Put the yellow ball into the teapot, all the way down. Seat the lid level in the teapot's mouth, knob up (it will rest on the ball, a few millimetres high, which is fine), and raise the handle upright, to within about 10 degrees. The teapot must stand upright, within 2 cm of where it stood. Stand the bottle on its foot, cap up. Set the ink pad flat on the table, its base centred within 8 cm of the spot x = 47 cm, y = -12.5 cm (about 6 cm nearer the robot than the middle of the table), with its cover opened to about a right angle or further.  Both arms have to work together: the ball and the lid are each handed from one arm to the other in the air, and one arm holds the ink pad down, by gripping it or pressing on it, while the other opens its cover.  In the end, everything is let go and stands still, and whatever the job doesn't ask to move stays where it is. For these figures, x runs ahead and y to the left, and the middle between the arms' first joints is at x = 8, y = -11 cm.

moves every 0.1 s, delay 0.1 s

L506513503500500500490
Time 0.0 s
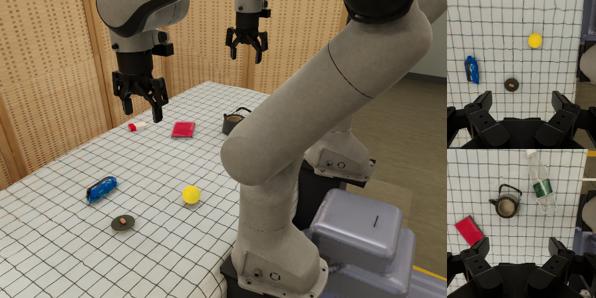C531 R520591542500600499585500447085e621506479 L454592435502600496584496446085e553505375

L513526506501499500490
L519539509501499501493
L518535509
L520538510
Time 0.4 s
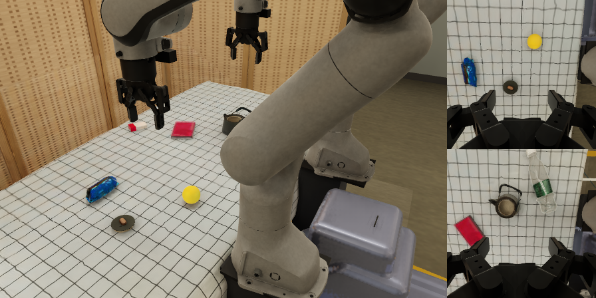C531 R520591542500600499585500447085e621506479 L457599436502600496584496446075e553505375

L521539511502498501500
L523543513502497501500
L519535510502497501500
L520536510502497501500
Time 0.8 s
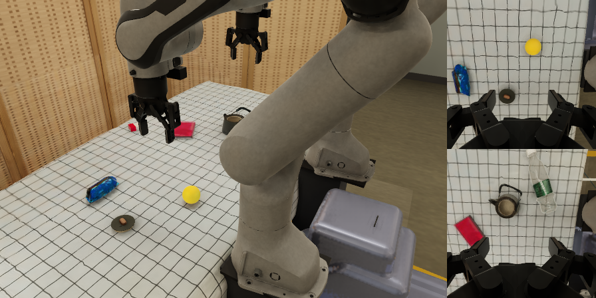C531 R520591542500600499585500447085e621506479 L462609438502600496584496446075e553505375

L520539511502497501500
L523544513502497501500
L519536511
L520538511
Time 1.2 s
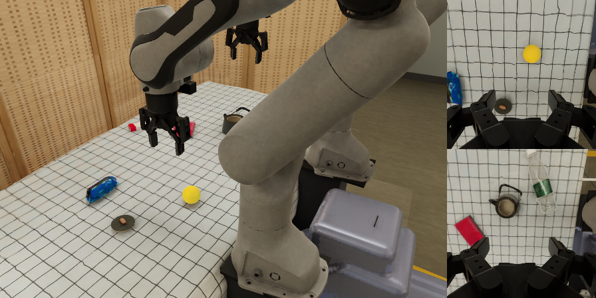C531 R520591542500600499585500447085e621506479 L467619440501600498585498447075e551504376

L520539511501497500500
L521542512501497500500
L519536510
L517533509
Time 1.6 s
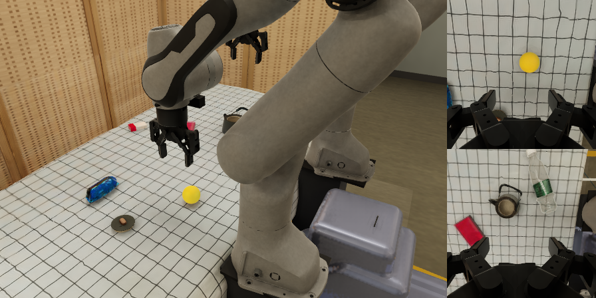C531 R520591542500600499585500447085e621506479 L471629443500600498585499448075e547503379

L515529508501497500500
L514526508e519502551
L513524506e536509560
L508521502e538511557
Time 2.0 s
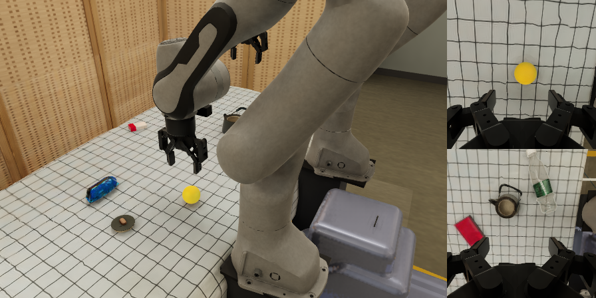C531 R520591542500600499585500447085e621506479 L476635446502600499587498450075e547502386

L503519498e531511547
L500515496
L498510498
L499508500
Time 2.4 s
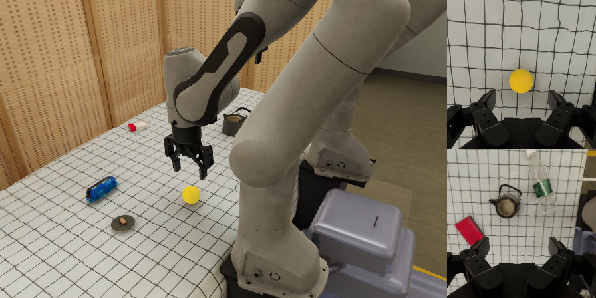C531 R520591542500600499585500447085e621506479 L478640446502600499587498450075e553503397

L501509500e504503514
L501509499e503502513
L500508498
L497505498
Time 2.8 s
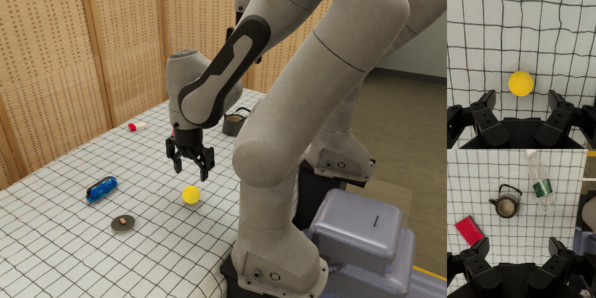C531 R520591542500600499585500447085e621506479 L479642446501600499587499450075e554504400

L497503499
L498503499
L498503500
L499502499
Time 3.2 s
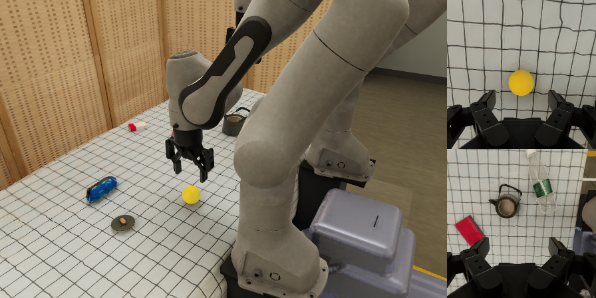C531 R520591542500600499585500447085e621506479 L478642446500600499587499450075e554504401

L499502499
hold
hold
hold
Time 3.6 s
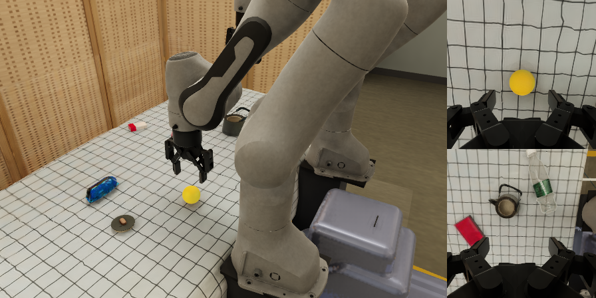C531 R520591542500600499585500447085e621506479 L478642446500600499587499450075e554504401

hold
hold
hold
R497503497499494505489 L500508500
R493505493498487510489 L500515500501500501500
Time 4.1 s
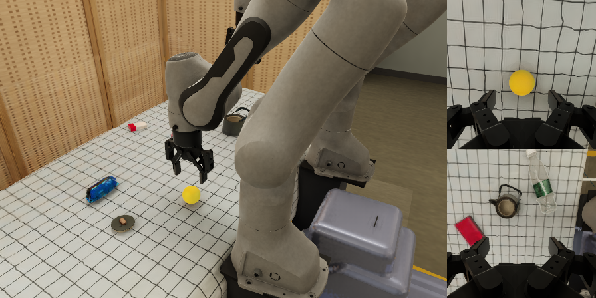C531 R520591542499600499585500448082e621506480 L478643446500600499587500450075e552503402

R490508490496482514492 L501523500
R490511485495479517500 L502528499
R490512482494478518500 L503530499
R490511481495477519500 L503530501
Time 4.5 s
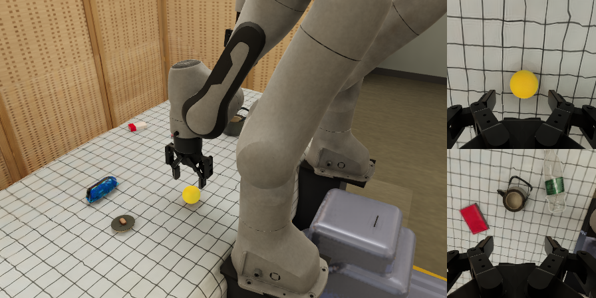C531 R517593541488599495593510464074e625508483 L477649446497600500586502450075e544502406

R490511480495477519500 L504531502
R490510480495477520500 L504531502
R490510479494478520500 L504523503500500497500
R489510480494478520500 L505515505501498497500
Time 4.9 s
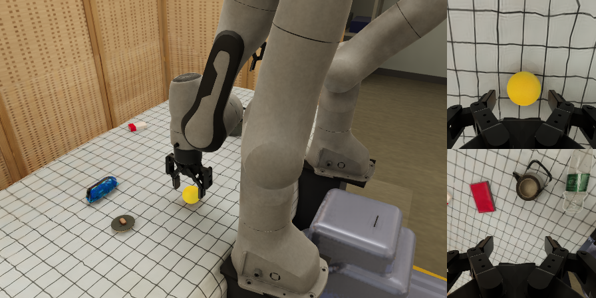C531 R514595538474596486596524485074e631510487 L477656445498600499586502449075e529500410

R489510480494478519500 L505508506501498497500
R488509480495477519500 L503503506
R488509479495477519500 L501500505500499500467
R488509479495477519500 L500499503500499500467
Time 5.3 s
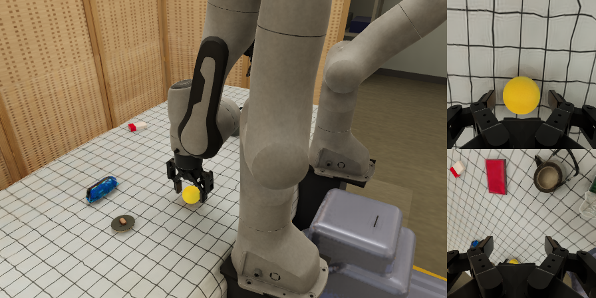C531 R511598535463589475592539505074e635512495 L478658445500600500586500449071e521500411

R488508480494478520500 L500499502500499500471
R487508480494478520500 L500500501499499500480
R487507481494479519500 L501485502499500500488
R487507481495479518500 L501470503
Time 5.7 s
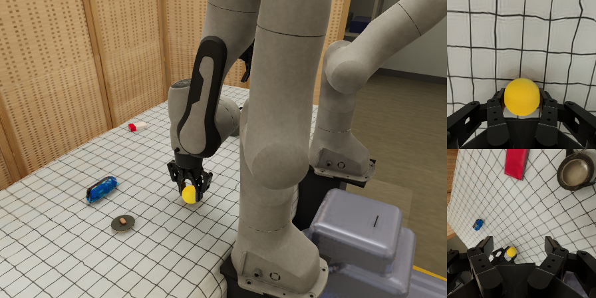C531 R508601531456581462581555522074e637513505 L478658446500600500587500450042e524500411

R490505484496484514500 L501468502e588507490
R490505485496484514500 L500459511504502500500e595511482
R489505486496483515500 L501454518508502499500
R490503489496487512500e492501525 L501462516509502498500
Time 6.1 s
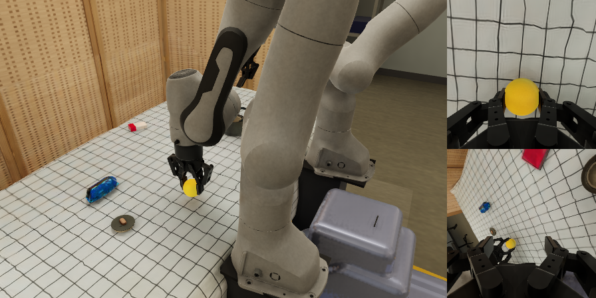C531 R506603527453573451568566533074e638515514 L479651448503600501588498452041e538501408

R488503490496487513500e489500527 L504466526513503496500
R488504491496485513500 L509470534517503493500
R489505493497487511500 L511476534516503492500
R489506492497485511500 L513476539518503491500
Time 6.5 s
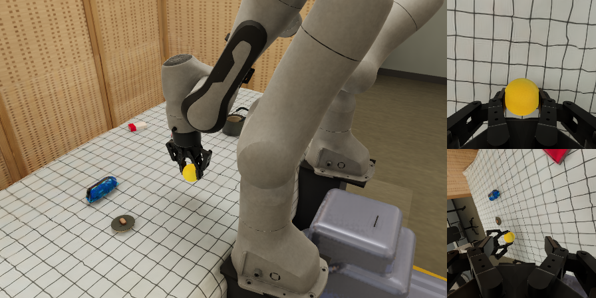C531 R504604524452566442554574539074e636516522 L479642455507599512588500452041e548502404

R489505491496484512500 L514475544519503490500
R490504492496485510500 L514477541518503491500
R491504491496484511500 L515476544520503490500
R491504490496483511500 L516476547521503489500
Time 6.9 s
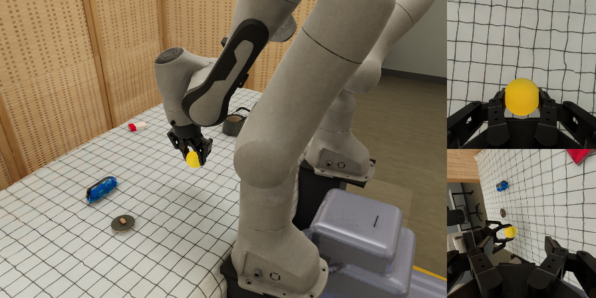C531 R501606522454560434540580545074e632517531 L481637465514596525588500452041e547501401

R493503491496485510500 L515479543519503490500
R495501494496489507500 L515478546520503490500
R497499496497494504500 L515477549521503489500
R499497498497496502500 L514478545520503490500
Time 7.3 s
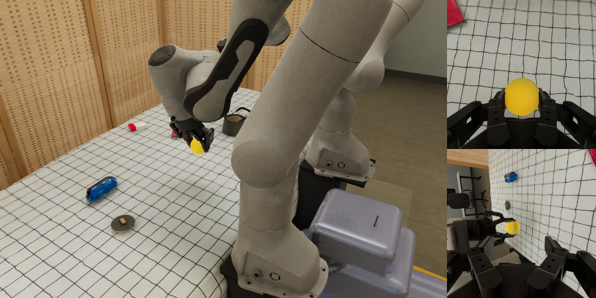C531 R499607521457555429528584547074e629519537 L484632476522589539588499453041e544501400

R500497498498498501500 L514477547521503490500
R500498498498498501500 L514475549522503490500
R499499498 L513477545520503491500
L513476547521503491500
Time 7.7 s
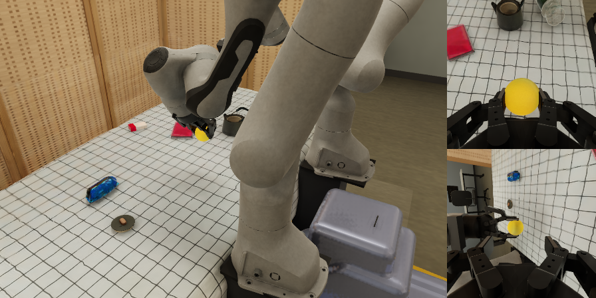C531 R499607520457553427526585546074e629519537 L487627487530580552588499452041e539499401

L512476546521503491500
Re495495497 L512476545520503491500
Re496496497 L509481534516502494500
L507482531515502495500
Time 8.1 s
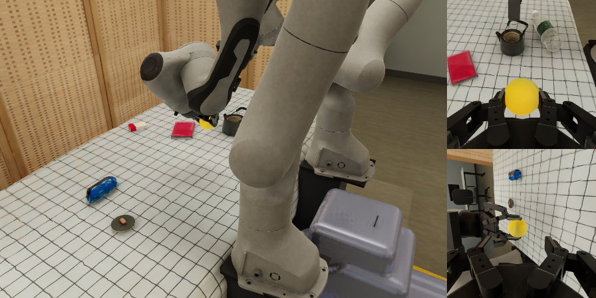C531 R499607520457553426526585546074e628518538 L490623496536570562587498452041e534499402

L507483528514502495500
L507483527514502496500
L506483526513502496500
L506484523512501497500
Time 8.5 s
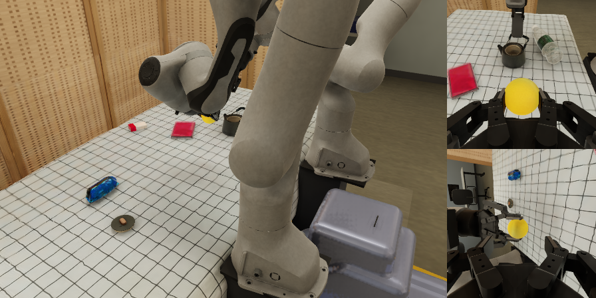C531 R499607520458553427526585546074e627518537 L491620501539564567587497451041e530498404

L505485522512501497500
L505485520511501498500
L505485520511502498500
L505485519511502498500
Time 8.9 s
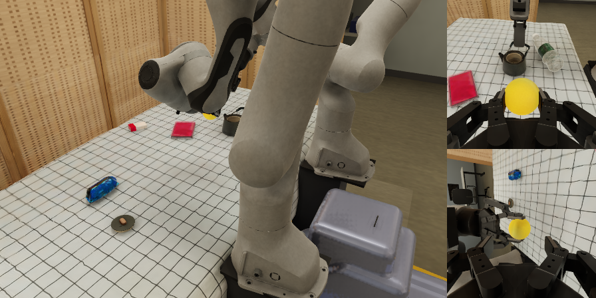C531 R499607520458553427526585546074e627517537 L492619504541560569587497451041e528498405

L504486517510501499500
L503488514509501500500
L503489512508501500500
L503489511508501500500
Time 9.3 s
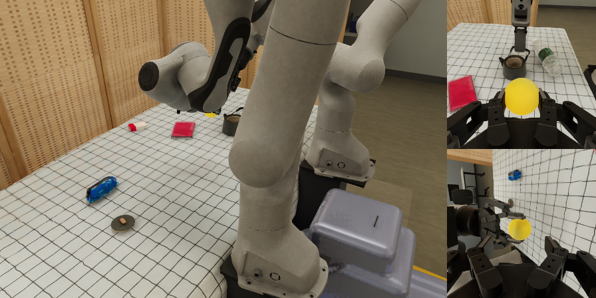C531 R499607520457553427526585546074e627517537 L492618506542558570587497451041e526498405

L503489510508501500500
L503489510508501500500
L502491508506501501500
L501494506504501501500
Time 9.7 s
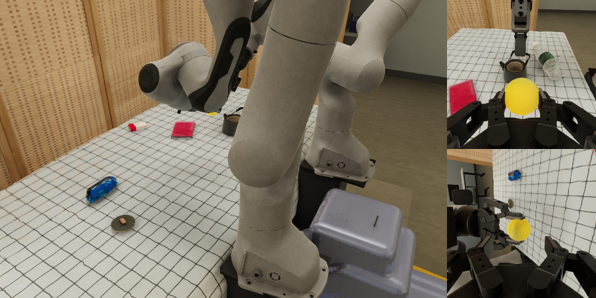C531 R499607520457553427526585546074e627517537 L493616508542554573587499451041e526498405

L500497503
hold
hold
hold
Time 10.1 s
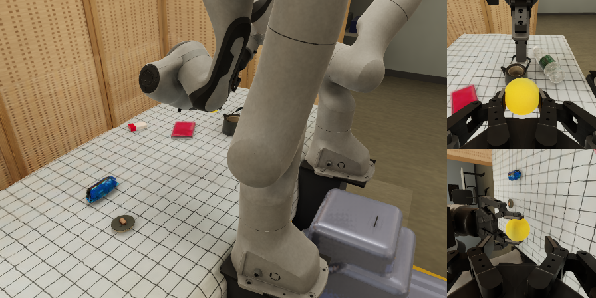C531 R499607520458553427526585546074e627517537 L493616509542553574587501450041e526498405

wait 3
R496505492
R491510484
R486515477
R481519473
R479522472
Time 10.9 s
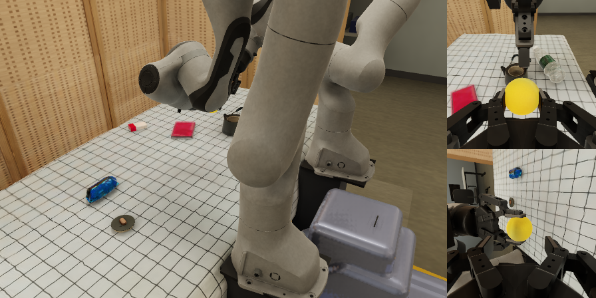C531 R498609515458552426526585545074e625517539 L493616509542553574587501450041e526498405

R479523472
R484518482
R489512491
R492507499
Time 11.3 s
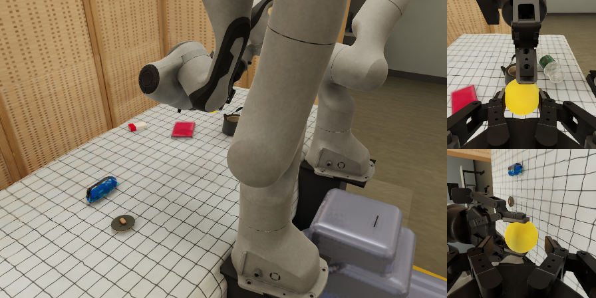C531 R494613507459553426527585546074e619517543 L493616509542553574587501450041e526498405

R494504503
R494504503501501501468
R494503503501501501468
R495503501501501501472
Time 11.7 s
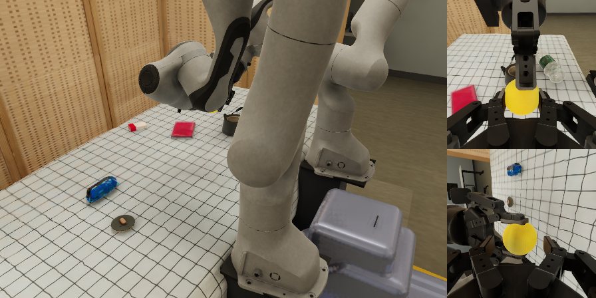C531 R494614508458553426527585546060e618517544 L493616509542553574587501450041e526498405

R495501500500500501481
R497500500500500501491
R498499500
R498499501 L500500500499500500530
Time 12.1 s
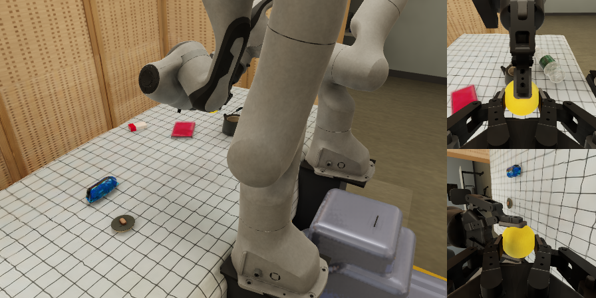C531 R493615508458553427526585546042e617517544 L493616509542553574587500450041e526498405

R499499501 L500500499499500500530
L500500500499500500527
Re498497496 L500500500499500500518
R500498500e498496496 L494492488499500500510
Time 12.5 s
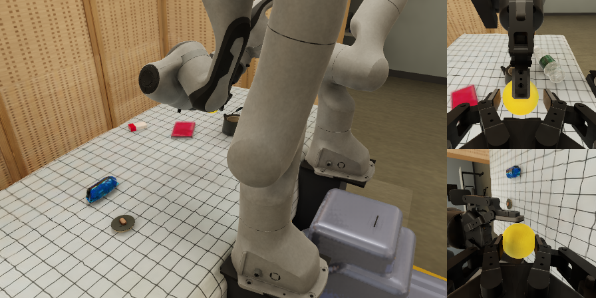C531 R492615508457553427526585546042e617517545 L493616509542553574587500450070e526498405

L488484477
L486482474
R505495506 L484476466
R509491512 L485474462
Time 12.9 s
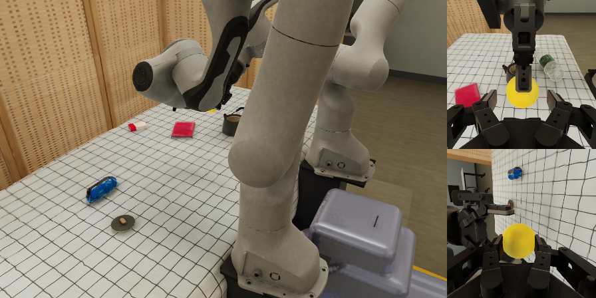C531 R492614508457552427526585546042e618517544 L488612504542553574587500450072e529498403

R511490514 L489477465
R514497519504500496500 L487488462500497500508
R517505521509500492500 L485501459500494500508
R519512523513499489500 L483510456499491500505
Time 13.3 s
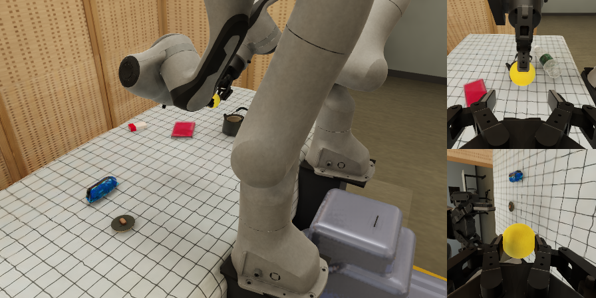C531 R493612513455554429526584547042e619515540 L483608496540553575588500453080e534499400

R518513517511499489500 L488510464500493500500
R518515517512500488500 L487511464500494501500
R519516519513500487500 L485511463501494502500
R521517522515501487500 L481513459501492502500
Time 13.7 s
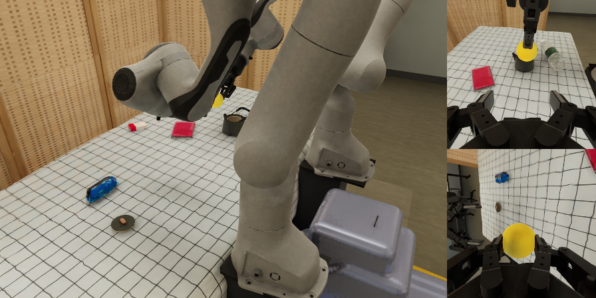C531 R496615518459565436532576557042e619511534 L477612486534554577592498461080e536499399

R518515518512501489500 L485510466501494502500
R519516519512501488500 L485512465501494502500
R520517520513501488500 L484512464500493502500
R521518523515502487500 L481515460500492502500
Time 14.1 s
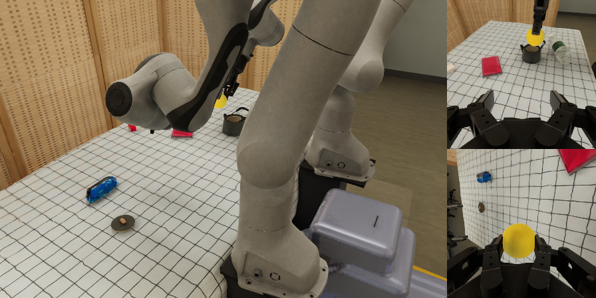C531 R499618523465575444538566565042e617508528 L471616477527554579595498469080e535498399

R518515519512502489500 L485512467500494502500
R518516520513502489500 L483514466500494502500
R518517521514503488500 L482516465500493502500
R519518525516503488500 L478520460500492502500
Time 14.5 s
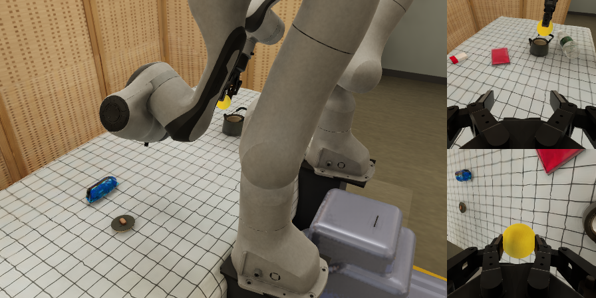C531 R503621529471584454543554572042e614505523 L466619467520555581597498477080e533498398

R516516520513503490500 L483518467500494502500
R516517522513503490500 L482519466499493501500
R517518523514504490500 L481520465499493501500
R519518526517504489500 L478522461499492502500
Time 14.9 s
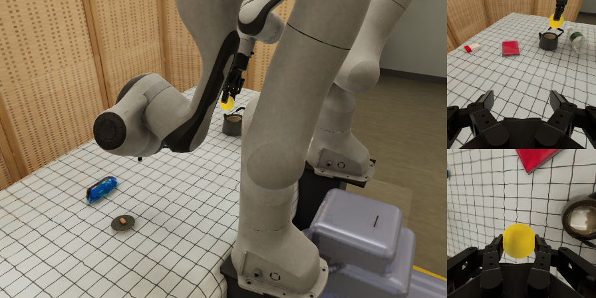C531 R506624534478591464548542577042e611503518 L460623458513555583599498486080e528498398

R516515521514503491500 L483518468499494502500
R516516521514503491500 L482519467499494502500
R517517523515504490500 L480520466499493501500
R518518526517504489500 L476521461499492501500
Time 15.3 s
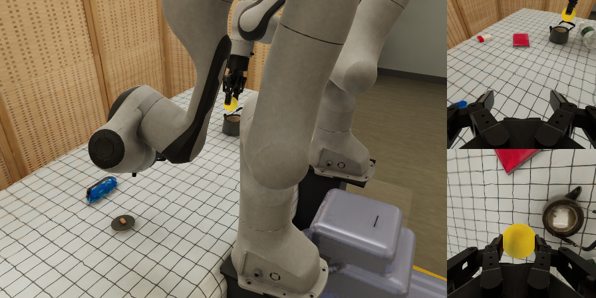C531 R509627539485596476551528581042e607501515 L454627449506556583600499494080e523498397

R516515521513504491500 L480518468499494501500
R516516521514503491500 L479519467499494501500
R517516523515503491500 L478521466499494502500
R518517527517504490500 L475522461499492502500
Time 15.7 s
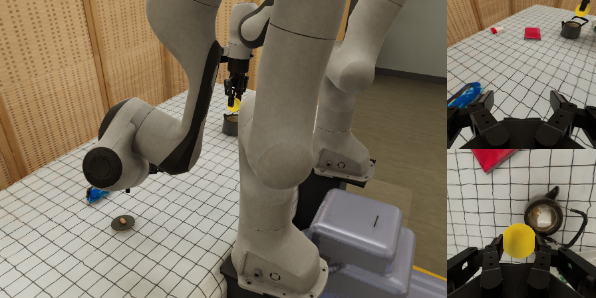C531 R512630545494599489554513583042e603500512 L448631440498556583600499503080e516498395

R515514521513504493500 L480519468499494501500
R511511514509503495500 L479521467499494501500
R508508508505502497500 L479522467498494501500
R506505506504502498500 L478522466498494501500
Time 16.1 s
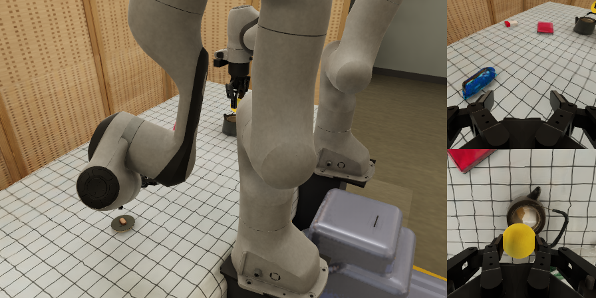C531 R515633549499600497555503583042e599499510 L442635431491556582599499512080e509499393

R505504505503502499500 L481521468498494501500
R505503506503502499500 L486523475499496501500
R505503504502502500500 L490524482
R504502502 L493525488
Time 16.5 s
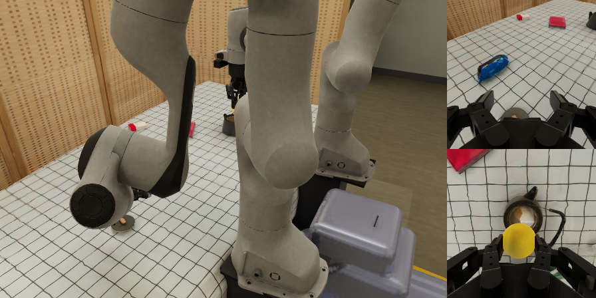C531 R516634550500600499556500583042e598499510 L438640423486557581598499518080e502500390

R502502500 L494523491499499502500
L494521492
L494518492
L494516492
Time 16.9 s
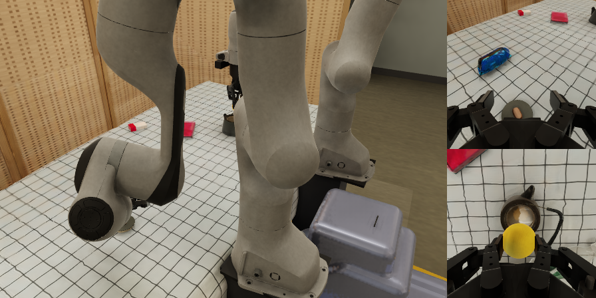C531 R516634550500600500557500582042e598499510 L437644422487557581598498517080e496502388

L494516492
L494515492
L495513493
L495510494
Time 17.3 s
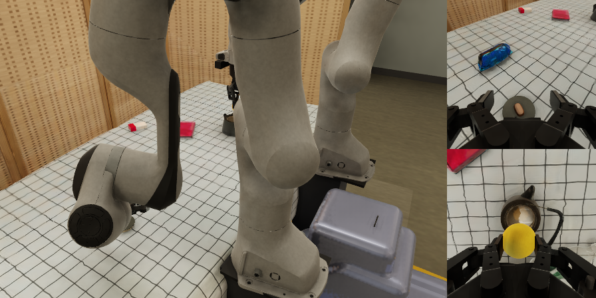C531 R516634550500600500557500582042e598499510 L436647421487557581598498518080e493504387

L496508495
L496506495
L496506496
L497505496
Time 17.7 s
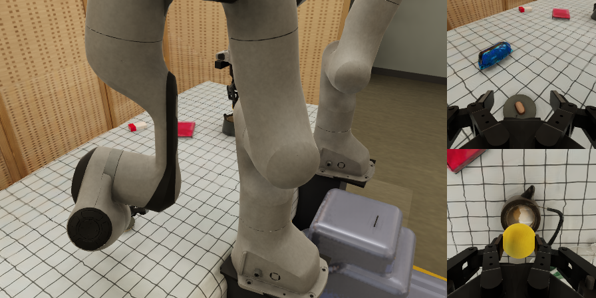C531 R516634550500600500557500582042e598499510 L436648421486557581598499518080e491504387

L498505496
L499504497
L499502499
hold
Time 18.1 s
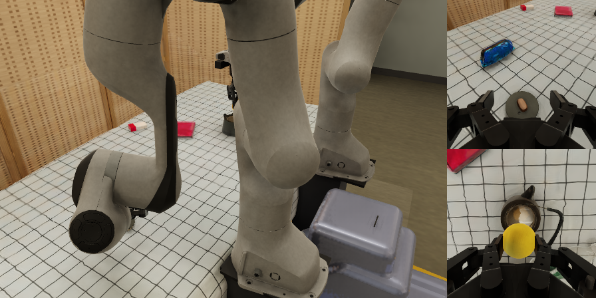C531 R516634550500600500557500582042e598499510 L436649420485557581598500518080e490505386

hold
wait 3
R493507506 L500506503
R486516512 L500513505
R487516511 L500520507
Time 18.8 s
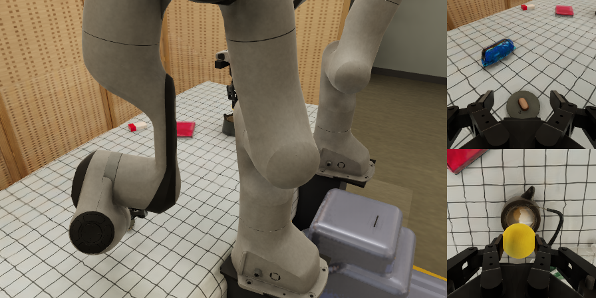C531 R515635551498600500558501582042e596499510 L435650420484557581598501519080e489505386

R490514509 L500525509
R494515507 L499527511
R495515504 L499528512
R496518503 L498521510
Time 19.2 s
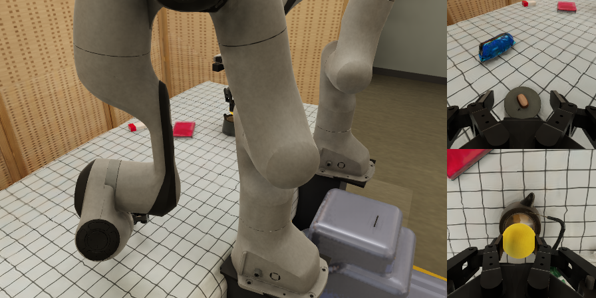C531 R513638553499600500558500582042e590498511 L435656421483557581598501520080e483508385

R497519503 L499514507
R498521503 L498507505
R499521503 L498503504
R499516502 L499501504
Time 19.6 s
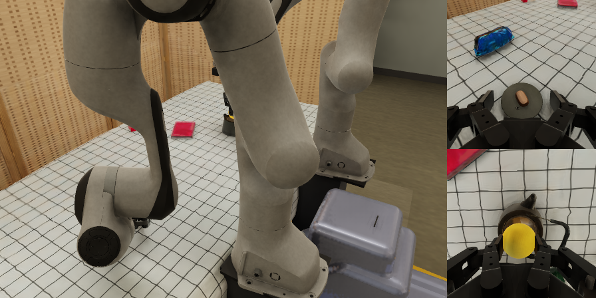C531 R513643553499600500558501582042e585499511 L435659422484557581598500519080e479511385

R499511502 L500500504
R498507502 L500501503
R498504502 L500500502
R498503502500499500518
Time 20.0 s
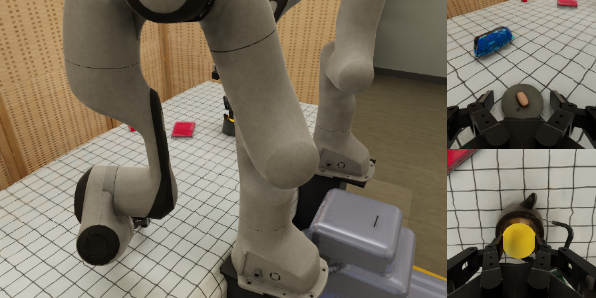C531 R513645553499600500558500582042e581499511 L435659423485557581598501518080e479511385

R498502502500499499518
R499502502500499499515
R499501501500500499506
R500489501
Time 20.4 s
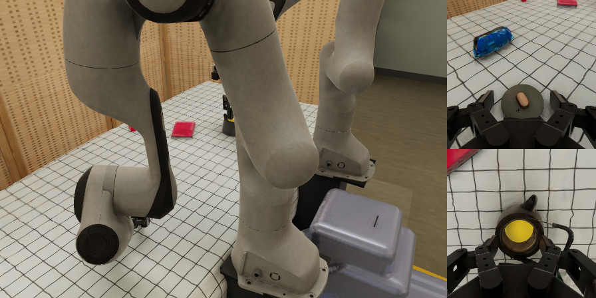C531 R513646553500600500557500582060e580499511 L435659423485557581598501518080e479511385

R501479500
R501471499
R503473497
R505472497
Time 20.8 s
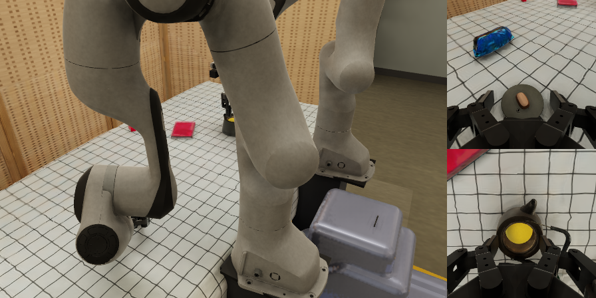C531 R511642554500600501556500583060e582499512 L435659423485557581598501518080e479511385

R508474497
R509476498
R509477498
R508479499
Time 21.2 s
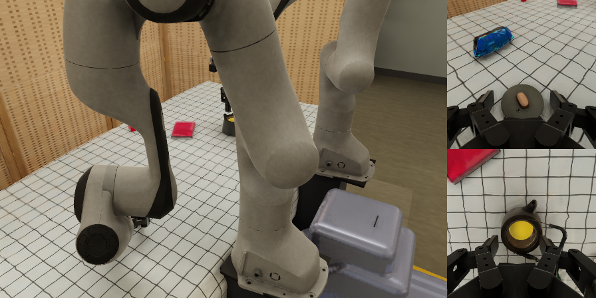C531 R511637554499600499556501583060e588498512 L435659423485557581598501518080e479511385

R508480499
R508481499
R509481500
R509484500
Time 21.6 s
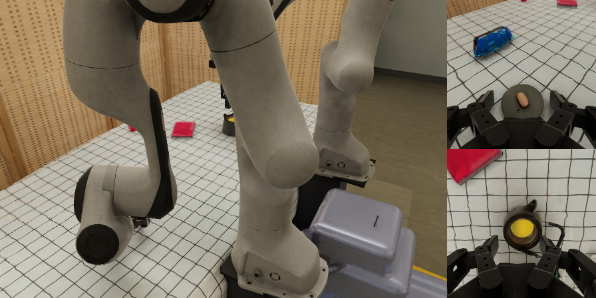C531 R510634553499600499556502583060e592498511 L435659423485557581598501518080e479511385

R509487500
R509489500
R510491501
R508492501
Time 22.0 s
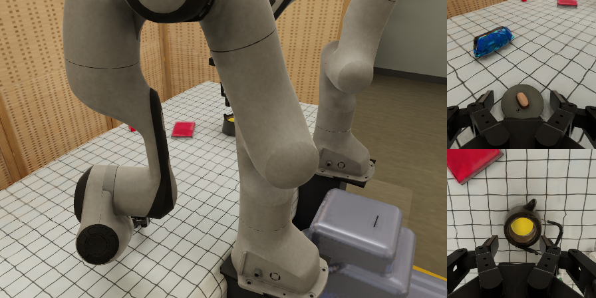C531 R511632553500600499556500583060e595499511 L435659423485557581598500518080e479511385

R506494500
R503498499
R502501497
R501503497
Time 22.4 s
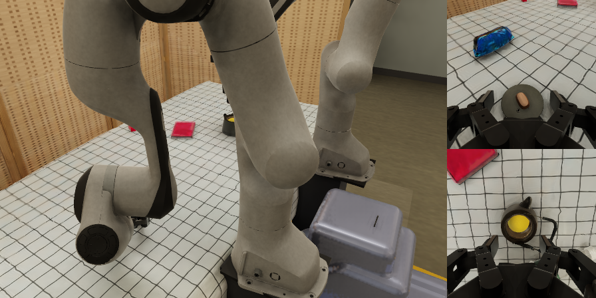C531 R512630554500600500557500582060e597499510 L435659423485557581598500518080e479511385

R501503498
R500502499
hold
hold
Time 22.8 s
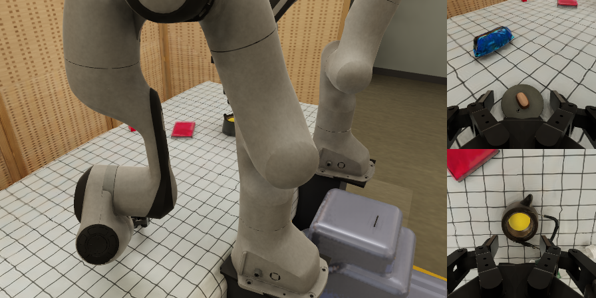C531 R513630553500600500557500582060e598499510 L435659423485557581598500518080e479511385

R498501501
R498501501
R498501501
R498501501
R498501501
R498501501
R498501501
R498501501
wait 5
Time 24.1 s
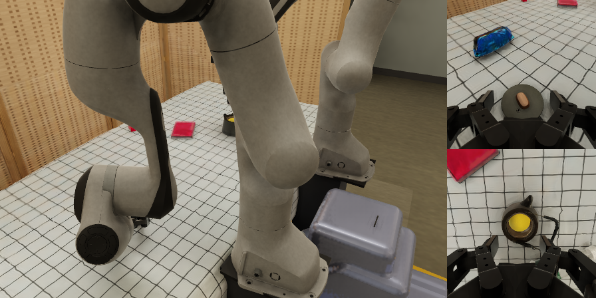C531 R513631553500600500557500582060e598499510 L435659423485557581598500518080e479511385

hold
hold
hold
hold
R493496487498504500462 L500500500500499500460
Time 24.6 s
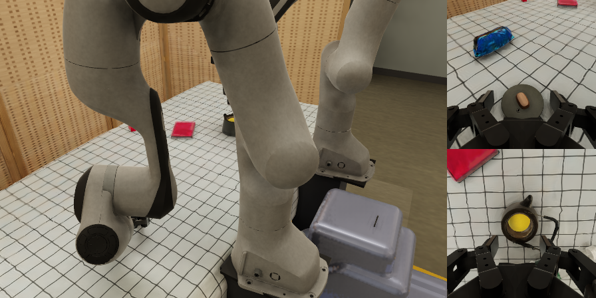C531 R513631553500600500557500582060e597499510 L435659423485557581598500518080e479511385

R486492474497509499462 L500500500500499500460
R480489462495513498465 L500500500500499500460
R484489466495511497475 L500500500500499500460
R485487463494511496485 L500500500500499500460
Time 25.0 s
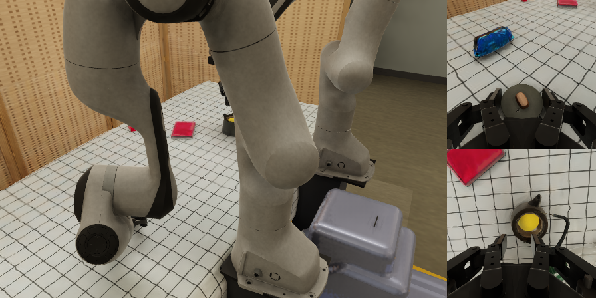C531 R508630546500600498564501577027e596499510 L435659423485557581598500519057e479511385

R486486462494513496495 L501500500500500500460
R484485458493515495500 L501500500500500500460
R488487466494512496500 L501500500500500500460
R487486465494512496500
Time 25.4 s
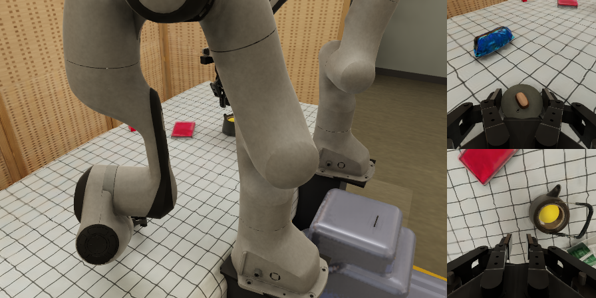C531 R502627536501600494572503569022e595498509 L435659423485557581598500519057e479511385

R487486463493514495500
R485485458493515495500
R488488466494512495500
R487488465494512495500 L501491501
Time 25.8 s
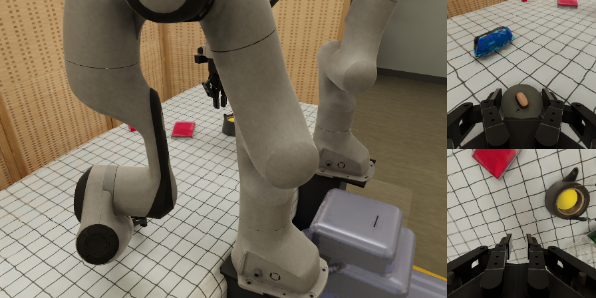C531 R497624526502599489580505560022e594498509 L435659423485557581598500519057e479511385

R486488463494513494500 L502483502
R483487458493515494500 L502474502
R487489466494512495500 L502476502
R486489465494512495500 L507472509500504500490
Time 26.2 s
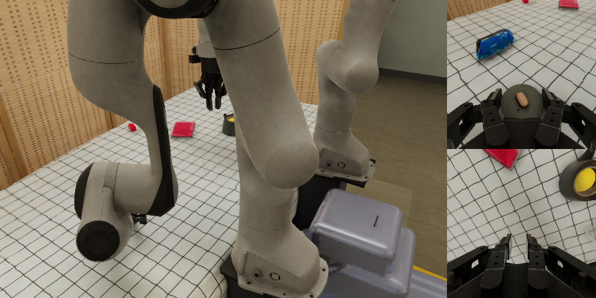C531 R492621516502599484587506550022e591498508 L434656423483557580598500521057e483508386

R486488463494513494500 L513470515500507500490
R483486458493515494500 L517467521500510499490
R487488466494511495500 L515472519500509499490
R486488464494512495500 L520473526501511499490
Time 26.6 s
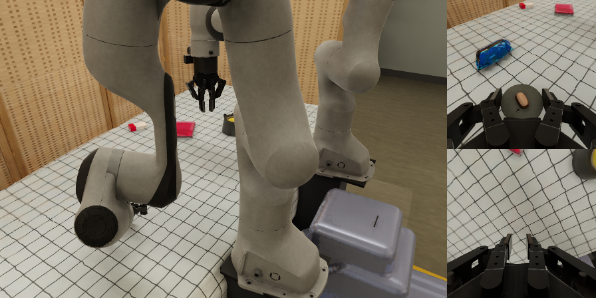C531 R487618506502598479592507538022e589498507 L436649425486558580599501516057e490505388

R485488463494513494500 L525474533501514499490
R483487458493515494500 L531474540501517499490
R487489466494511495500 L526479533501515499490
R486488464494511495500 L527478534500515500490
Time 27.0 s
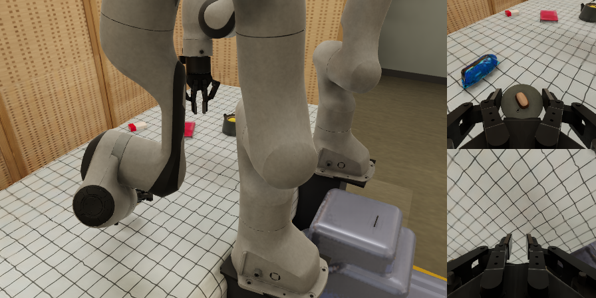C531 R481615495501597474596506527022e585498505 L442643434496558582600500505057e498502392

R485488463493512494500 L528477534500516500490
R482486458493514494500 L531476538500518499490
R486488465494511494500 L526479531500515499490
R486488464494512494500 L527479532500515499490
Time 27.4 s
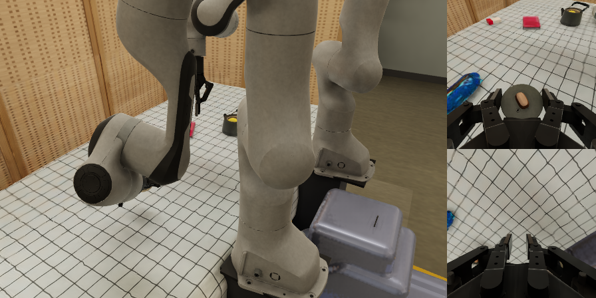C531 R476613486500595470599505515022e582498503 L449638443506558581600500492057e504500395

R485487462493513494500 L529478533500516499490
R482486458492514494500 L533477537500518499490
R486488466494511495500 L527481530500515499490
R492492477496507496500 L528480531500515500490
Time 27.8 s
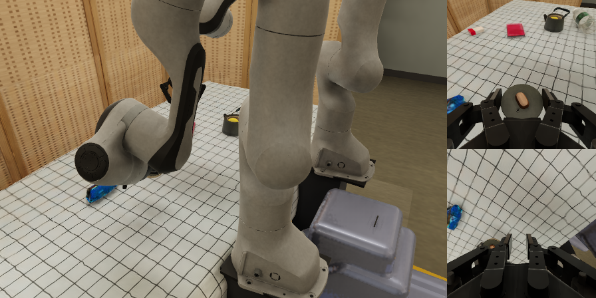C531 R471610475498594465600503503022e579498502 L455634452517557580598500480057e511499398

R497495488497504497500 L529479532500516500490
R500496494497502497500 L532478534500517499490
R501495496497501498500 L528481529499515499490
R501495496497501498500 L524482526499514499490
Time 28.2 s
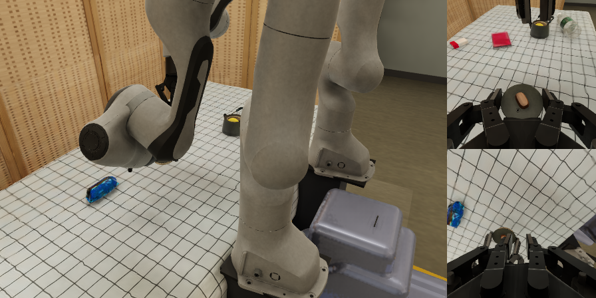C531 R470610473499594465600502500022e578498501 L462629460526557578595501468057e516498399

R501495496497501498500 L521484522499513499490
R502496497498501498500 L519485521500512499490
R502497499 L516486519500511499490
R501498500 L514488517500510499490
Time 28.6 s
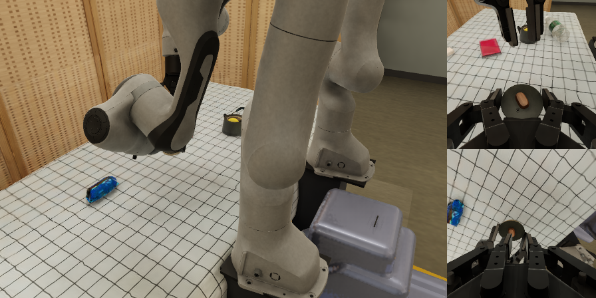C531 R470609472499593463600501499022e578498501 L466626465532557575592501460057e520498400

L513489514500509499490
L512490513499508499490
L511490512499507499490
L511490512499507499490
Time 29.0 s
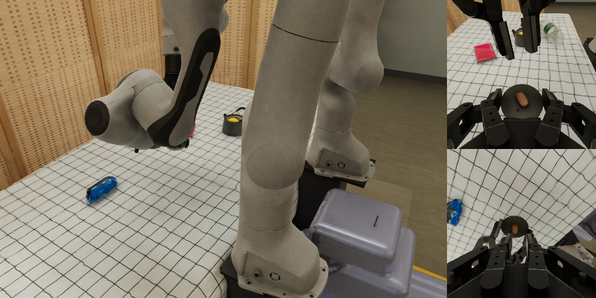C531 R470609472500593463600500499022e578498501 L468625468535558574590501456057e521498401

L511490512500507499490
L510491510500507499490
L509493508500506499490
L507494506499505499490
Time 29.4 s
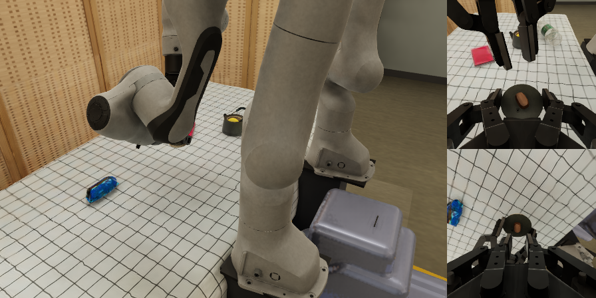C531 R470608472500593463600500499022e578498501 L470623470537557573589501454057e522498401

L506494505499505499490
L506494504499505499490
L506495505500505499490
L505495504500503499490
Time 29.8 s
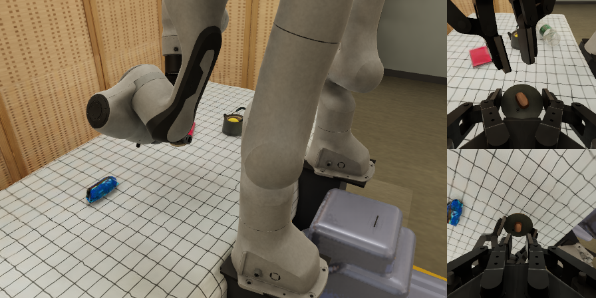C531 R470608472500593463600500499022e578498501 L471623470539558572588501452057e523498401

L503497503
L502499501
hold
hold
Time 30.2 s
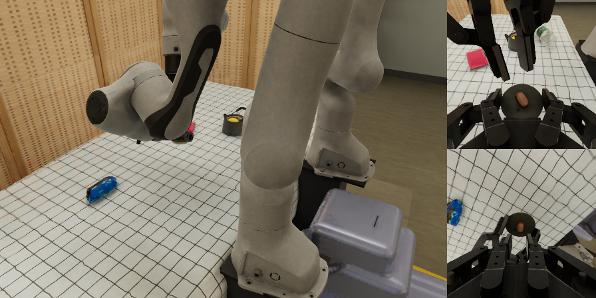C531 R470608472500593463600500499022e577498501 L471622471541557571587500450057e523498401

hold
R501506498
R501511496
R501516494500501500500
R500520493
R499521493500502501500
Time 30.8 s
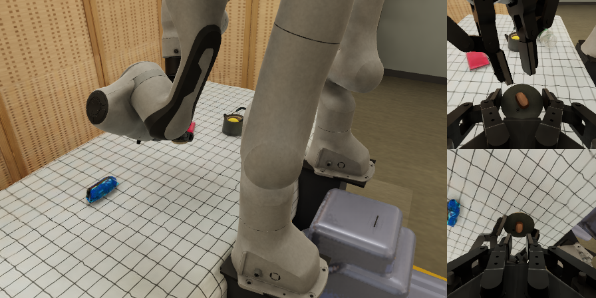C531 R471611471501593463600498499022e576499500 L471622471541557571587500450057e523498401

R498520493
R498518494
R497513495
R497511495500500503500
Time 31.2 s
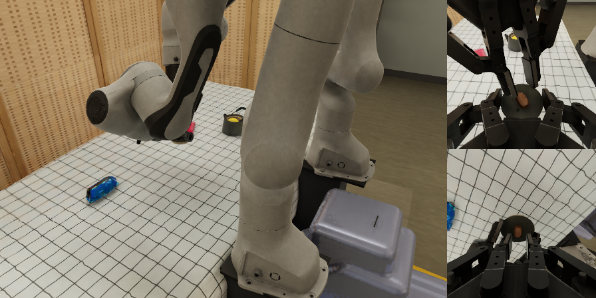C531 R471615470502593463600497497022e574499499 L471622471541557571587500450057e523498401

R497510495500500503500
R498511495500500503500
R498512495500500503500
R498511496500500504500
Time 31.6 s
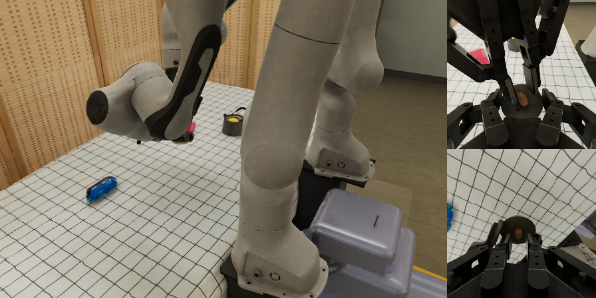C531 R471617469502593462600496495022e573499498 L472622471541557571587500450057e523498401

R498508497500499504500
R498506497500499504500
R498504498500498504500
R498504498500498504500
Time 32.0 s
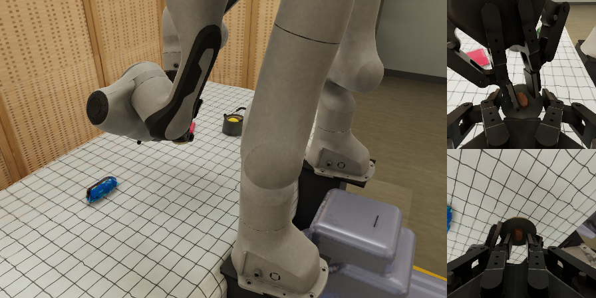C531 R471618469501592462600497495022e572499498 L472622471541557571587500450057e523498401

R498504498500498503500
R499504499
R499503500
R499502501
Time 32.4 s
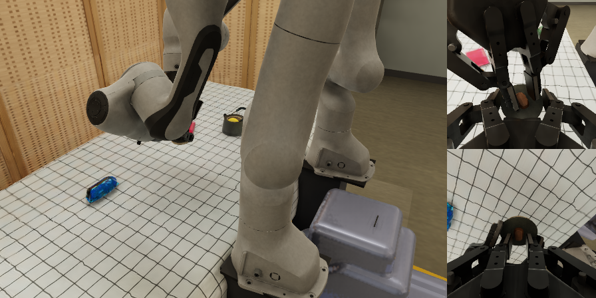C531 R471619468500592462600499497022e572499498 L472622471540558571587500451057e523498401

hold
hold
hold
hold
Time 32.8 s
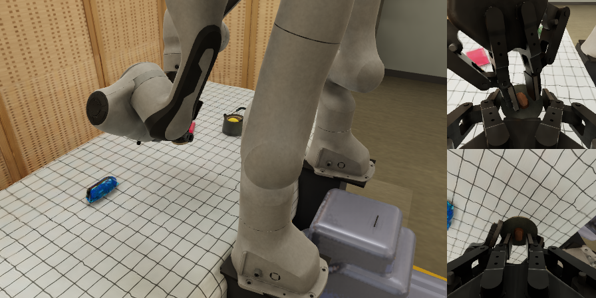C531 R471619468499592462600499497022e572499498 L471622471540558571587500451057e523498401

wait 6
R499501501500501500478
R499501501500501500478
R500501501500501500482
R500500500500500500487
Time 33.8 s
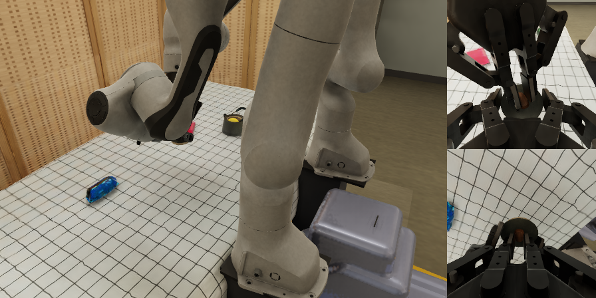C531 R470619468499592462600499496013e572499498 L471622471540558571587500451057e523498401

R500500500500500500487
R500500500500500500487
L500499501500501500528
L500499501500501500528
L500499501500501500528
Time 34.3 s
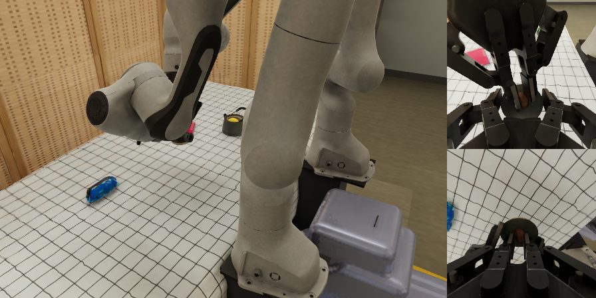C531 R470620468499592462600500496013e572499498 L471622471541557571587500450064e523498401

R501499499 L500500500500500500521
R501496497 L495495491499500500513
R501494497 L491489482
R501494497 L487482474
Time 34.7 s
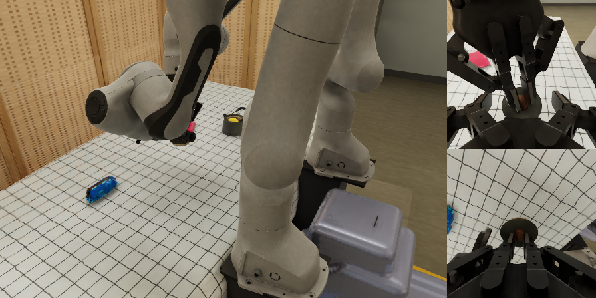C531 R470621469499593462600499496013e571500497 L471621471541557572587501450085e524498401

R501494497 L484478467
R501494497 L482476464
R501495497 L483476464
R508499511 L489483473497499499500
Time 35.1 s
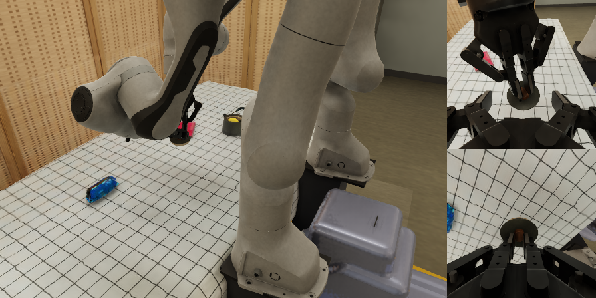C531 R470620468499593462600500496013e572499498 L466614463541556572586502450085e526498399

R515503525 L494491482497499499500
R522507538 L499497489497499498500
R527509547 L501500492497500498500
R530509550 L501501492497500498500
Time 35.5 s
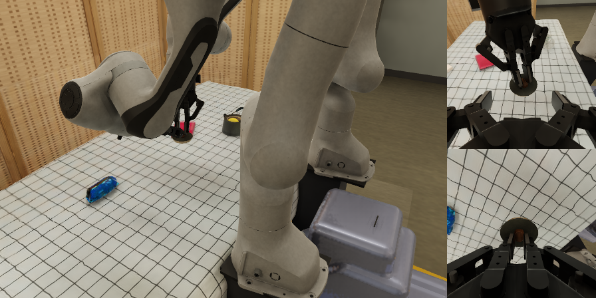C531 R473621475498592461600500496013e574499500 L464612461540556573587503450085e528498399

R531508549 L501501492497500498500
R532508548 L500500494497499498500
R532508547 L499499496
R532508546502499499490 L499499498
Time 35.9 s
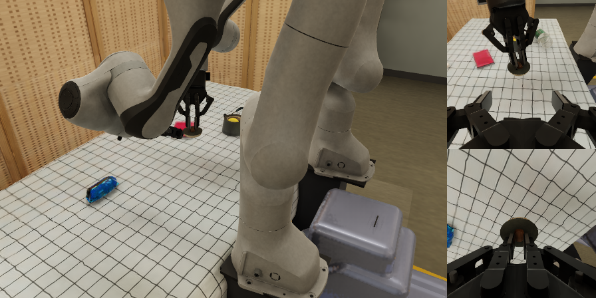C531 R480624489497592461600501495013e578498503 L464612459541557571587500450085e528498399

R532507546
R532507546
R532507546
R532507546
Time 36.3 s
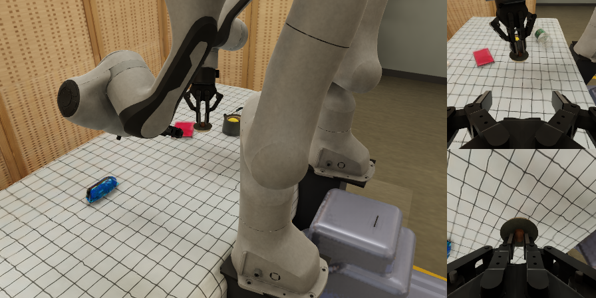C531 R487626502497593463600501495013e582498506 L464612459541557571587500450085e529498399

R532507546
R532507544
R532507544
R532507544e508500502
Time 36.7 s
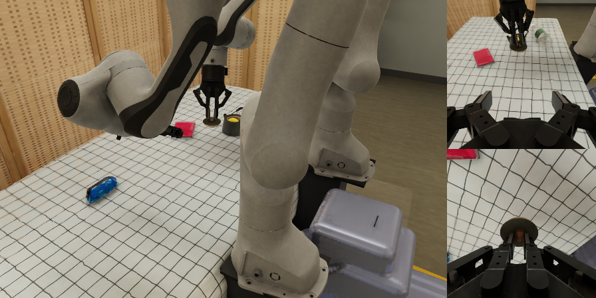C531 R494628515497593463600501495013e585498509 L464612459541557571587500450085e529498399

R531507544e506500502
R531507544
R531508544501498497490
R530509541501498497490
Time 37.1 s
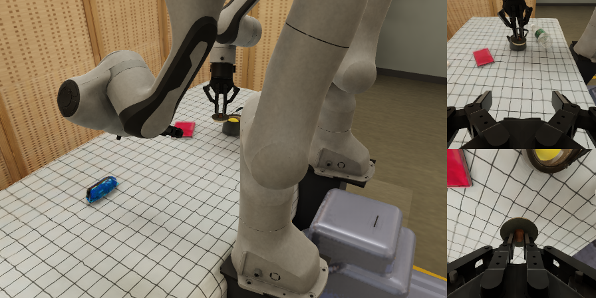C531 R501630528496593463600502495013e587498510 L464612459541557571587500450085e529498399

R524508532500498497490
R522508528500498497490
R520508525500498496490
R519508524500498496490
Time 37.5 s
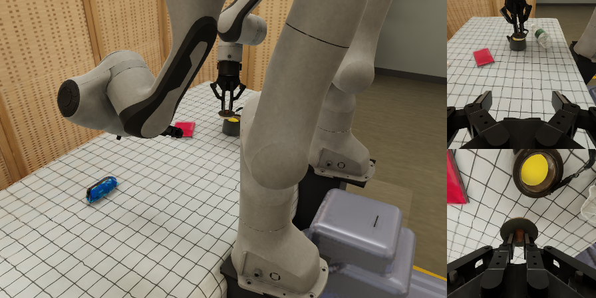C531 R505631536495593463600503495013e588498511 L464612459541557571587500450085e529498399

R517508522500499496490
R515507521501499496490
R513506519501498496490
R512505517501498496490
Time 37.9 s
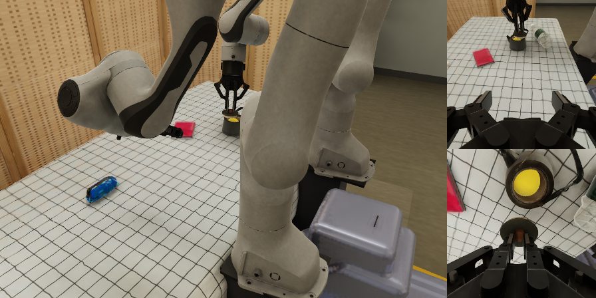C531 R508633540495593463600503495013e587498511 L464612459541558571587500450085e529498399

R511505517500498496490
R512505517500499496490
R512505517500499496490
R510504515500499495490
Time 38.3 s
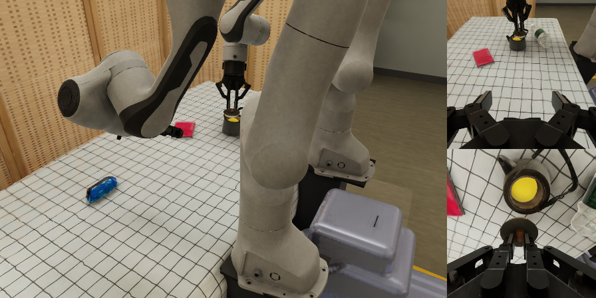C531 R510633542495593463600504495013e587498512 L464612459541558571587500450085e529498399

R509503512500499495490
R508503509500498496490
R507503508500498496490
R508503508500498496490
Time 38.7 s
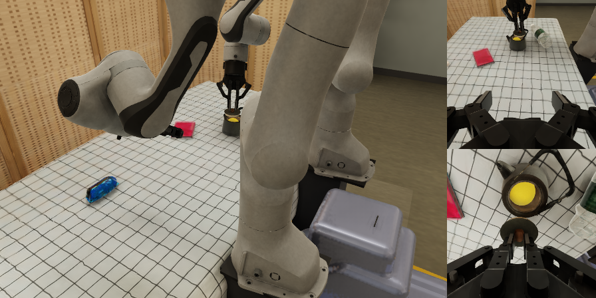C531 R510633543495593463600503495013e586499512 L464612459541558571587500450085e529498399

R508502508500499496490
R506502508500499496490
R504502506
R502501503
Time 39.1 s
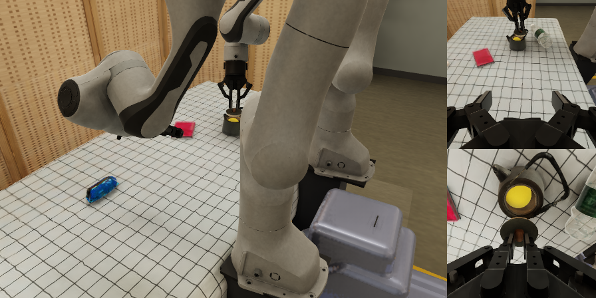C531 R512634545498593463600500496013e585499512 L464612459541558571587500450085e529498399

hold
hold
hold
R499499498
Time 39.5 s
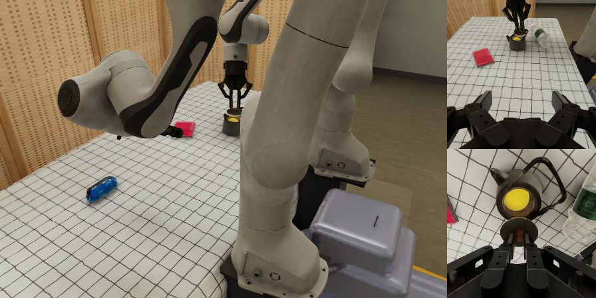C531 R512634545500593463600499497013e583499512 L464612459541558571587500450085e529498399

R499499498
R499499498
R499499498
R499499498
R499499498
R499499498
R499499498
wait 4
R500504507
R501508514
R501512521
R501514524
R500516525
R499514520
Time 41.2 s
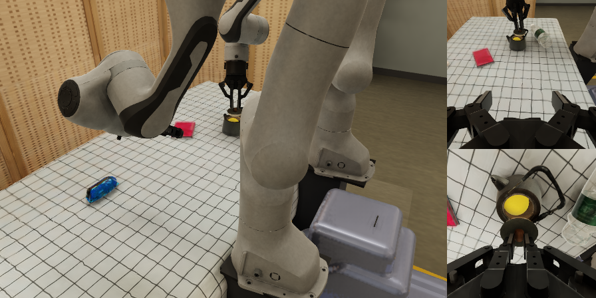C531 R513635549498593463600500496013e581499513 L464612459541558571587500450085e529498399

R498512515
R498509510
R498511508
R498512507
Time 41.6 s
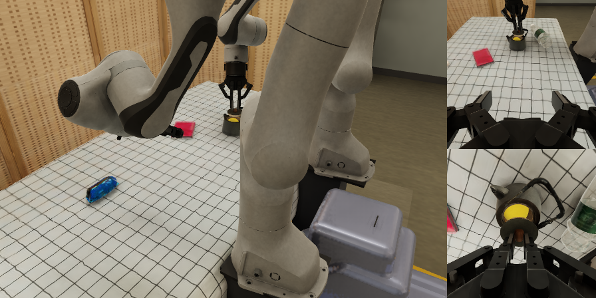C531 R513637551499593463600499497013e578500513 L464612459541557571587500450085e529498399

R499514506
R499516507
R498517507
R498518508
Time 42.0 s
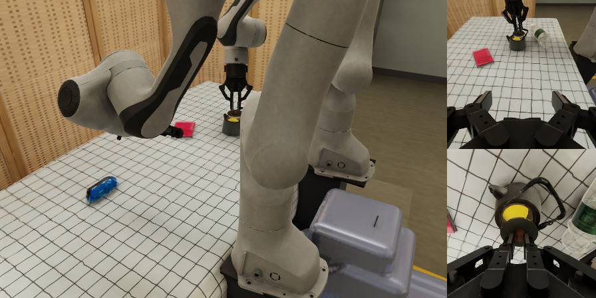C531 R513639551499592462600499497013e576500513 L464612459541557571587500450085e529498399

R497515509
R497513509
R496511509503501501490
R496509509503501501490
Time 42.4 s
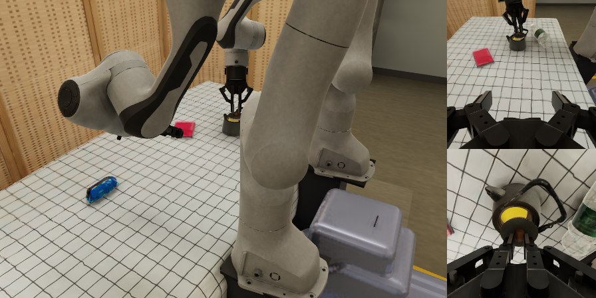C531 R513641551500592461600499497013e573500513 L464612459541557571587500450085e529498399

R496509508
R496508507
R497508506
R498506504
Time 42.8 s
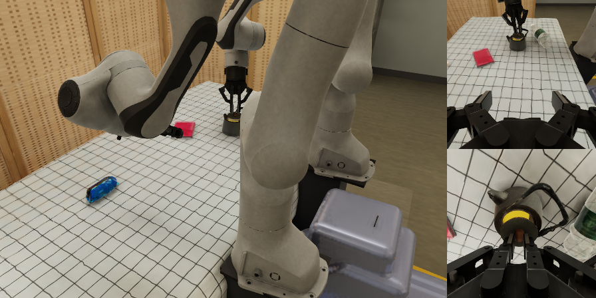C531 R513642552499593463600500496013e572501513 L464612459541557571587500450085e529498399

R499504503
R499501502
hold
R499498500
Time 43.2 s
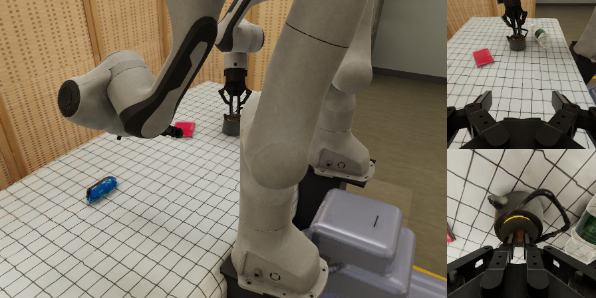C531 R512643553499593464600499496013e570501513 L464612459541557571587500450085e529498399

R500498499
R500498499
R501498498
R501498498
R501498498
R501498498
R501498498
R501498498
R501498498
R501499498
R501499498
R502499498
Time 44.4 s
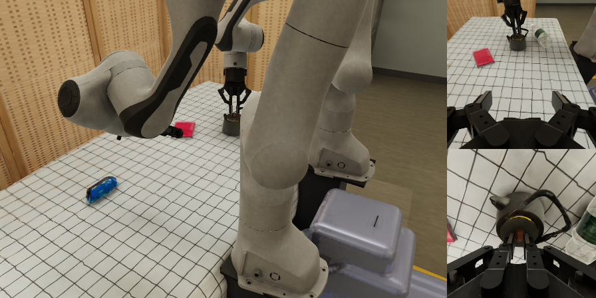C531 R512643553499593464600500496013e570501513 L464612459541557571587500450085e529498399

R502500499
hold
hold
hold
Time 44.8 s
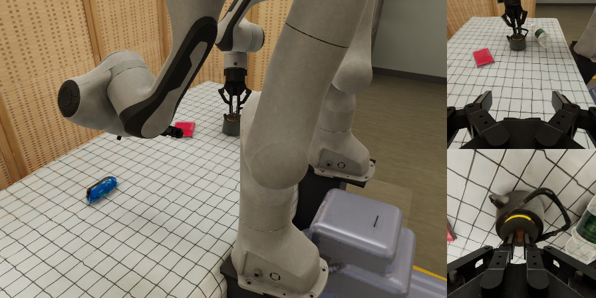C531 R513643553499593463600500496013e570501513 L464612459541557571587500450085e529498399

hold
hold
R501500501
R502500501
R502500500
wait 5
R501500500
R501502500
R501503500
R501504501
R500504501
R500504501
R500504501
R500504501
R500504501
R500504501
R500504501500499500517
R500503501500499500517
R500504501500500500517
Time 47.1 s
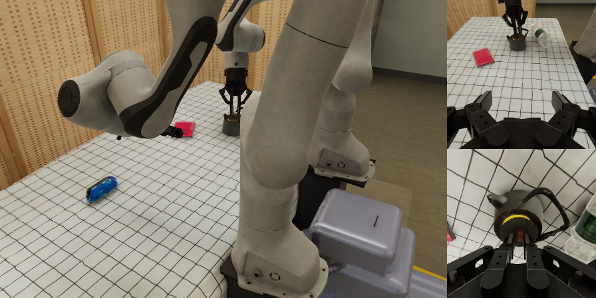C531 R513643552499593463600500496021e570501513 L464612459541557571587500450085e529498399

R499503501500500500508
R499489507
R499475513
R502469517499497505500
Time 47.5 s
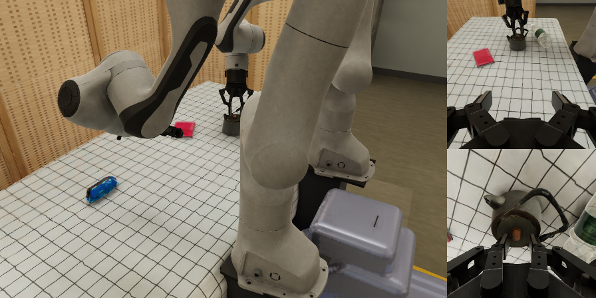C531 R513644553499593464600500497030e571501513 L464612459541557571587500450085e529498399

R507466518497494509500
R511470515495489514500
R514475513494486518500
R515481510493483520500
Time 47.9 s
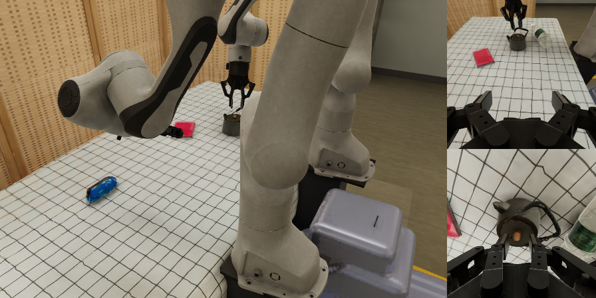C531 R516638560493592462599510505030e575500514 L464612459541557571587500450085e529498399

R514485508492483522500
R514487507491482522500
R513489508492482522500
R513490510492482522500
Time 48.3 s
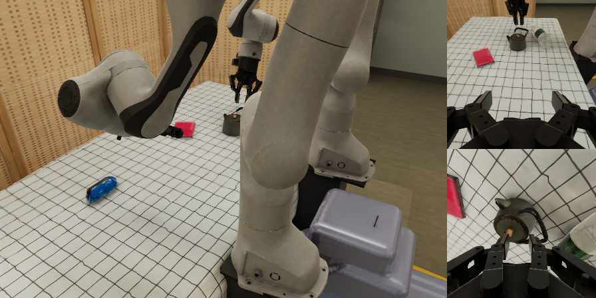C531 R521635563480586454592532521030e578500516 L464612459541557571587500450085e529498399

R512492513493482522500
R512493514493482521500
R512495515493482520500
R511498515493481520500
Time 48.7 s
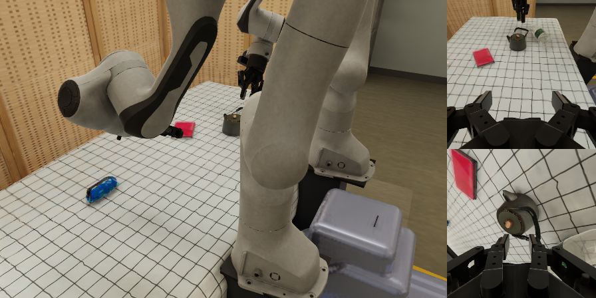C531 R525633566469578445578554533030e574502519 L464612459541557571587500450085e529498399

R510501514493481520500
R508507512494486514500
R505511509496490508500
R502512506497493504500
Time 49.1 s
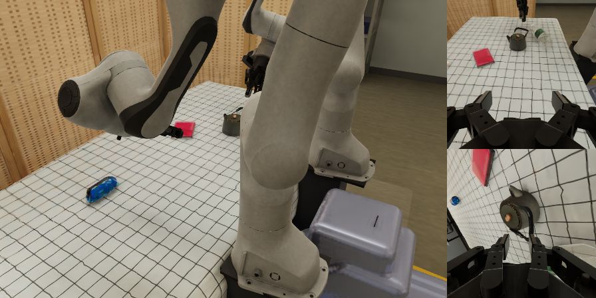C531 R529635569465570437562567540030e565505524 L464612459541557571587500450085e529498399

R499509503497495502500
R498506503497496502500
R498505503497497502500
R499504504497498502500
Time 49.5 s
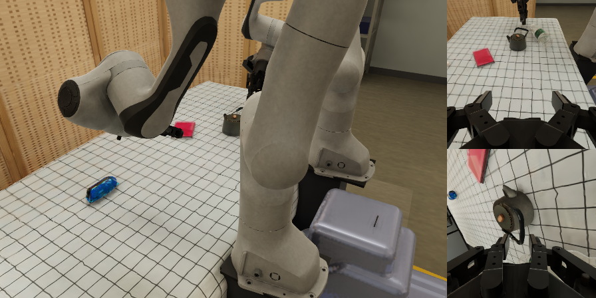C531 R529639570466569436559569543030e559509527 L464612459541557571587500450085e529498399

R499503503497499501500
R499500502497499501500
R498497501497499501500
R497495501
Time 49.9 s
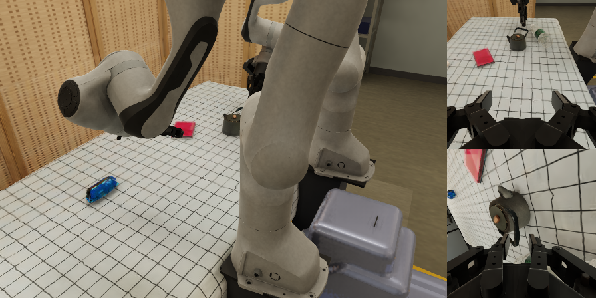C531 R530641570466568435558569543030e557510529 L464612459541557571587500450085e529498399

R496494501
R496494501
R497495501
R498497501
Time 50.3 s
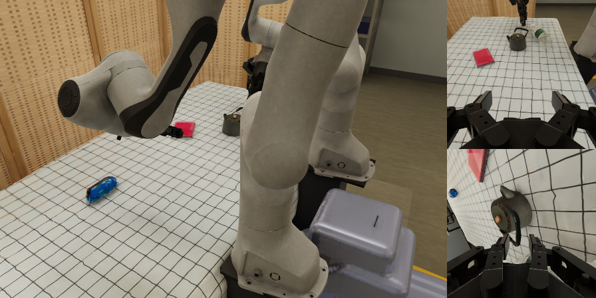C531 R529640570466567434557571542030e557511529 L464612459541557571587500450085e529498399

hold
hold
hold
hold
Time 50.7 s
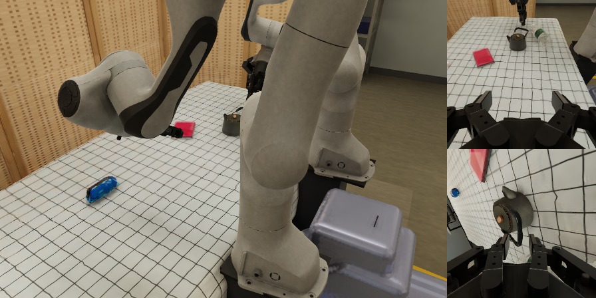C531 R529640570466566433556571542030e556511530 L464612459541557571587500450085e529498399

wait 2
R498504495
R495509490
R493514485
R493519481
R494522480
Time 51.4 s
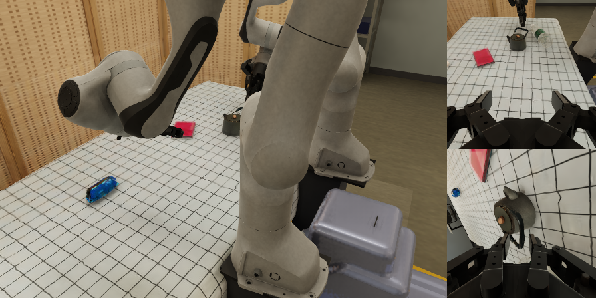C531 R527641567466565432556572540030e555512530 L464612459541557571587500450085e529498399

R495523481
R497518487503500499500
R500513492504499499500
R501509497504499500500
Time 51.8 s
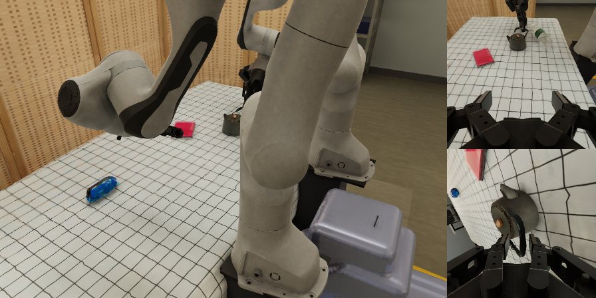C531 R525646563466564431558572538030e553513530 L464612459541557571587500450085e529498399

R502506499505499500500
R502506499505499500484
R502505499504499500484
R499497497504499499487
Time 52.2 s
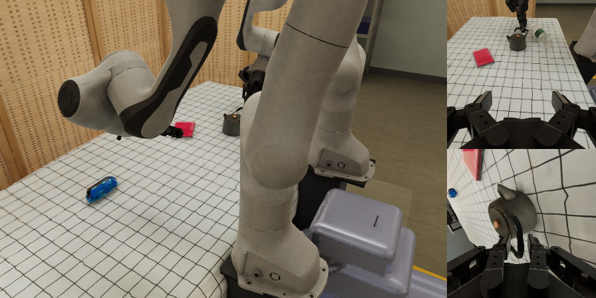C531 R525647563466565432558571540017e553513529 L464612459541557571587500450085e529498399

R497487496504500498500
R494479495504500498500
R492472493504501497500
R491470491503501496500
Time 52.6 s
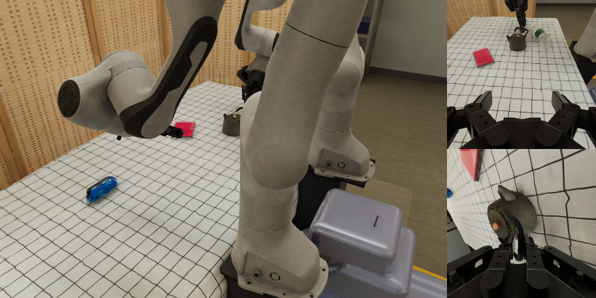C531 R524645563468569435558569543014e555511527 L464612459541557571587500450085e529498399

R490469489503501495500
R489471487502500495500
R489474486503500495500
R488477485503500495500
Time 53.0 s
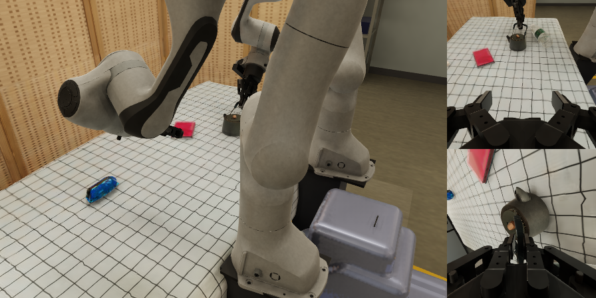C531 R519639561470571437561565545014e561506522 L464612459541557571587500450085e529498399

R488480484503501495500
R493485488502501496500
R493487488502501496500
R494490490502501496500
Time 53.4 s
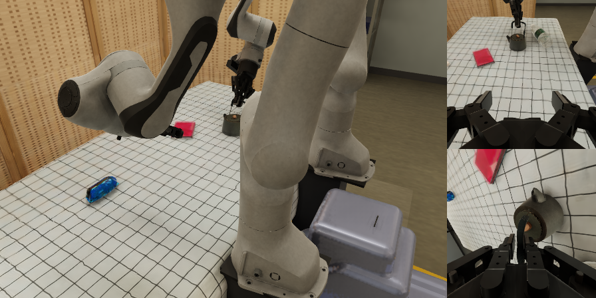C531 R515635557472574438563563546014e566503519 L464612459541557571587500450085e529498399

R494491490502500495500
R496492492501500496500
R497493493501500496500
R497494494501500496500
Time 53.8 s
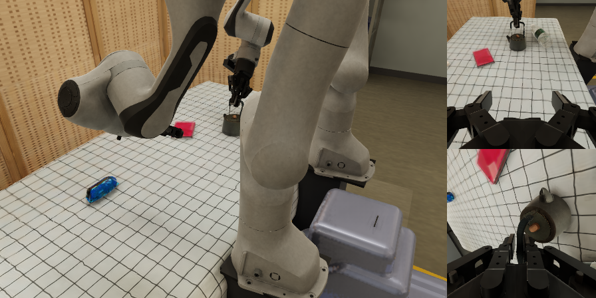C531 R512634555473575439564561547014e568503517 L464612459541557571587500450085e529498399

R497495494502500496500
R496495493502500496500
R496495493502500496500
R498495494502500497500
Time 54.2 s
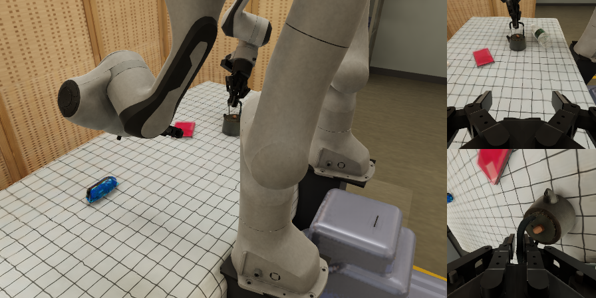C531 R510634553475576440565559547014e568502517 L464612459541557571587500450085e529498399

R501495496
R503495498
R504494499
R504494499
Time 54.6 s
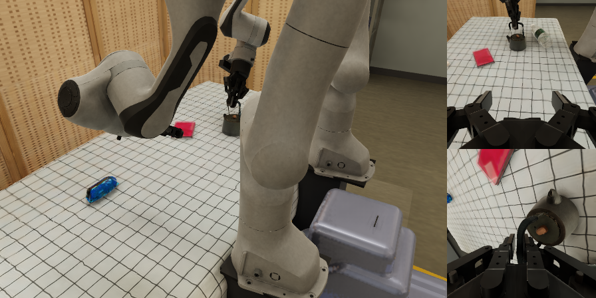C531 R509634553475576440565559548014e569502516 L464612459541557571587500450085e529498399

R503494500
R502495499
R501496499500500499530
R501498499500500500530
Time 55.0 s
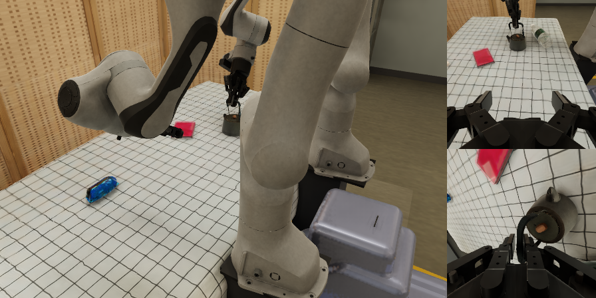C531 R510633553476577441566557548017e570502516 L464612459541557571587500450085e529498399

R501500500500500500527
R501501501500500500518
R501502501500500500508
hold
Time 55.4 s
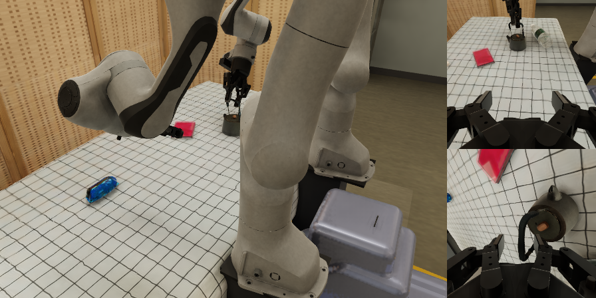C531 R510632552476577441566557548044e572501516 L464612459541557571587500450085e529498399

hold
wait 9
R503489510
R506477519
R509461524
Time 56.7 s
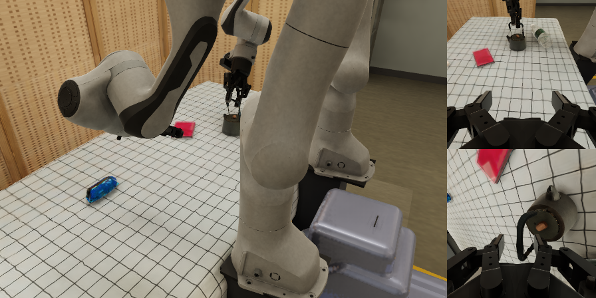C531 R511632554477578442566556549043e573501516 L464612459541557571587500450085e529498399

R510446523
R517454515497507496540
R523467507496513491540
R532487500496518487539
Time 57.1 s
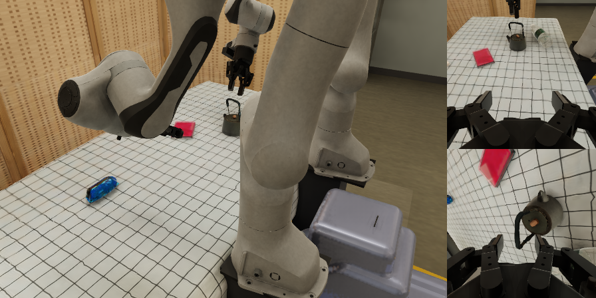C531 R514623562477580444570553547056e579500516 L464612459541557571587500450085e529498399

R537501495495521484529
R540510493496522483520
R539515495497523483510
R538516496498523483500
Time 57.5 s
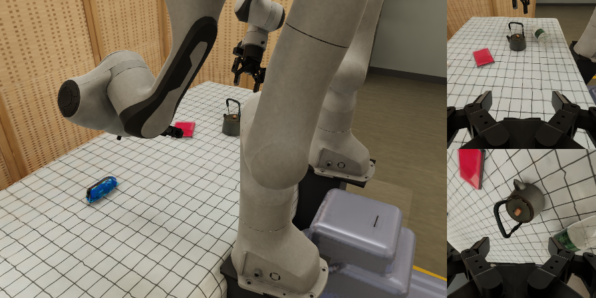C531 R526625563480581445586541530085e585499516 L464612459541557571587500450085e529498399

R537516497498523483500
R537515498499523483500
R537515499499524483500
R526509498499518488500
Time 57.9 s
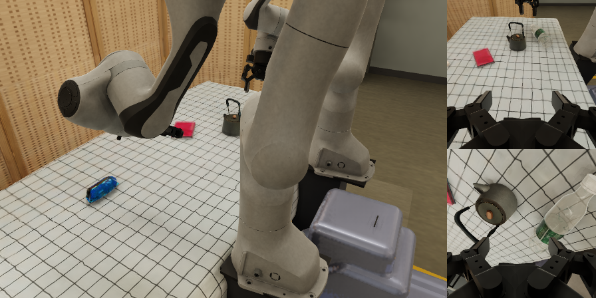C531 R537631563484584448597524510084e588499515 L464612459541557571587500450085e529498399

R523508497499516489500
R521507498500515490500
R521508498500515490500
R515505498500511493500
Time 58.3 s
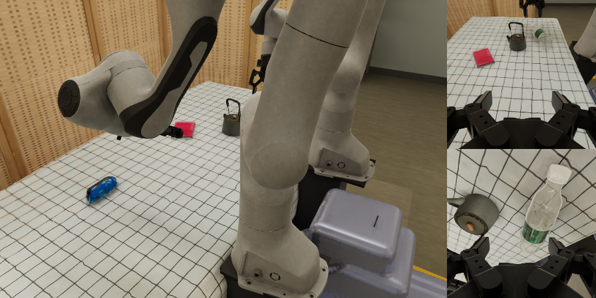C531 R544635564487586450599513495084e589499515 L464612459541557571587500450085e529498399

R513504497500510494500
R512503498500509494500
R511503498500509494500
R511503498500508495500
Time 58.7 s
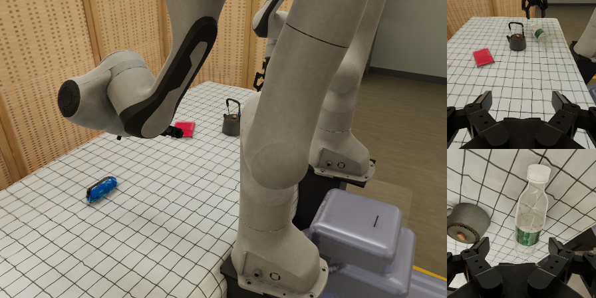C531 R548637564488586451599506488084e589499515 L464612459541557571587500450085e529498399

R511503499500508496500
R511503499500507496500
R511504499500507495500
R509503499500506496500
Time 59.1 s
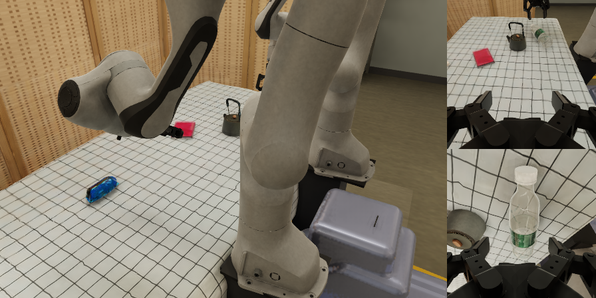C531 R551638564489587451598503482084e590499515 L464612459541557571587500450085e529498399

R506502498500504497500
R504501498500503498500
R503501499
R503500499
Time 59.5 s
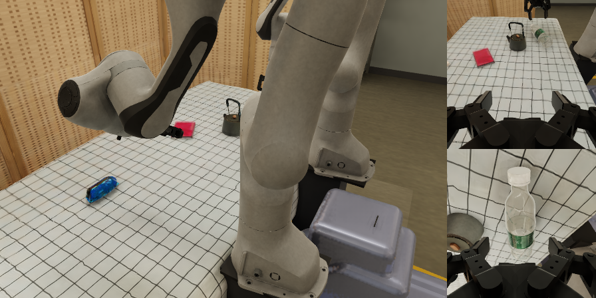C531 R551638564489587451598501480084e590499515 L464612459541557571587500450085e529498399

R503500499
R502500499
hold
R499499499
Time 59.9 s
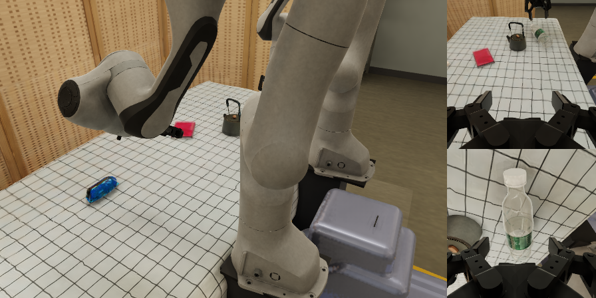C531 R553639564490587451598500478084e590499515 L464612459541557571587500450085e529498399

R498499499
R497498499
R497498499
R498499499
hold
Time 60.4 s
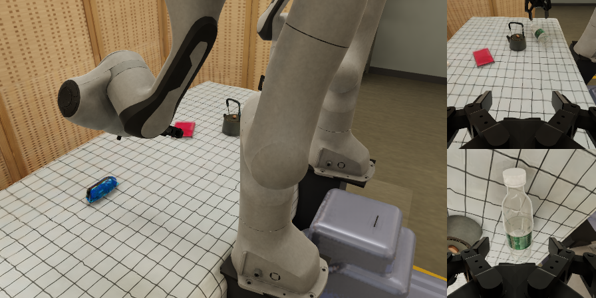C531 R552639564489587452598500478084e590499515 L464612459541557571587500450085e529498399

hold
hold
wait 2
R499509494
R497518489500499500500
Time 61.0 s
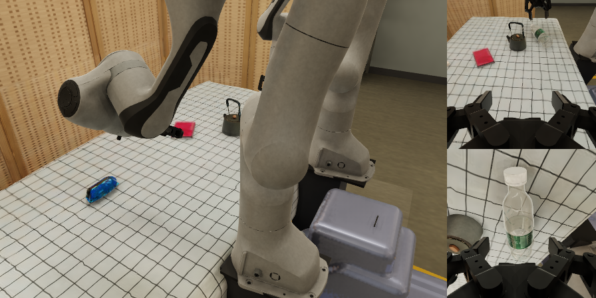C531 R552639563489587452598500478084e590499515 L464612459541557571587500450085e529498399

R496527483
R495532481499498500500
R496536481
R498538483499497499500
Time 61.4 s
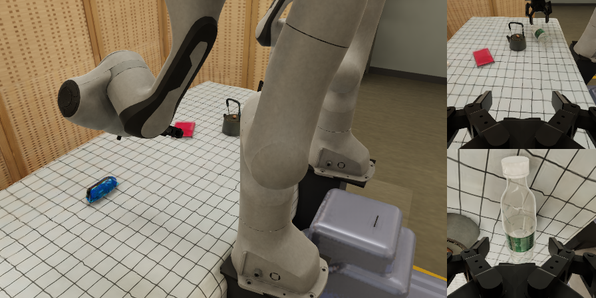C531 R550645557489587452598501478084e587500516 L464612459541557571587500450085e529498399

R498539484500496499500
R498540484500496499500
R499531490500496499500
R501521496500497499500
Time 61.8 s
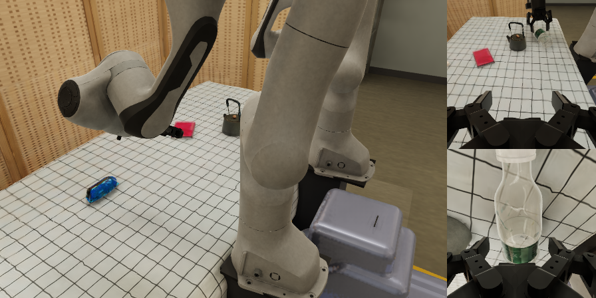C531 R549654552490587451598501480084e578501518 L464612459541557571587500450085e529498399

R502513501
R500508504
R498505504500499501460
R498505504500499501460
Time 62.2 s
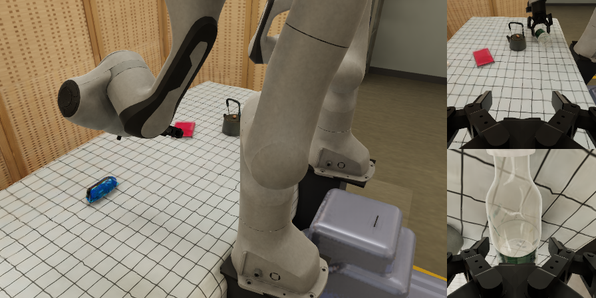C531 R550656551491587451598500481081e573502519 L464612459541557571587500450085e529498399

R499505504500499500460
R500504503500499500460
R500503502499500500460
R501502502499500500460
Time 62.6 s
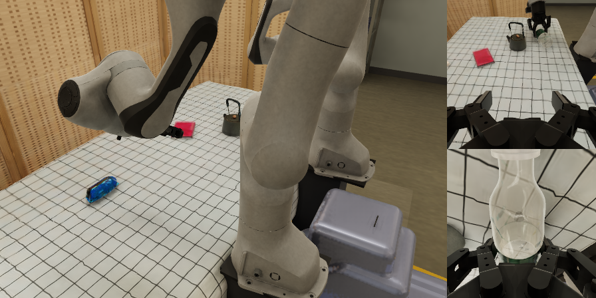C531 R549656552491587451598500482056e572502520 L464612459541557571587500450085e529498399

R501488503503502497460
R502473503506504494460
R503464507510506491490
R501458506513510492490
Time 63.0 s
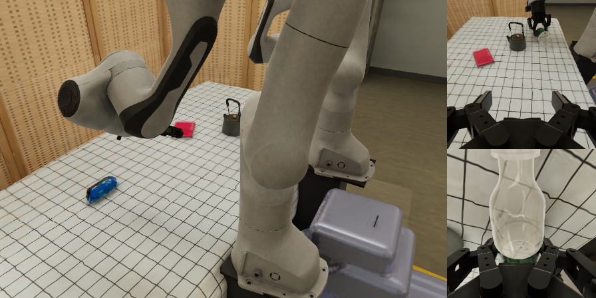C531 R552654554498589455598493482056e578501518 L464612459541557571587500450085e529498399

R498461502516513492490
R500467501518515492490
R503472502520516490490
R506476504521515489490
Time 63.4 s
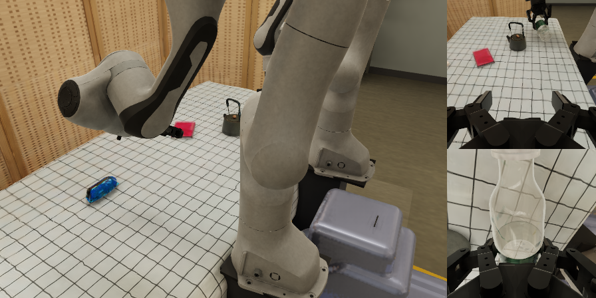C531 R552645558505595469594485470056e594499511 L464612459541557571587500450085e529498399

R508479507522515487490
R510480509522515487490
R511480511522515486490
R513480512522515486490
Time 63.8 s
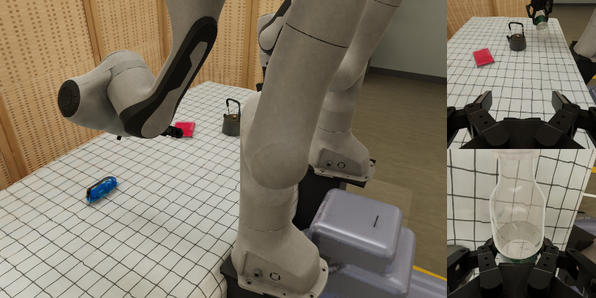C531 R553640561517598487587479456056e600498504 L464612459541557571587500450085e529498399

R515480513522516485490
R518480513522516484490
R519480513522516483490
R519479515523515483490
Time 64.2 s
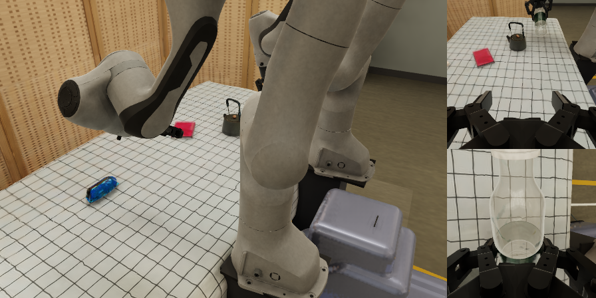C531 R554637564530595502577477441056e599498500 L464612459541557571587500450085e529498399

R518479517523515482490
R518479519524515482490
R517481520524516482490
R517483521524516481490
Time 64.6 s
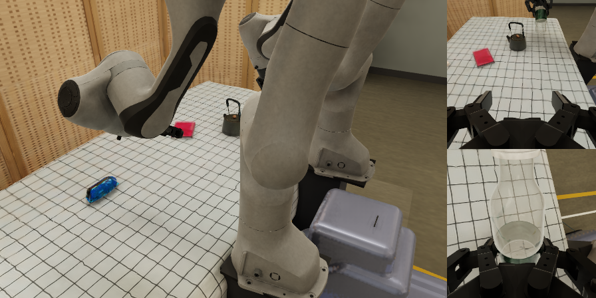C531 R557633566546588515565479427056e595498499 L464612459541557571587500450085e529498399

R518485525524516481490
R519485530524515481490
R519489533524515481490
R519493533525515481490
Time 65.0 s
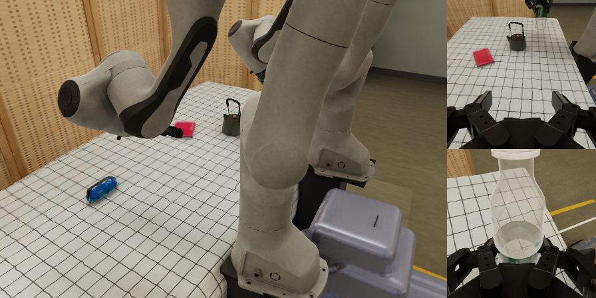C531 R561630570562575524552484416056e587498503 L464612459541557571587500450085e529498399

R517497531525515481490
R515500529523513482490
R511500525520511485490
R508501522515507489490
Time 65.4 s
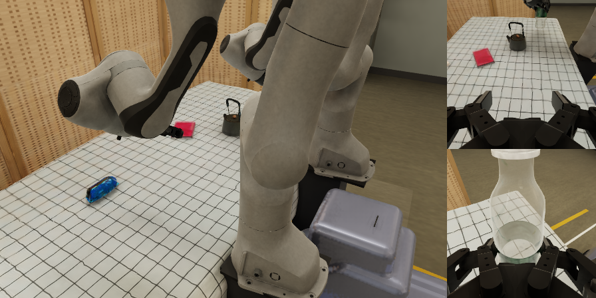C531 R565632575576560526539491408056e576500511 L464612459541557571587500450085e529498399

R506500519512505492490
R505498517511503494490
R506497516510502495490
R506496516510502495490
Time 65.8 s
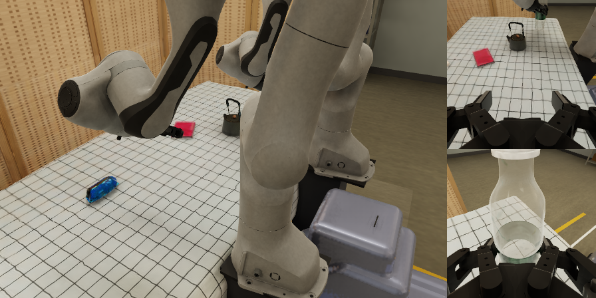C531 R565636576579555526535493407056e569502517 L464612459541557571587500450085e529498399

R506495515510502496490
R505493514509501496490
R505490514508501497490
R505488513508500497490
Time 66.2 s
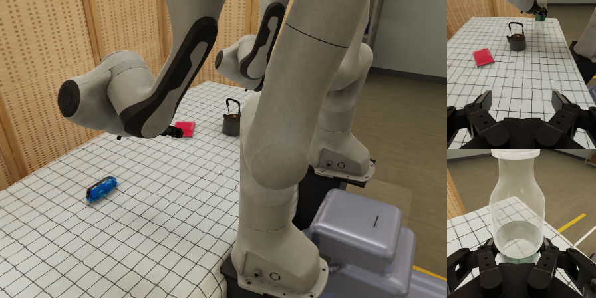C531 R565638577580554526534494406056e566503519 L464612459541557571587500450085e529498399

R505487513508500497490
R505487513508500497490
R504489510506500498490
R503493506504501499490
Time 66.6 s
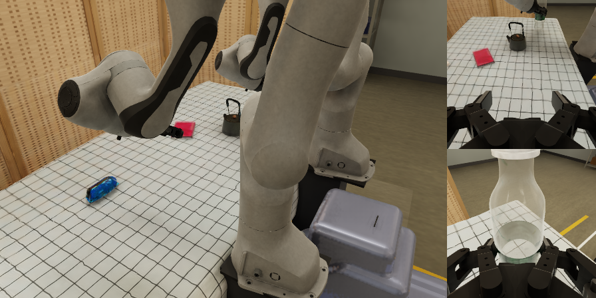C531 R566635579582550529534498406056e566504519 L464612459541557571587500450085e529498399

R502496503
R502498501
hold
hold
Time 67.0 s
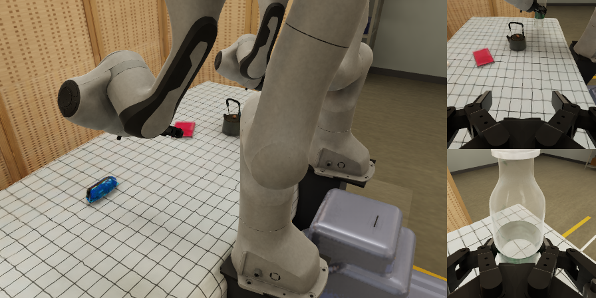C531 R567635580582549529533500406056e566504519 L464612459541557571587500450085e529498399

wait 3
R500503499
R500506499
R500509499
R500512499
R500514499
R500517500
R499516500
R498514500
R497512501
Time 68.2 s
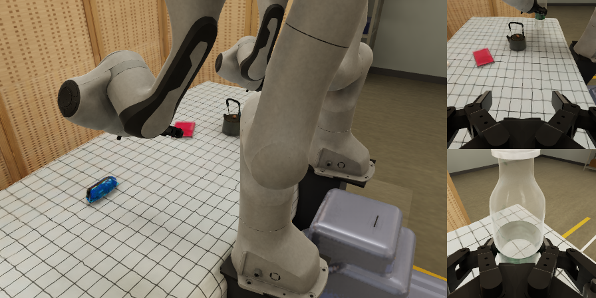C531 R567636580583548529533500406056e565504520 L464612459541557571587500450085e529498399

R496511501
R496510501
R496510501
R497508501499499502529
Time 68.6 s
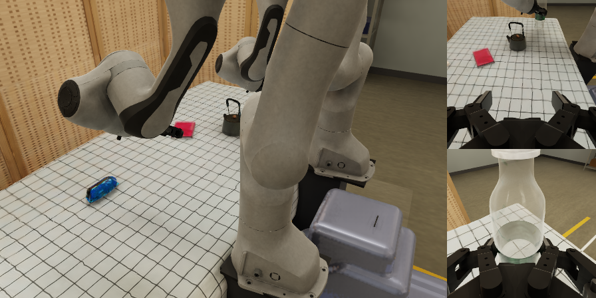C531 R567637580582549529533500406056e564505521 L464612459541557571587500450085e529498399

R498506501499499501529
R499503501500500500529
R499501501500500500521
R490494497500500500512
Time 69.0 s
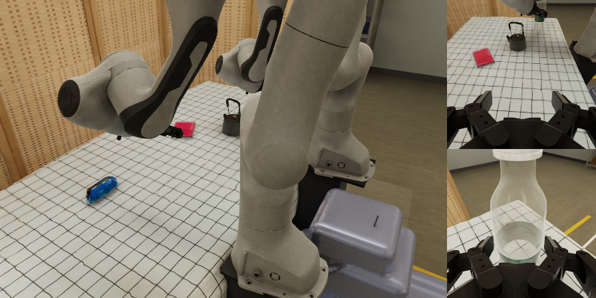C531 R567639580582550529533500406082e563505521 L464612459541557571587500450085e529498399

R482488493
R474483489
R469478484
R468473481
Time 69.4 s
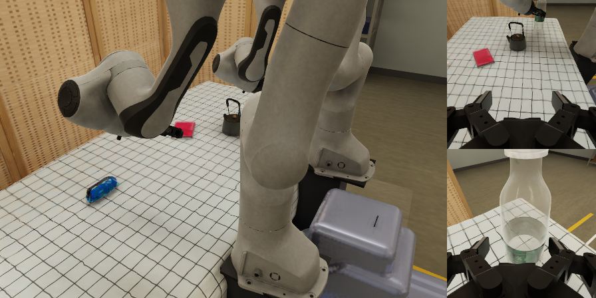C531 R561638580581551530534502406085e563505521 L464612459541557571587500450085e529498399

R469469480
R470459479498501498500
R471449479497501498500
R480456482497501498500
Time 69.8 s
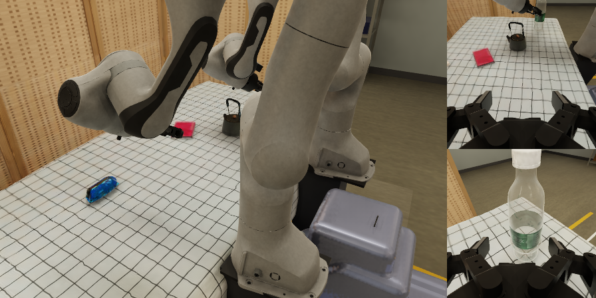C531 R551631577581550531534503406085e562504518 L464612459541557571587500450085e529498399

R490467485497501498500
R499480487497501498500
R504488488496501498500
R505491488496501498500
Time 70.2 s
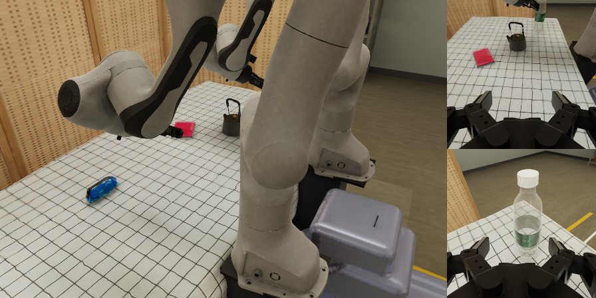C531 R547625577580550532535504406085e564503515 L464612459541557571587500450085e529498399

R505491488496502498500
R504491489497501498500
R502492492
R500495495
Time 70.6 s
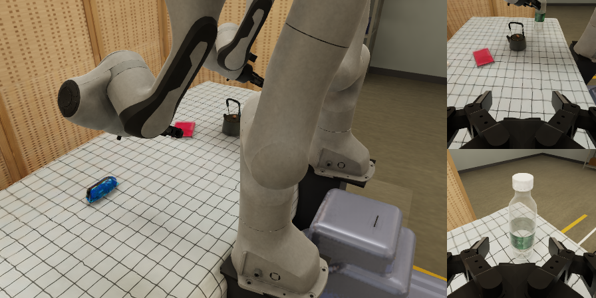C531 R548623574582550529533500406085e565503514 L464612459541557571587500450085e529498399

R501498497
R502500499
R502501500
hold
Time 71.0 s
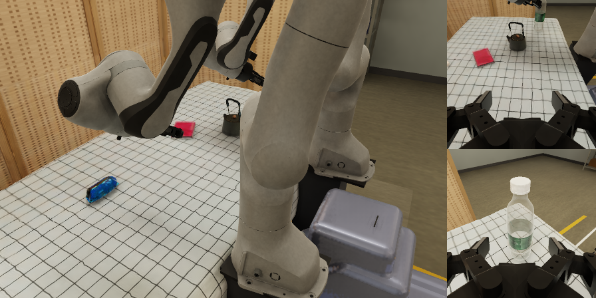C531 R548622573582550529534499406085e566502513 L464612459541557571587500450085e529498399

hold
R500501502
R499501502
R499501502
R499501502
R499501502
R499501502
R499501502
R499501502
R499501502
R499501502
R499501502
R490502499494496503500
R481503497487493505500
R472504494480490508500
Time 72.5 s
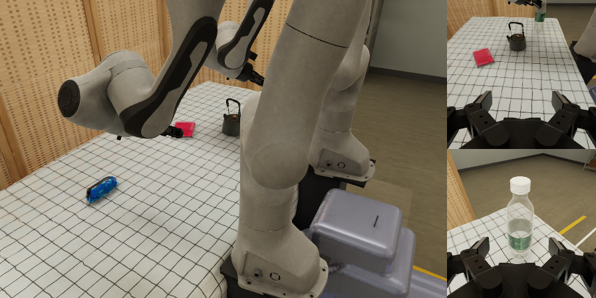C531 R547623573581551529536496407085e566502513 L464612459541557571587500450085e529498399

R467503491477488509500
R463502489476488510500
R461501488475487510500
R457501486478487509500
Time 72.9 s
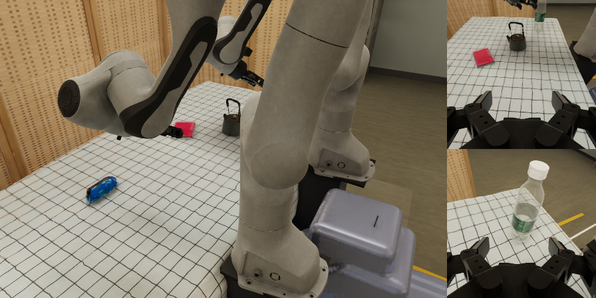C531 R537624572573564525547480414085e567502512 L464612459541557571587500450085e529498399

R453501485481487509500
R453502485484488508500
R451502484485488507500
R449503484486489506500
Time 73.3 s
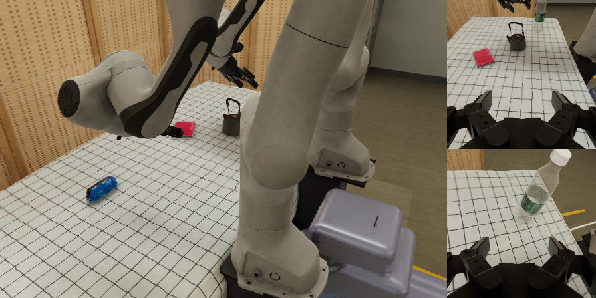C531 R524623569564574522559471424085e567502512 L464612459541557571587500450085e529498399

R447505484486489506500
R458507488489492504500
R458508488490492504500
R456508488489491504500
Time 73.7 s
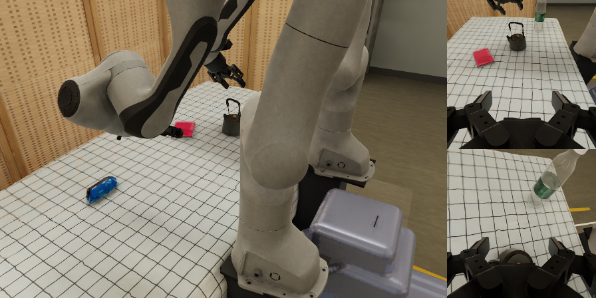C531 R512623566558579520567468433085e564503512 L464612459541557571587500450085e529498399

R450508486488491505500
R458507488490493504500
R456508488489492504500
R455510487488491505500
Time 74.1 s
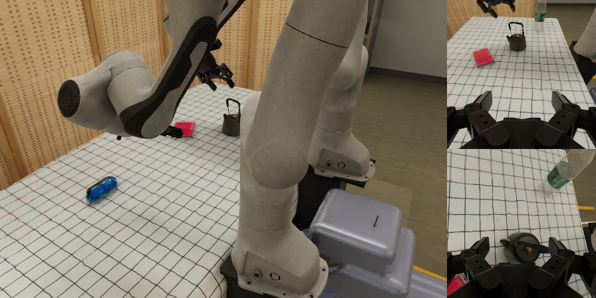C531 R501623563552583517574466442085e560504514 L464612459541557571587500450085e529498399

R449511486487489506500
R459510488490492505500
R458513488489491505500
R456516487488489506500
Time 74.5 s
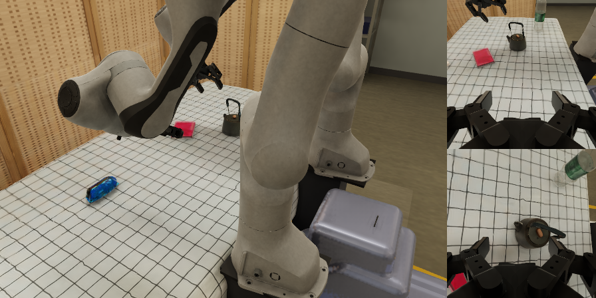C531 R489624561546588513580465452085e555507515 L464612459541557571587500450085e529498399

R454517487488488507500
R452522486487486508500
R452526486487484509500
R459525488489486508500
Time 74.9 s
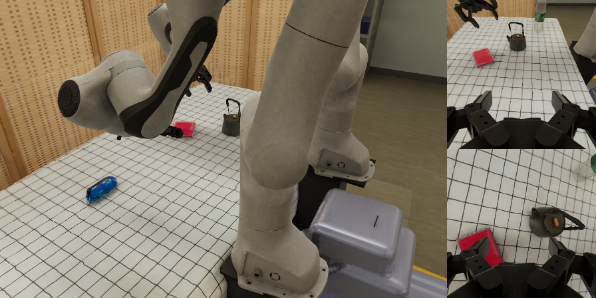C531 R477628558538592510588467466085e551509517 L464612459541557571587500450085e529498399

R462531489488485509500
R463535489487484510500
R471530491489487508500
R475532492490488507500
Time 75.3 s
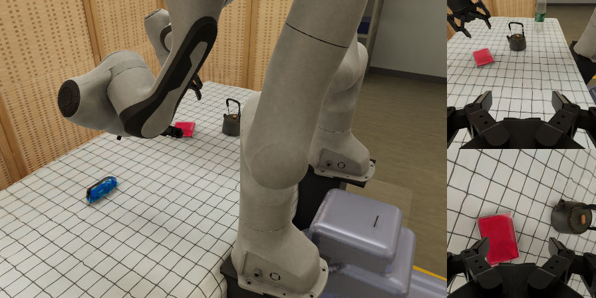C531 R467636556528596506595473483085e547513520 L464612459541557571587500450085e529498399

R479531493491490507500e487515519
R480531493491490507500e488515519
R485524494493493505500
R489522496495496503500
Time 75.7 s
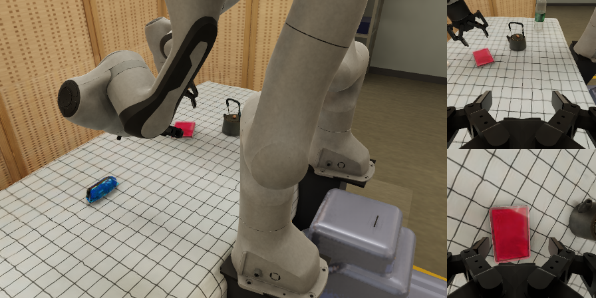C531 R463644555523597502597478493085e544516523 L464612459541557571587500450085e529498399

R491519496496498502500
R491518495497498501500
R492518495497498501500
R492517495498499501500
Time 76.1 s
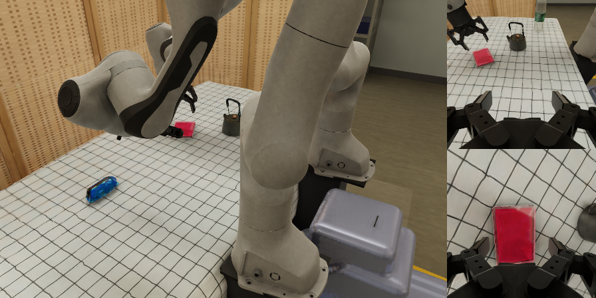C531 R462648555522598501597478494085e542518525 L464612459541557571587500450085e529498399

R493516496
R493516497
R493515497
R494513497
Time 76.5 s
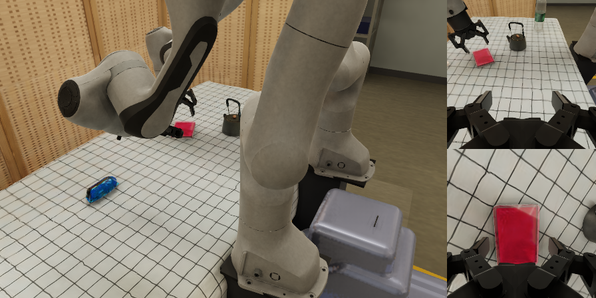C531 R462651554522598500597478495085e541519526 L464612459541557571587500450085e529498399

R494510498
R495507498
R495506498
R495505498
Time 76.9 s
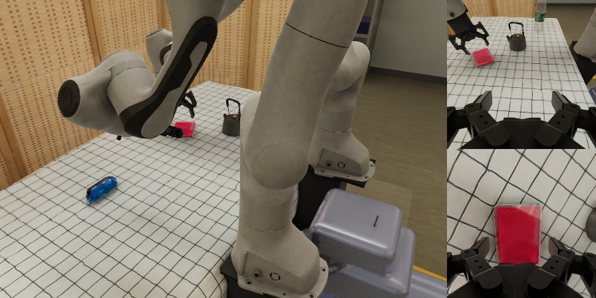C531 R461652554522598500597478495085e540520526 L464612459541557571587500450085e529498399

R495505498
R496505498
R497504498
R498503499
hold
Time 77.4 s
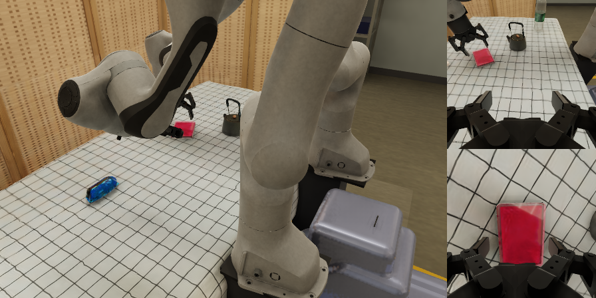C531 R460653554521598499598479495085e539521527 L464612459541557571587500450085e529498399

hold
R501499501
R501499501
hold
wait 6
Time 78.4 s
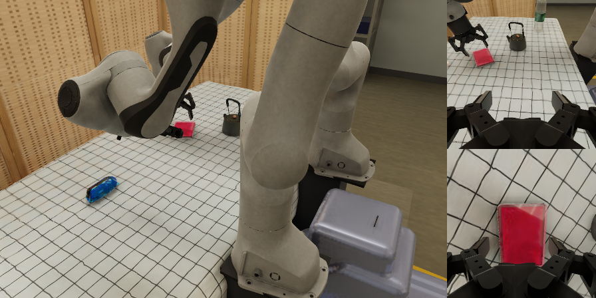C531 R460654554521598500598479496085e539522527 L464612459541557571587500450085e529498399

R501504499
R502509498
R503514497
R503518497
R503521496
R503521496500500500500
R503516497
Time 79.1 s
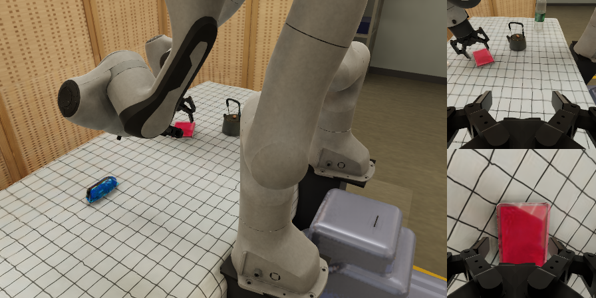C531 R460658553521598499598479496085e538523528 L464612459541557571587500450085e529498399

R502510498
R505505499
R509502500
R512502500
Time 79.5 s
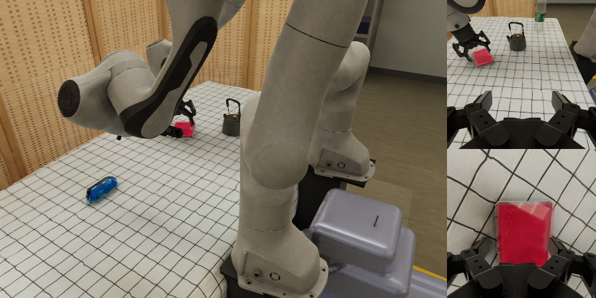C531 R461660553521598499598479497085e537524529 L464612459541557571587500450085e529498399

R516501500
R515500500501500503500
R515500500501500506500
R516501500501500508500
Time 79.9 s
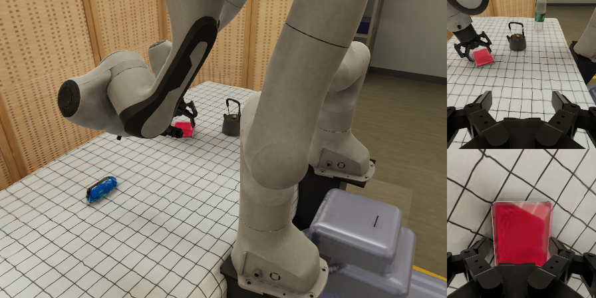C531 R462662553518598499598482496085e538523529 L464612459541557571587500450085e529498399

R517501500500500508500
R518500500500500508500
R517501499500500508500
R517501498500499509500
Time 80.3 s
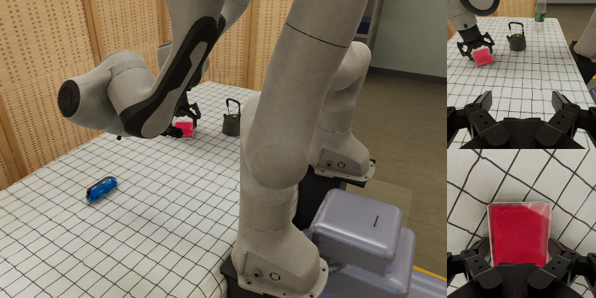C531 R463662553509600500599491495085e541521529 L464612459541557571587500450085e529498399

R517501498500499509500
R516498498500498507500
R515496498500498504500
R514496497
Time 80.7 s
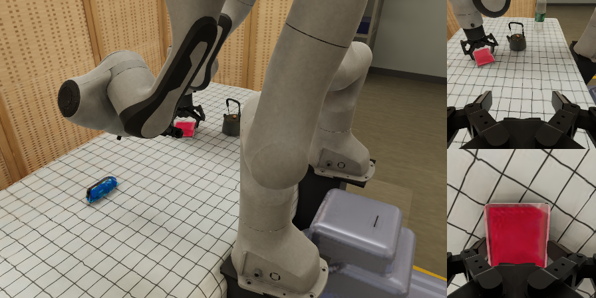C531 R465663553501600500600499495085e543519529 L464612459541557571587500450085e529498399

R511496498
R510497498
R509498498
R509499498
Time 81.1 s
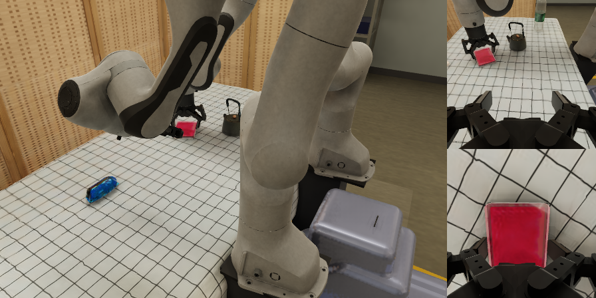C531 R465662553500600501600500496085e544518529 L464612459541557571587500450085e529498399

R508499498
R507499499
R504499499
hold
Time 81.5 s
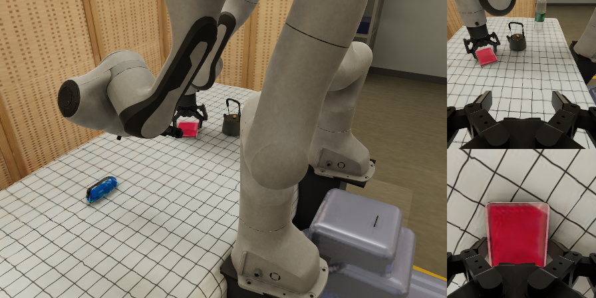C531 R468662552501600500600499497085e545517528 L464612459541557571587500450085e529498399

R498499501
R497498501
R497498501
R497498501
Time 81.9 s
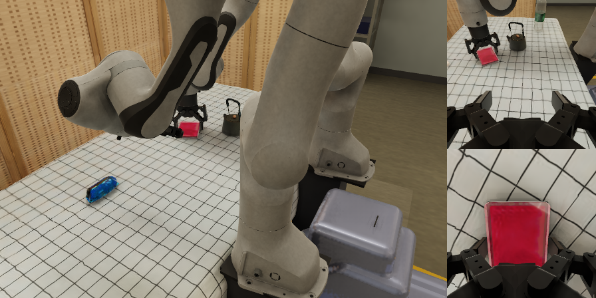C531 R468662552501600500600499497085e545517528 L464612459541557571587500450085e529498399

R497499501
R498500501
R498500501
R498501501
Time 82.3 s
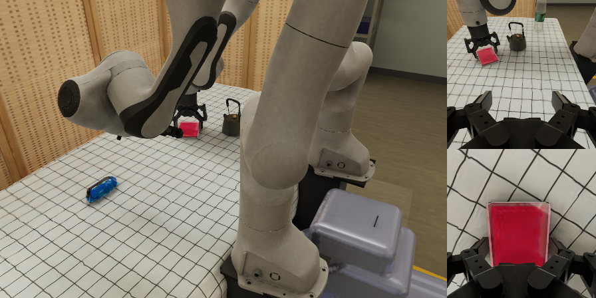C531 R467661553500600500600500497085e545517528 L464612459541557571587500450085e529498399

hold
R498501500
hold
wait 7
R500501500500501500460 L498503501495498495460
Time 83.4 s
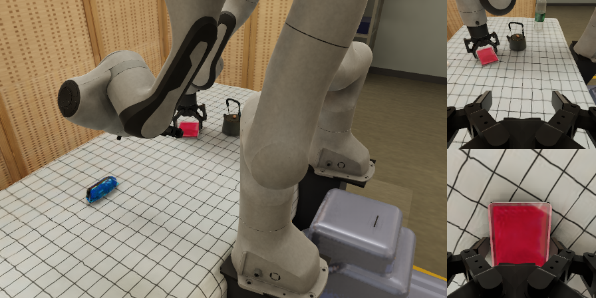C531 R467662552500600500600500497085e545517528 L464612459541557571587500450085e528498399

R500501500500501500460 L496507503491495489460
R500501500500501500460 L493510504486493484460
R500502500499501500460 L490513506484492482460
R499498493499503500460 L487515507483492481460
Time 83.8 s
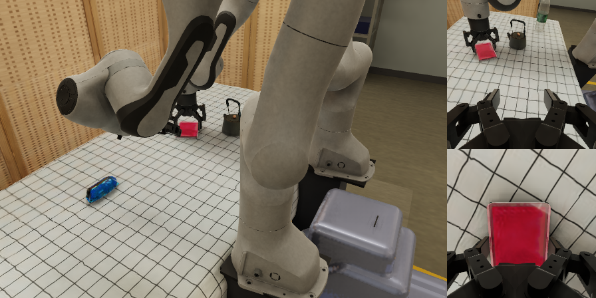C531 R467661553500600500600500496079e545517528 L464613459544559568589484456055e525498399

R498495486500505500460 L485516508482492481460
R497494473500513500490 L482517510482491481460
R497494463500519500490 L479518511481491482463
R498494456500524500490 L476518513481490483472
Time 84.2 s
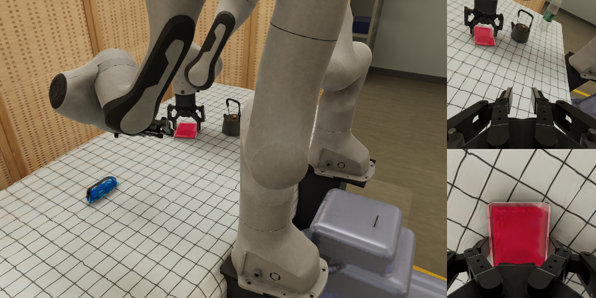C531 R465661548500600500599500487079e544517526 L461616462549562561587462469020e517498400

R501494455501526500490 L474518515481490483480
R504494455501528500490 L473519516481490483489
R505494455501528500490 L473521516481490483500
R506494456501528500490 L474525516481490483500
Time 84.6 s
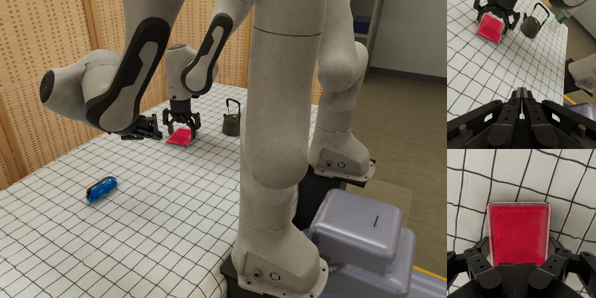C531 R463661535500600499593499462079e542516520 L454620465554565554581443487001e505500401

R506493457501528500490 L476528515480490483500
R506493457501528500490 L478535515480490484500
R505493457501528501490 L479540515480490485499
R505493457501528501490 L483545514480489486499
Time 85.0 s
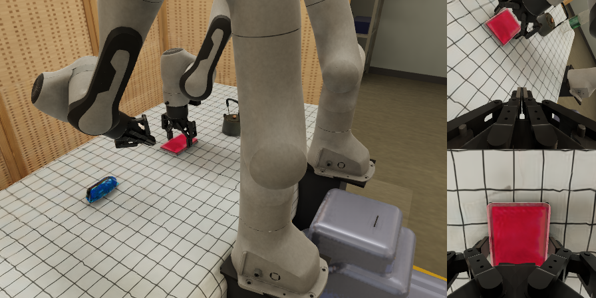C531 R462661522501600499579499439079e540515513 L449628468559566546572431507001e492504402

R505493458501528501490 L487549514479489486499
R505493458501528501490 L495550516481490488499
R504493459501529501490 L501549519484492489499
R505493472501521501490 L509544522489494493499
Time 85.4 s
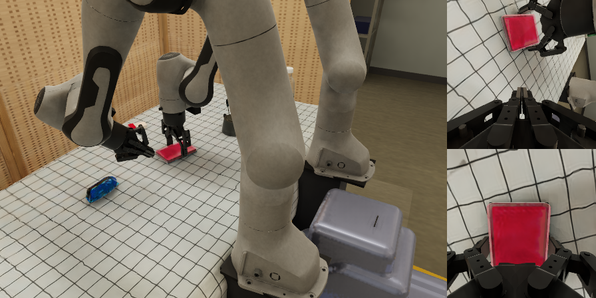C531 R461662509501600500560499420079e539515508 L448641472563567539561426528001e480511405

R506493484500513501490 L514537521494497496499
R507493496500506501490 L515530519497498499499
R507493502500504501490 L509519514
R507493503501503501490 L508513513
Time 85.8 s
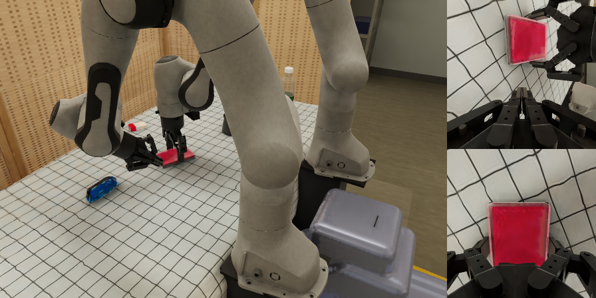C531 R460662504501600499552499415079e539515505 L453651477565567536558425532001e474516408

R507493502 L508510512
R506493501 L508509512
R505493500 L509509512e500502508
R503495500 L509508511e500502508
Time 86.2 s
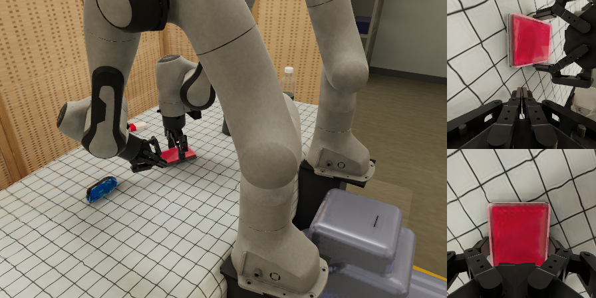C531 R462661505501600500550499413079e540514505 L456653480565567536559426532001e472517410

R501497500 L508508509
L507508507
R498501500 L506508505
R498502500 L505508504
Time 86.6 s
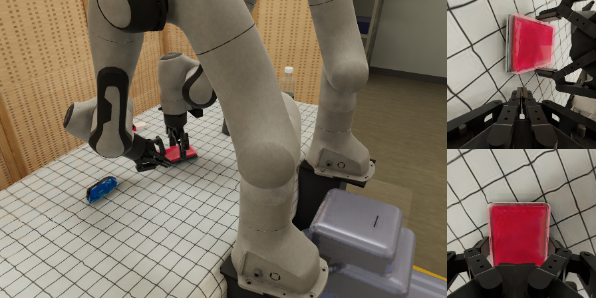C531 R463659505500600500550500413079e542513504 L458654483565567536558426532001e472518412

R498502500 L503506503
R498502499 L502505503
R498502499 L501503502
R498502499 L500503502
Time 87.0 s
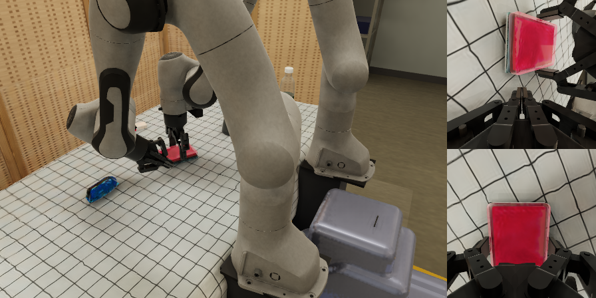C531 R463659505500600500550500414079e542513504 L459655483565567536558426533001e472518412

R498502499 L500503502
R498502499 L500503502
R498502500 L501502501
R498502500
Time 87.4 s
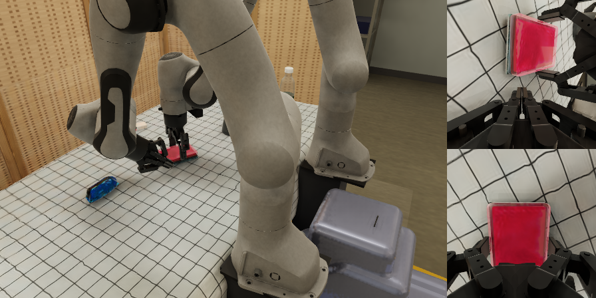C531 R463659505500600501550500414079e542513504 L459656483564567537558426534001e472518412

R498502500
R498502500
R498502500
R498501500
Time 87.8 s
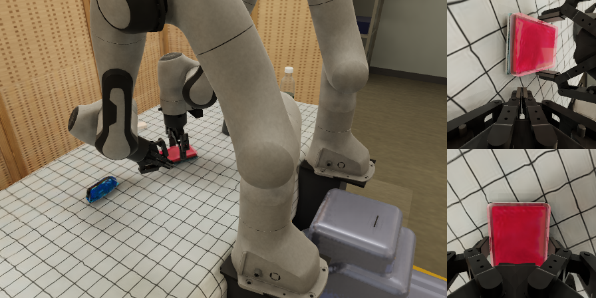C531 R462660505500600500550500414079e541513504 L459656483564567538558426534001e472518412

hold
hold
hold
hold
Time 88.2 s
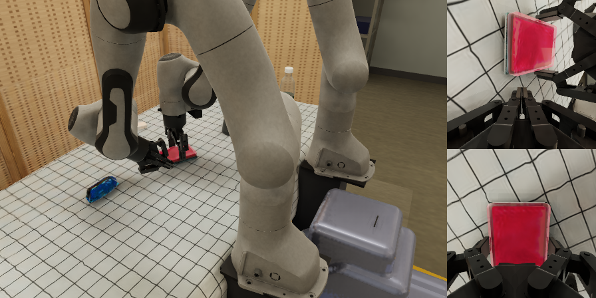C531 R462660505500600500550500414079e541514504 L459656483564567538558426533001e472518412

hold
L497503502
L495507505
L493510507
L492512510
R501497500494500496490 L491511512
R501495500488500493490 L491509513
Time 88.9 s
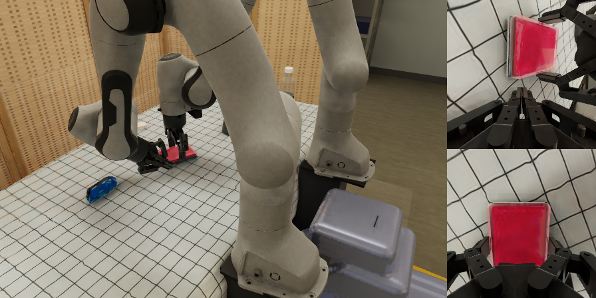C531 R462660505500600500550500413079e541514506 L458658485563567538558426533001e471519413

R501493501482500489490 L492507510
R500492504479499487490 L494506507
R498492504477498487490 L495505504
R497493501476498487490 L496504502
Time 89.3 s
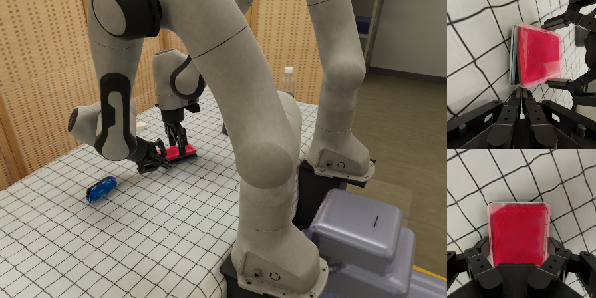C531 R463657506510598484548481414079e541515511 L457658487564567538558426533001e470521414

R497494499476498487490 L496504502
R496495497475498487490 L496504502
R495495496475498488490 L497504501
R494494496474498488490 L498503500
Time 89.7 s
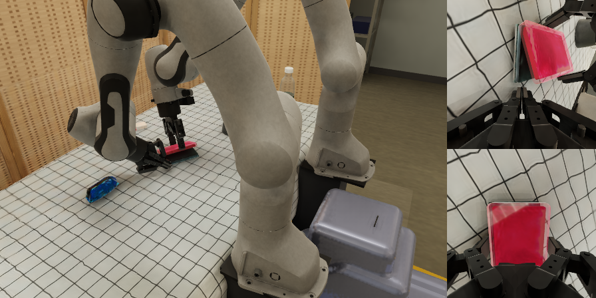C531 R463656508522591466544459420079e537519518 L456659488564567539558426533001e469522414

R493494497474498488490
R493493497473499488490
R493495496479499492490
R493496495485499496490 L501498499
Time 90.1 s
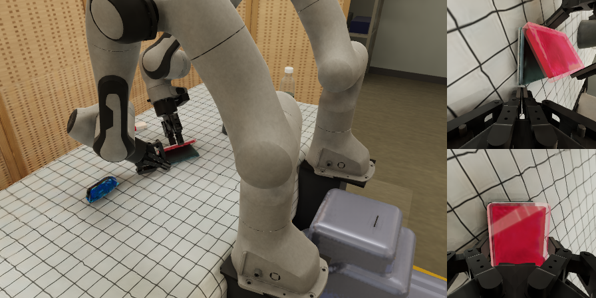C531 R462655509532579449537439430079e533526525 L456660488564567538558426534001e468522414

R494496493490499499490 L505496493
R495496492493499500490 L508494487
R497496492494499500490 L508487487
R499495492494499500490 L508480487
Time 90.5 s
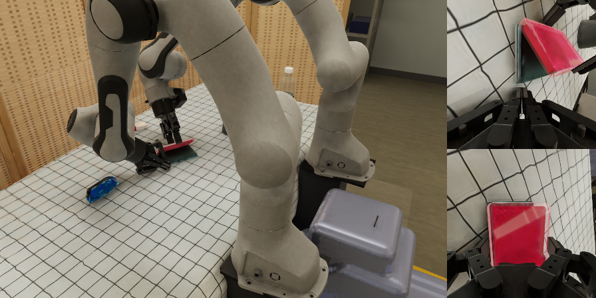C531 R461655509533577445537436432079e531529527 L456660487564567538558426534001e469522414

R500496495495499500490 L508480489
R500497497496499500490 L504481495
R500497500 L501484499
R501498501 L500487502
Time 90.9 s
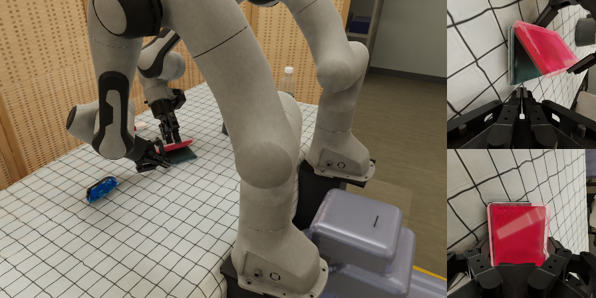C531 R461654507534574442537433436079e531530528 L456657487564567537558426534001e470520414

L500490504
L499492506
L499494507
L499496508
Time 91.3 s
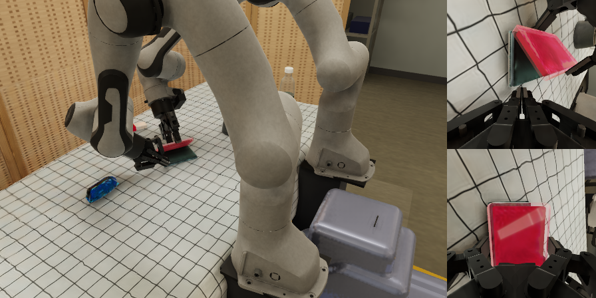C531 R461654507534574442537433436079e531530528 L455656488563568538559426534001e471520414

L499497508
L501498506
L502499504
L502499502
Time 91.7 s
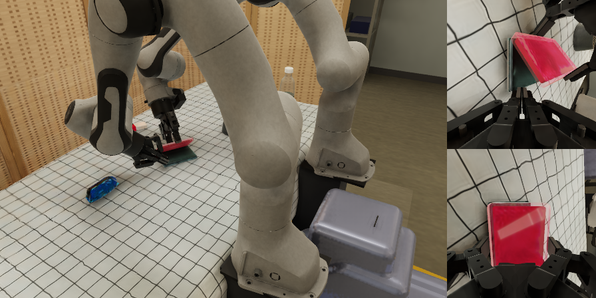C531 R461654507534574442538433436079e531530528 L454656489563568537559427534001e471520415

L502498502
L502498502
L502497501
L502498501
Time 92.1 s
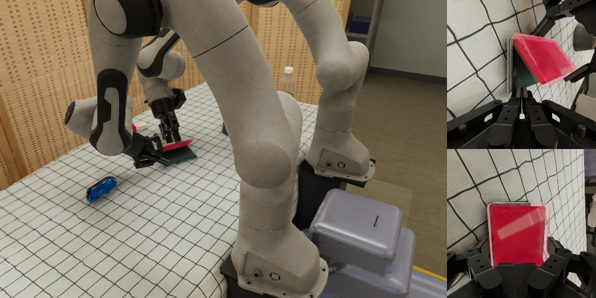C531 R461654507534574442538433436079e531530528 L454656490563568537559426534001e470521415

L502498501
L501499501
hold
hold
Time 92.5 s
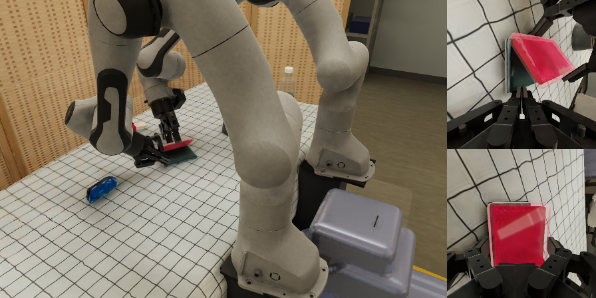C531 R461654507534574442538433436079e531530528 L455655490564567537558426533001e470521415

hold
hold
hold
hold
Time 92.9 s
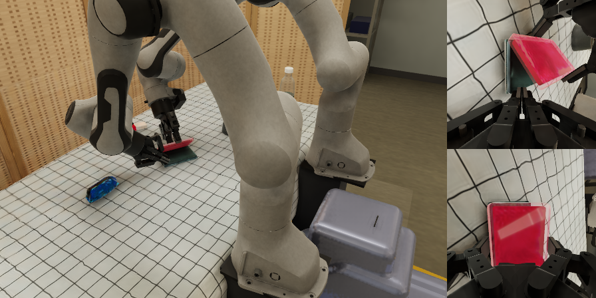C531 R461654507534574442537433436079e531530528 L455655490564567537558426534001e470521415

hold
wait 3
L501503503
L501506507
L501509509
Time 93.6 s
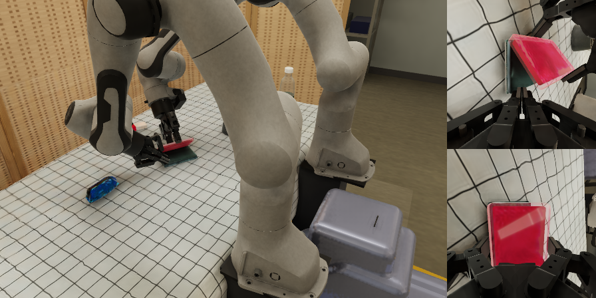C531 R461654507534574442537433436079e531530528 L455655490564567538558425533001e469521414

L501512510
L499514507
L498516505
R499501500501500500514 L497513504
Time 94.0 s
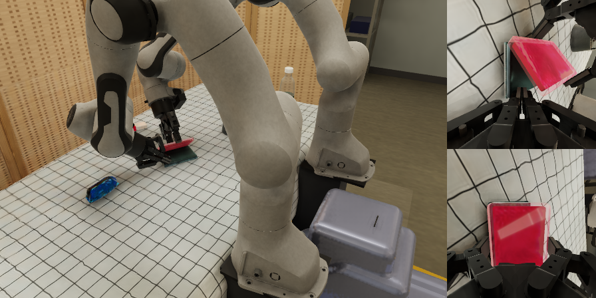C531 R461654507534574442537433436079e531530528 L456658492566565538556424533001e468523415

R499501500501500500506 L497511503
R498495503503500501506 L497508503
R496489506505499502500 L497508503
R499489503513499504500 L497507502
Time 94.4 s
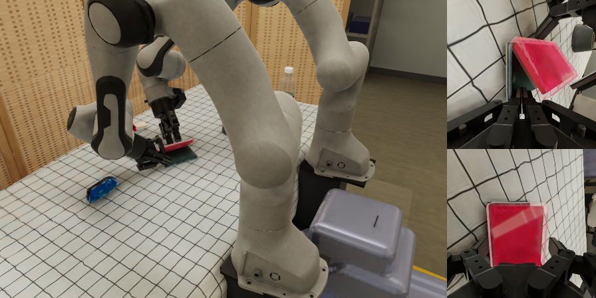C531 R461653508534575443538433436085e532528527 L456658492566565538556424533001e467524415

R503489499519498506500 L497507502
R508492492525497507500 L498506502
R512493487527497507500 L498506502
R514494486528497507500 L498506502
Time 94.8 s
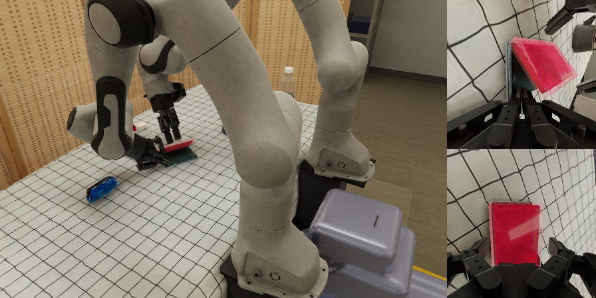C531 R461650507530586458543449426085e536522521 L456659492566565538556424533001e467524415

R514494489529497508500 L498506502
R513496493529498508500 L498506502
R512497495528498509500 L498506502
R510499497527499510500 L498506501
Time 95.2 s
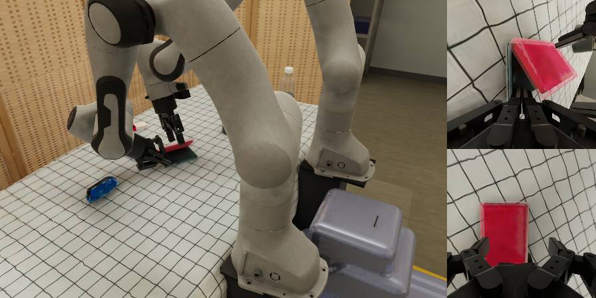C531 R464649503525596485548474416085e541514511 L456659492566565538557424533001e467524415

R508501497526499511500 L498506501
R506504498525500512500 L499506500
R504505498524501514500 L499506500
R502507499524501515500 L499506500
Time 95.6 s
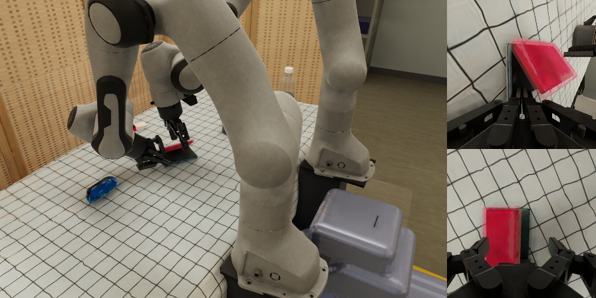C531 R466650502515598511551502414085e545510503 L456659493565565538557424533001e467524416

R501507499523501515500 L499506500
R500508498523501515500 L499506500
R499509498522501515500 L499506500
R497507498516501512500 L499506500
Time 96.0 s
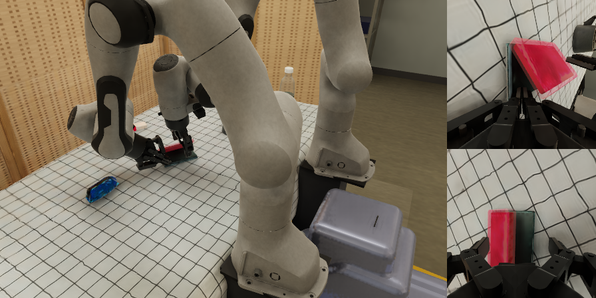C531 R468652501502594535549530418085e547510498 L456659493565565538557424533001e467524416

R495505499509501508500 L499506500
R488504509503501504500 L499506500
R482504520501501503500 L499506500
R477501528 L499506500
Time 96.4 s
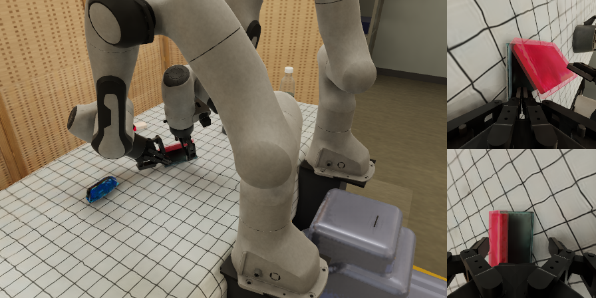C531 R468653502497591541547538420085e547510495 L456659493565565538557424533001e467524416

R474498530500500501500 L499506500
R473492529497499499500 L499506500
R472488527495498497500 L499506500
R471488529488499493500 L499506500
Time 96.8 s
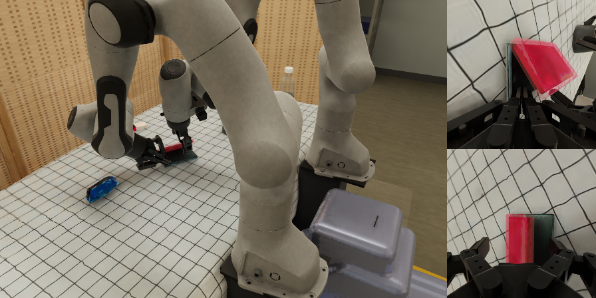C531 R464650511497591540546537419085e547510498 L456659493565565538557424533001e467524416

R470488531483499490500 L499506500
R470493532481499489500 L499506500
R471499534481499488500 L499506500
R472507532482499488500 L499506500
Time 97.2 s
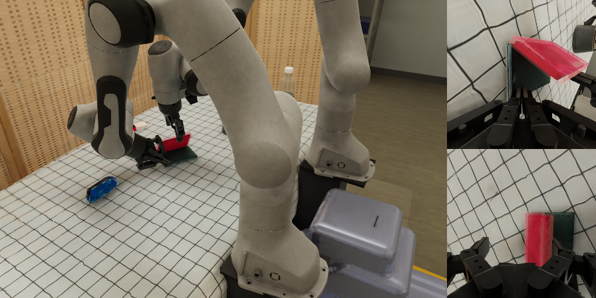C531 R458645521505597524548519414085e546511504 L456659493565565538557424533001e467524416

R471513528482498487500 L499506500
R476515517487498490500 L499506500
R480514507491498493500 L499506500
R486512498495499496500 L499506500
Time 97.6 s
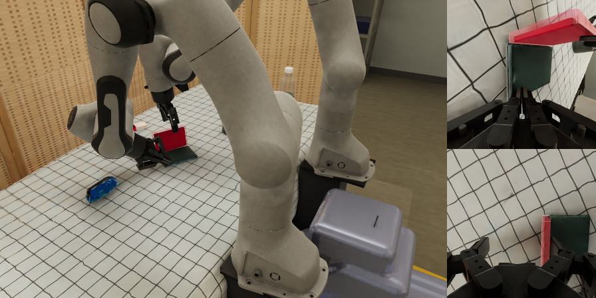C531 R454646530512599512550504413085e542514510 L456659493565565538557424533001e467524416

R490509493497499496500e485511498 L499506500
R493494492497499497500 L499506499
R496481491498499497500 L499506499
R501467497 L496496495
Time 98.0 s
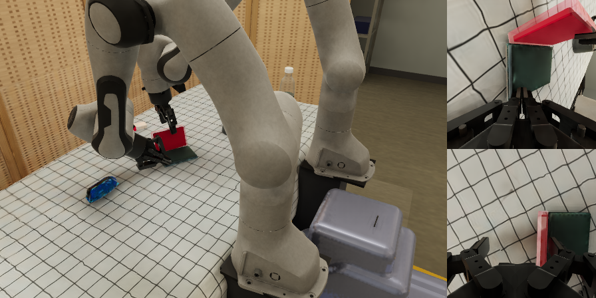C531 R453646527514599509550501413085e541515511 L456659493565566538557424533001e467524416

R508457502 L494485491
R519449514 L489470487499500501540
R528446523 L485455482499500501540
R527461520 L485449481499500500540
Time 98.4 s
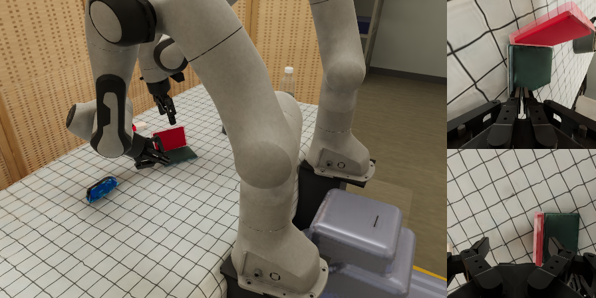C531 R454635530515598510551501414085e546511509 L453656492564567538558426533013e469522415

R522476514 L488450481499500499540
R515490505 L492457482499500498540
R509499499 L497466484499500498540
R506501498 L500472486499501497540
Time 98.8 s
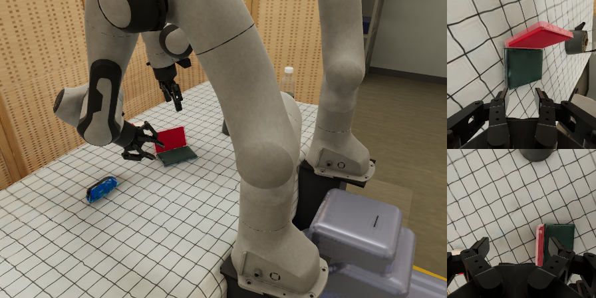C531 R459628533515598510550501414085e552507509 L448646490562568538559427534046e473518412

R504501498 L501476488500501497539
R502499499 L501477488500501497531
R501498500 L501478488500500497522
R501498501 L500477488500500497514
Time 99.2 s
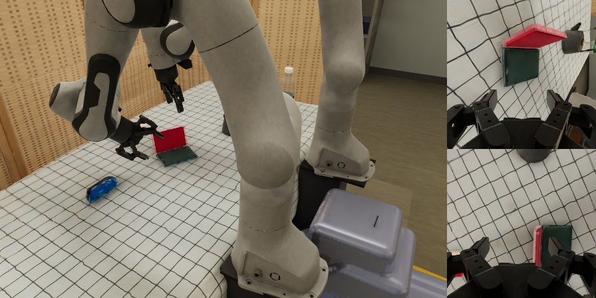C531 R460629533515598509551500414085e552507509 L447643489563568538560427533079e475516411

R501498501 L501477488500500497506
L502479489500501497500
L503482490500501497500
L504484491499501497500
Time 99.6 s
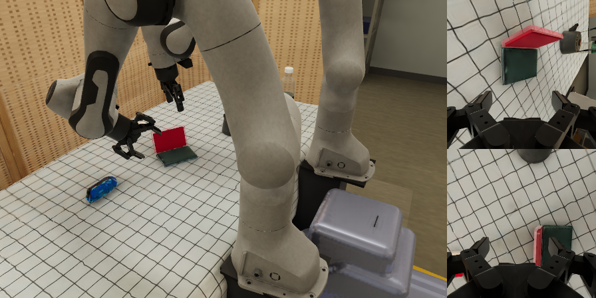C531 R460629533515598509551500414085e552507508 L446641488563568538560427533085e475515411

L504486491499500497500
L504486491
L504486491
L503488492
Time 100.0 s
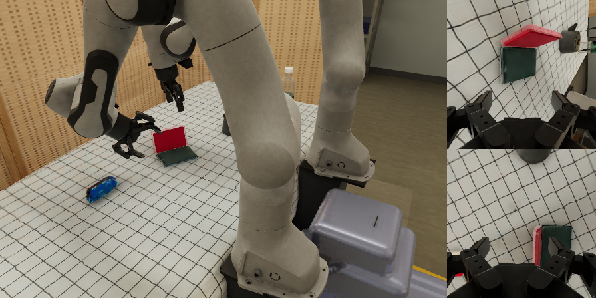C531 R460629533515598509551500414085e552507508 L446639487564567537558426534085e476515411

L503491494
L503496496
L503500498
L503502499
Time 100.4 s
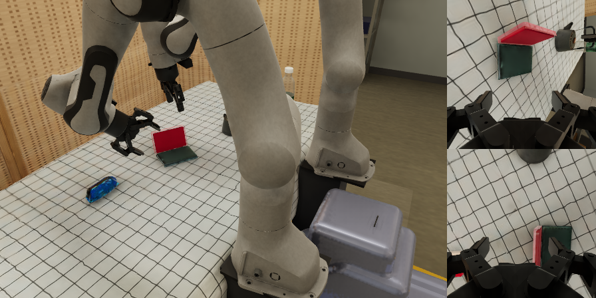C531 R460629533515598509551500414085e552507508 L446637486564567537558426534085e477514410

L502503500
L501502500
hold
hold
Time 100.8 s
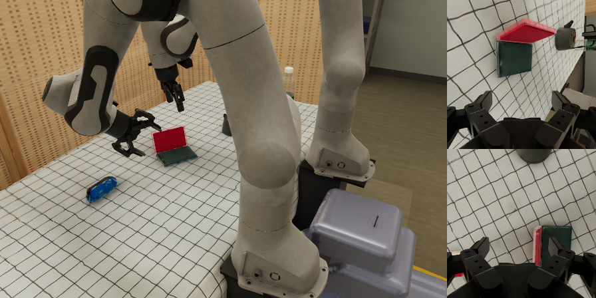C531 R460629533515598509551500414085e552507508 L447637486565567537557425534085e477513410

hold
hold
hold
hold
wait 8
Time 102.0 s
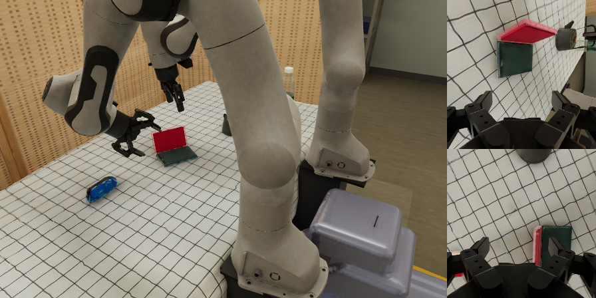C531 R460629533515598509551500414085e552507508 L447637486564567537558426534085e477513410

hold
hold
hold
hold
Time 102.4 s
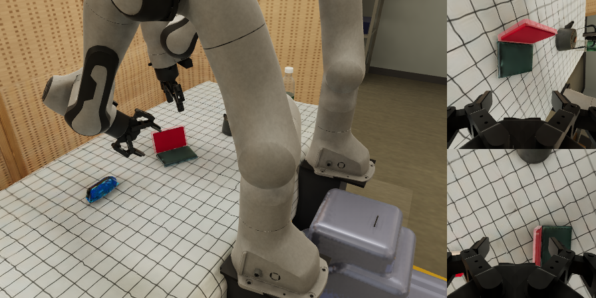C531 R460629533515598509551500414085e552507508 L447637486564567537558426534085e477513410

hold
hold
hold
hold
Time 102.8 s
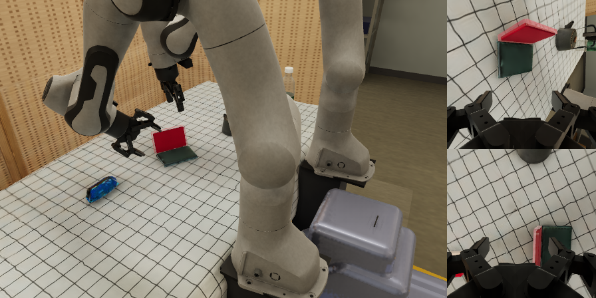C531 R460629533515598509551500414085e552507508 L447637486564567537558426534085e477513410

hold
hold
hold
hold
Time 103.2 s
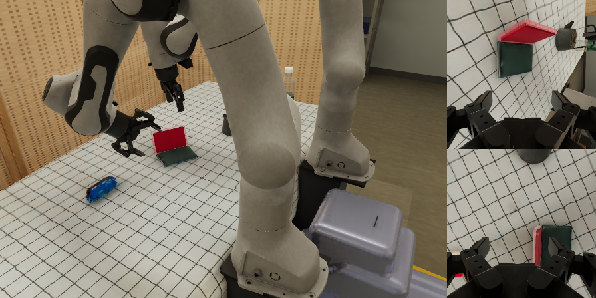C531 R460629533515598509551500414085e552507508 L447637486564567537558426534085e477513410

done
